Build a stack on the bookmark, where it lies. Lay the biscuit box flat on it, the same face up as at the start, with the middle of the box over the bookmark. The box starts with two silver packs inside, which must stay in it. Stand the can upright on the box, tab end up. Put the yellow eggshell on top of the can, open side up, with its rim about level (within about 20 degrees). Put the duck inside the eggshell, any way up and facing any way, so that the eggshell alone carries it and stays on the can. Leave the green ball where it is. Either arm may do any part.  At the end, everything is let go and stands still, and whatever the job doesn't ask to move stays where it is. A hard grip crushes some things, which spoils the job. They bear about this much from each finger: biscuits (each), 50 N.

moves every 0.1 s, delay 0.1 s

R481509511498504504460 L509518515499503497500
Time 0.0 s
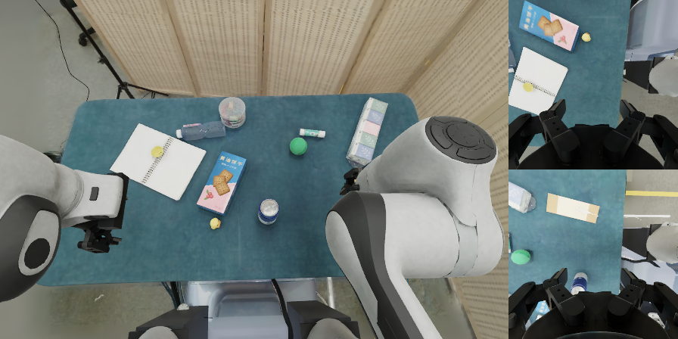C568 R552638278498600498499498400085e554552163 L424635274501600501504501400085e429552157

R461518522496508507460 L519535529499507494500
R440528535493512511460 L529554544498511491500
R428537544490513512460 L536570552495513489500
R423542549488514513460 L537579556493513488500
R422544552487515513460 L536580559493513488500
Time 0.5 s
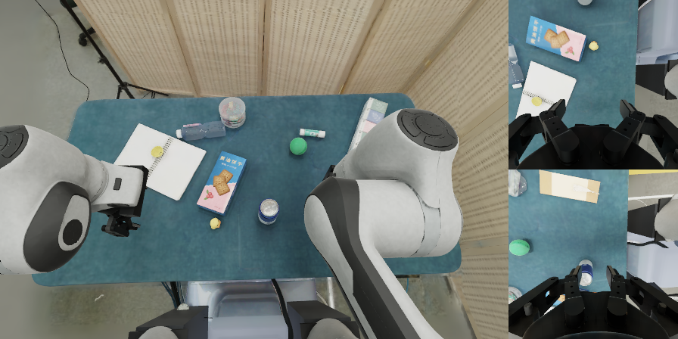C568 R534644286486599495488493401026e554548175 L433649287509600503493503400085e428548173

R422544553487515514473 L535577562493513488500
R423543553487516514488 L534574564494514488500
R425545551488515513500 L534572564495514489500
R426548549489515513500 L534572565495514489500
R432558545490514512500 L533570562496513489500
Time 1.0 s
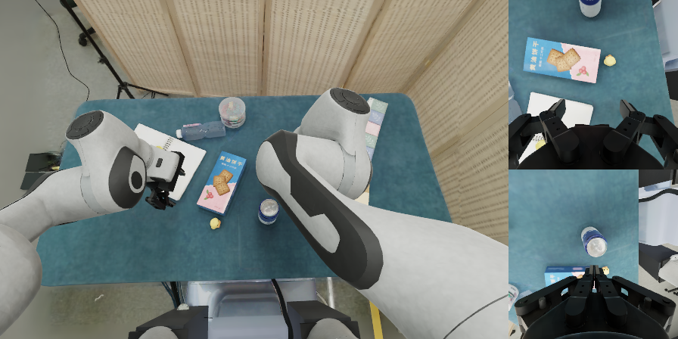C568 R507659302468594486474477406001e550546206 L445674306522597495477500403085e430547210

R438566541491513511499 L532568560496512490500
R454575532492510507499 L528559552497510491500
R467579524494507505499 L525549544498508492500
R480570516496505503499 L517532530499505494500
R487558511498502503499 L509518519500503495500
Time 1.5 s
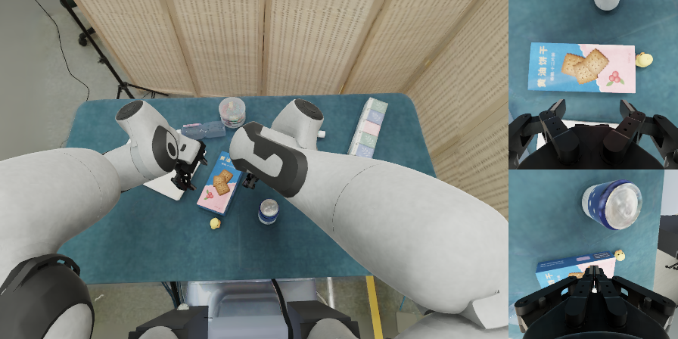C568 R491683311459589483465467412001e543553231 L454694323529595488465499406085e434558237

R492535508 L504507510500502496500
R493517507 L502501505500501496500
R493505506 L502500502500500496500
R494500505 L502501501499500497500
R494500503 L502502500
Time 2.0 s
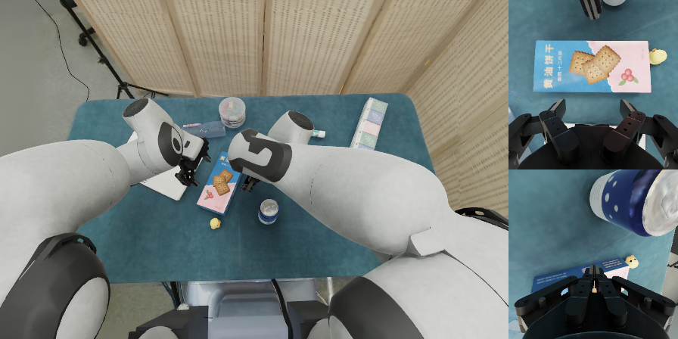C568 R490692312458589482465466413001e541558240 L455695325531594488464500407085e434561241

R495501502 L501502500
R496502501 L501502501
R498503501 L501503501
R499503501 L501503501
R499503500 L500502501
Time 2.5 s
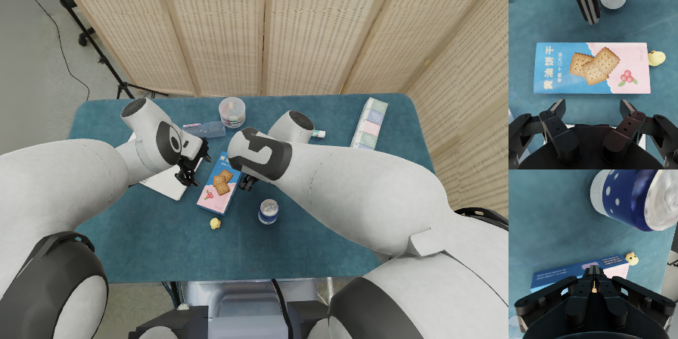C568 R489692312456588482466466413001e541558240 L455695325532594488464500407085e434561241

R500503500
R500503500
hold
hold
hold
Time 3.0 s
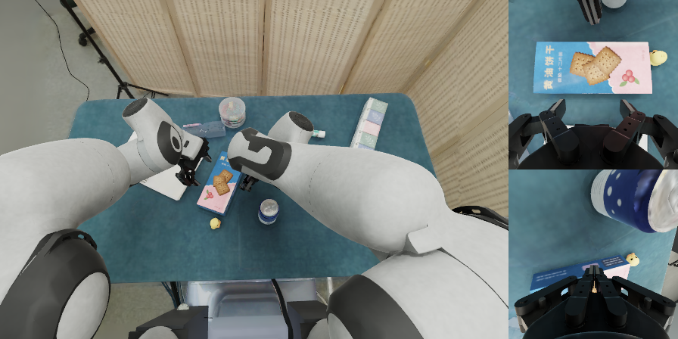C568 R489693312457588482466466413001e541558241 L456696326532594487464500407085e434562242

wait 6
R498508501 L499508500
R497517502 L499517500
R496525503 L500526500
R496531503 L501532501
R496530503 L502533503
R496527503 L503530504
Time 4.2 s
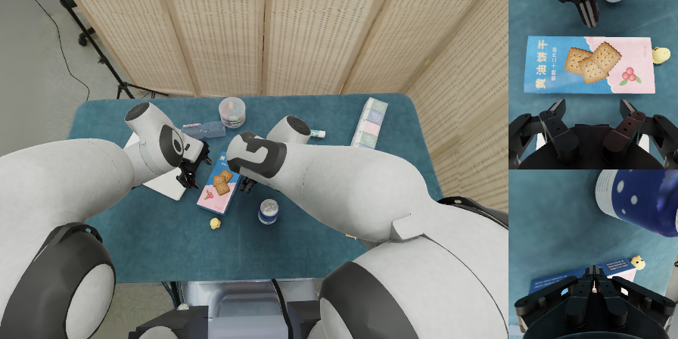C568 R489700313457588482466466413001e540561244 L455702324532594486464498407085e434564245

R494517505 L507521504
R491508506 L510512504
R488501507 L513505502
R485498507 L515502501
R484496507 L517500499502500499500
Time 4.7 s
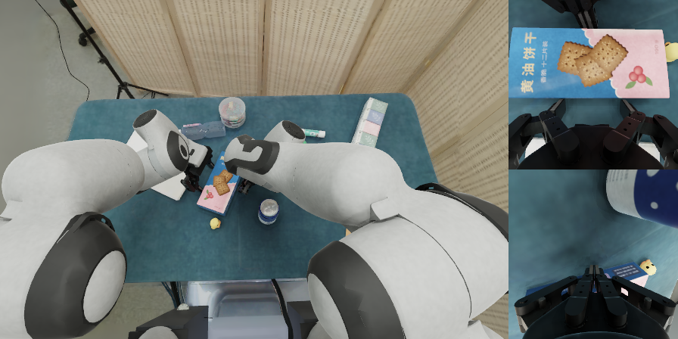C568 R486704314457588482466466412001e538565248 L457707324532594486463498407085e435566248

R483496507501501501499 L520500497
R477495508 L527500493500500498500
R471494510501501502499 L534500490
R471494510 L534500489
R471494510 L534500489
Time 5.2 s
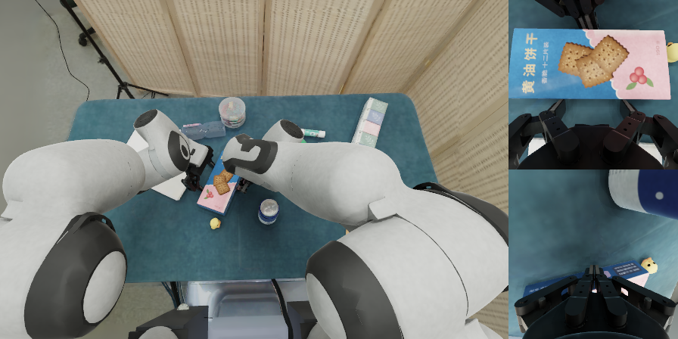C568 R486704315457588483466466412001e538565248 L457707324532594487464499407085e435566247

R471494509 L534500488
R472494509 L534500488
R472494508 L534500488
R472494508 L534500488
R472494508 L534500488
R472494508 L534500488
R471477509 L534485488
R471459509 L534470489
R471435508 L534447488
R472413506 L535426486498500498500
R475397501 L537411482497500498500
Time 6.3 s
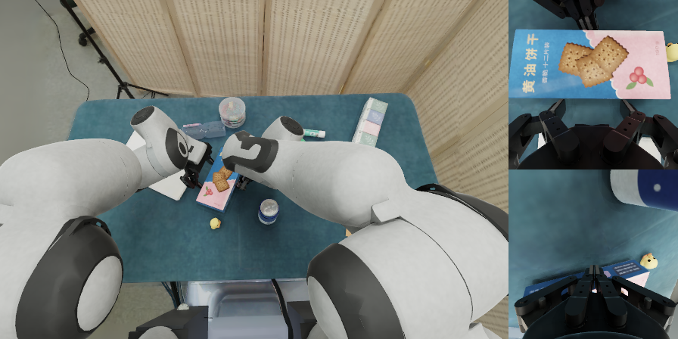C568 R485698317456588484466467412001e539562245 L456699327532594489464502407085e434563243

R477389497 L539404479496500499500
R491394492 L552409473496501499500
R505402487 L566417469496501500500
R525422483 L586437465496501500500
R541439480 L602453462496501500500
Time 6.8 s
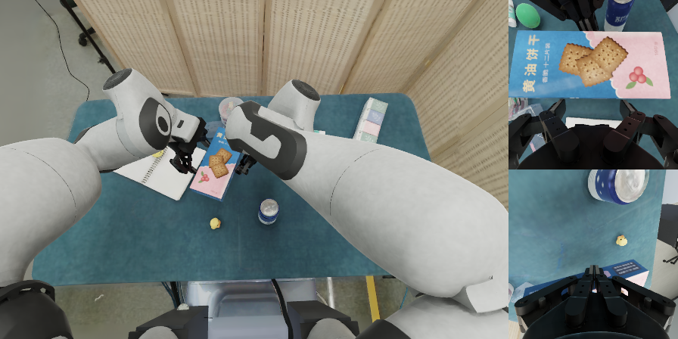C568 R493664317455588483467467412001e545551228 L464665327533594491465503406085e434553228

R552458478499502499499 L612472459496501500500
R556471477 L616484458495501500500
R556479477 L616492458496501500500
R555483479 L614494459497501500500
R554485481 L614497461497501500500
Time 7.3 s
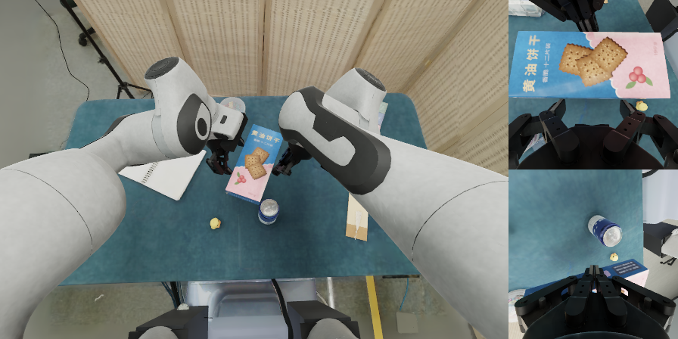C568 R523659310456588482466466413001e552547217 L495659320534594490465503406085e439551224

R554486482 L614500462497502500500
R554490483 L613506463497502500500
R554493484 L612513464497502500500
R553499484 L610523464497502500500
R551504485500500501499 L608530464
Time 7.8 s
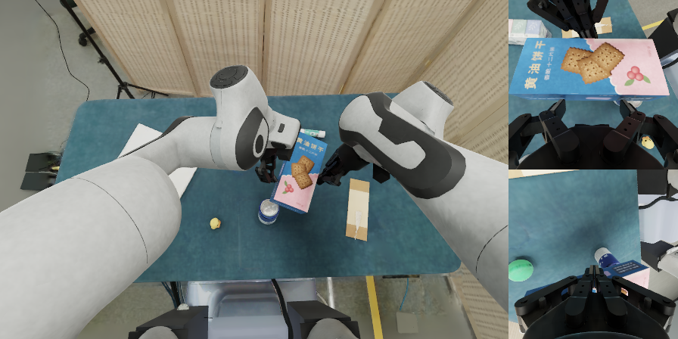C568 R550662305457589483465467412001e557546214 L522658314534593490465503406085e446554226

R549512486 L605538465
R546519488 L603543466
R543528491498499502499 L601550468
R542535494498499502499 L600553469
R541540496498499502499 L599555471
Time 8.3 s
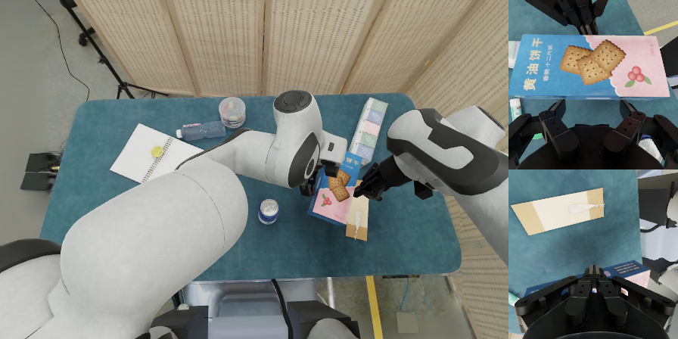C568 R577672298457589485464467412001e562548219 L548672308533594488464500407085e458563234

R540543497498499502499 L599554471
R538544499498499503499 L597553472500500497500
R536545500498499503499 L595552472500500497500
R521540503498499504499 L580547476501500497500
R507536507498500505499 L566542479
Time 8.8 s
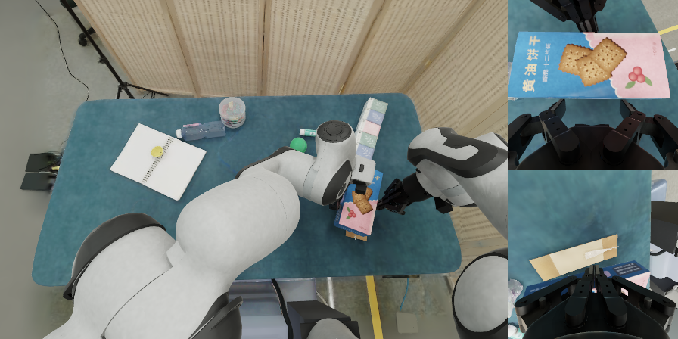C568 R600691293458589483465467412001e569555233 L571692303533594486463499407085e472578242

R491527511499500505499 L550532483
R480519514500501505499 L539523486
R477512513500501505499 L532515487
R477507511500501505499 L528511488
R479506509500501505499 L525511488
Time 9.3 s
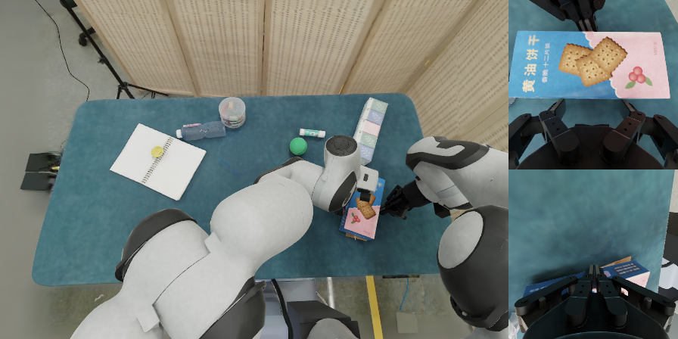C568 R604702293459589481465466413001e573561242 L576704303533594486464499407085e477587245

R481507507500501504499 L523512489502500498500
R481504507500501504499 L523509489
R481501507500501504499 L524505489
R481500507500501504499 L524501489
R482500506500501504499 L524501489
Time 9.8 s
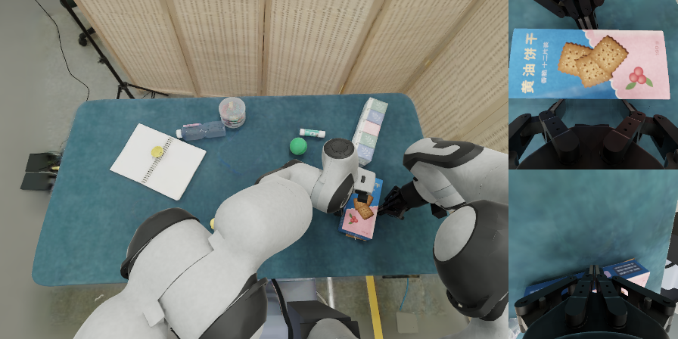C568 R604704293458589482465466413001e574562244 L575707303532594486464498407085e478589246

R482500506500501504499 L524501489
R482500506500501504499 L524501489
R482500506500501504499 L524501489
R482500506500501504499 L524501489
R492500503500500502540 L511501495501501499481
R503500499500500500540 L497500501500500500481
R508500497500500500540 L492500503500500500482
R512500493499500500540 L489500504
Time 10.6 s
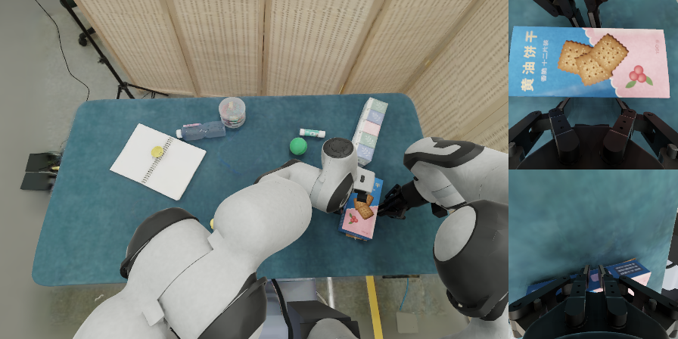C568 R605704294459589482466467412028e574562244 L574707304532594486465498406066e477589246

R512491491499500500540 L489490502
R513481491499500500540 L491480499
R510466491499500501533 L494465495
R506453490498499501521 L495452492
R494438488498499500508 L478447496501502501500
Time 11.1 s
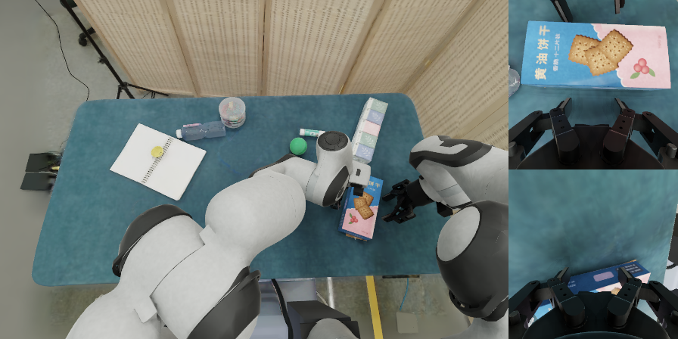C568 R608700295458589484465468412085e573560241 L573701307534593486466498406066e474586246

R482428487498499498500 L459449501502502502500
R459430486499500494500 L435457506502501503500
R438437484500500491500 L419464509502502504500
R420450481500499489500 L411469510502502504500
R412460480501499488500 L410471508501502504500
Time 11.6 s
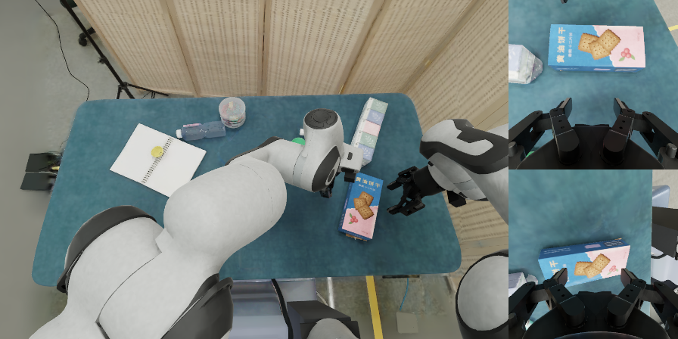C568 R596679297462591486465472411085e566551226 L554686314532594487465499406066e464574243

R411471479503499486500 L412472507502502503500
R415478479503500486500 L414472506502502503500
R418485480504500485500 L416472507502502503500
R421490481504500485500 L417471507502501503500
R423495483504500485500 L418471508502501503500
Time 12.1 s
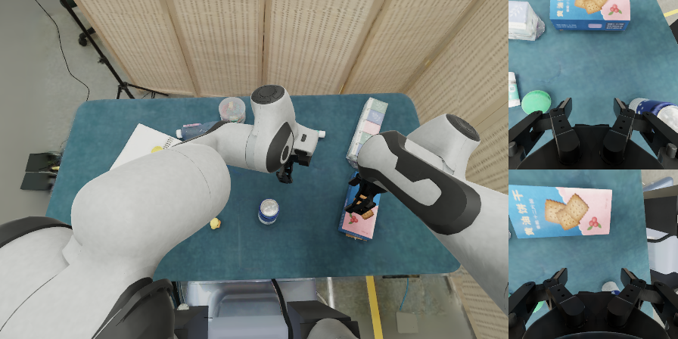C568 R560671296474596490465481408085e557545206 L523677322528595488464499407066e451563239

R424499485504500485500 L419472509502501503500
R426502486505500485500 L419473509502501502500
R428504488505500485500 L419475510502502503500
R431505490505500485500 L418480510502502503500
R433505491505501485500 L418484511502502503500
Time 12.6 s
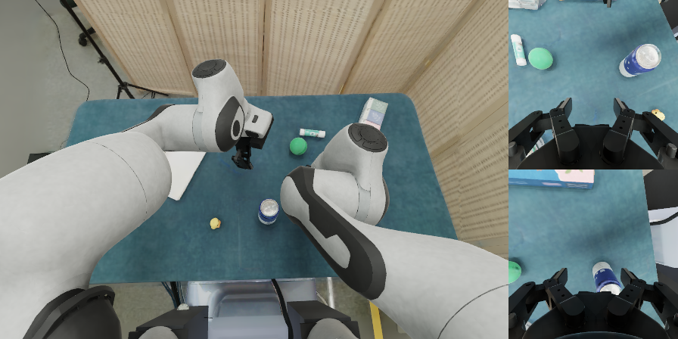C568 R527671294488599495465491407085e551544200 L492668330526596489463499407066e441557235

R446505494505501487500 L417491512502502504500
R458506497504501489500 L416496513502502504500
R479506500502501492500 L416503513502502505500
R495506503501502494500 L417508514502502506500
R506506505500502495500 L418513516502503506500
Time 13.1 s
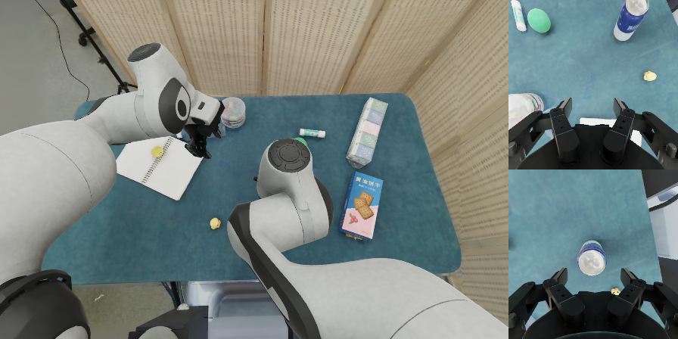C568 R508671291496600500466499406085e547545199 L461666337525596491463500407066e433556234

R509505504500503496500 L420519518502503506500
R510504503500503496500 L421524521502503506500
R510504503500503496500 L421528524501503506500
R509503503500502496500 L422532528502503506500
R506502502 L423536530502503506500
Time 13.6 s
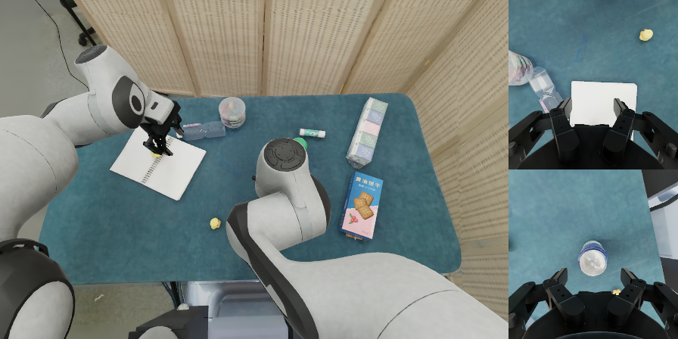C568 R510672292499600500464500407085e547545201 L431672342522597492463501407066e427560239

R503501501 L431546528502503506500
L439554526501503506500
L461556520501503506500
L478553516501503505500
L492536512501503505500
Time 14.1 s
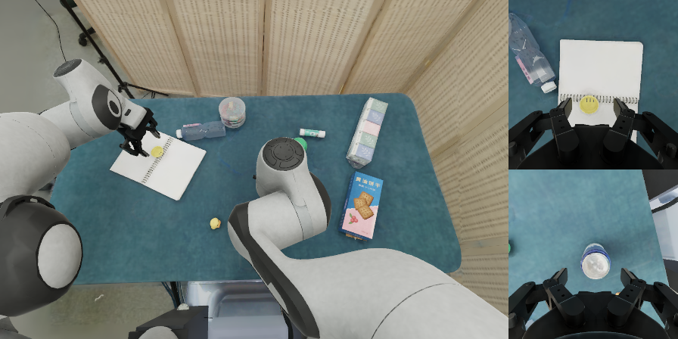C568 R511673292500600500464500407085e547545202 L410690347520598493462501407066e421568249

L498519509501502504500
L499505508502502504500
L499498508502502503500
L499497507502502503500
L499498505502502503500
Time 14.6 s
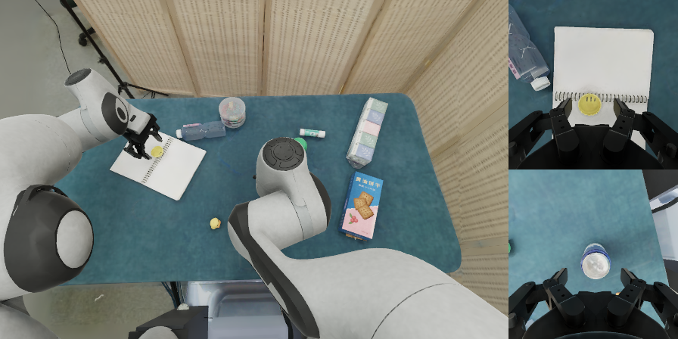C568 R511673292500600500464500407085e547545202 L410694349519598493462501408066e420572253

L499500503501502503500
hold
hold
hold
hold
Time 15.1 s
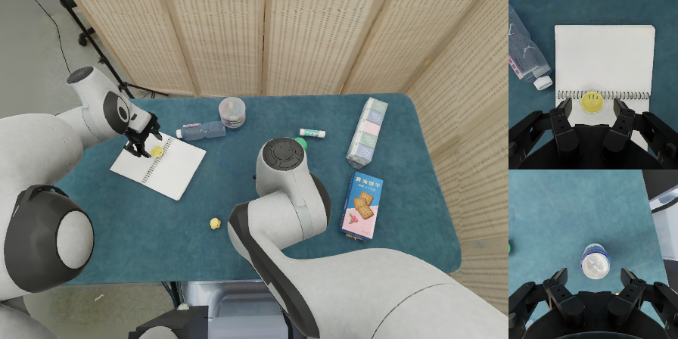C568 R511673292500600500464500407085e547545202 L409694350517598493459501409066e420572253

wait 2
R500515498 L498515501501499503500
R499531496 L496529504502499506500
R499540496 L496536503502499505500
R498546498 L498537500501499504500
R498541499 L498526498
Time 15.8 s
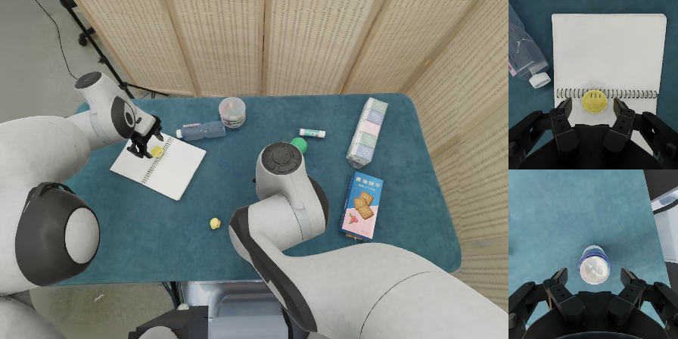C568 R511680291501600499464500407085e546545206 L409702351513599496460501409066e421575255

R498534501 L497513498
R499522502 L497503498
R499513503 L497497499
R500506503 L497497499
R500503504503501501500 L497497498
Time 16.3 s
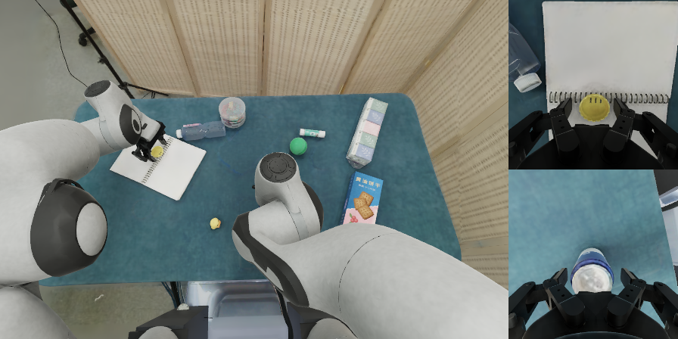C568 R511688290501600498464498407085e545546214 L409706351512599496460501408066e421577257

R500503504503501501500 L497497498
R500503503503501501500 L498497499
R501503501 L500497499
R501504499 L501497499
R501503498 L501498498
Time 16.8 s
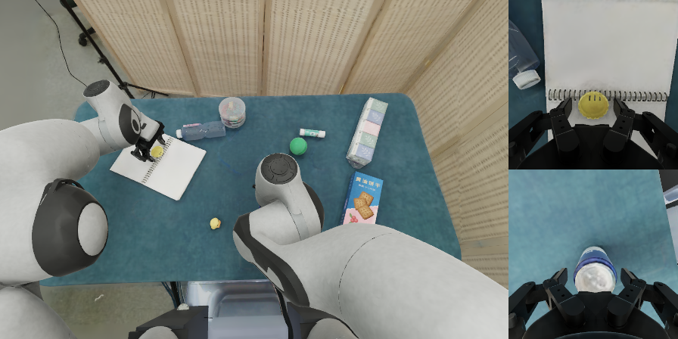C568 R511688292500600500464500407085e545546214 L408705351511599496460500408066e421577257

R500502499 L500499498
L500500497
L500500497
L500500497
L500500497
L500500497
L500500498
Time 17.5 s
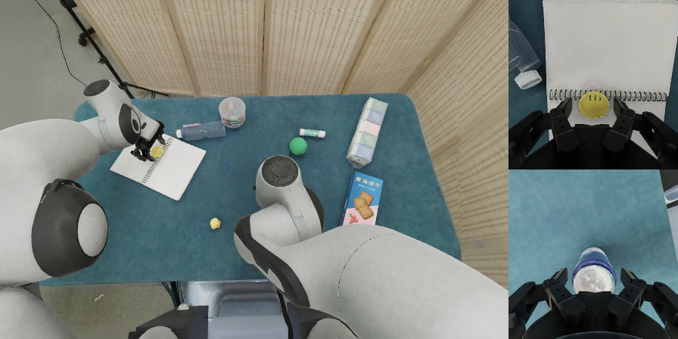C568 R511688291500600500464501407085e545547214 L408705351511599496460500408066e421577257

hold
hold
hold
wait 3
R500500501500500500460 L500500500500500499460
R500499501500500500460 L500500500500500499460
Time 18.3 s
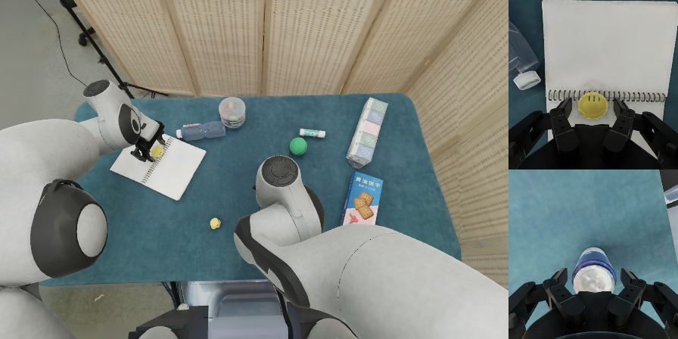C568 R511688291500600500464501407082e545547214 L408705351511599495460500408064e421577257

R500499501500500500460 L500499500500500499460
R500499500500500500460 L500499500500500499460
R509485500499500500460 L509486496500500500460
R518471501499500500460 L518473492500500500460
R542459503499500500460 L541464482500500501460
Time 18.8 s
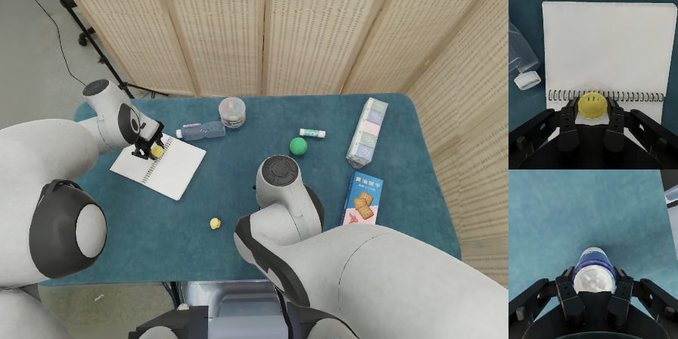C568 R512688292501600500463500407060e546546212 L409703350511599495460500408043e423574255

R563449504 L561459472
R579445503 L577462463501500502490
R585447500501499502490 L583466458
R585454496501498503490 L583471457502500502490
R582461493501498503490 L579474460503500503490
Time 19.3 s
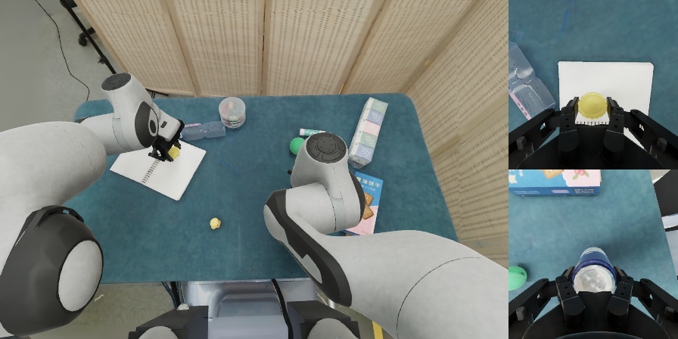C568 R539674297503600499462500408060e550545203 L435690340510599494460499408038e430563244

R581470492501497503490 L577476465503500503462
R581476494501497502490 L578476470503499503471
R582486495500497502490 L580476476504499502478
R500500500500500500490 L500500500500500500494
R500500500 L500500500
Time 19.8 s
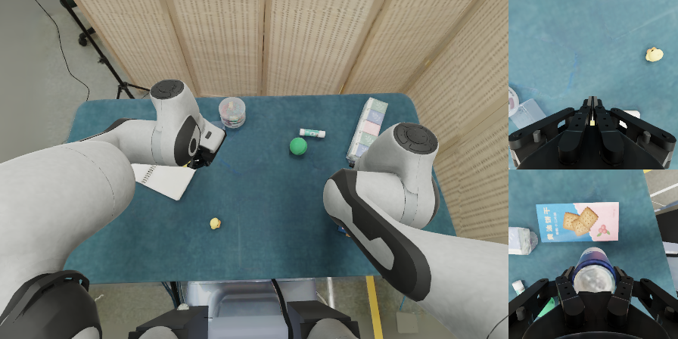C568 R570669298501600501460501409060e554544198 L464681328507600495459499409001e437556234

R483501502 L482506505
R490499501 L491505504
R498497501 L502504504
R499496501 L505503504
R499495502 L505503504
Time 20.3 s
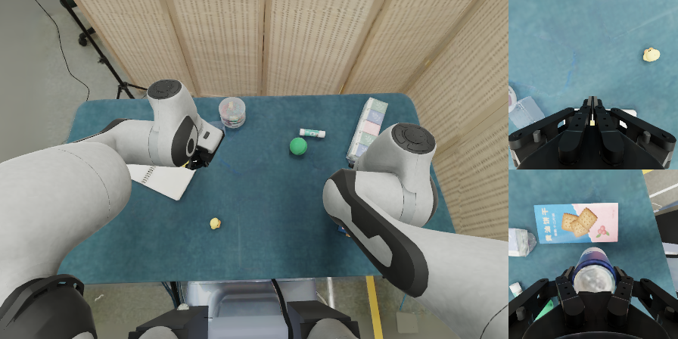C568 R566670297502600499461500408060e554544199 L458681328507600494461497408001e436556233

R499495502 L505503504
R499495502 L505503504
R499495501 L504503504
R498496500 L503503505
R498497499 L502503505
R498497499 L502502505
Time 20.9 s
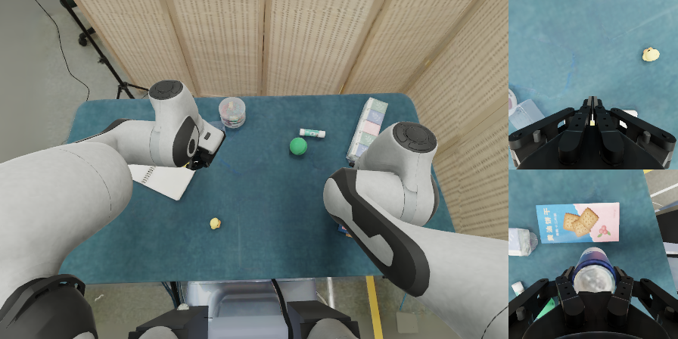C568 R566670298502600500461501408060e554544199 L459682328507600494459497409001e437556234

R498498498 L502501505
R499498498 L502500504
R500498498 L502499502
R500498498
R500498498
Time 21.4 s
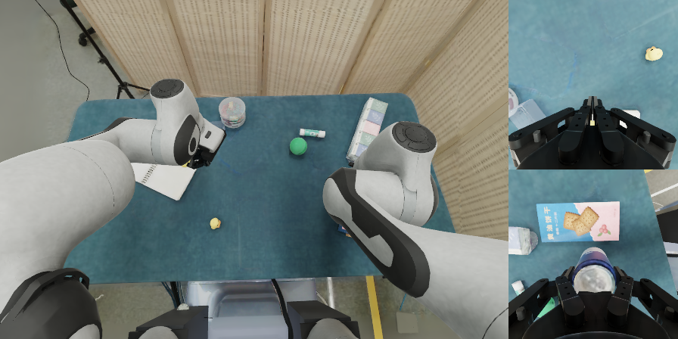C568 R566669299502600500461501408060e554544199 L459682330507600494459498409001e437557234

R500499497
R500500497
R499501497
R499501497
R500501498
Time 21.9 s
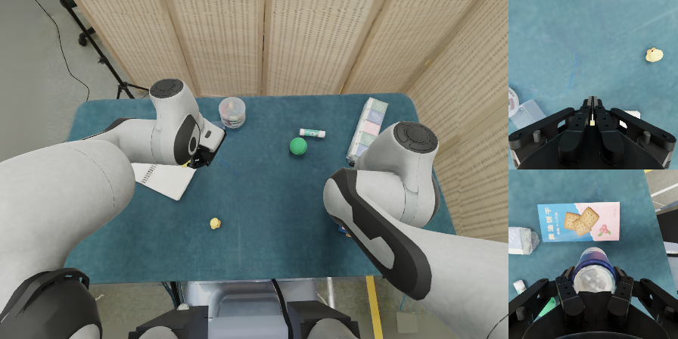C568 R566669298502600501461501408060e554544198 L460682330508600494460498409001e437557234

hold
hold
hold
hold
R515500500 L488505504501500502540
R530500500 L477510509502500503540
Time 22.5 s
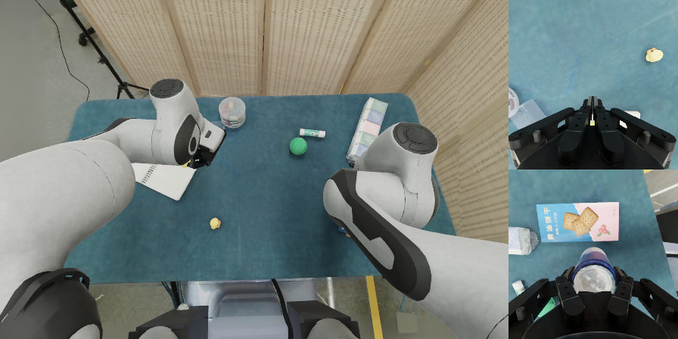C568 R566669298502600500461501408060e554544198 L460682330508600494460498409003e437557235

R551502501 L461519517503500504540
R566503502500501501490 L448526523504500505540
R565506504 L443531525504500506536
R559511507 L442531526503501507523
R539519509 L451527524503501507510
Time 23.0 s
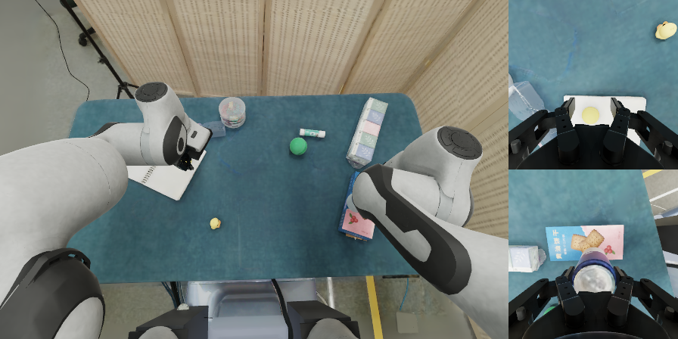C568 R585668296499600502461501408060e556544199 L444689335505600499461501408066e435559239

R522526512 L461521522502502506500
R511528513 L476513517502502505500
R506528513 L486507512501502504500
R506522512 L492503508501502504500
R505516512 L493502506500502503500
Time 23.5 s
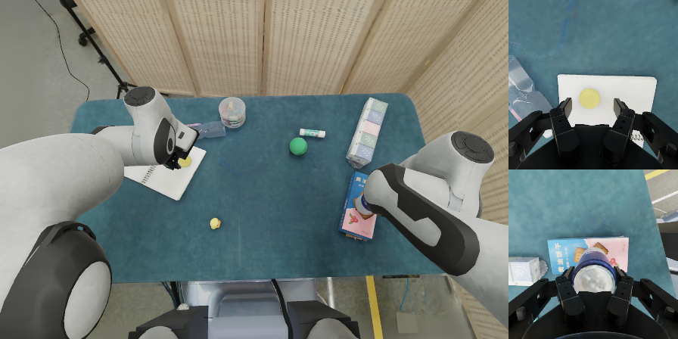C568 R589674296499600500460500408060e558545203 L436694339503600500461501408066e433563243

R505511512 L493502506500502503500
R504508512 L493502505500502503500
R504507512 L494502504500501503500
R504508511 L496502503
R502508508 L499502502
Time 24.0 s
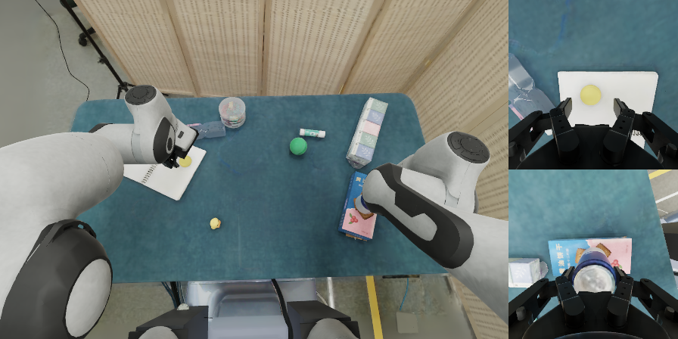C568 R590675298500600501461501408060e559545206 L434694341500600501458501409066e433563244

R501506505
R500503502
L502499499
R499501498 L501499499
R499501497
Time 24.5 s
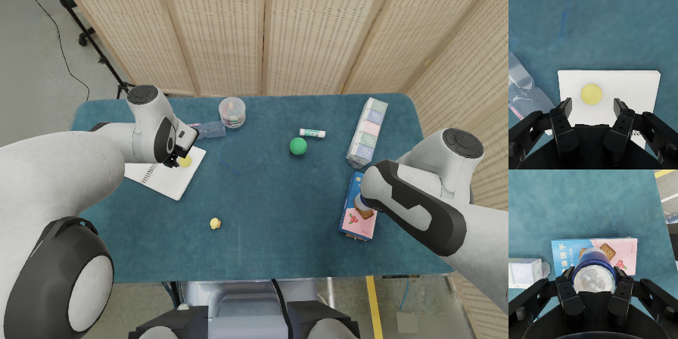C568 R590677299500600500461501408060e559545209 L435695341500600501460501409066e433564245

R499501497 L499499498
R499501497 L499499498
R499501497
R499501497
R499501497 L500499498
R499501497 L501499498
R499501497
R499501497
R499501497
R499501497
R499501497
R499500497
R499500497
R499500497499500501524 L500499499499494490500
R499500497499500501524 L501498500498487481500
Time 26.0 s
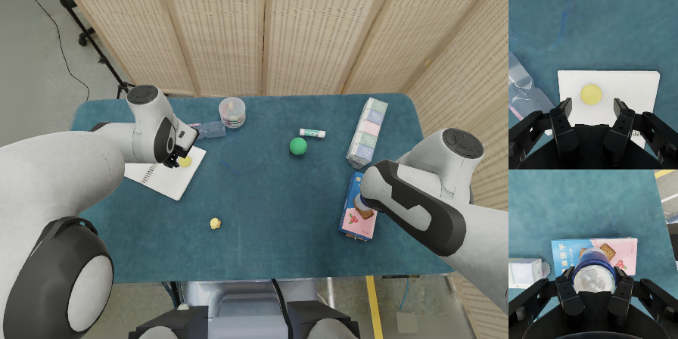C568 R590677299500600500461501408060e559545209 L435695341500600500460500408066e431564245

R499484497499500501524 L501498501497481472500
R500468499500500501518 L499497503497480468500
R500444501500500500505 L499497505498480466500
R500425503 L501498507498479466500
R516429490 L504499509499479466500
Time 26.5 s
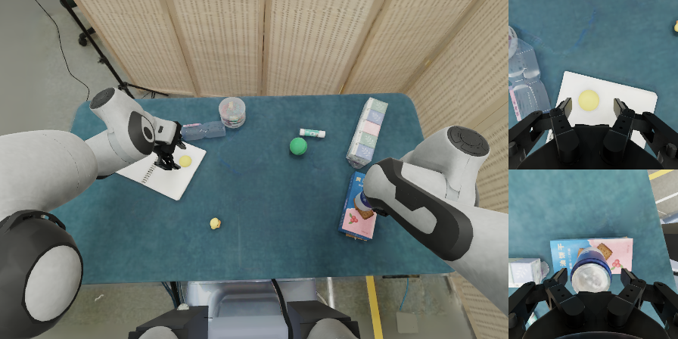C568 R590670298499600499461499408085e558545204 L434693339536593501488505401066e422564245

R533442475 L505502511499479466500
R552464458 L506504513499479466500
R565481446 L505505514499478466500
R570492440 L503506514501485475500
R569496439 L502506514502491484500
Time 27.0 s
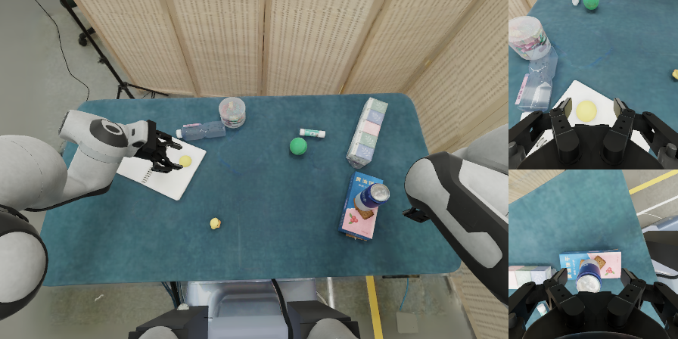C568 R607657287500600501459500409085e557544191 L435692339567574511517499401066e413566245

R565496442 L503505514503496492500
R562495445 L505502514504497495500
R552494455 L505501513504498496500
R543493463 L504502512504498496500
R528491479500497499500 L501504509503498497500
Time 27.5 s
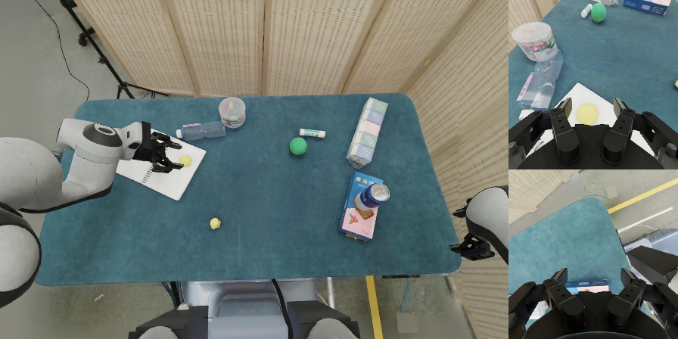C568 R629659267499600500459499409085e558545188 L435692340571570514520499402066e410568247

R517490491500497499500 L500505507502499498500
R510489499500497498500 L499505504
R507490501500497498500 L498503502
R507490501500497498500 L498500501
R507490501500497498500 L498499499
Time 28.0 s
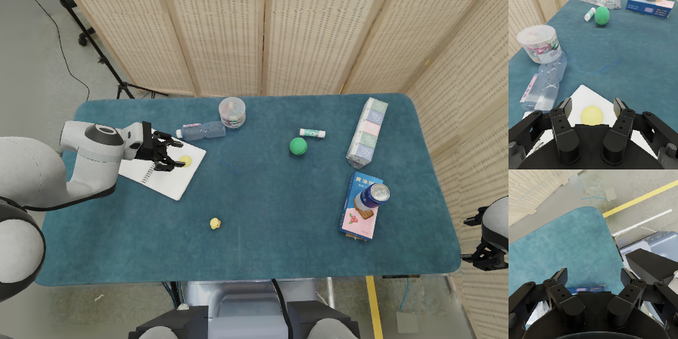C568 R632659265499600500459500409085e558545187 L436694342572568515520500402066e409570248

R506491501 L498498499
R503493500 L498498498
R500496499 L499498498
R498498498 L500498498
R497500498 L500498498
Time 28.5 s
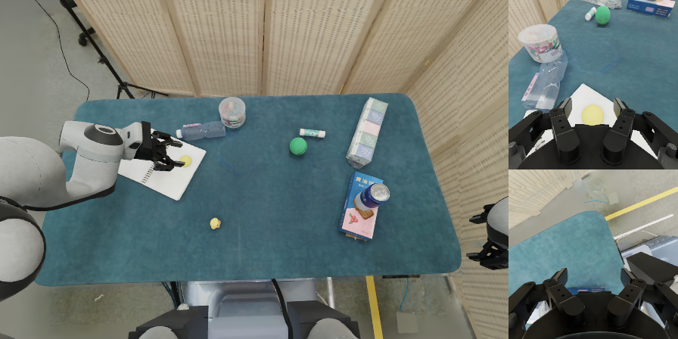C568 R634657265501600501461501408085e559545186 L435694342572568515521501402066e409570248

R498500498 L500498498
L500498498
L500498498
L500498498
L500498498
L500499498
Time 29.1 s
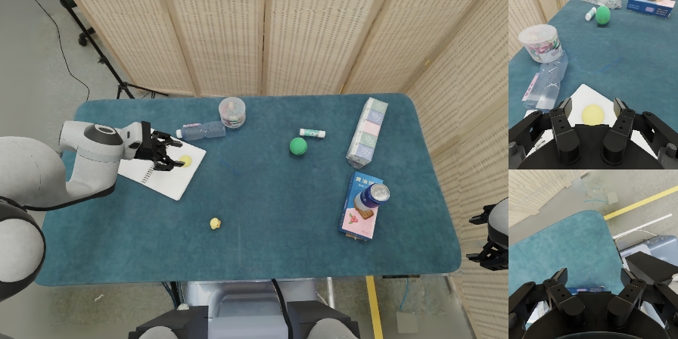C568 R634657265500600500461500408085e559545186 L435694343572568516521501402066e409570248

L501499497
L501500497
L501500497
L501501497
L501500497
hold
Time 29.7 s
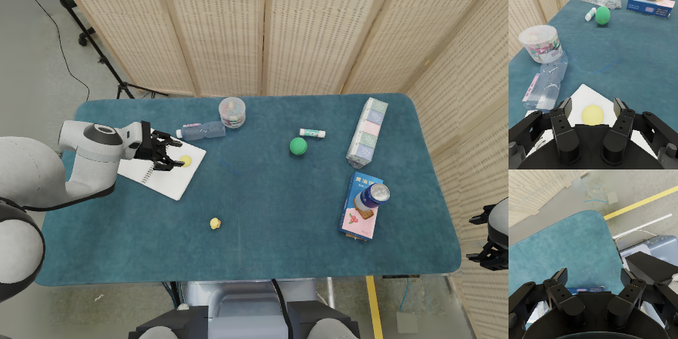C568 R634657265500600500461500408085e559545186 L435693342572568515520501402066e409570248

hold
hold
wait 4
L500514502
L500527504
L500534504
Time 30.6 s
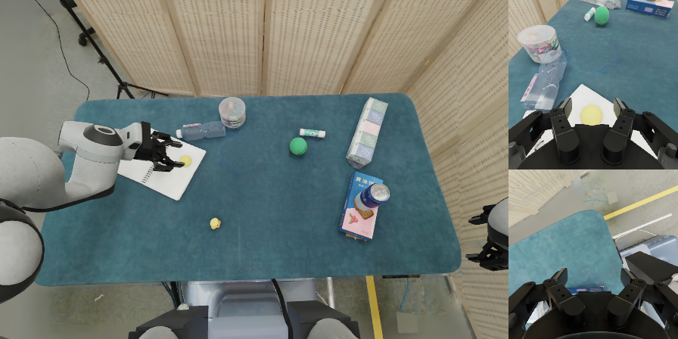C568 R634657265500600500461500408085e559545186 L435694341572568515520500402066e409570248

L499540506
L500533507
L500523510
L500513513
L499508515
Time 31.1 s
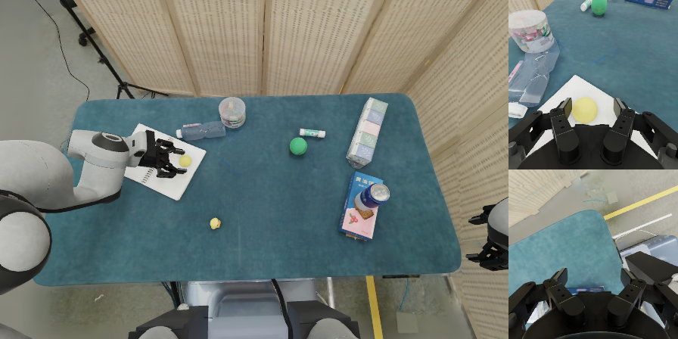C568 R634657265500600500461500408085e559545186 L436702339572568514520499402066e408573251

L499506515
L499507514
L500508512
L500508508
L500506504
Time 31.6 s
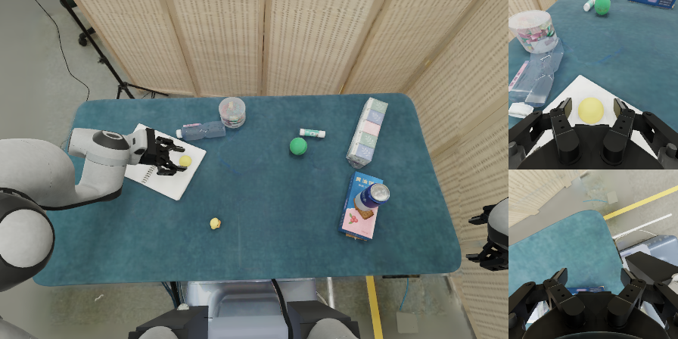C568 R634657265500600500461500408085e559545186 L435703342571568515520500402066e407575252

L500503501
hold
L500497499
L500496499
L500496498
L500496498
L500497498
L500497498
L500497498
L500497498
L500497498
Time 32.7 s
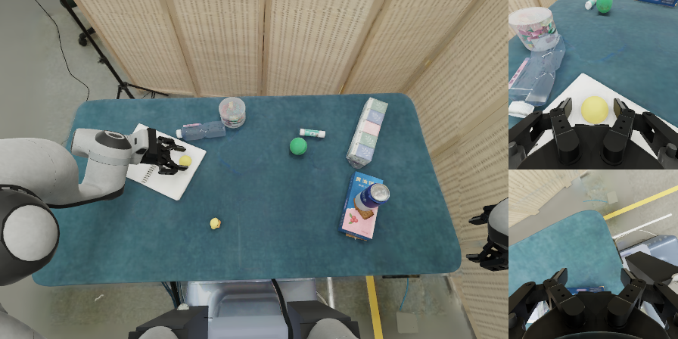C568 R634657265500600500461500408085e558545186 L435704343572568516520501402066e407576253

L500498497
L500499497
L501500496
L501500496
L501500496
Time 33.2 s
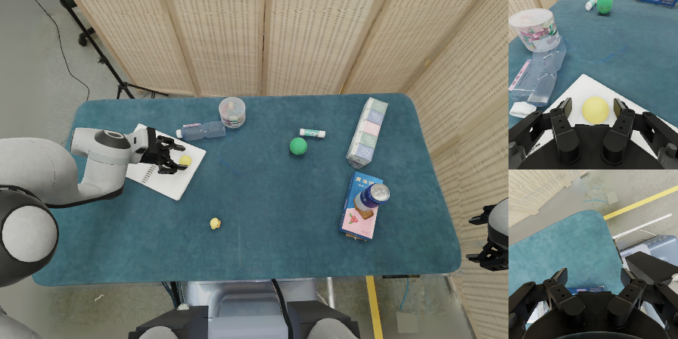C568 R634657265500600500461500408085e558545186 L435704343572568516520501402066e407576253

L500500498
hold
hold
hold
L500500500500500500460
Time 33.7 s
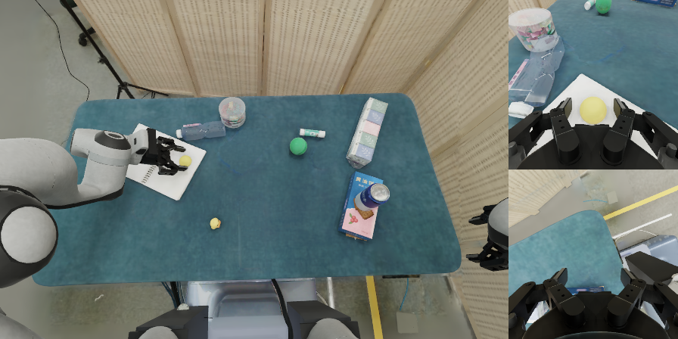C568 R634657265500600500461500408085e558545186 L435704343572568515520501402066e407576253

L500500500500500500460
L500499500500500500460
L500499500500500500460
L500499500500500500461
L500499500500500500461
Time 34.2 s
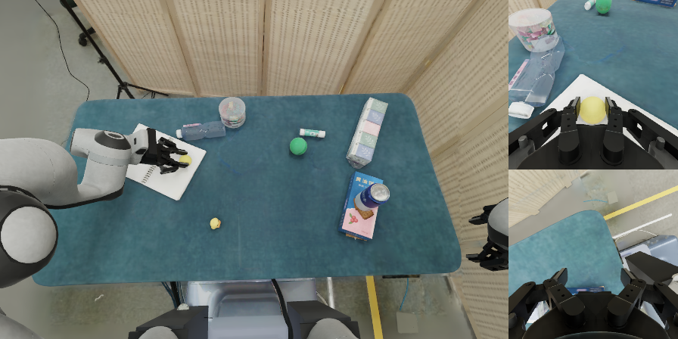C568 R634657265500600500461500408085e558545186 L435704343572568515520501402039e408575252

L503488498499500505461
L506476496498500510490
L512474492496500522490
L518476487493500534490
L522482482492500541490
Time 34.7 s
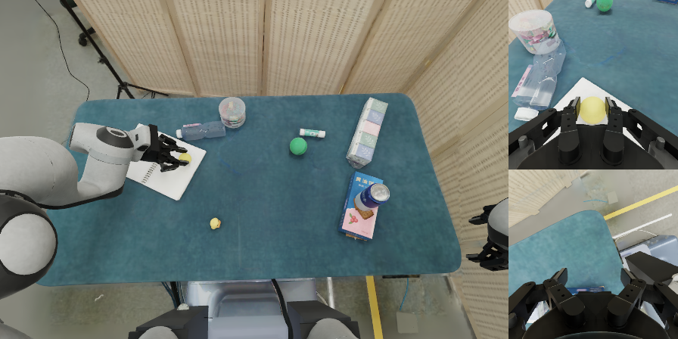C568 R634657265500600500461500408085e558545186 L437699342561578514521501402034e415570249

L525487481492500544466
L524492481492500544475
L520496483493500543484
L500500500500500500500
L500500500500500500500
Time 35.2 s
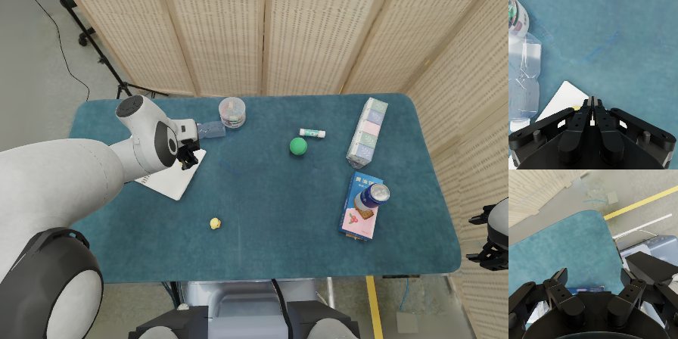C568 R634657265500600500461500408085e558545186 L450694336517599503520499402001e432561242

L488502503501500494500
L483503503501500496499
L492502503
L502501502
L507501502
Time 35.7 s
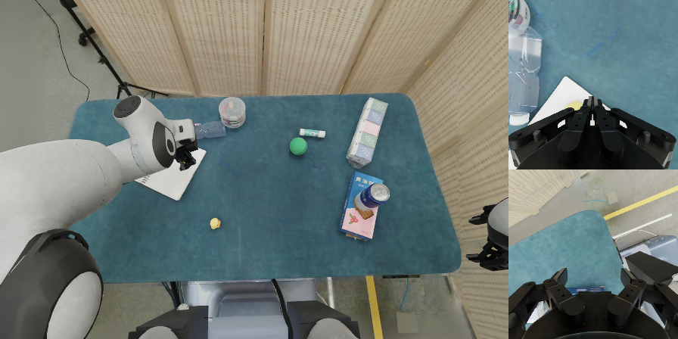C568 R634657265500600500461500408085e558545186 L445694336521598503522499403001e432561241

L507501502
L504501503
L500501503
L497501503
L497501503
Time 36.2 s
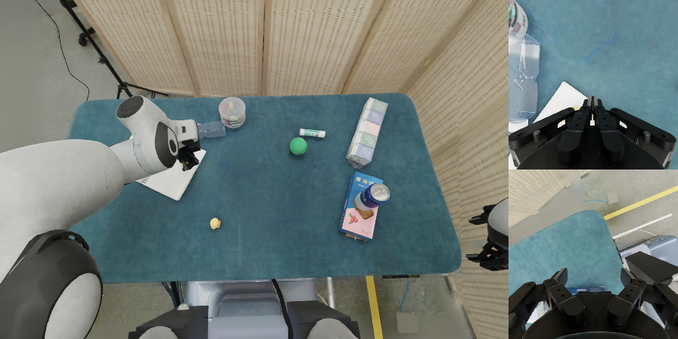C568 R634657265500600500461500408085e558545186 L447694335522597503520499402001e432561241

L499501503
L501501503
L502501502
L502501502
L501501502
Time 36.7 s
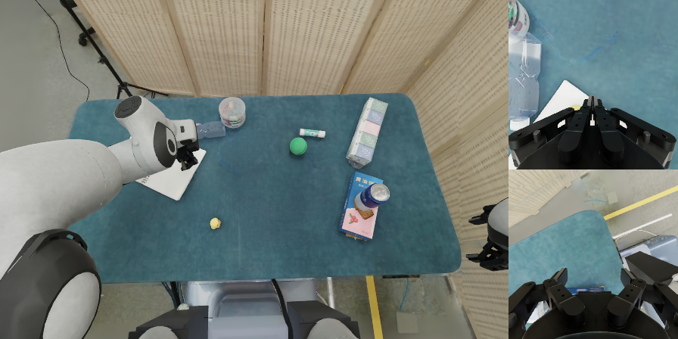C568 R634657265500600500461500408085e558545186 L446694336522597504520499402001e432561242

L500501502
L500502502
L500501502
L500502502
L488502509500510504499
L475503515501520508499
L463504521501529511499
L455505523500533514499
L452505524500534515499
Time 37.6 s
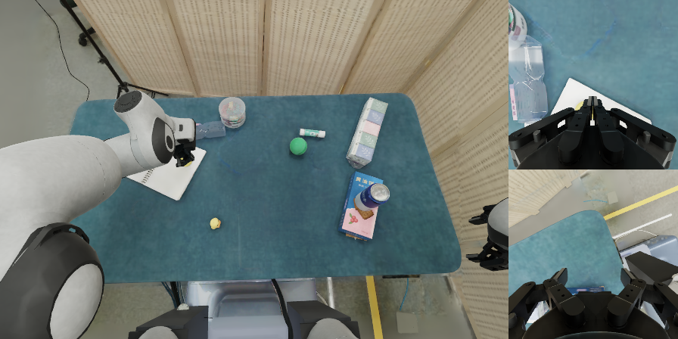C568 R634657265500600500461500408085e558545186 L440694341516599503498503400001e431563244

L452505524500535515499
L458515520499531513499
L464524516499526512499
L475530510498517509499
L483532505498510506499
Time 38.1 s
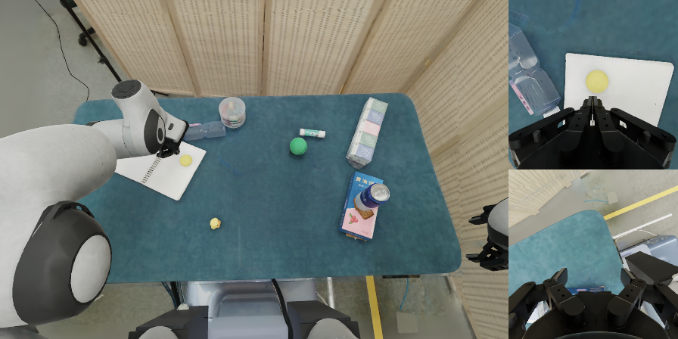C568 R634657265500600500461500408085e558545186 L427699347504600500464502407001e430568250

L491524503499506505499
L495515501500504504499
L503505498500503504499
L510499495500503504499
L517497491500503504499
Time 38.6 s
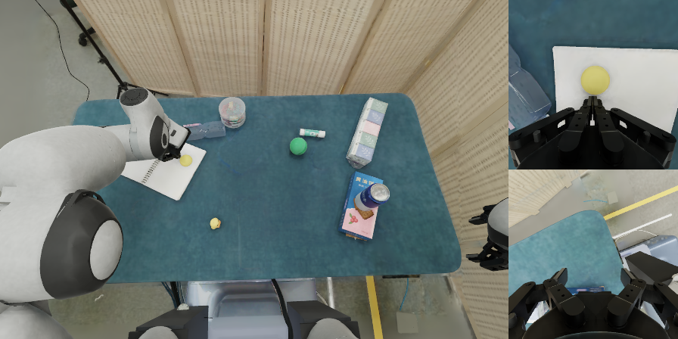C568 R634657265500600500461500408085e558545186 L427706347503600499461501408001e430572254

L522497487500502504499
L523497484500501504499
L522496481500500504499
L520496479500500504499
L519496477500500504499
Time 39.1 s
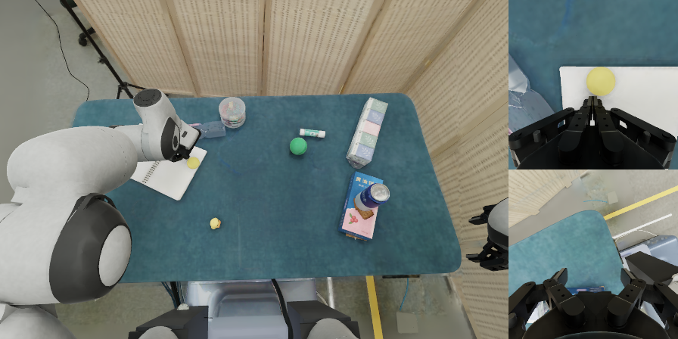C568 R634657265500600500461500408085e558545186 L436706346503600500459501409001e433572253

L516496477500500504499
L514496478500499504499
L508496480500499504499
L502496483500499504499
L499496485499499503499
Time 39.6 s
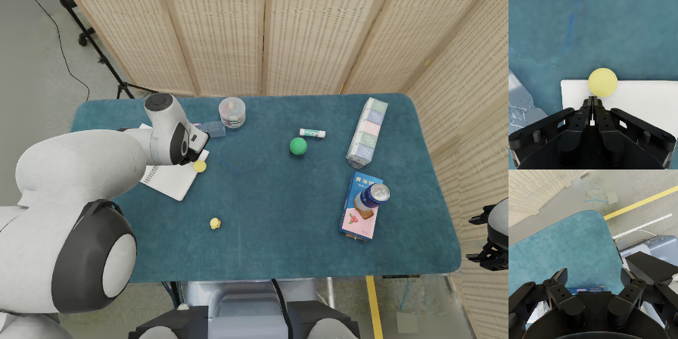C568 R634657265500600500461500408085e558545186 L442706344503600500459501409001e435571252

L497496486499500503499
L497496486499500503499
L496496487499500503499
L497496490
L498496496
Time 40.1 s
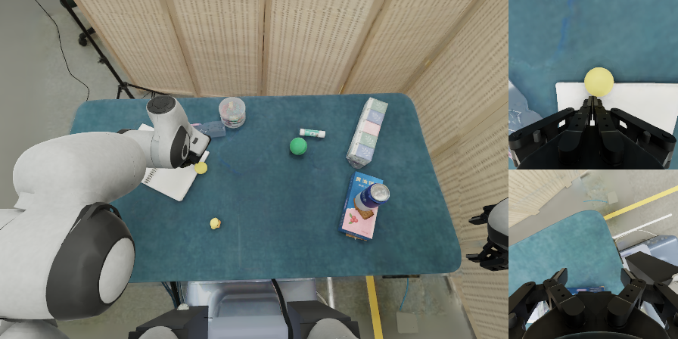C568 R634657265500600500461500408085e558545186 L442706340501600499459499409001e435569251

L499496501
L500497504
L500499504
L500501503
L500501503
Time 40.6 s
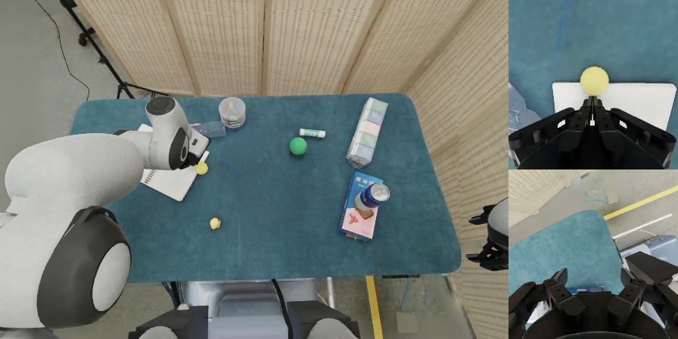C568 R634657265500600500461500408085e558545186 L442705340500600499459499409001e435568249

L500501503
L500501503
L500501503
L500501503
L500501503
L500501503
L500502503
L500502502
L499502502
L499503501
L499503501
L499503501
L499502501
hold
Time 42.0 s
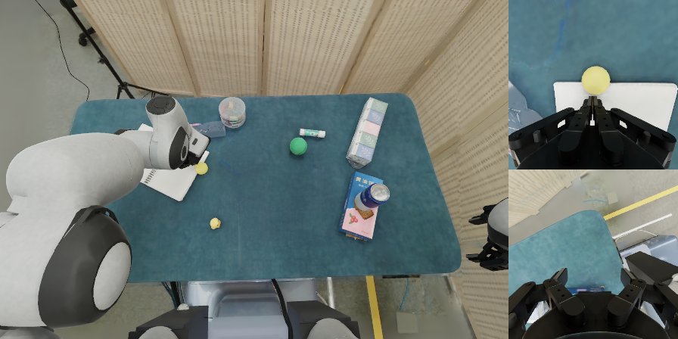C568 R634657265500600500461500408085e558545186 L442705340500600499459499409001e435568250

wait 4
L501499498
L503499497
L505499496
L506499495
L508499494
L509499494
L509499494
L507499494
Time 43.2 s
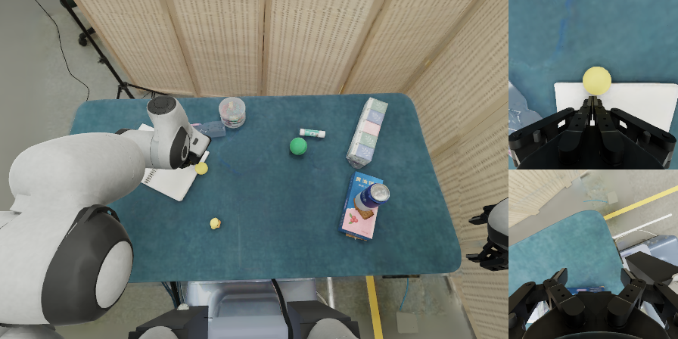C568 R634657265500600500461500408085e558545186 L442705340500600499459499409001e435569250

L506499494
L505499494
L504499494
L503499495
L501499495
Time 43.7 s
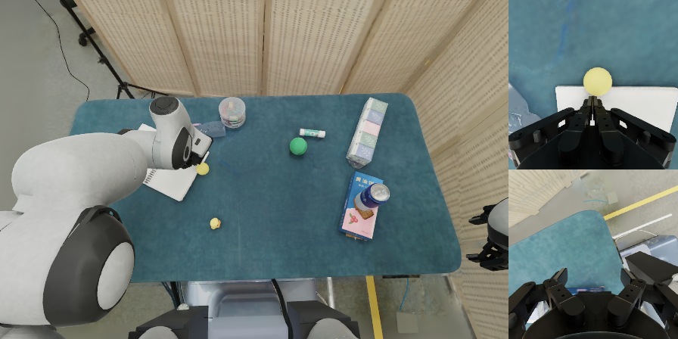C568 R634657265500600500461500408085e558545186 L444705340500600499459499409001e436569250

L500498497
L499497498
L499496499
L499496499
L499497500
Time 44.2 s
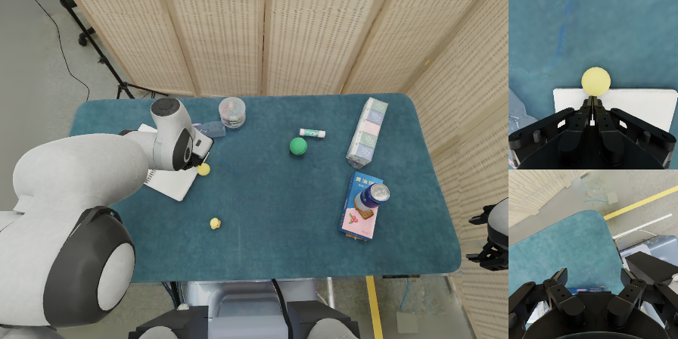C568 R634657265500600500461500408085e558545186 L444705339500600499459499409001e436569250

L499498500
hold
hold
hold
hold
L498493501500500500540
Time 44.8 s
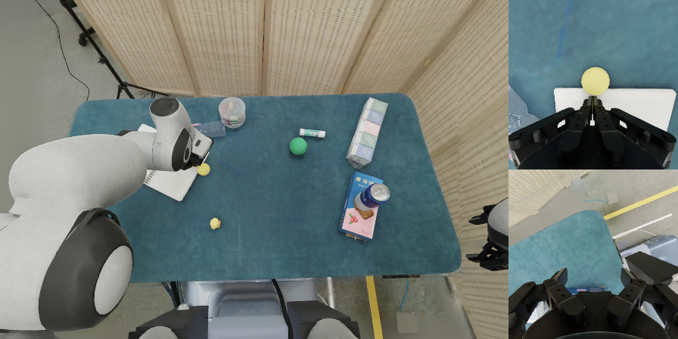C568 R634657265500600500461500408085e558545186 L444705339500600499459499409002e435567249

L497485502500500499540
L503482498495499489540
L509481494490499479540
L516485490485500469532
L520489492484501463519
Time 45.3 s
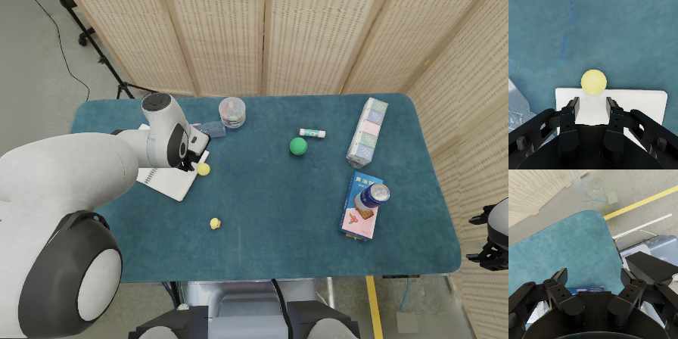C568 R634657265500600500461500408085e558545186 L445700336512599493461498408056e431567248

L524493495484501461506
L528497498484501460500
L526502505490501469500
L522506511495502479500
L518506515499501487500
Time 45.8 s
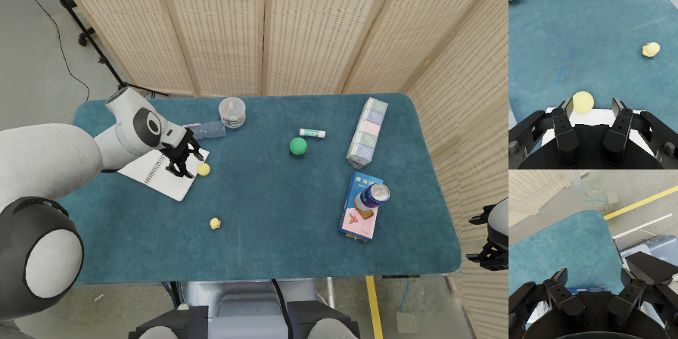C568 R634657265500600500461500408085e558545186 L448698331545586477461496408062e421569250

L518502514500501490500
L517499513501501491500
L514498511501501491500
L510499510501501493500
L505501508500501495500
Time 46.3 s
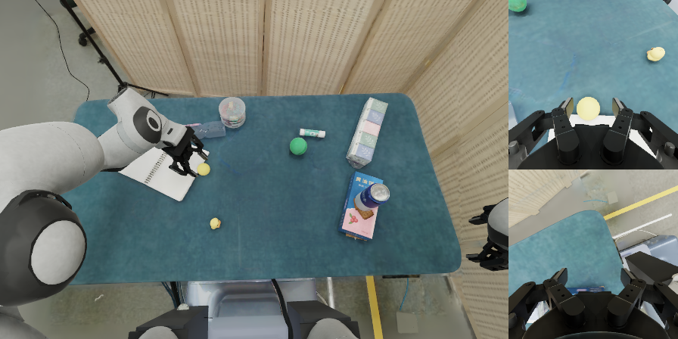C568 R634657265500600500461500408085e558545186 L452698333551583477460499408062e419572253

L502502505
L500502502
hold
hold
L500498498
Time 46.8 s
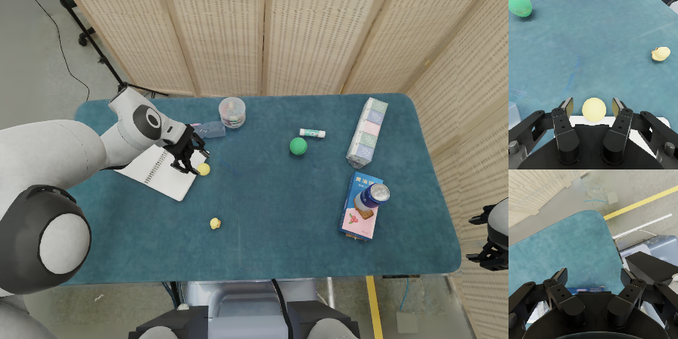C568 R634657265500600500461500408085e558545186 L453699335553582476459500409062e419574254

L500497498
L500497498
L500498498
L499498498
L499498498
L499498498
L499498498
L499498498
L500498498
L500499498
L500500497
L500500497
L500501497
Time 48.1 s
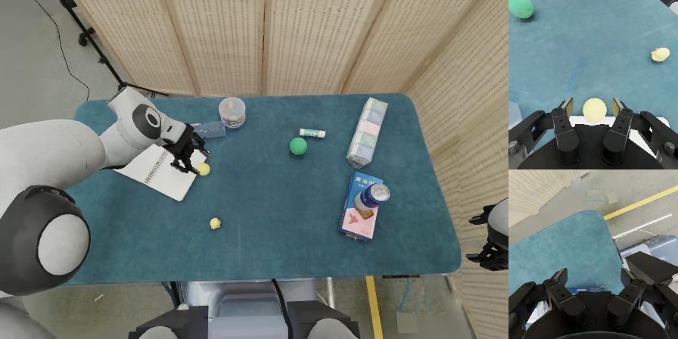C568 R634657265500600500461500408085e558545186 L453698335553582476459500409062e419574254

L500501498
hold
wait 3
L499507500
L499514499
L499520499
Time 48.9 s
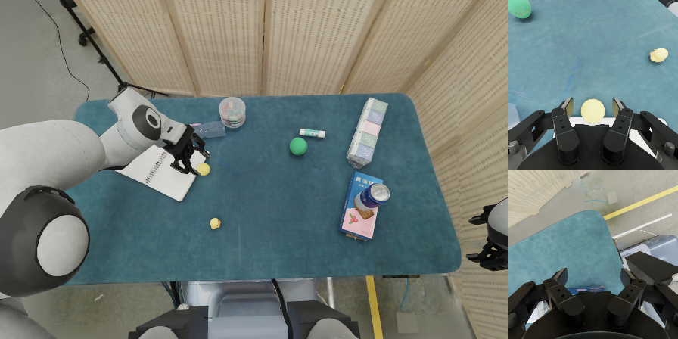C568 R634657265500600500461500408085e558545186 L453699333553581476459499409062e419574254

L499525500
L500527502
L500528504
L500523506
L501518507
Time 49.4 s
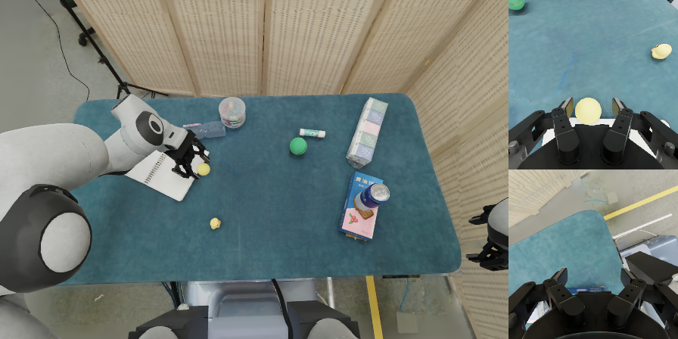C568 R634657265500600500461500408085e558545186 L453705331552582476460498408062e419575255

L501513507
L501510508
L501509508
L501508508
L502507507
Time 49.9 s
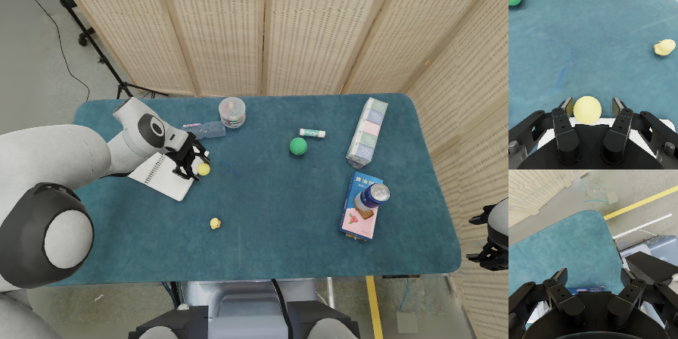C568 R634657265500600500461500408085e558545186 L452706332552582476460499409062e418576256

L502505506
L502502505
L501500503
L501498501
hold
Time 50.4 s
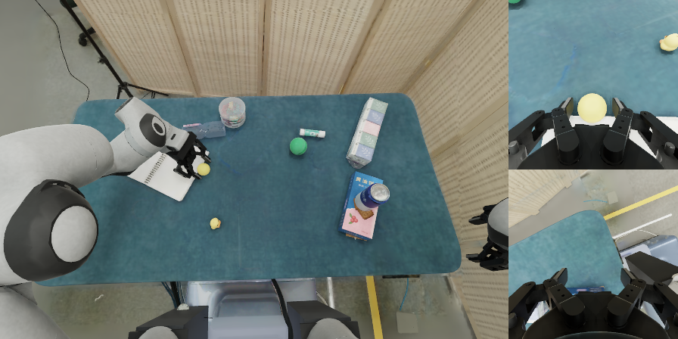C568 R634657265500600500461500408085e558545186 L453708334553582476459500409062e418578258

L500499498
L500499498
L499499498
L499499498
L499499498
L499499498
L499499498
L499499498
L499499498
L499499498
L499499498
L500499498
L500499498
hold
L500499499500499500460
L500499499500499500460
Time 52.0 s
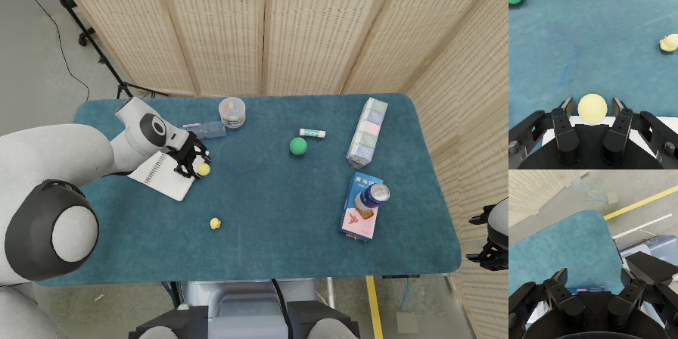C568 R634657265500600500461500408085e558545186 L453708334553582476459500409060e418578258

L500498499500500500460
L499501496500500501460
L499501497500500501460
L499501497500500501460
L500499497500500501460
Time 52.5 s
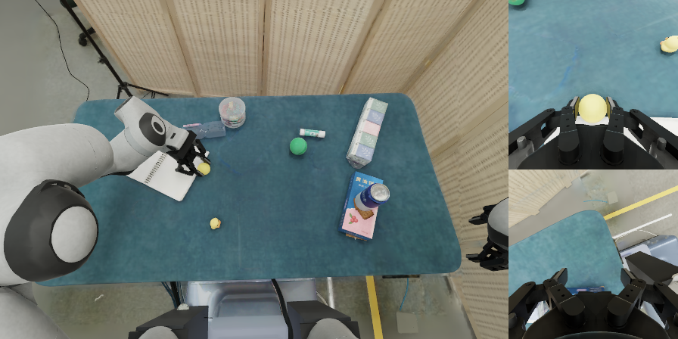C568 R634657265500600500461500408085e558545186 L453707334553581477460500408042e418578257

L500498497
L500496497
L501494498
L501494499
L501494501
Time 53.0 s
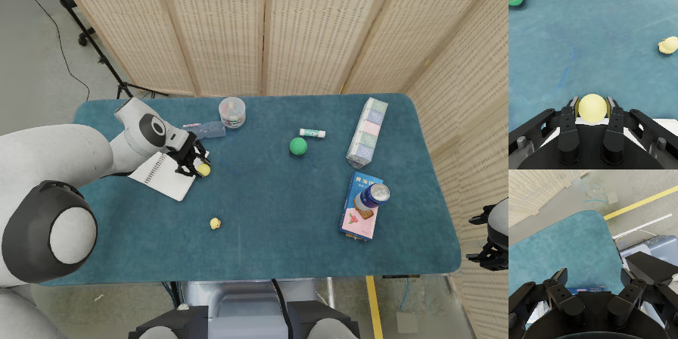C568 R634657265500600500461500408085e558545186 L453707333553581476460499409042e418577257

L501494502
L501494503
L501494504
L501494504
L501495504
L501496503
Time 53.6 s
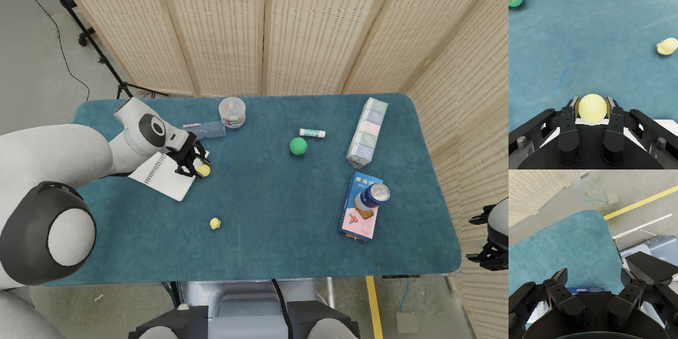C568 R634657265500600500461500408085e558545186 L453706333553582476460500408042e419577257

L501499502
hold
hold
L499502500
L499502500
L499502500
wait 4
L502497500504501508490
L505492499507501516490
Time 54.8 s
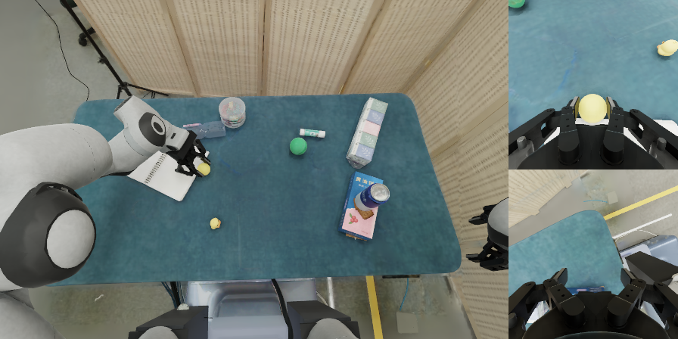C568 R634657265500600500461500408085e558545186 L453706334550584478460500408042e422574255

L508489496511501524490
L510485492512501529490
L508484490513501531490
L504486489514501531490
L500489490514501531490
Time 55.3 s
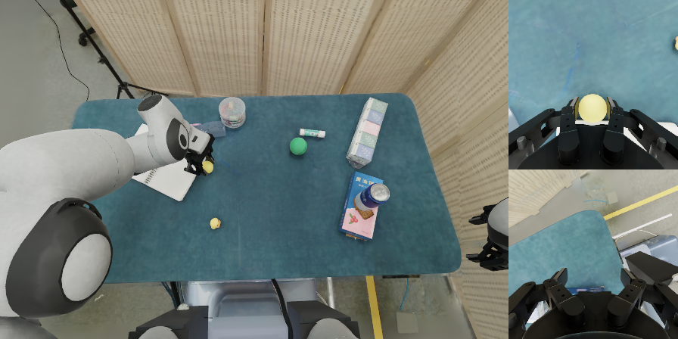C568 R634657265500600500461500408085e558545186 L458704334521597490460500408042e432569250

L498492491514501530490
L497495492514500530490
L498495494514500529490
L499496495514500529490
L500495496514500529490
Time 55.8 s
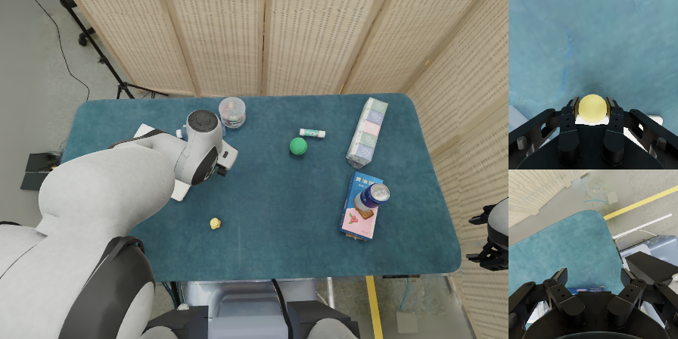C568 R634657265500600500461500408085e558545186 L459703331481598507459499409042e448565242

L500495498514500529490
L499497500514500530490
L498500502513500531490
L498502505514500532490
L499504509514500532490
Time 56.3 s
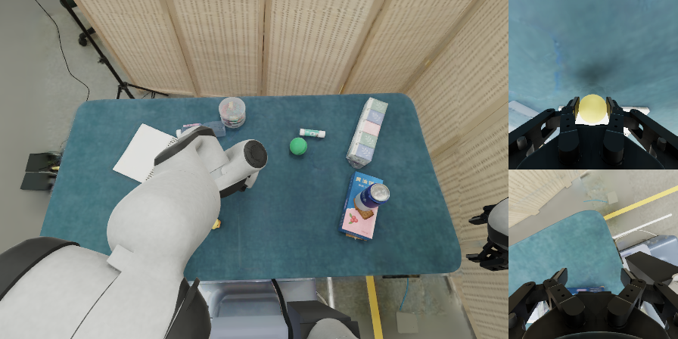C568 R634657265500600500461500408085e558545186 L461702327449583522459499409042e464567236

L501505514515500532490
L501507517512501524490
L500508518509501517490
L497504519506501510490
L494498519505500507490
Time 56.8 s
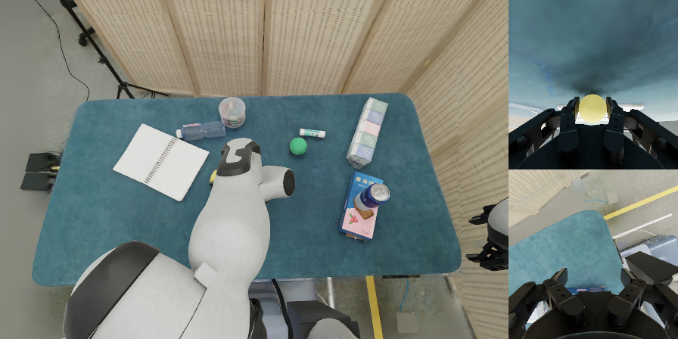C568 R634657265500600500461500408085e558545186 L463705326430565530459498409042e477575234

L494497517504500504490
L495497515503500504490
L497497514503500504490
L498497514503501504490
L498497512502501503490
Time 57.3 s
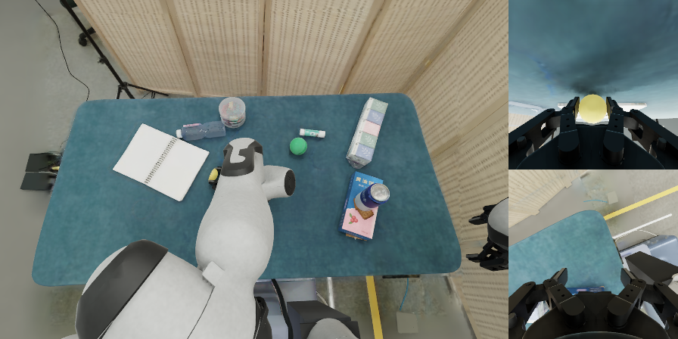C568 R634657265500600500461500408085e558545186 L462705328429564531459499409042e478577235

L499498508502500503490
L500499504
hold
hold
L500498498
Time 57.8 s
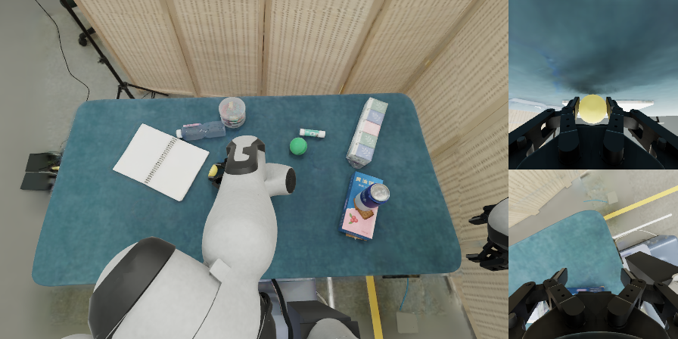C568 R634657265500600500461500408085e558545186 L462705330428561532459499409042e479579235

L500498498
L499498498
L499499498
L499499498
L499499498
L500499498
L500499498
L500499498
L500499498
L500499498
L500499498
L500499498
L500499498
L500499498499500499528
L500499498499500499528
L499499498499500499528
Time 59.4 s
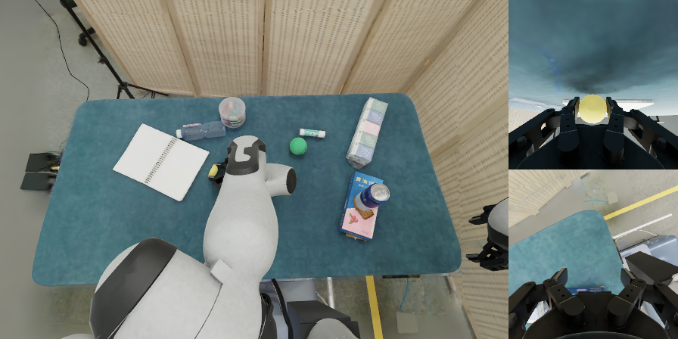C568 R634657265500600500461500408085e558545186 L462704330428561532459500409050e479579235

L499499498499500499520
L501487498496500492507
L502475499492500485500
L504473499488500475500
L503474498484500468500
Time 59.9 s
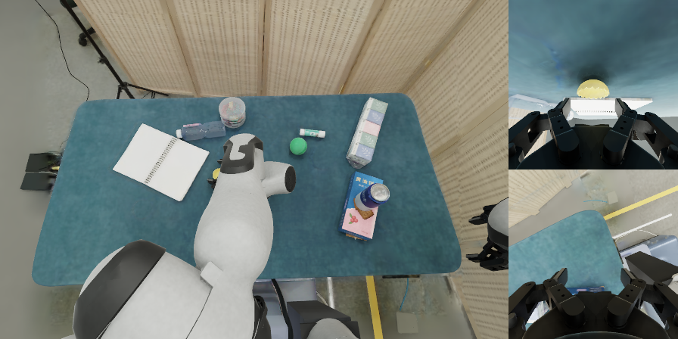C568 R634657265500600500461500408085e558545186 L463700330433568530459500409070e474573234

L503480497482500464500
L503485496482500463500
L505490496483500464500
L507494496484500464500
L509496497484501465500
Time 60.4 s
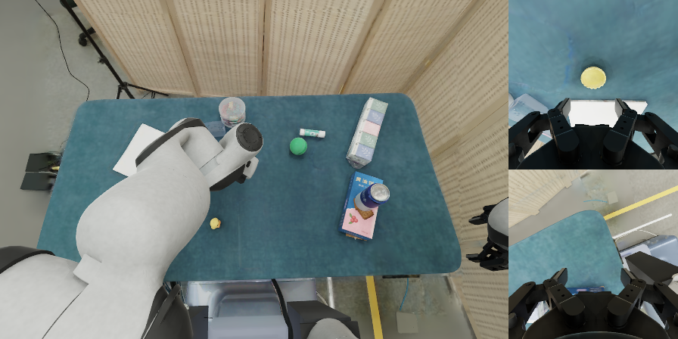C568 R634657265500600500461500408085e558545186 L463693329474596510460499408070e453561235

L510497499485501465500
L508499502490501475500
L505500503495501486500
L506502502497501493500
L511502501498501496500
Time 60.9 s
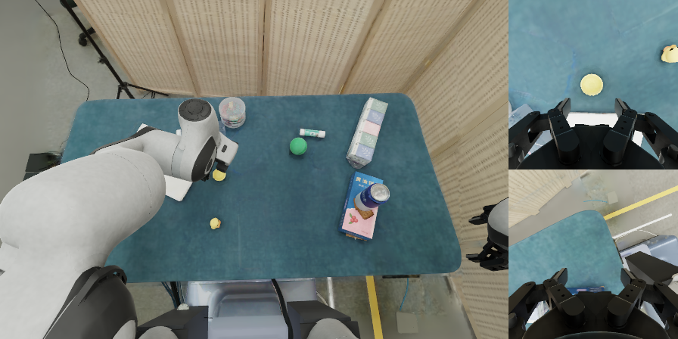C568 R634657265500600500461500408085e558545186 L463692329496600501460500408070e444559236

L511502501498501496500
L507502502498501496500
L503502503499500497500
L500502505
L499502505
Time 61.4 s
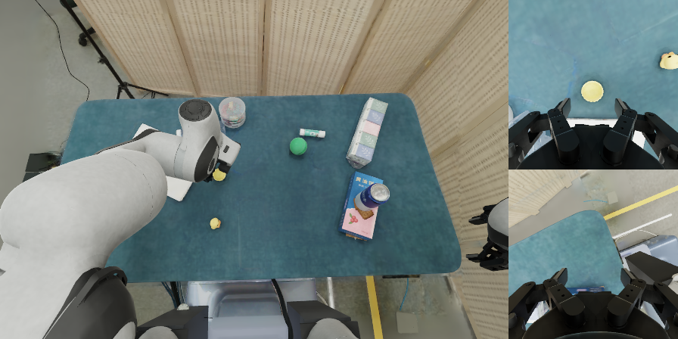C568 R634657265500600500461500408085e558545186 L465692328500600500460500409070e444559237

L500502505
L501502503
L502503502
L502504502
L501504501
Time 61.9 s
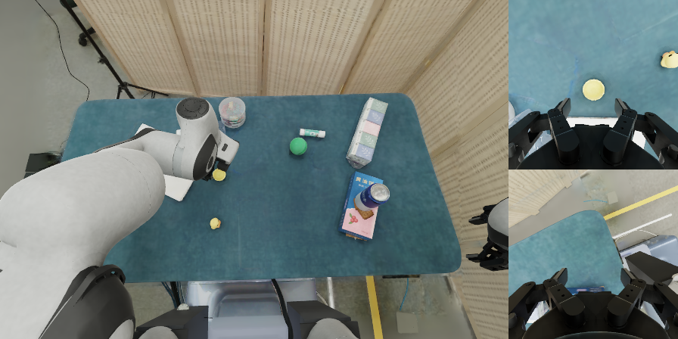C568 R634657265500600500461500408085e558545186 L466692329500600500459500409070e443559237

L500503501
hold
hold
hold
hold
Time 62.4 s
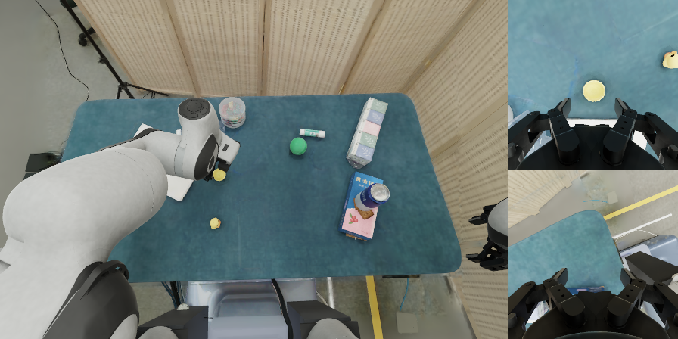C568 R634657265500600500461500408085e558545186 L466693329500600500459500409070e444561239

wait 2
L502518497
L505538494
L505546494
L504548494
L503534495
L502518498
L502504500
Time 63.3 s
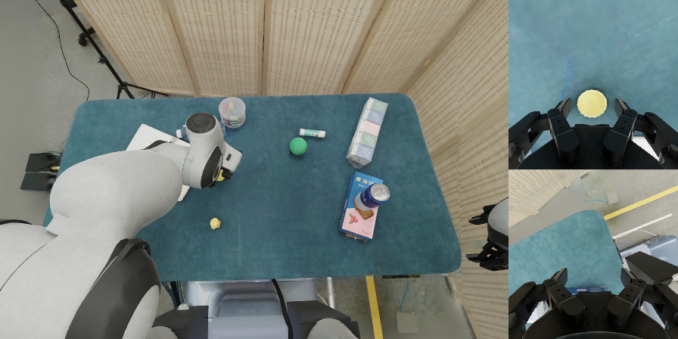C568 R634657265500600500461500408085e558545186 L466707327500600499459499409070e446565244

L502497502
L502496502
L502497501
L502497500
L501498499
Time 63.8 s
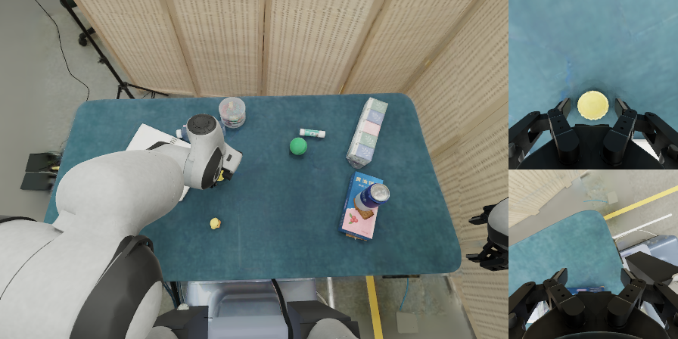C568 R634657265500600500461500408085e558545186 L467707328500600500459500409070e447566245

L501498498
L500498498
L500498498
L499498498
L499498498
L499499497
L499500497
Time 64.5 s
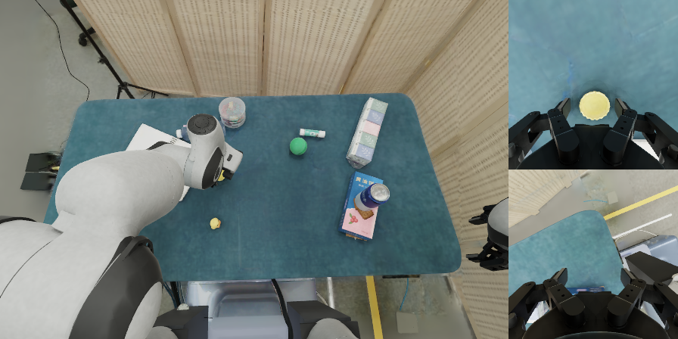C568 R634657265500600500461500408085e558545186 L467707329500600500459500409070e447566245

L499500497
L499500497
L499500498
hold
hold
hold
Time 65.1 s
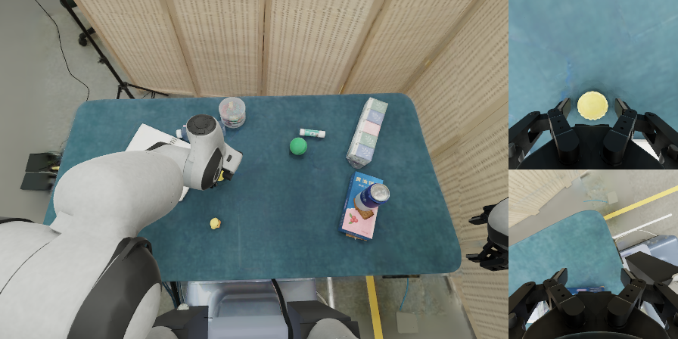C568 R634657265500600500461500408085e558545186 L467707328500600500460500408070e446566244

hold
L500500500500501500460
L500500500500501500460
L500500500500501500460
L500500500500501500460
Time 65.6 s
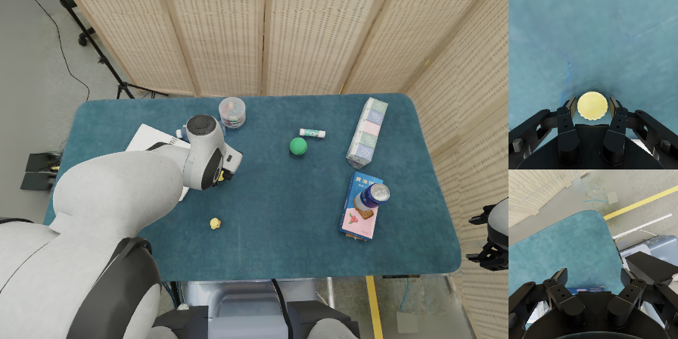C568 R634657265500600500461500408085e558545186 L467706328500600500460500408042e446566244

L500500500500501500460
L499501500499501501460
L507487498500500501460
L516473497
L537461491
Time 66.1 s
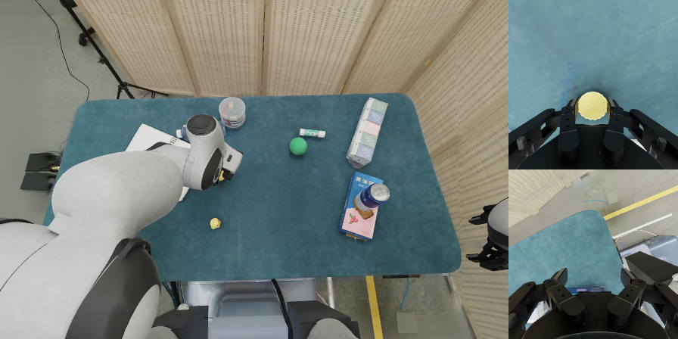C568 R634657265500600500461500408085e558545186 L468705328501600500460500409042e447564242

L555453485
L570453481
L576457479
L576462481
L573466485500501503490
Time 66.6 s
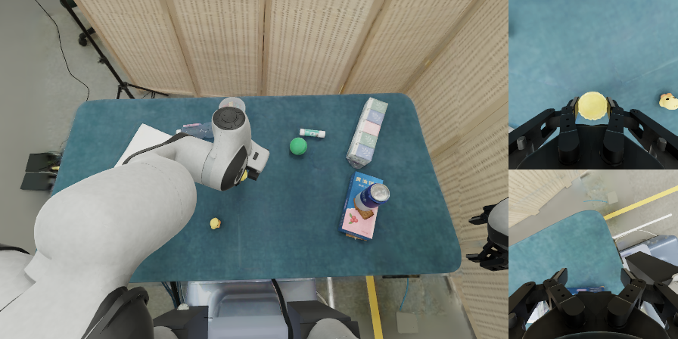C568 R634657265500600500461500408085e558545186 L493689320503600500460501408042e450559234

L572469488500500504490
L571469490500500504490
L572469490500500504490
L574470491501500504490
L575471492501500504490
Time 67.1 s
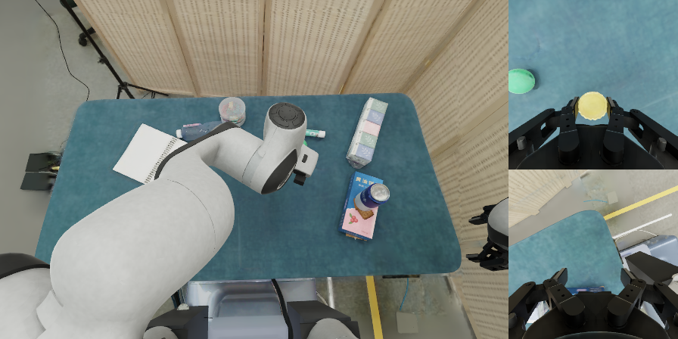C568 R634657265500600500461500408085e558545186 L524674311504600499459500409042e457559229

L576473493501500504490
L578476494501500504490
L579478495501499505490
L580479496502499505490
L581479496502499505490
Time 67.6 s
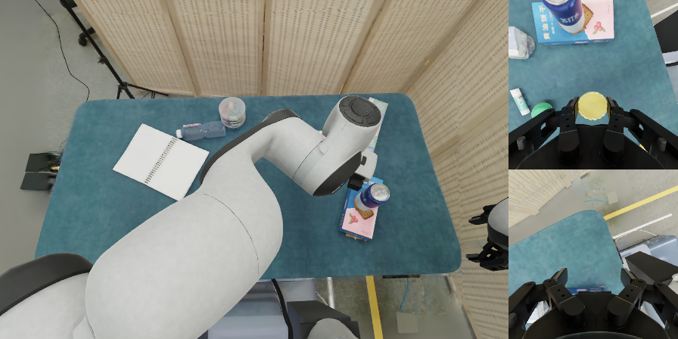C568 R634657265500600500461500408085e558545186 L549662304503600498459499409042e464562228

L583480496502499504490
L584480496502499504490
L581486497502499504490
L579491498503499504490
L562508503503498504490
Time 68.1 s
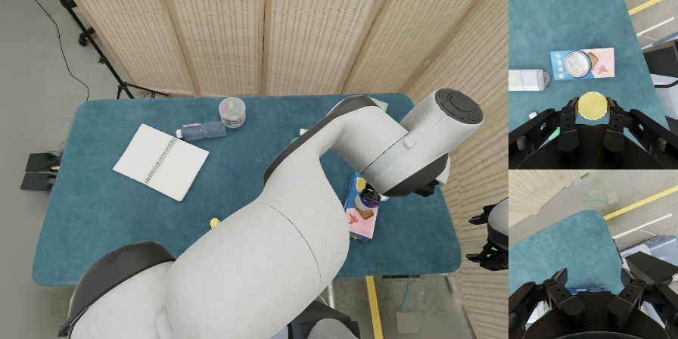C568 R634657265500600500461500408085e558545186 L579651297502600497458498409042e478575231

L546522507503498503490
L527525510503498503490
L513520511503498503490
L505511510504498503490
L502503508504499503490
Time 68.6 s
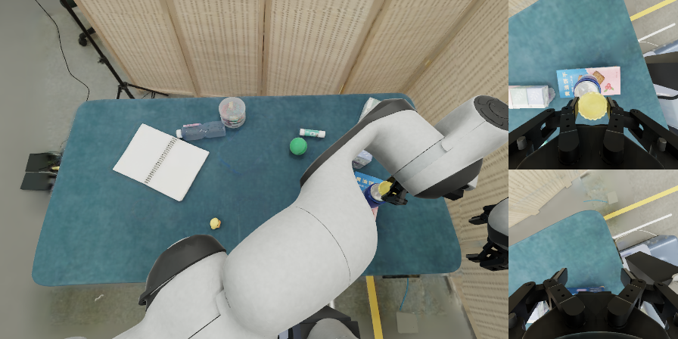C568 R634657265500600500461500408085e558545186 L588657298503600496458498409042e486586234

L501500507504499503490
L501501506504499503490
L502502504503499503490
L504503503
L505503501
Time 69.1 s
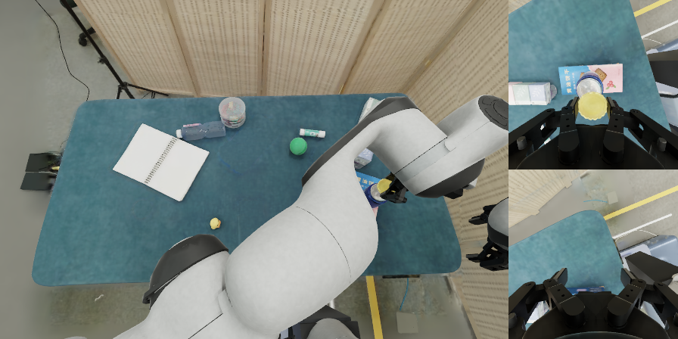C568 R634657265500600500461500408085e558545186 L588656299500600499459499409042e487588234

L504502502
L501501502
L499499502
L498498501
L498497500
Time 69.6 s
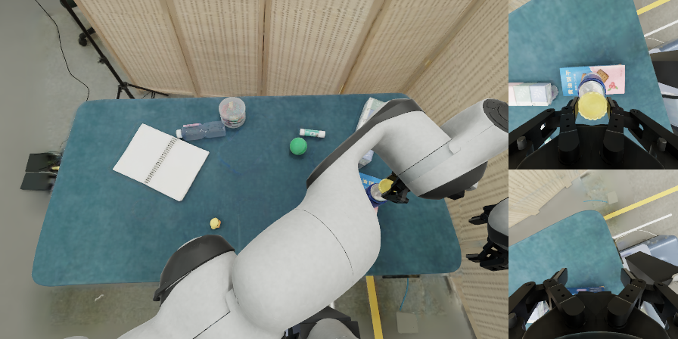C568 R634657265500600500461500408085e558545186 L589657300500600500459500409042e489591234

L498498499
L498499498
L498499498
L498499498
L498499498
L498499498
L498500498
L498500498
L498499498
L498500498
L499499498
hold
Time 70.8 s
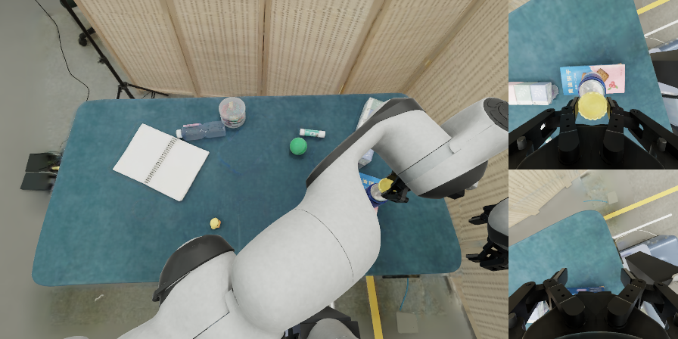C568 R634657265500600500461500408085e558545186 L588657300499600500459500409042e489590234

hold
hold
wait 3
L502511500
L502522499
L502526500
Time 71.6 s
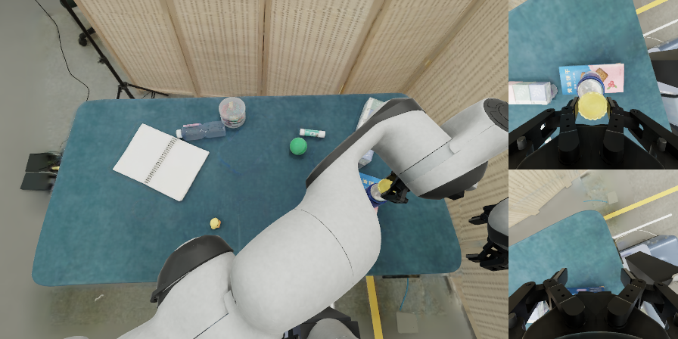C568 R634657265500600500461500408085e558545186 L588659299499600500459499409042e488590234

L502527500
L501522501
L502517502
L502511503
L503507504
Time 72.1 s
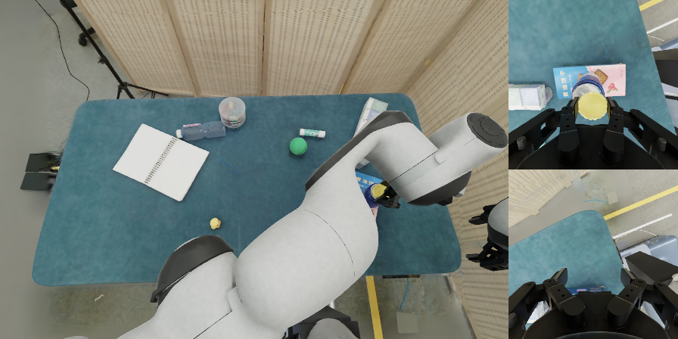C568 R634657265500600500461500408085e558545186 L588666298498600499459499409042e488590234

L503504504
L503503504
L503503504
L503503504
L502503504
L502503504
L501503503
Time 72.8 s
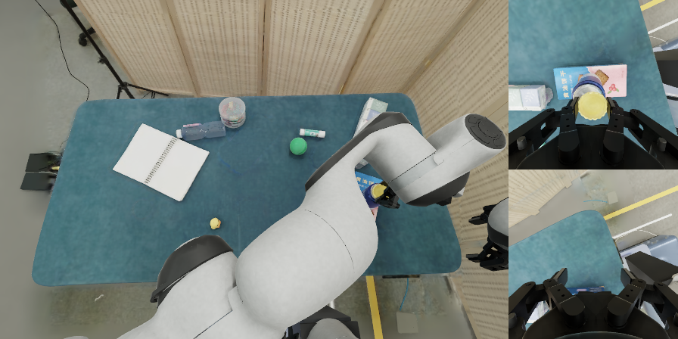C568 R634657265500600500461500408085e558545186 L588666299499600500459499409042e488590234

L501503502
L502503501
L502503501
L502503501
L502503501
L502503501
L502503501500500500518
L501503501500500500518
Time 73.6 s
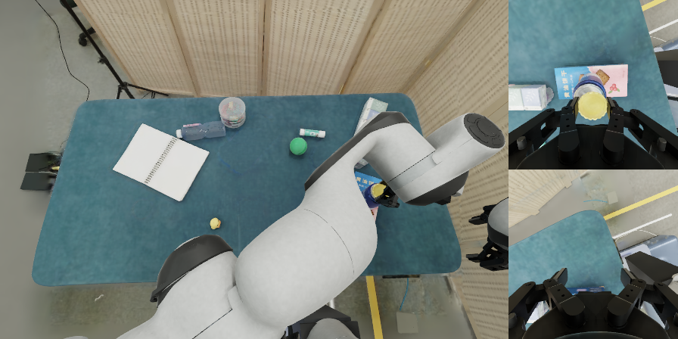C568 R634657265500600500461500408085e558545186 L588666299499600500459500409045e488590234

L502491501500500500518
L502478501500500500511
L502459501
L501445499
L483454496
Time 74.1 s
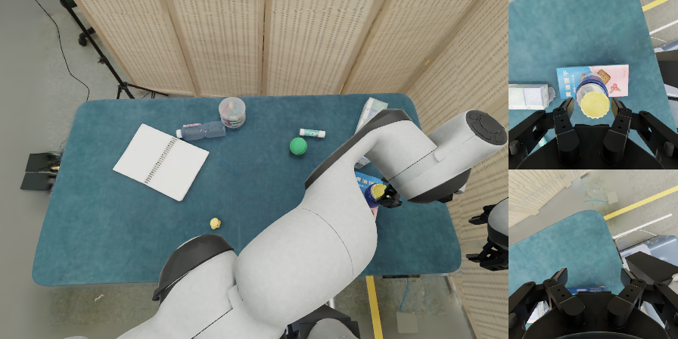C568 R634657265500600500461500408085e558545186 L589661300500600500460500409060e488589235

L480467494
L459482490
L438497486
L419507483
L404513478
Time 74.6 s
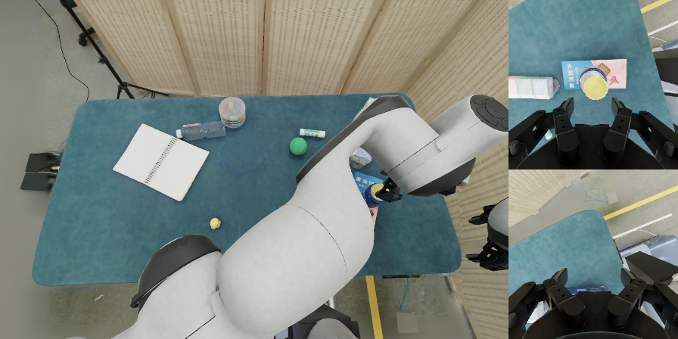C568 R634657265500600500461500408085e558545186 L580658302501600502461502408060e481580233

L397515473
L396516470
L398516468
L400517468
L402517469
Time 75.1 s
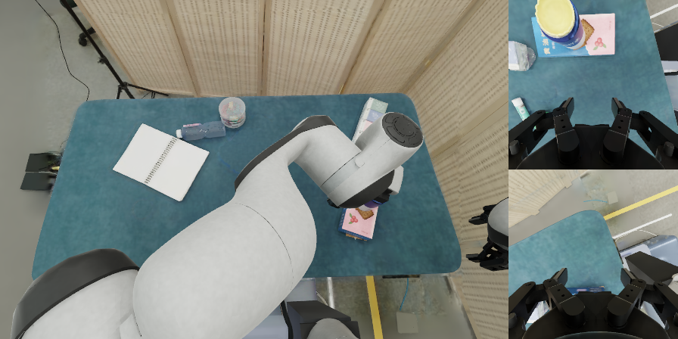C568 R634657265500600500461500408085e558545186 L545669299498600501460500408060e464561226

L404517471
L405517472
L407517473
L408517474
L410517474
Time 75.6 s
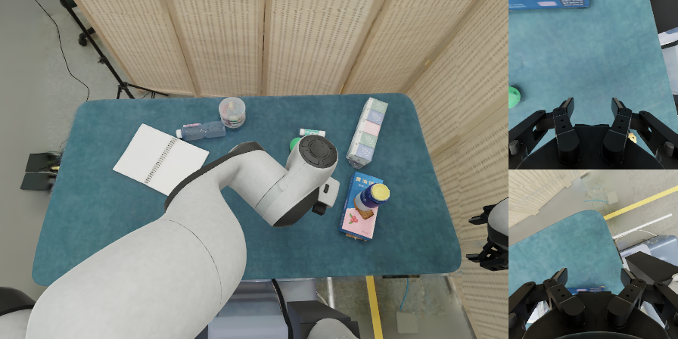C568 R634657265500600500461500408085e558545186 L517678295498600500460499408060e452553220

L411517474
L412517474
L413517475
L416517475
L419516476
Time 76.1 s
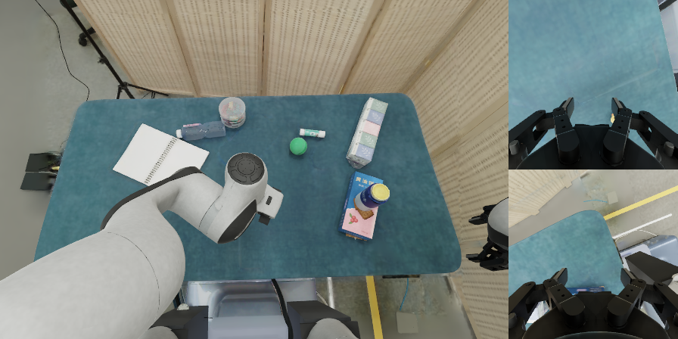C568 R634657265500600500461500408085e558545186 L486689291497600500460499408060e443549216

L431513477
L443509479
L465502482
L482496484
L494493486
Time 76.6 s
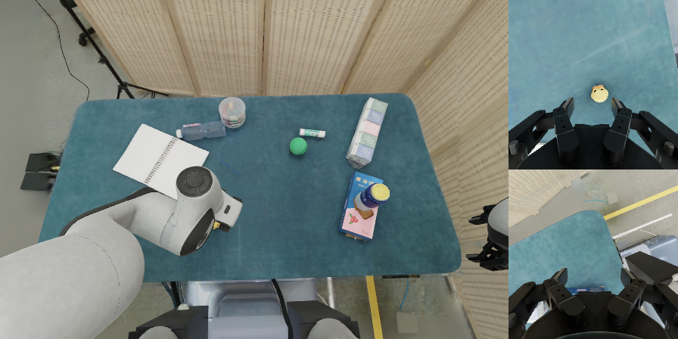C568 R634657265500600500461500408085e558545186 L466695287498600499460499408060e438548215

L498491488
L499492488
L498492488
L499492488
L499493491
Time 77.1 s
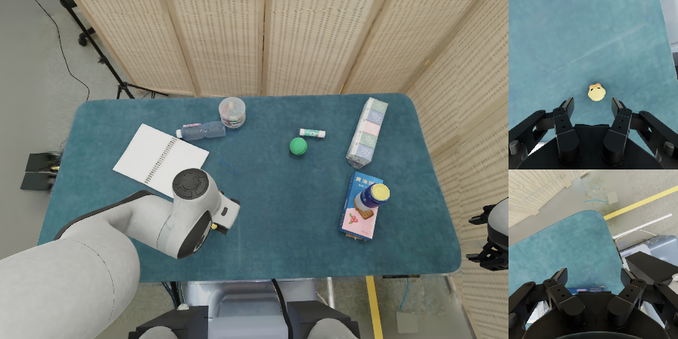C568 R634657265500600500461500408085e558545186 L465694286499600500459499409060e437547213

L500495495
L501498498
hold
L501502502
L501503502
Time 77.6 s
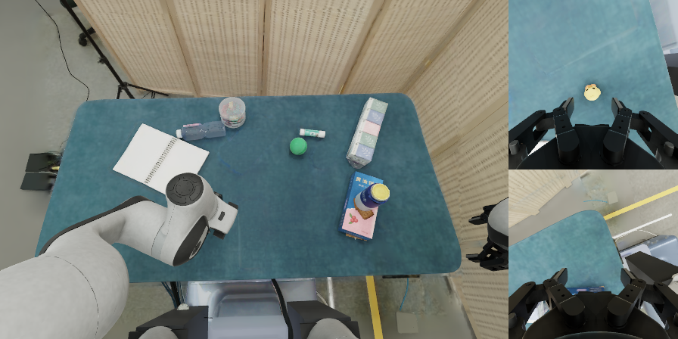C568 R634657265500600500461500408085e558545186 L465692284500600500459500409060e435546210

L501503502
L501503502
L501503502
L500503502
L500503502
L500503502
L500503503
L501502503
L501501503
L501500503
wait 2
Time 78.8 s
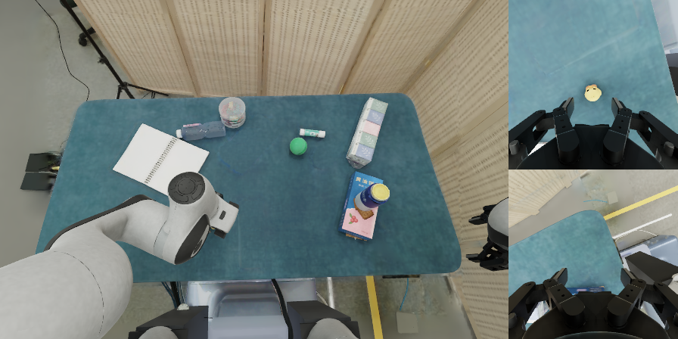C568 R634657265500600500461500408085e558545186 L466693285500600500459500409060e436547212

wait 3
L499513499
L498527498
L498534499
L499536499
L499527500
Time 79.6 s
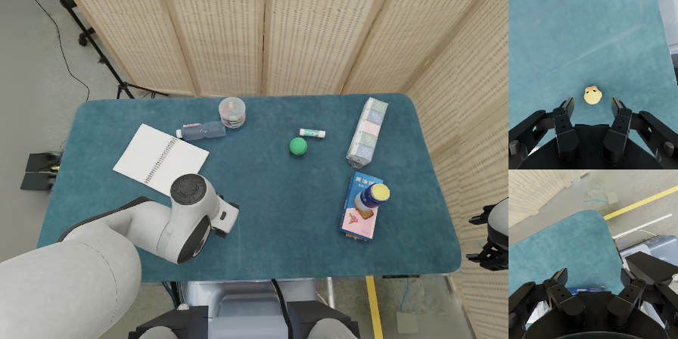C568 R634657265500600500461500408085e558545186 L465701284499600499460499408060e439549216

L500516501
L501505504
L501499505
L501497504
L501498503
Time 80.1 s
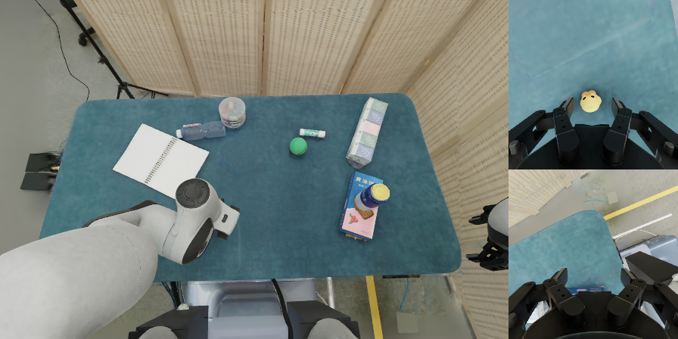C568 R634657265500600500461500408085e558545186 L465704284499600499460498408060e441551221

L500498502
hold
hold
hold
L499500498
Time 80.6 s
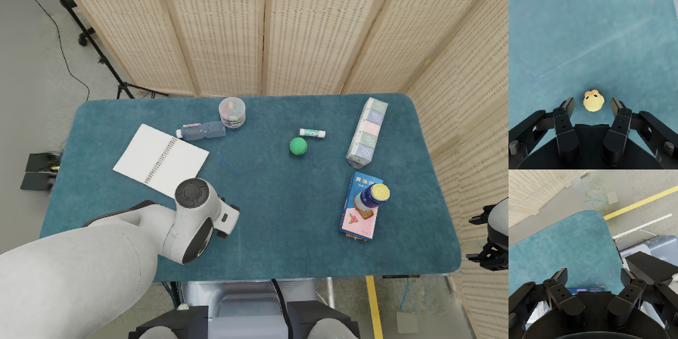C568 R634657265500600500461500408085e558545186 L465703285499600500459500409060e441551221

L499500498
L499500498
L499500498
L499500498
L500500498
L500499498
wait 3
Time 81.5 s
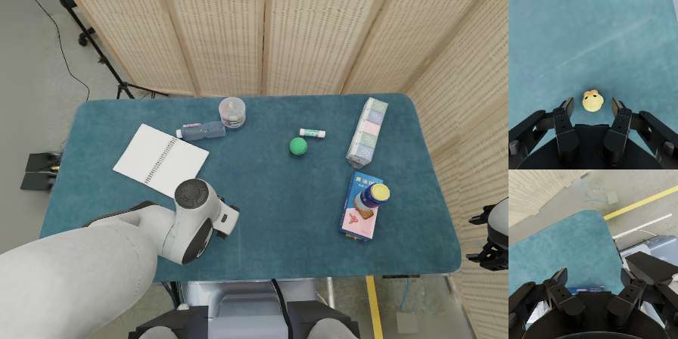C568 R634657265500600500461500408085e558545186 L465704284499600500459499409060e441551221

hold
L500499500500499500460
L500498500500499500460
L500498500500500500460
L500498500500500500460
L500498499500500500474
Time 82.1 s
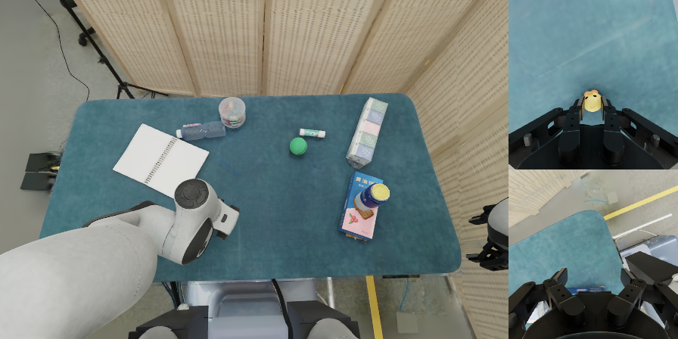C568 R634657265500600500461500408085e558545186 L465704284500600500459500409025e441550220

L500498499500500500476
L507484500500500500476
L515469501500500500476
L536455502
L554445505
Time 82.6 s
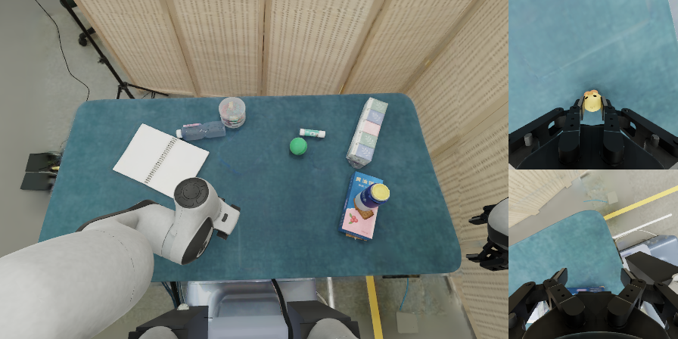C568 R634657265500600500461500408085e558545186 L470696285500600500458500409025e440549215

L570443508
L578446509
L579452510
L578458512499498502490
L577461514498498502490
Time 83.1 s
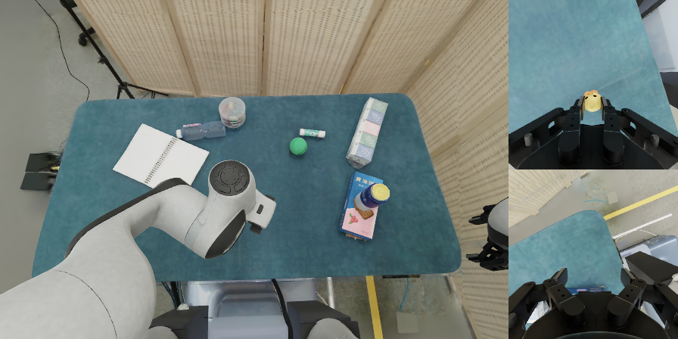C568 R634657265500600500461500408085e558545186 L494677286502600501457502410025e439546207

L577462515498498502490
L579465517498497502490
L581468517498497503490
L583470518498497503490
L584471519498498503490
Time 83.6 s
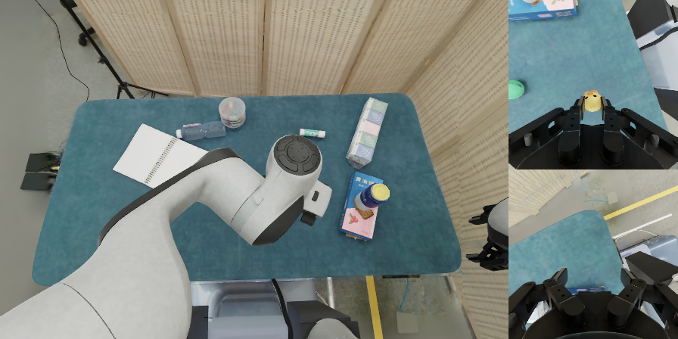C568 R634657265500600500461500408085e558545186 L521658288503600501457502410024e444548209

L584472521499498504490
L584472522499497504490
L586478524500497504490
L588483526501497505490
L591497527501497505490
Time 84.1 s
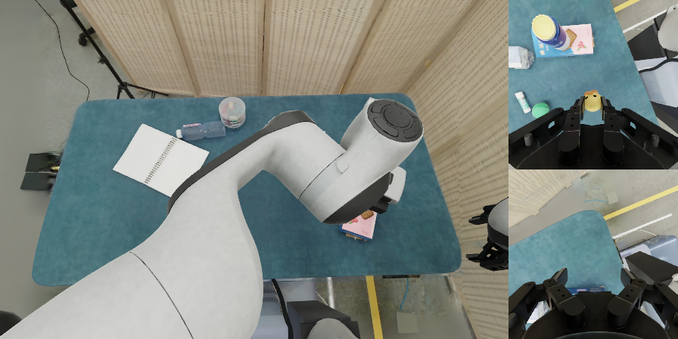C568 R634657265500600500461500408085e558545186 L550643290505600499457501410024e457555218

L594508528501497505490
L590525528501497505490
L586537528502497505490
L570541526503496505490
L556540524503496505490
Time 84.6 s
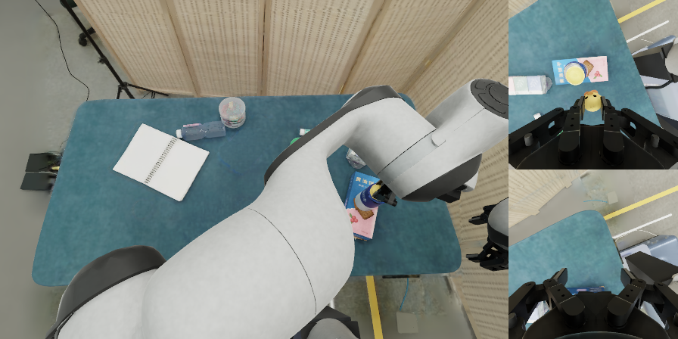C568 R634657265500600500461500408085e558545186 L580645294504600496456499410024e475572230

L535530521504496505490
L519519519504496504490
L508511517505496504490
L501507514505496504490
L499507511505496505490
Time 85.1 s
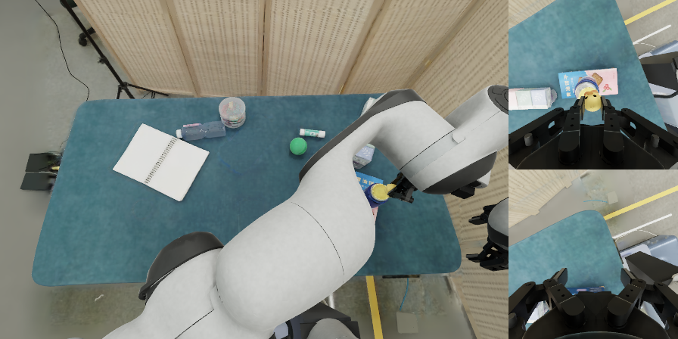C568 R634657265500600500461500408085e558545186 L589650297504600495456498410024e486587235

L499510510505496505490
L501510509504497504490
L504508507503498502490
L504503505
L502498503
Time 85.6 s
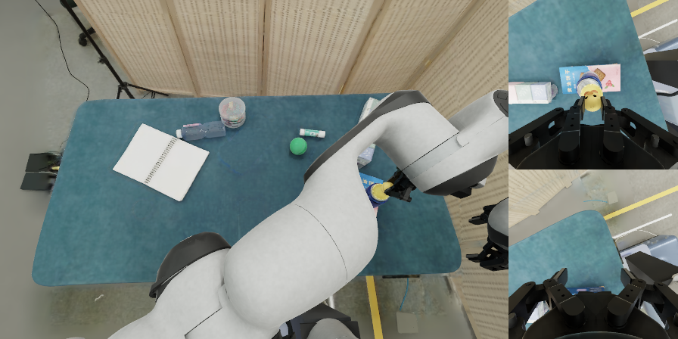C568 R634657265500600500461500408085e558545186 L589653299499600499459499409024e488590235

L500495502
L498494501
L498496500
L498498499
L498500498
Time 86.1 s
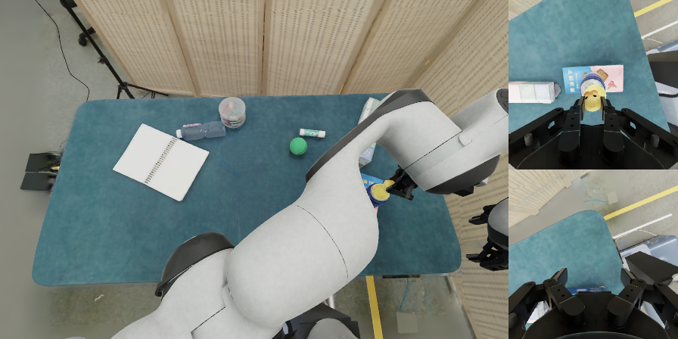C568 R634657265500600500461500408085e558545186 L589652300500600500459500409024e488591235

L498500498
L498500498
L498500498
L498500498
L498500498
L498500498
L498500498
L498500499
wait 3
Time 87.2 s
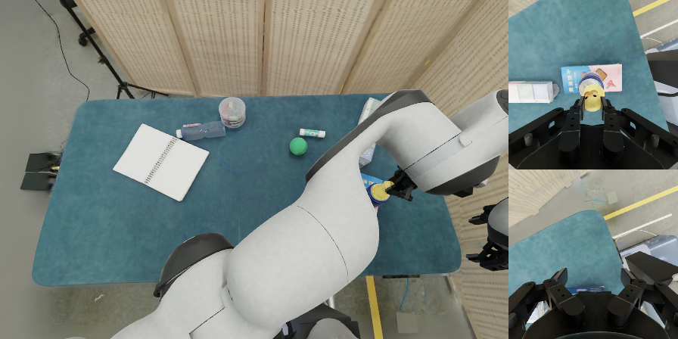C568 R634657265500600500461500408085e558545186 L589652299499600499459499409024e488591235

hold
hold
L502501501
L502501501
L502500500
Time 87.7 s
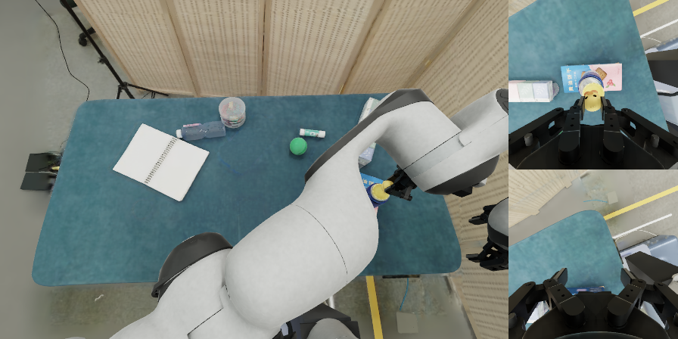C568 R634657265500600500461500408085e558545186 L588652299499600500459499409024e488590235

L502500500
hold
hold
L499510499
L497520499
L496524499
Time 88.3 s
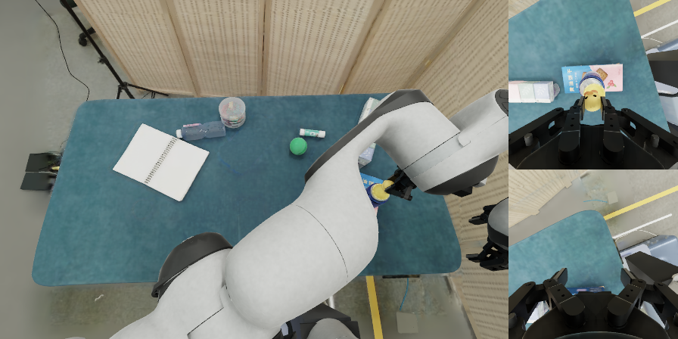C568 R634657265500600500461500408085e558545186 L589654300500600500459500409024e488590235

L495523498
L495518498
L496512498
L497505498
L497501498
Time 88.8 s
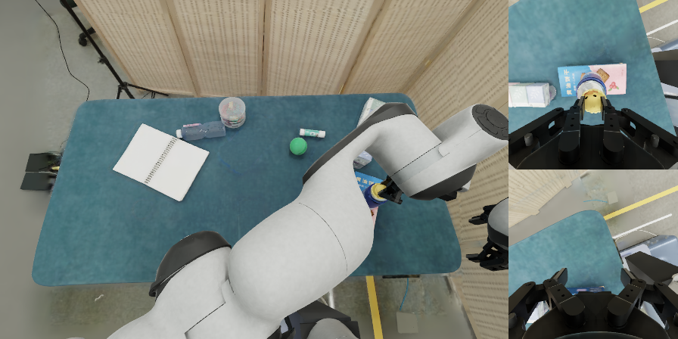C568 R634657265500600500461500408085e558545186 L588662300500600500459499409024e487590236

L498498499
L498498499
L498498499
L498499499
hold
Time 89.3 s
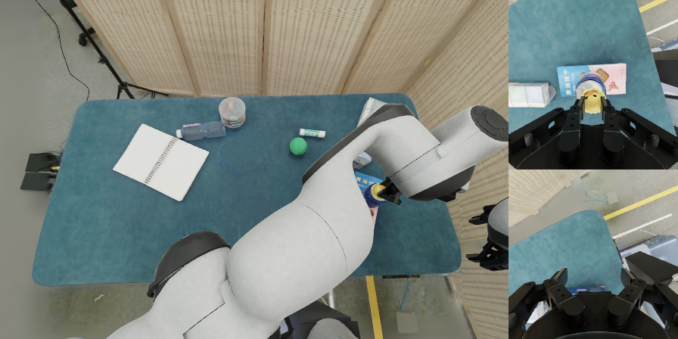C568 R634657265500600500461500408085e558545186 L588662299499600500459499409024e487589236

hold
hold
hold
hold
hold
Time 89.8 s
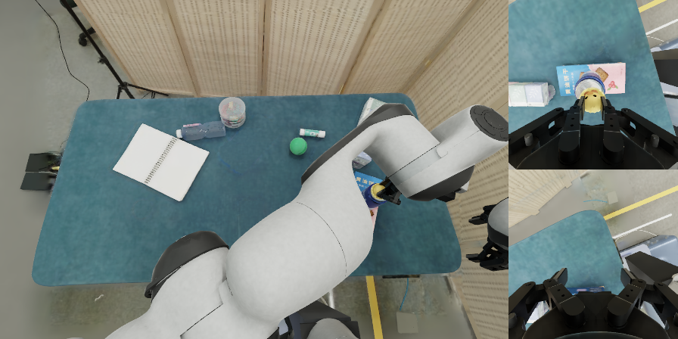C568 R634657265500600500461500408085e558545186 L587661299499600500459499409024e486588236

L501500500500500500536
L501500500500500500536
L501489500500500500536
L501478500500500500526
L501465500500500500513
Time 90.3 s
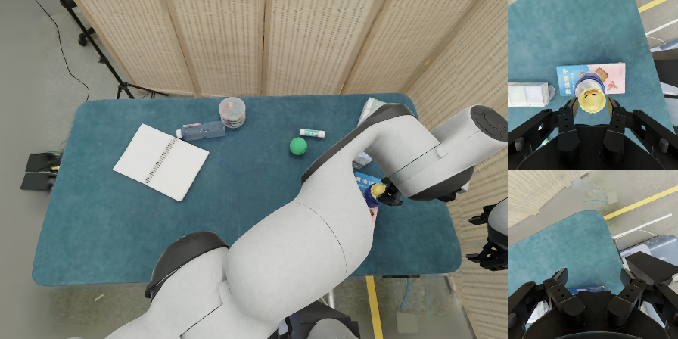C568 R634657265500600500461500408085e558545186 L587659299500600500459500409060e486587235

L500455500
L493450501
L487450501
L481459500
L476468500
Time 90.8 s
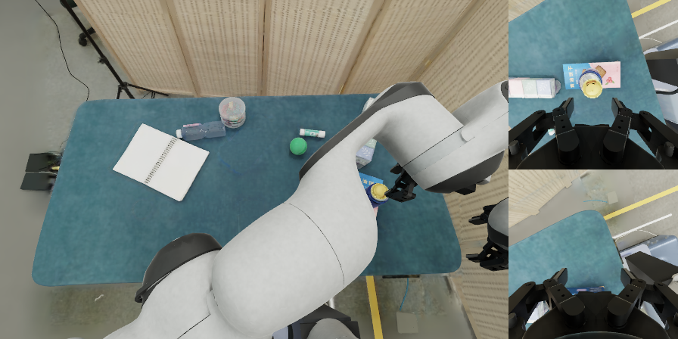C568 R634657265500600500461500408085e558545186 L584642300501600501460501409060e484583234

L481482498
L486493496
L492500494
L496503494
L498504495
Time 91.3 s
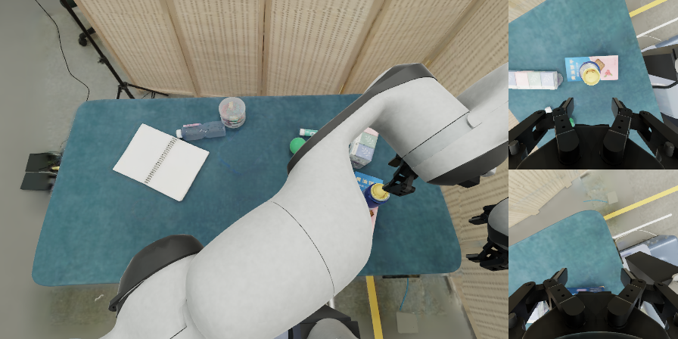C568 R634657265500600500461500408085e558545186 L580638300500600502460501409060e481579233

L499502496
L499500497
L499499498
L499499499
hold
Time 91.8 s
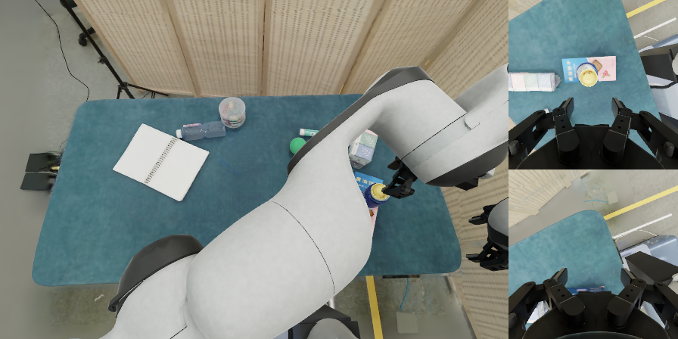C568 R634657265500600500461500408085e558545186 L580639299500600500459500409060e481579233

hold
hold
hold
hold
hold
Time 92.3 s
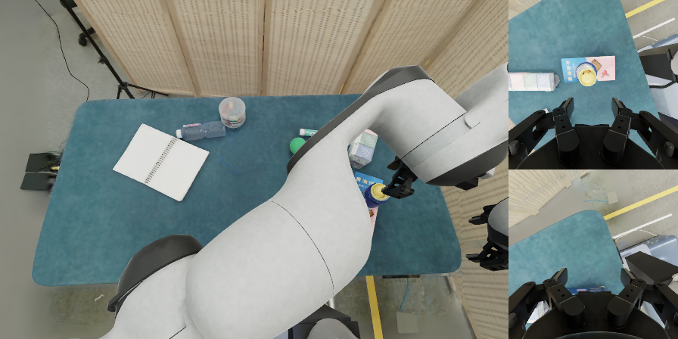C568 R634657265500600500461500408085e558545186 L580639299500600499459499409060e481578233

hold
hold
hold
hold
hold
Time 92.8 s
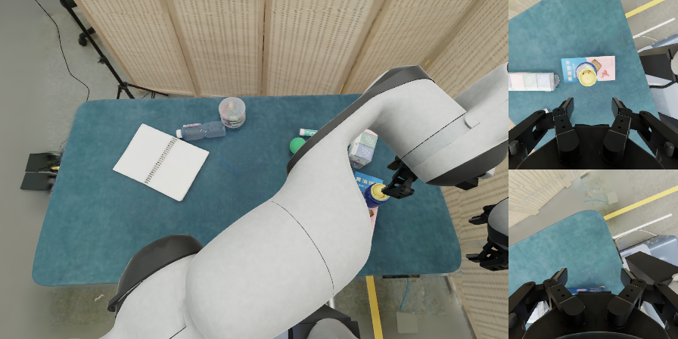C568 R634657265500600500461500408085e558545186 L580639299500600499459499409060e481578233

hold
hold
hold
hold
hold
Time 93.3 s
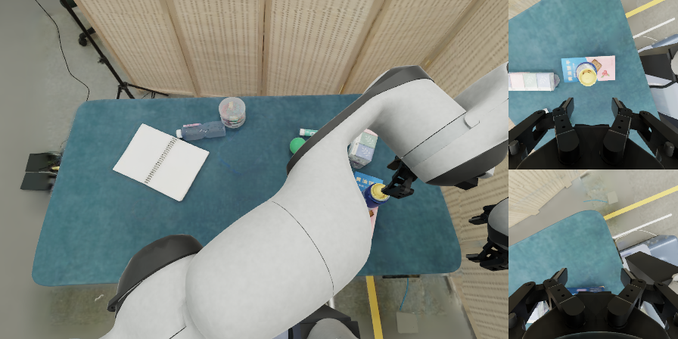C568 R634657265500600500461500408085e558545186 L580639299499600499459499409060e481578233

done
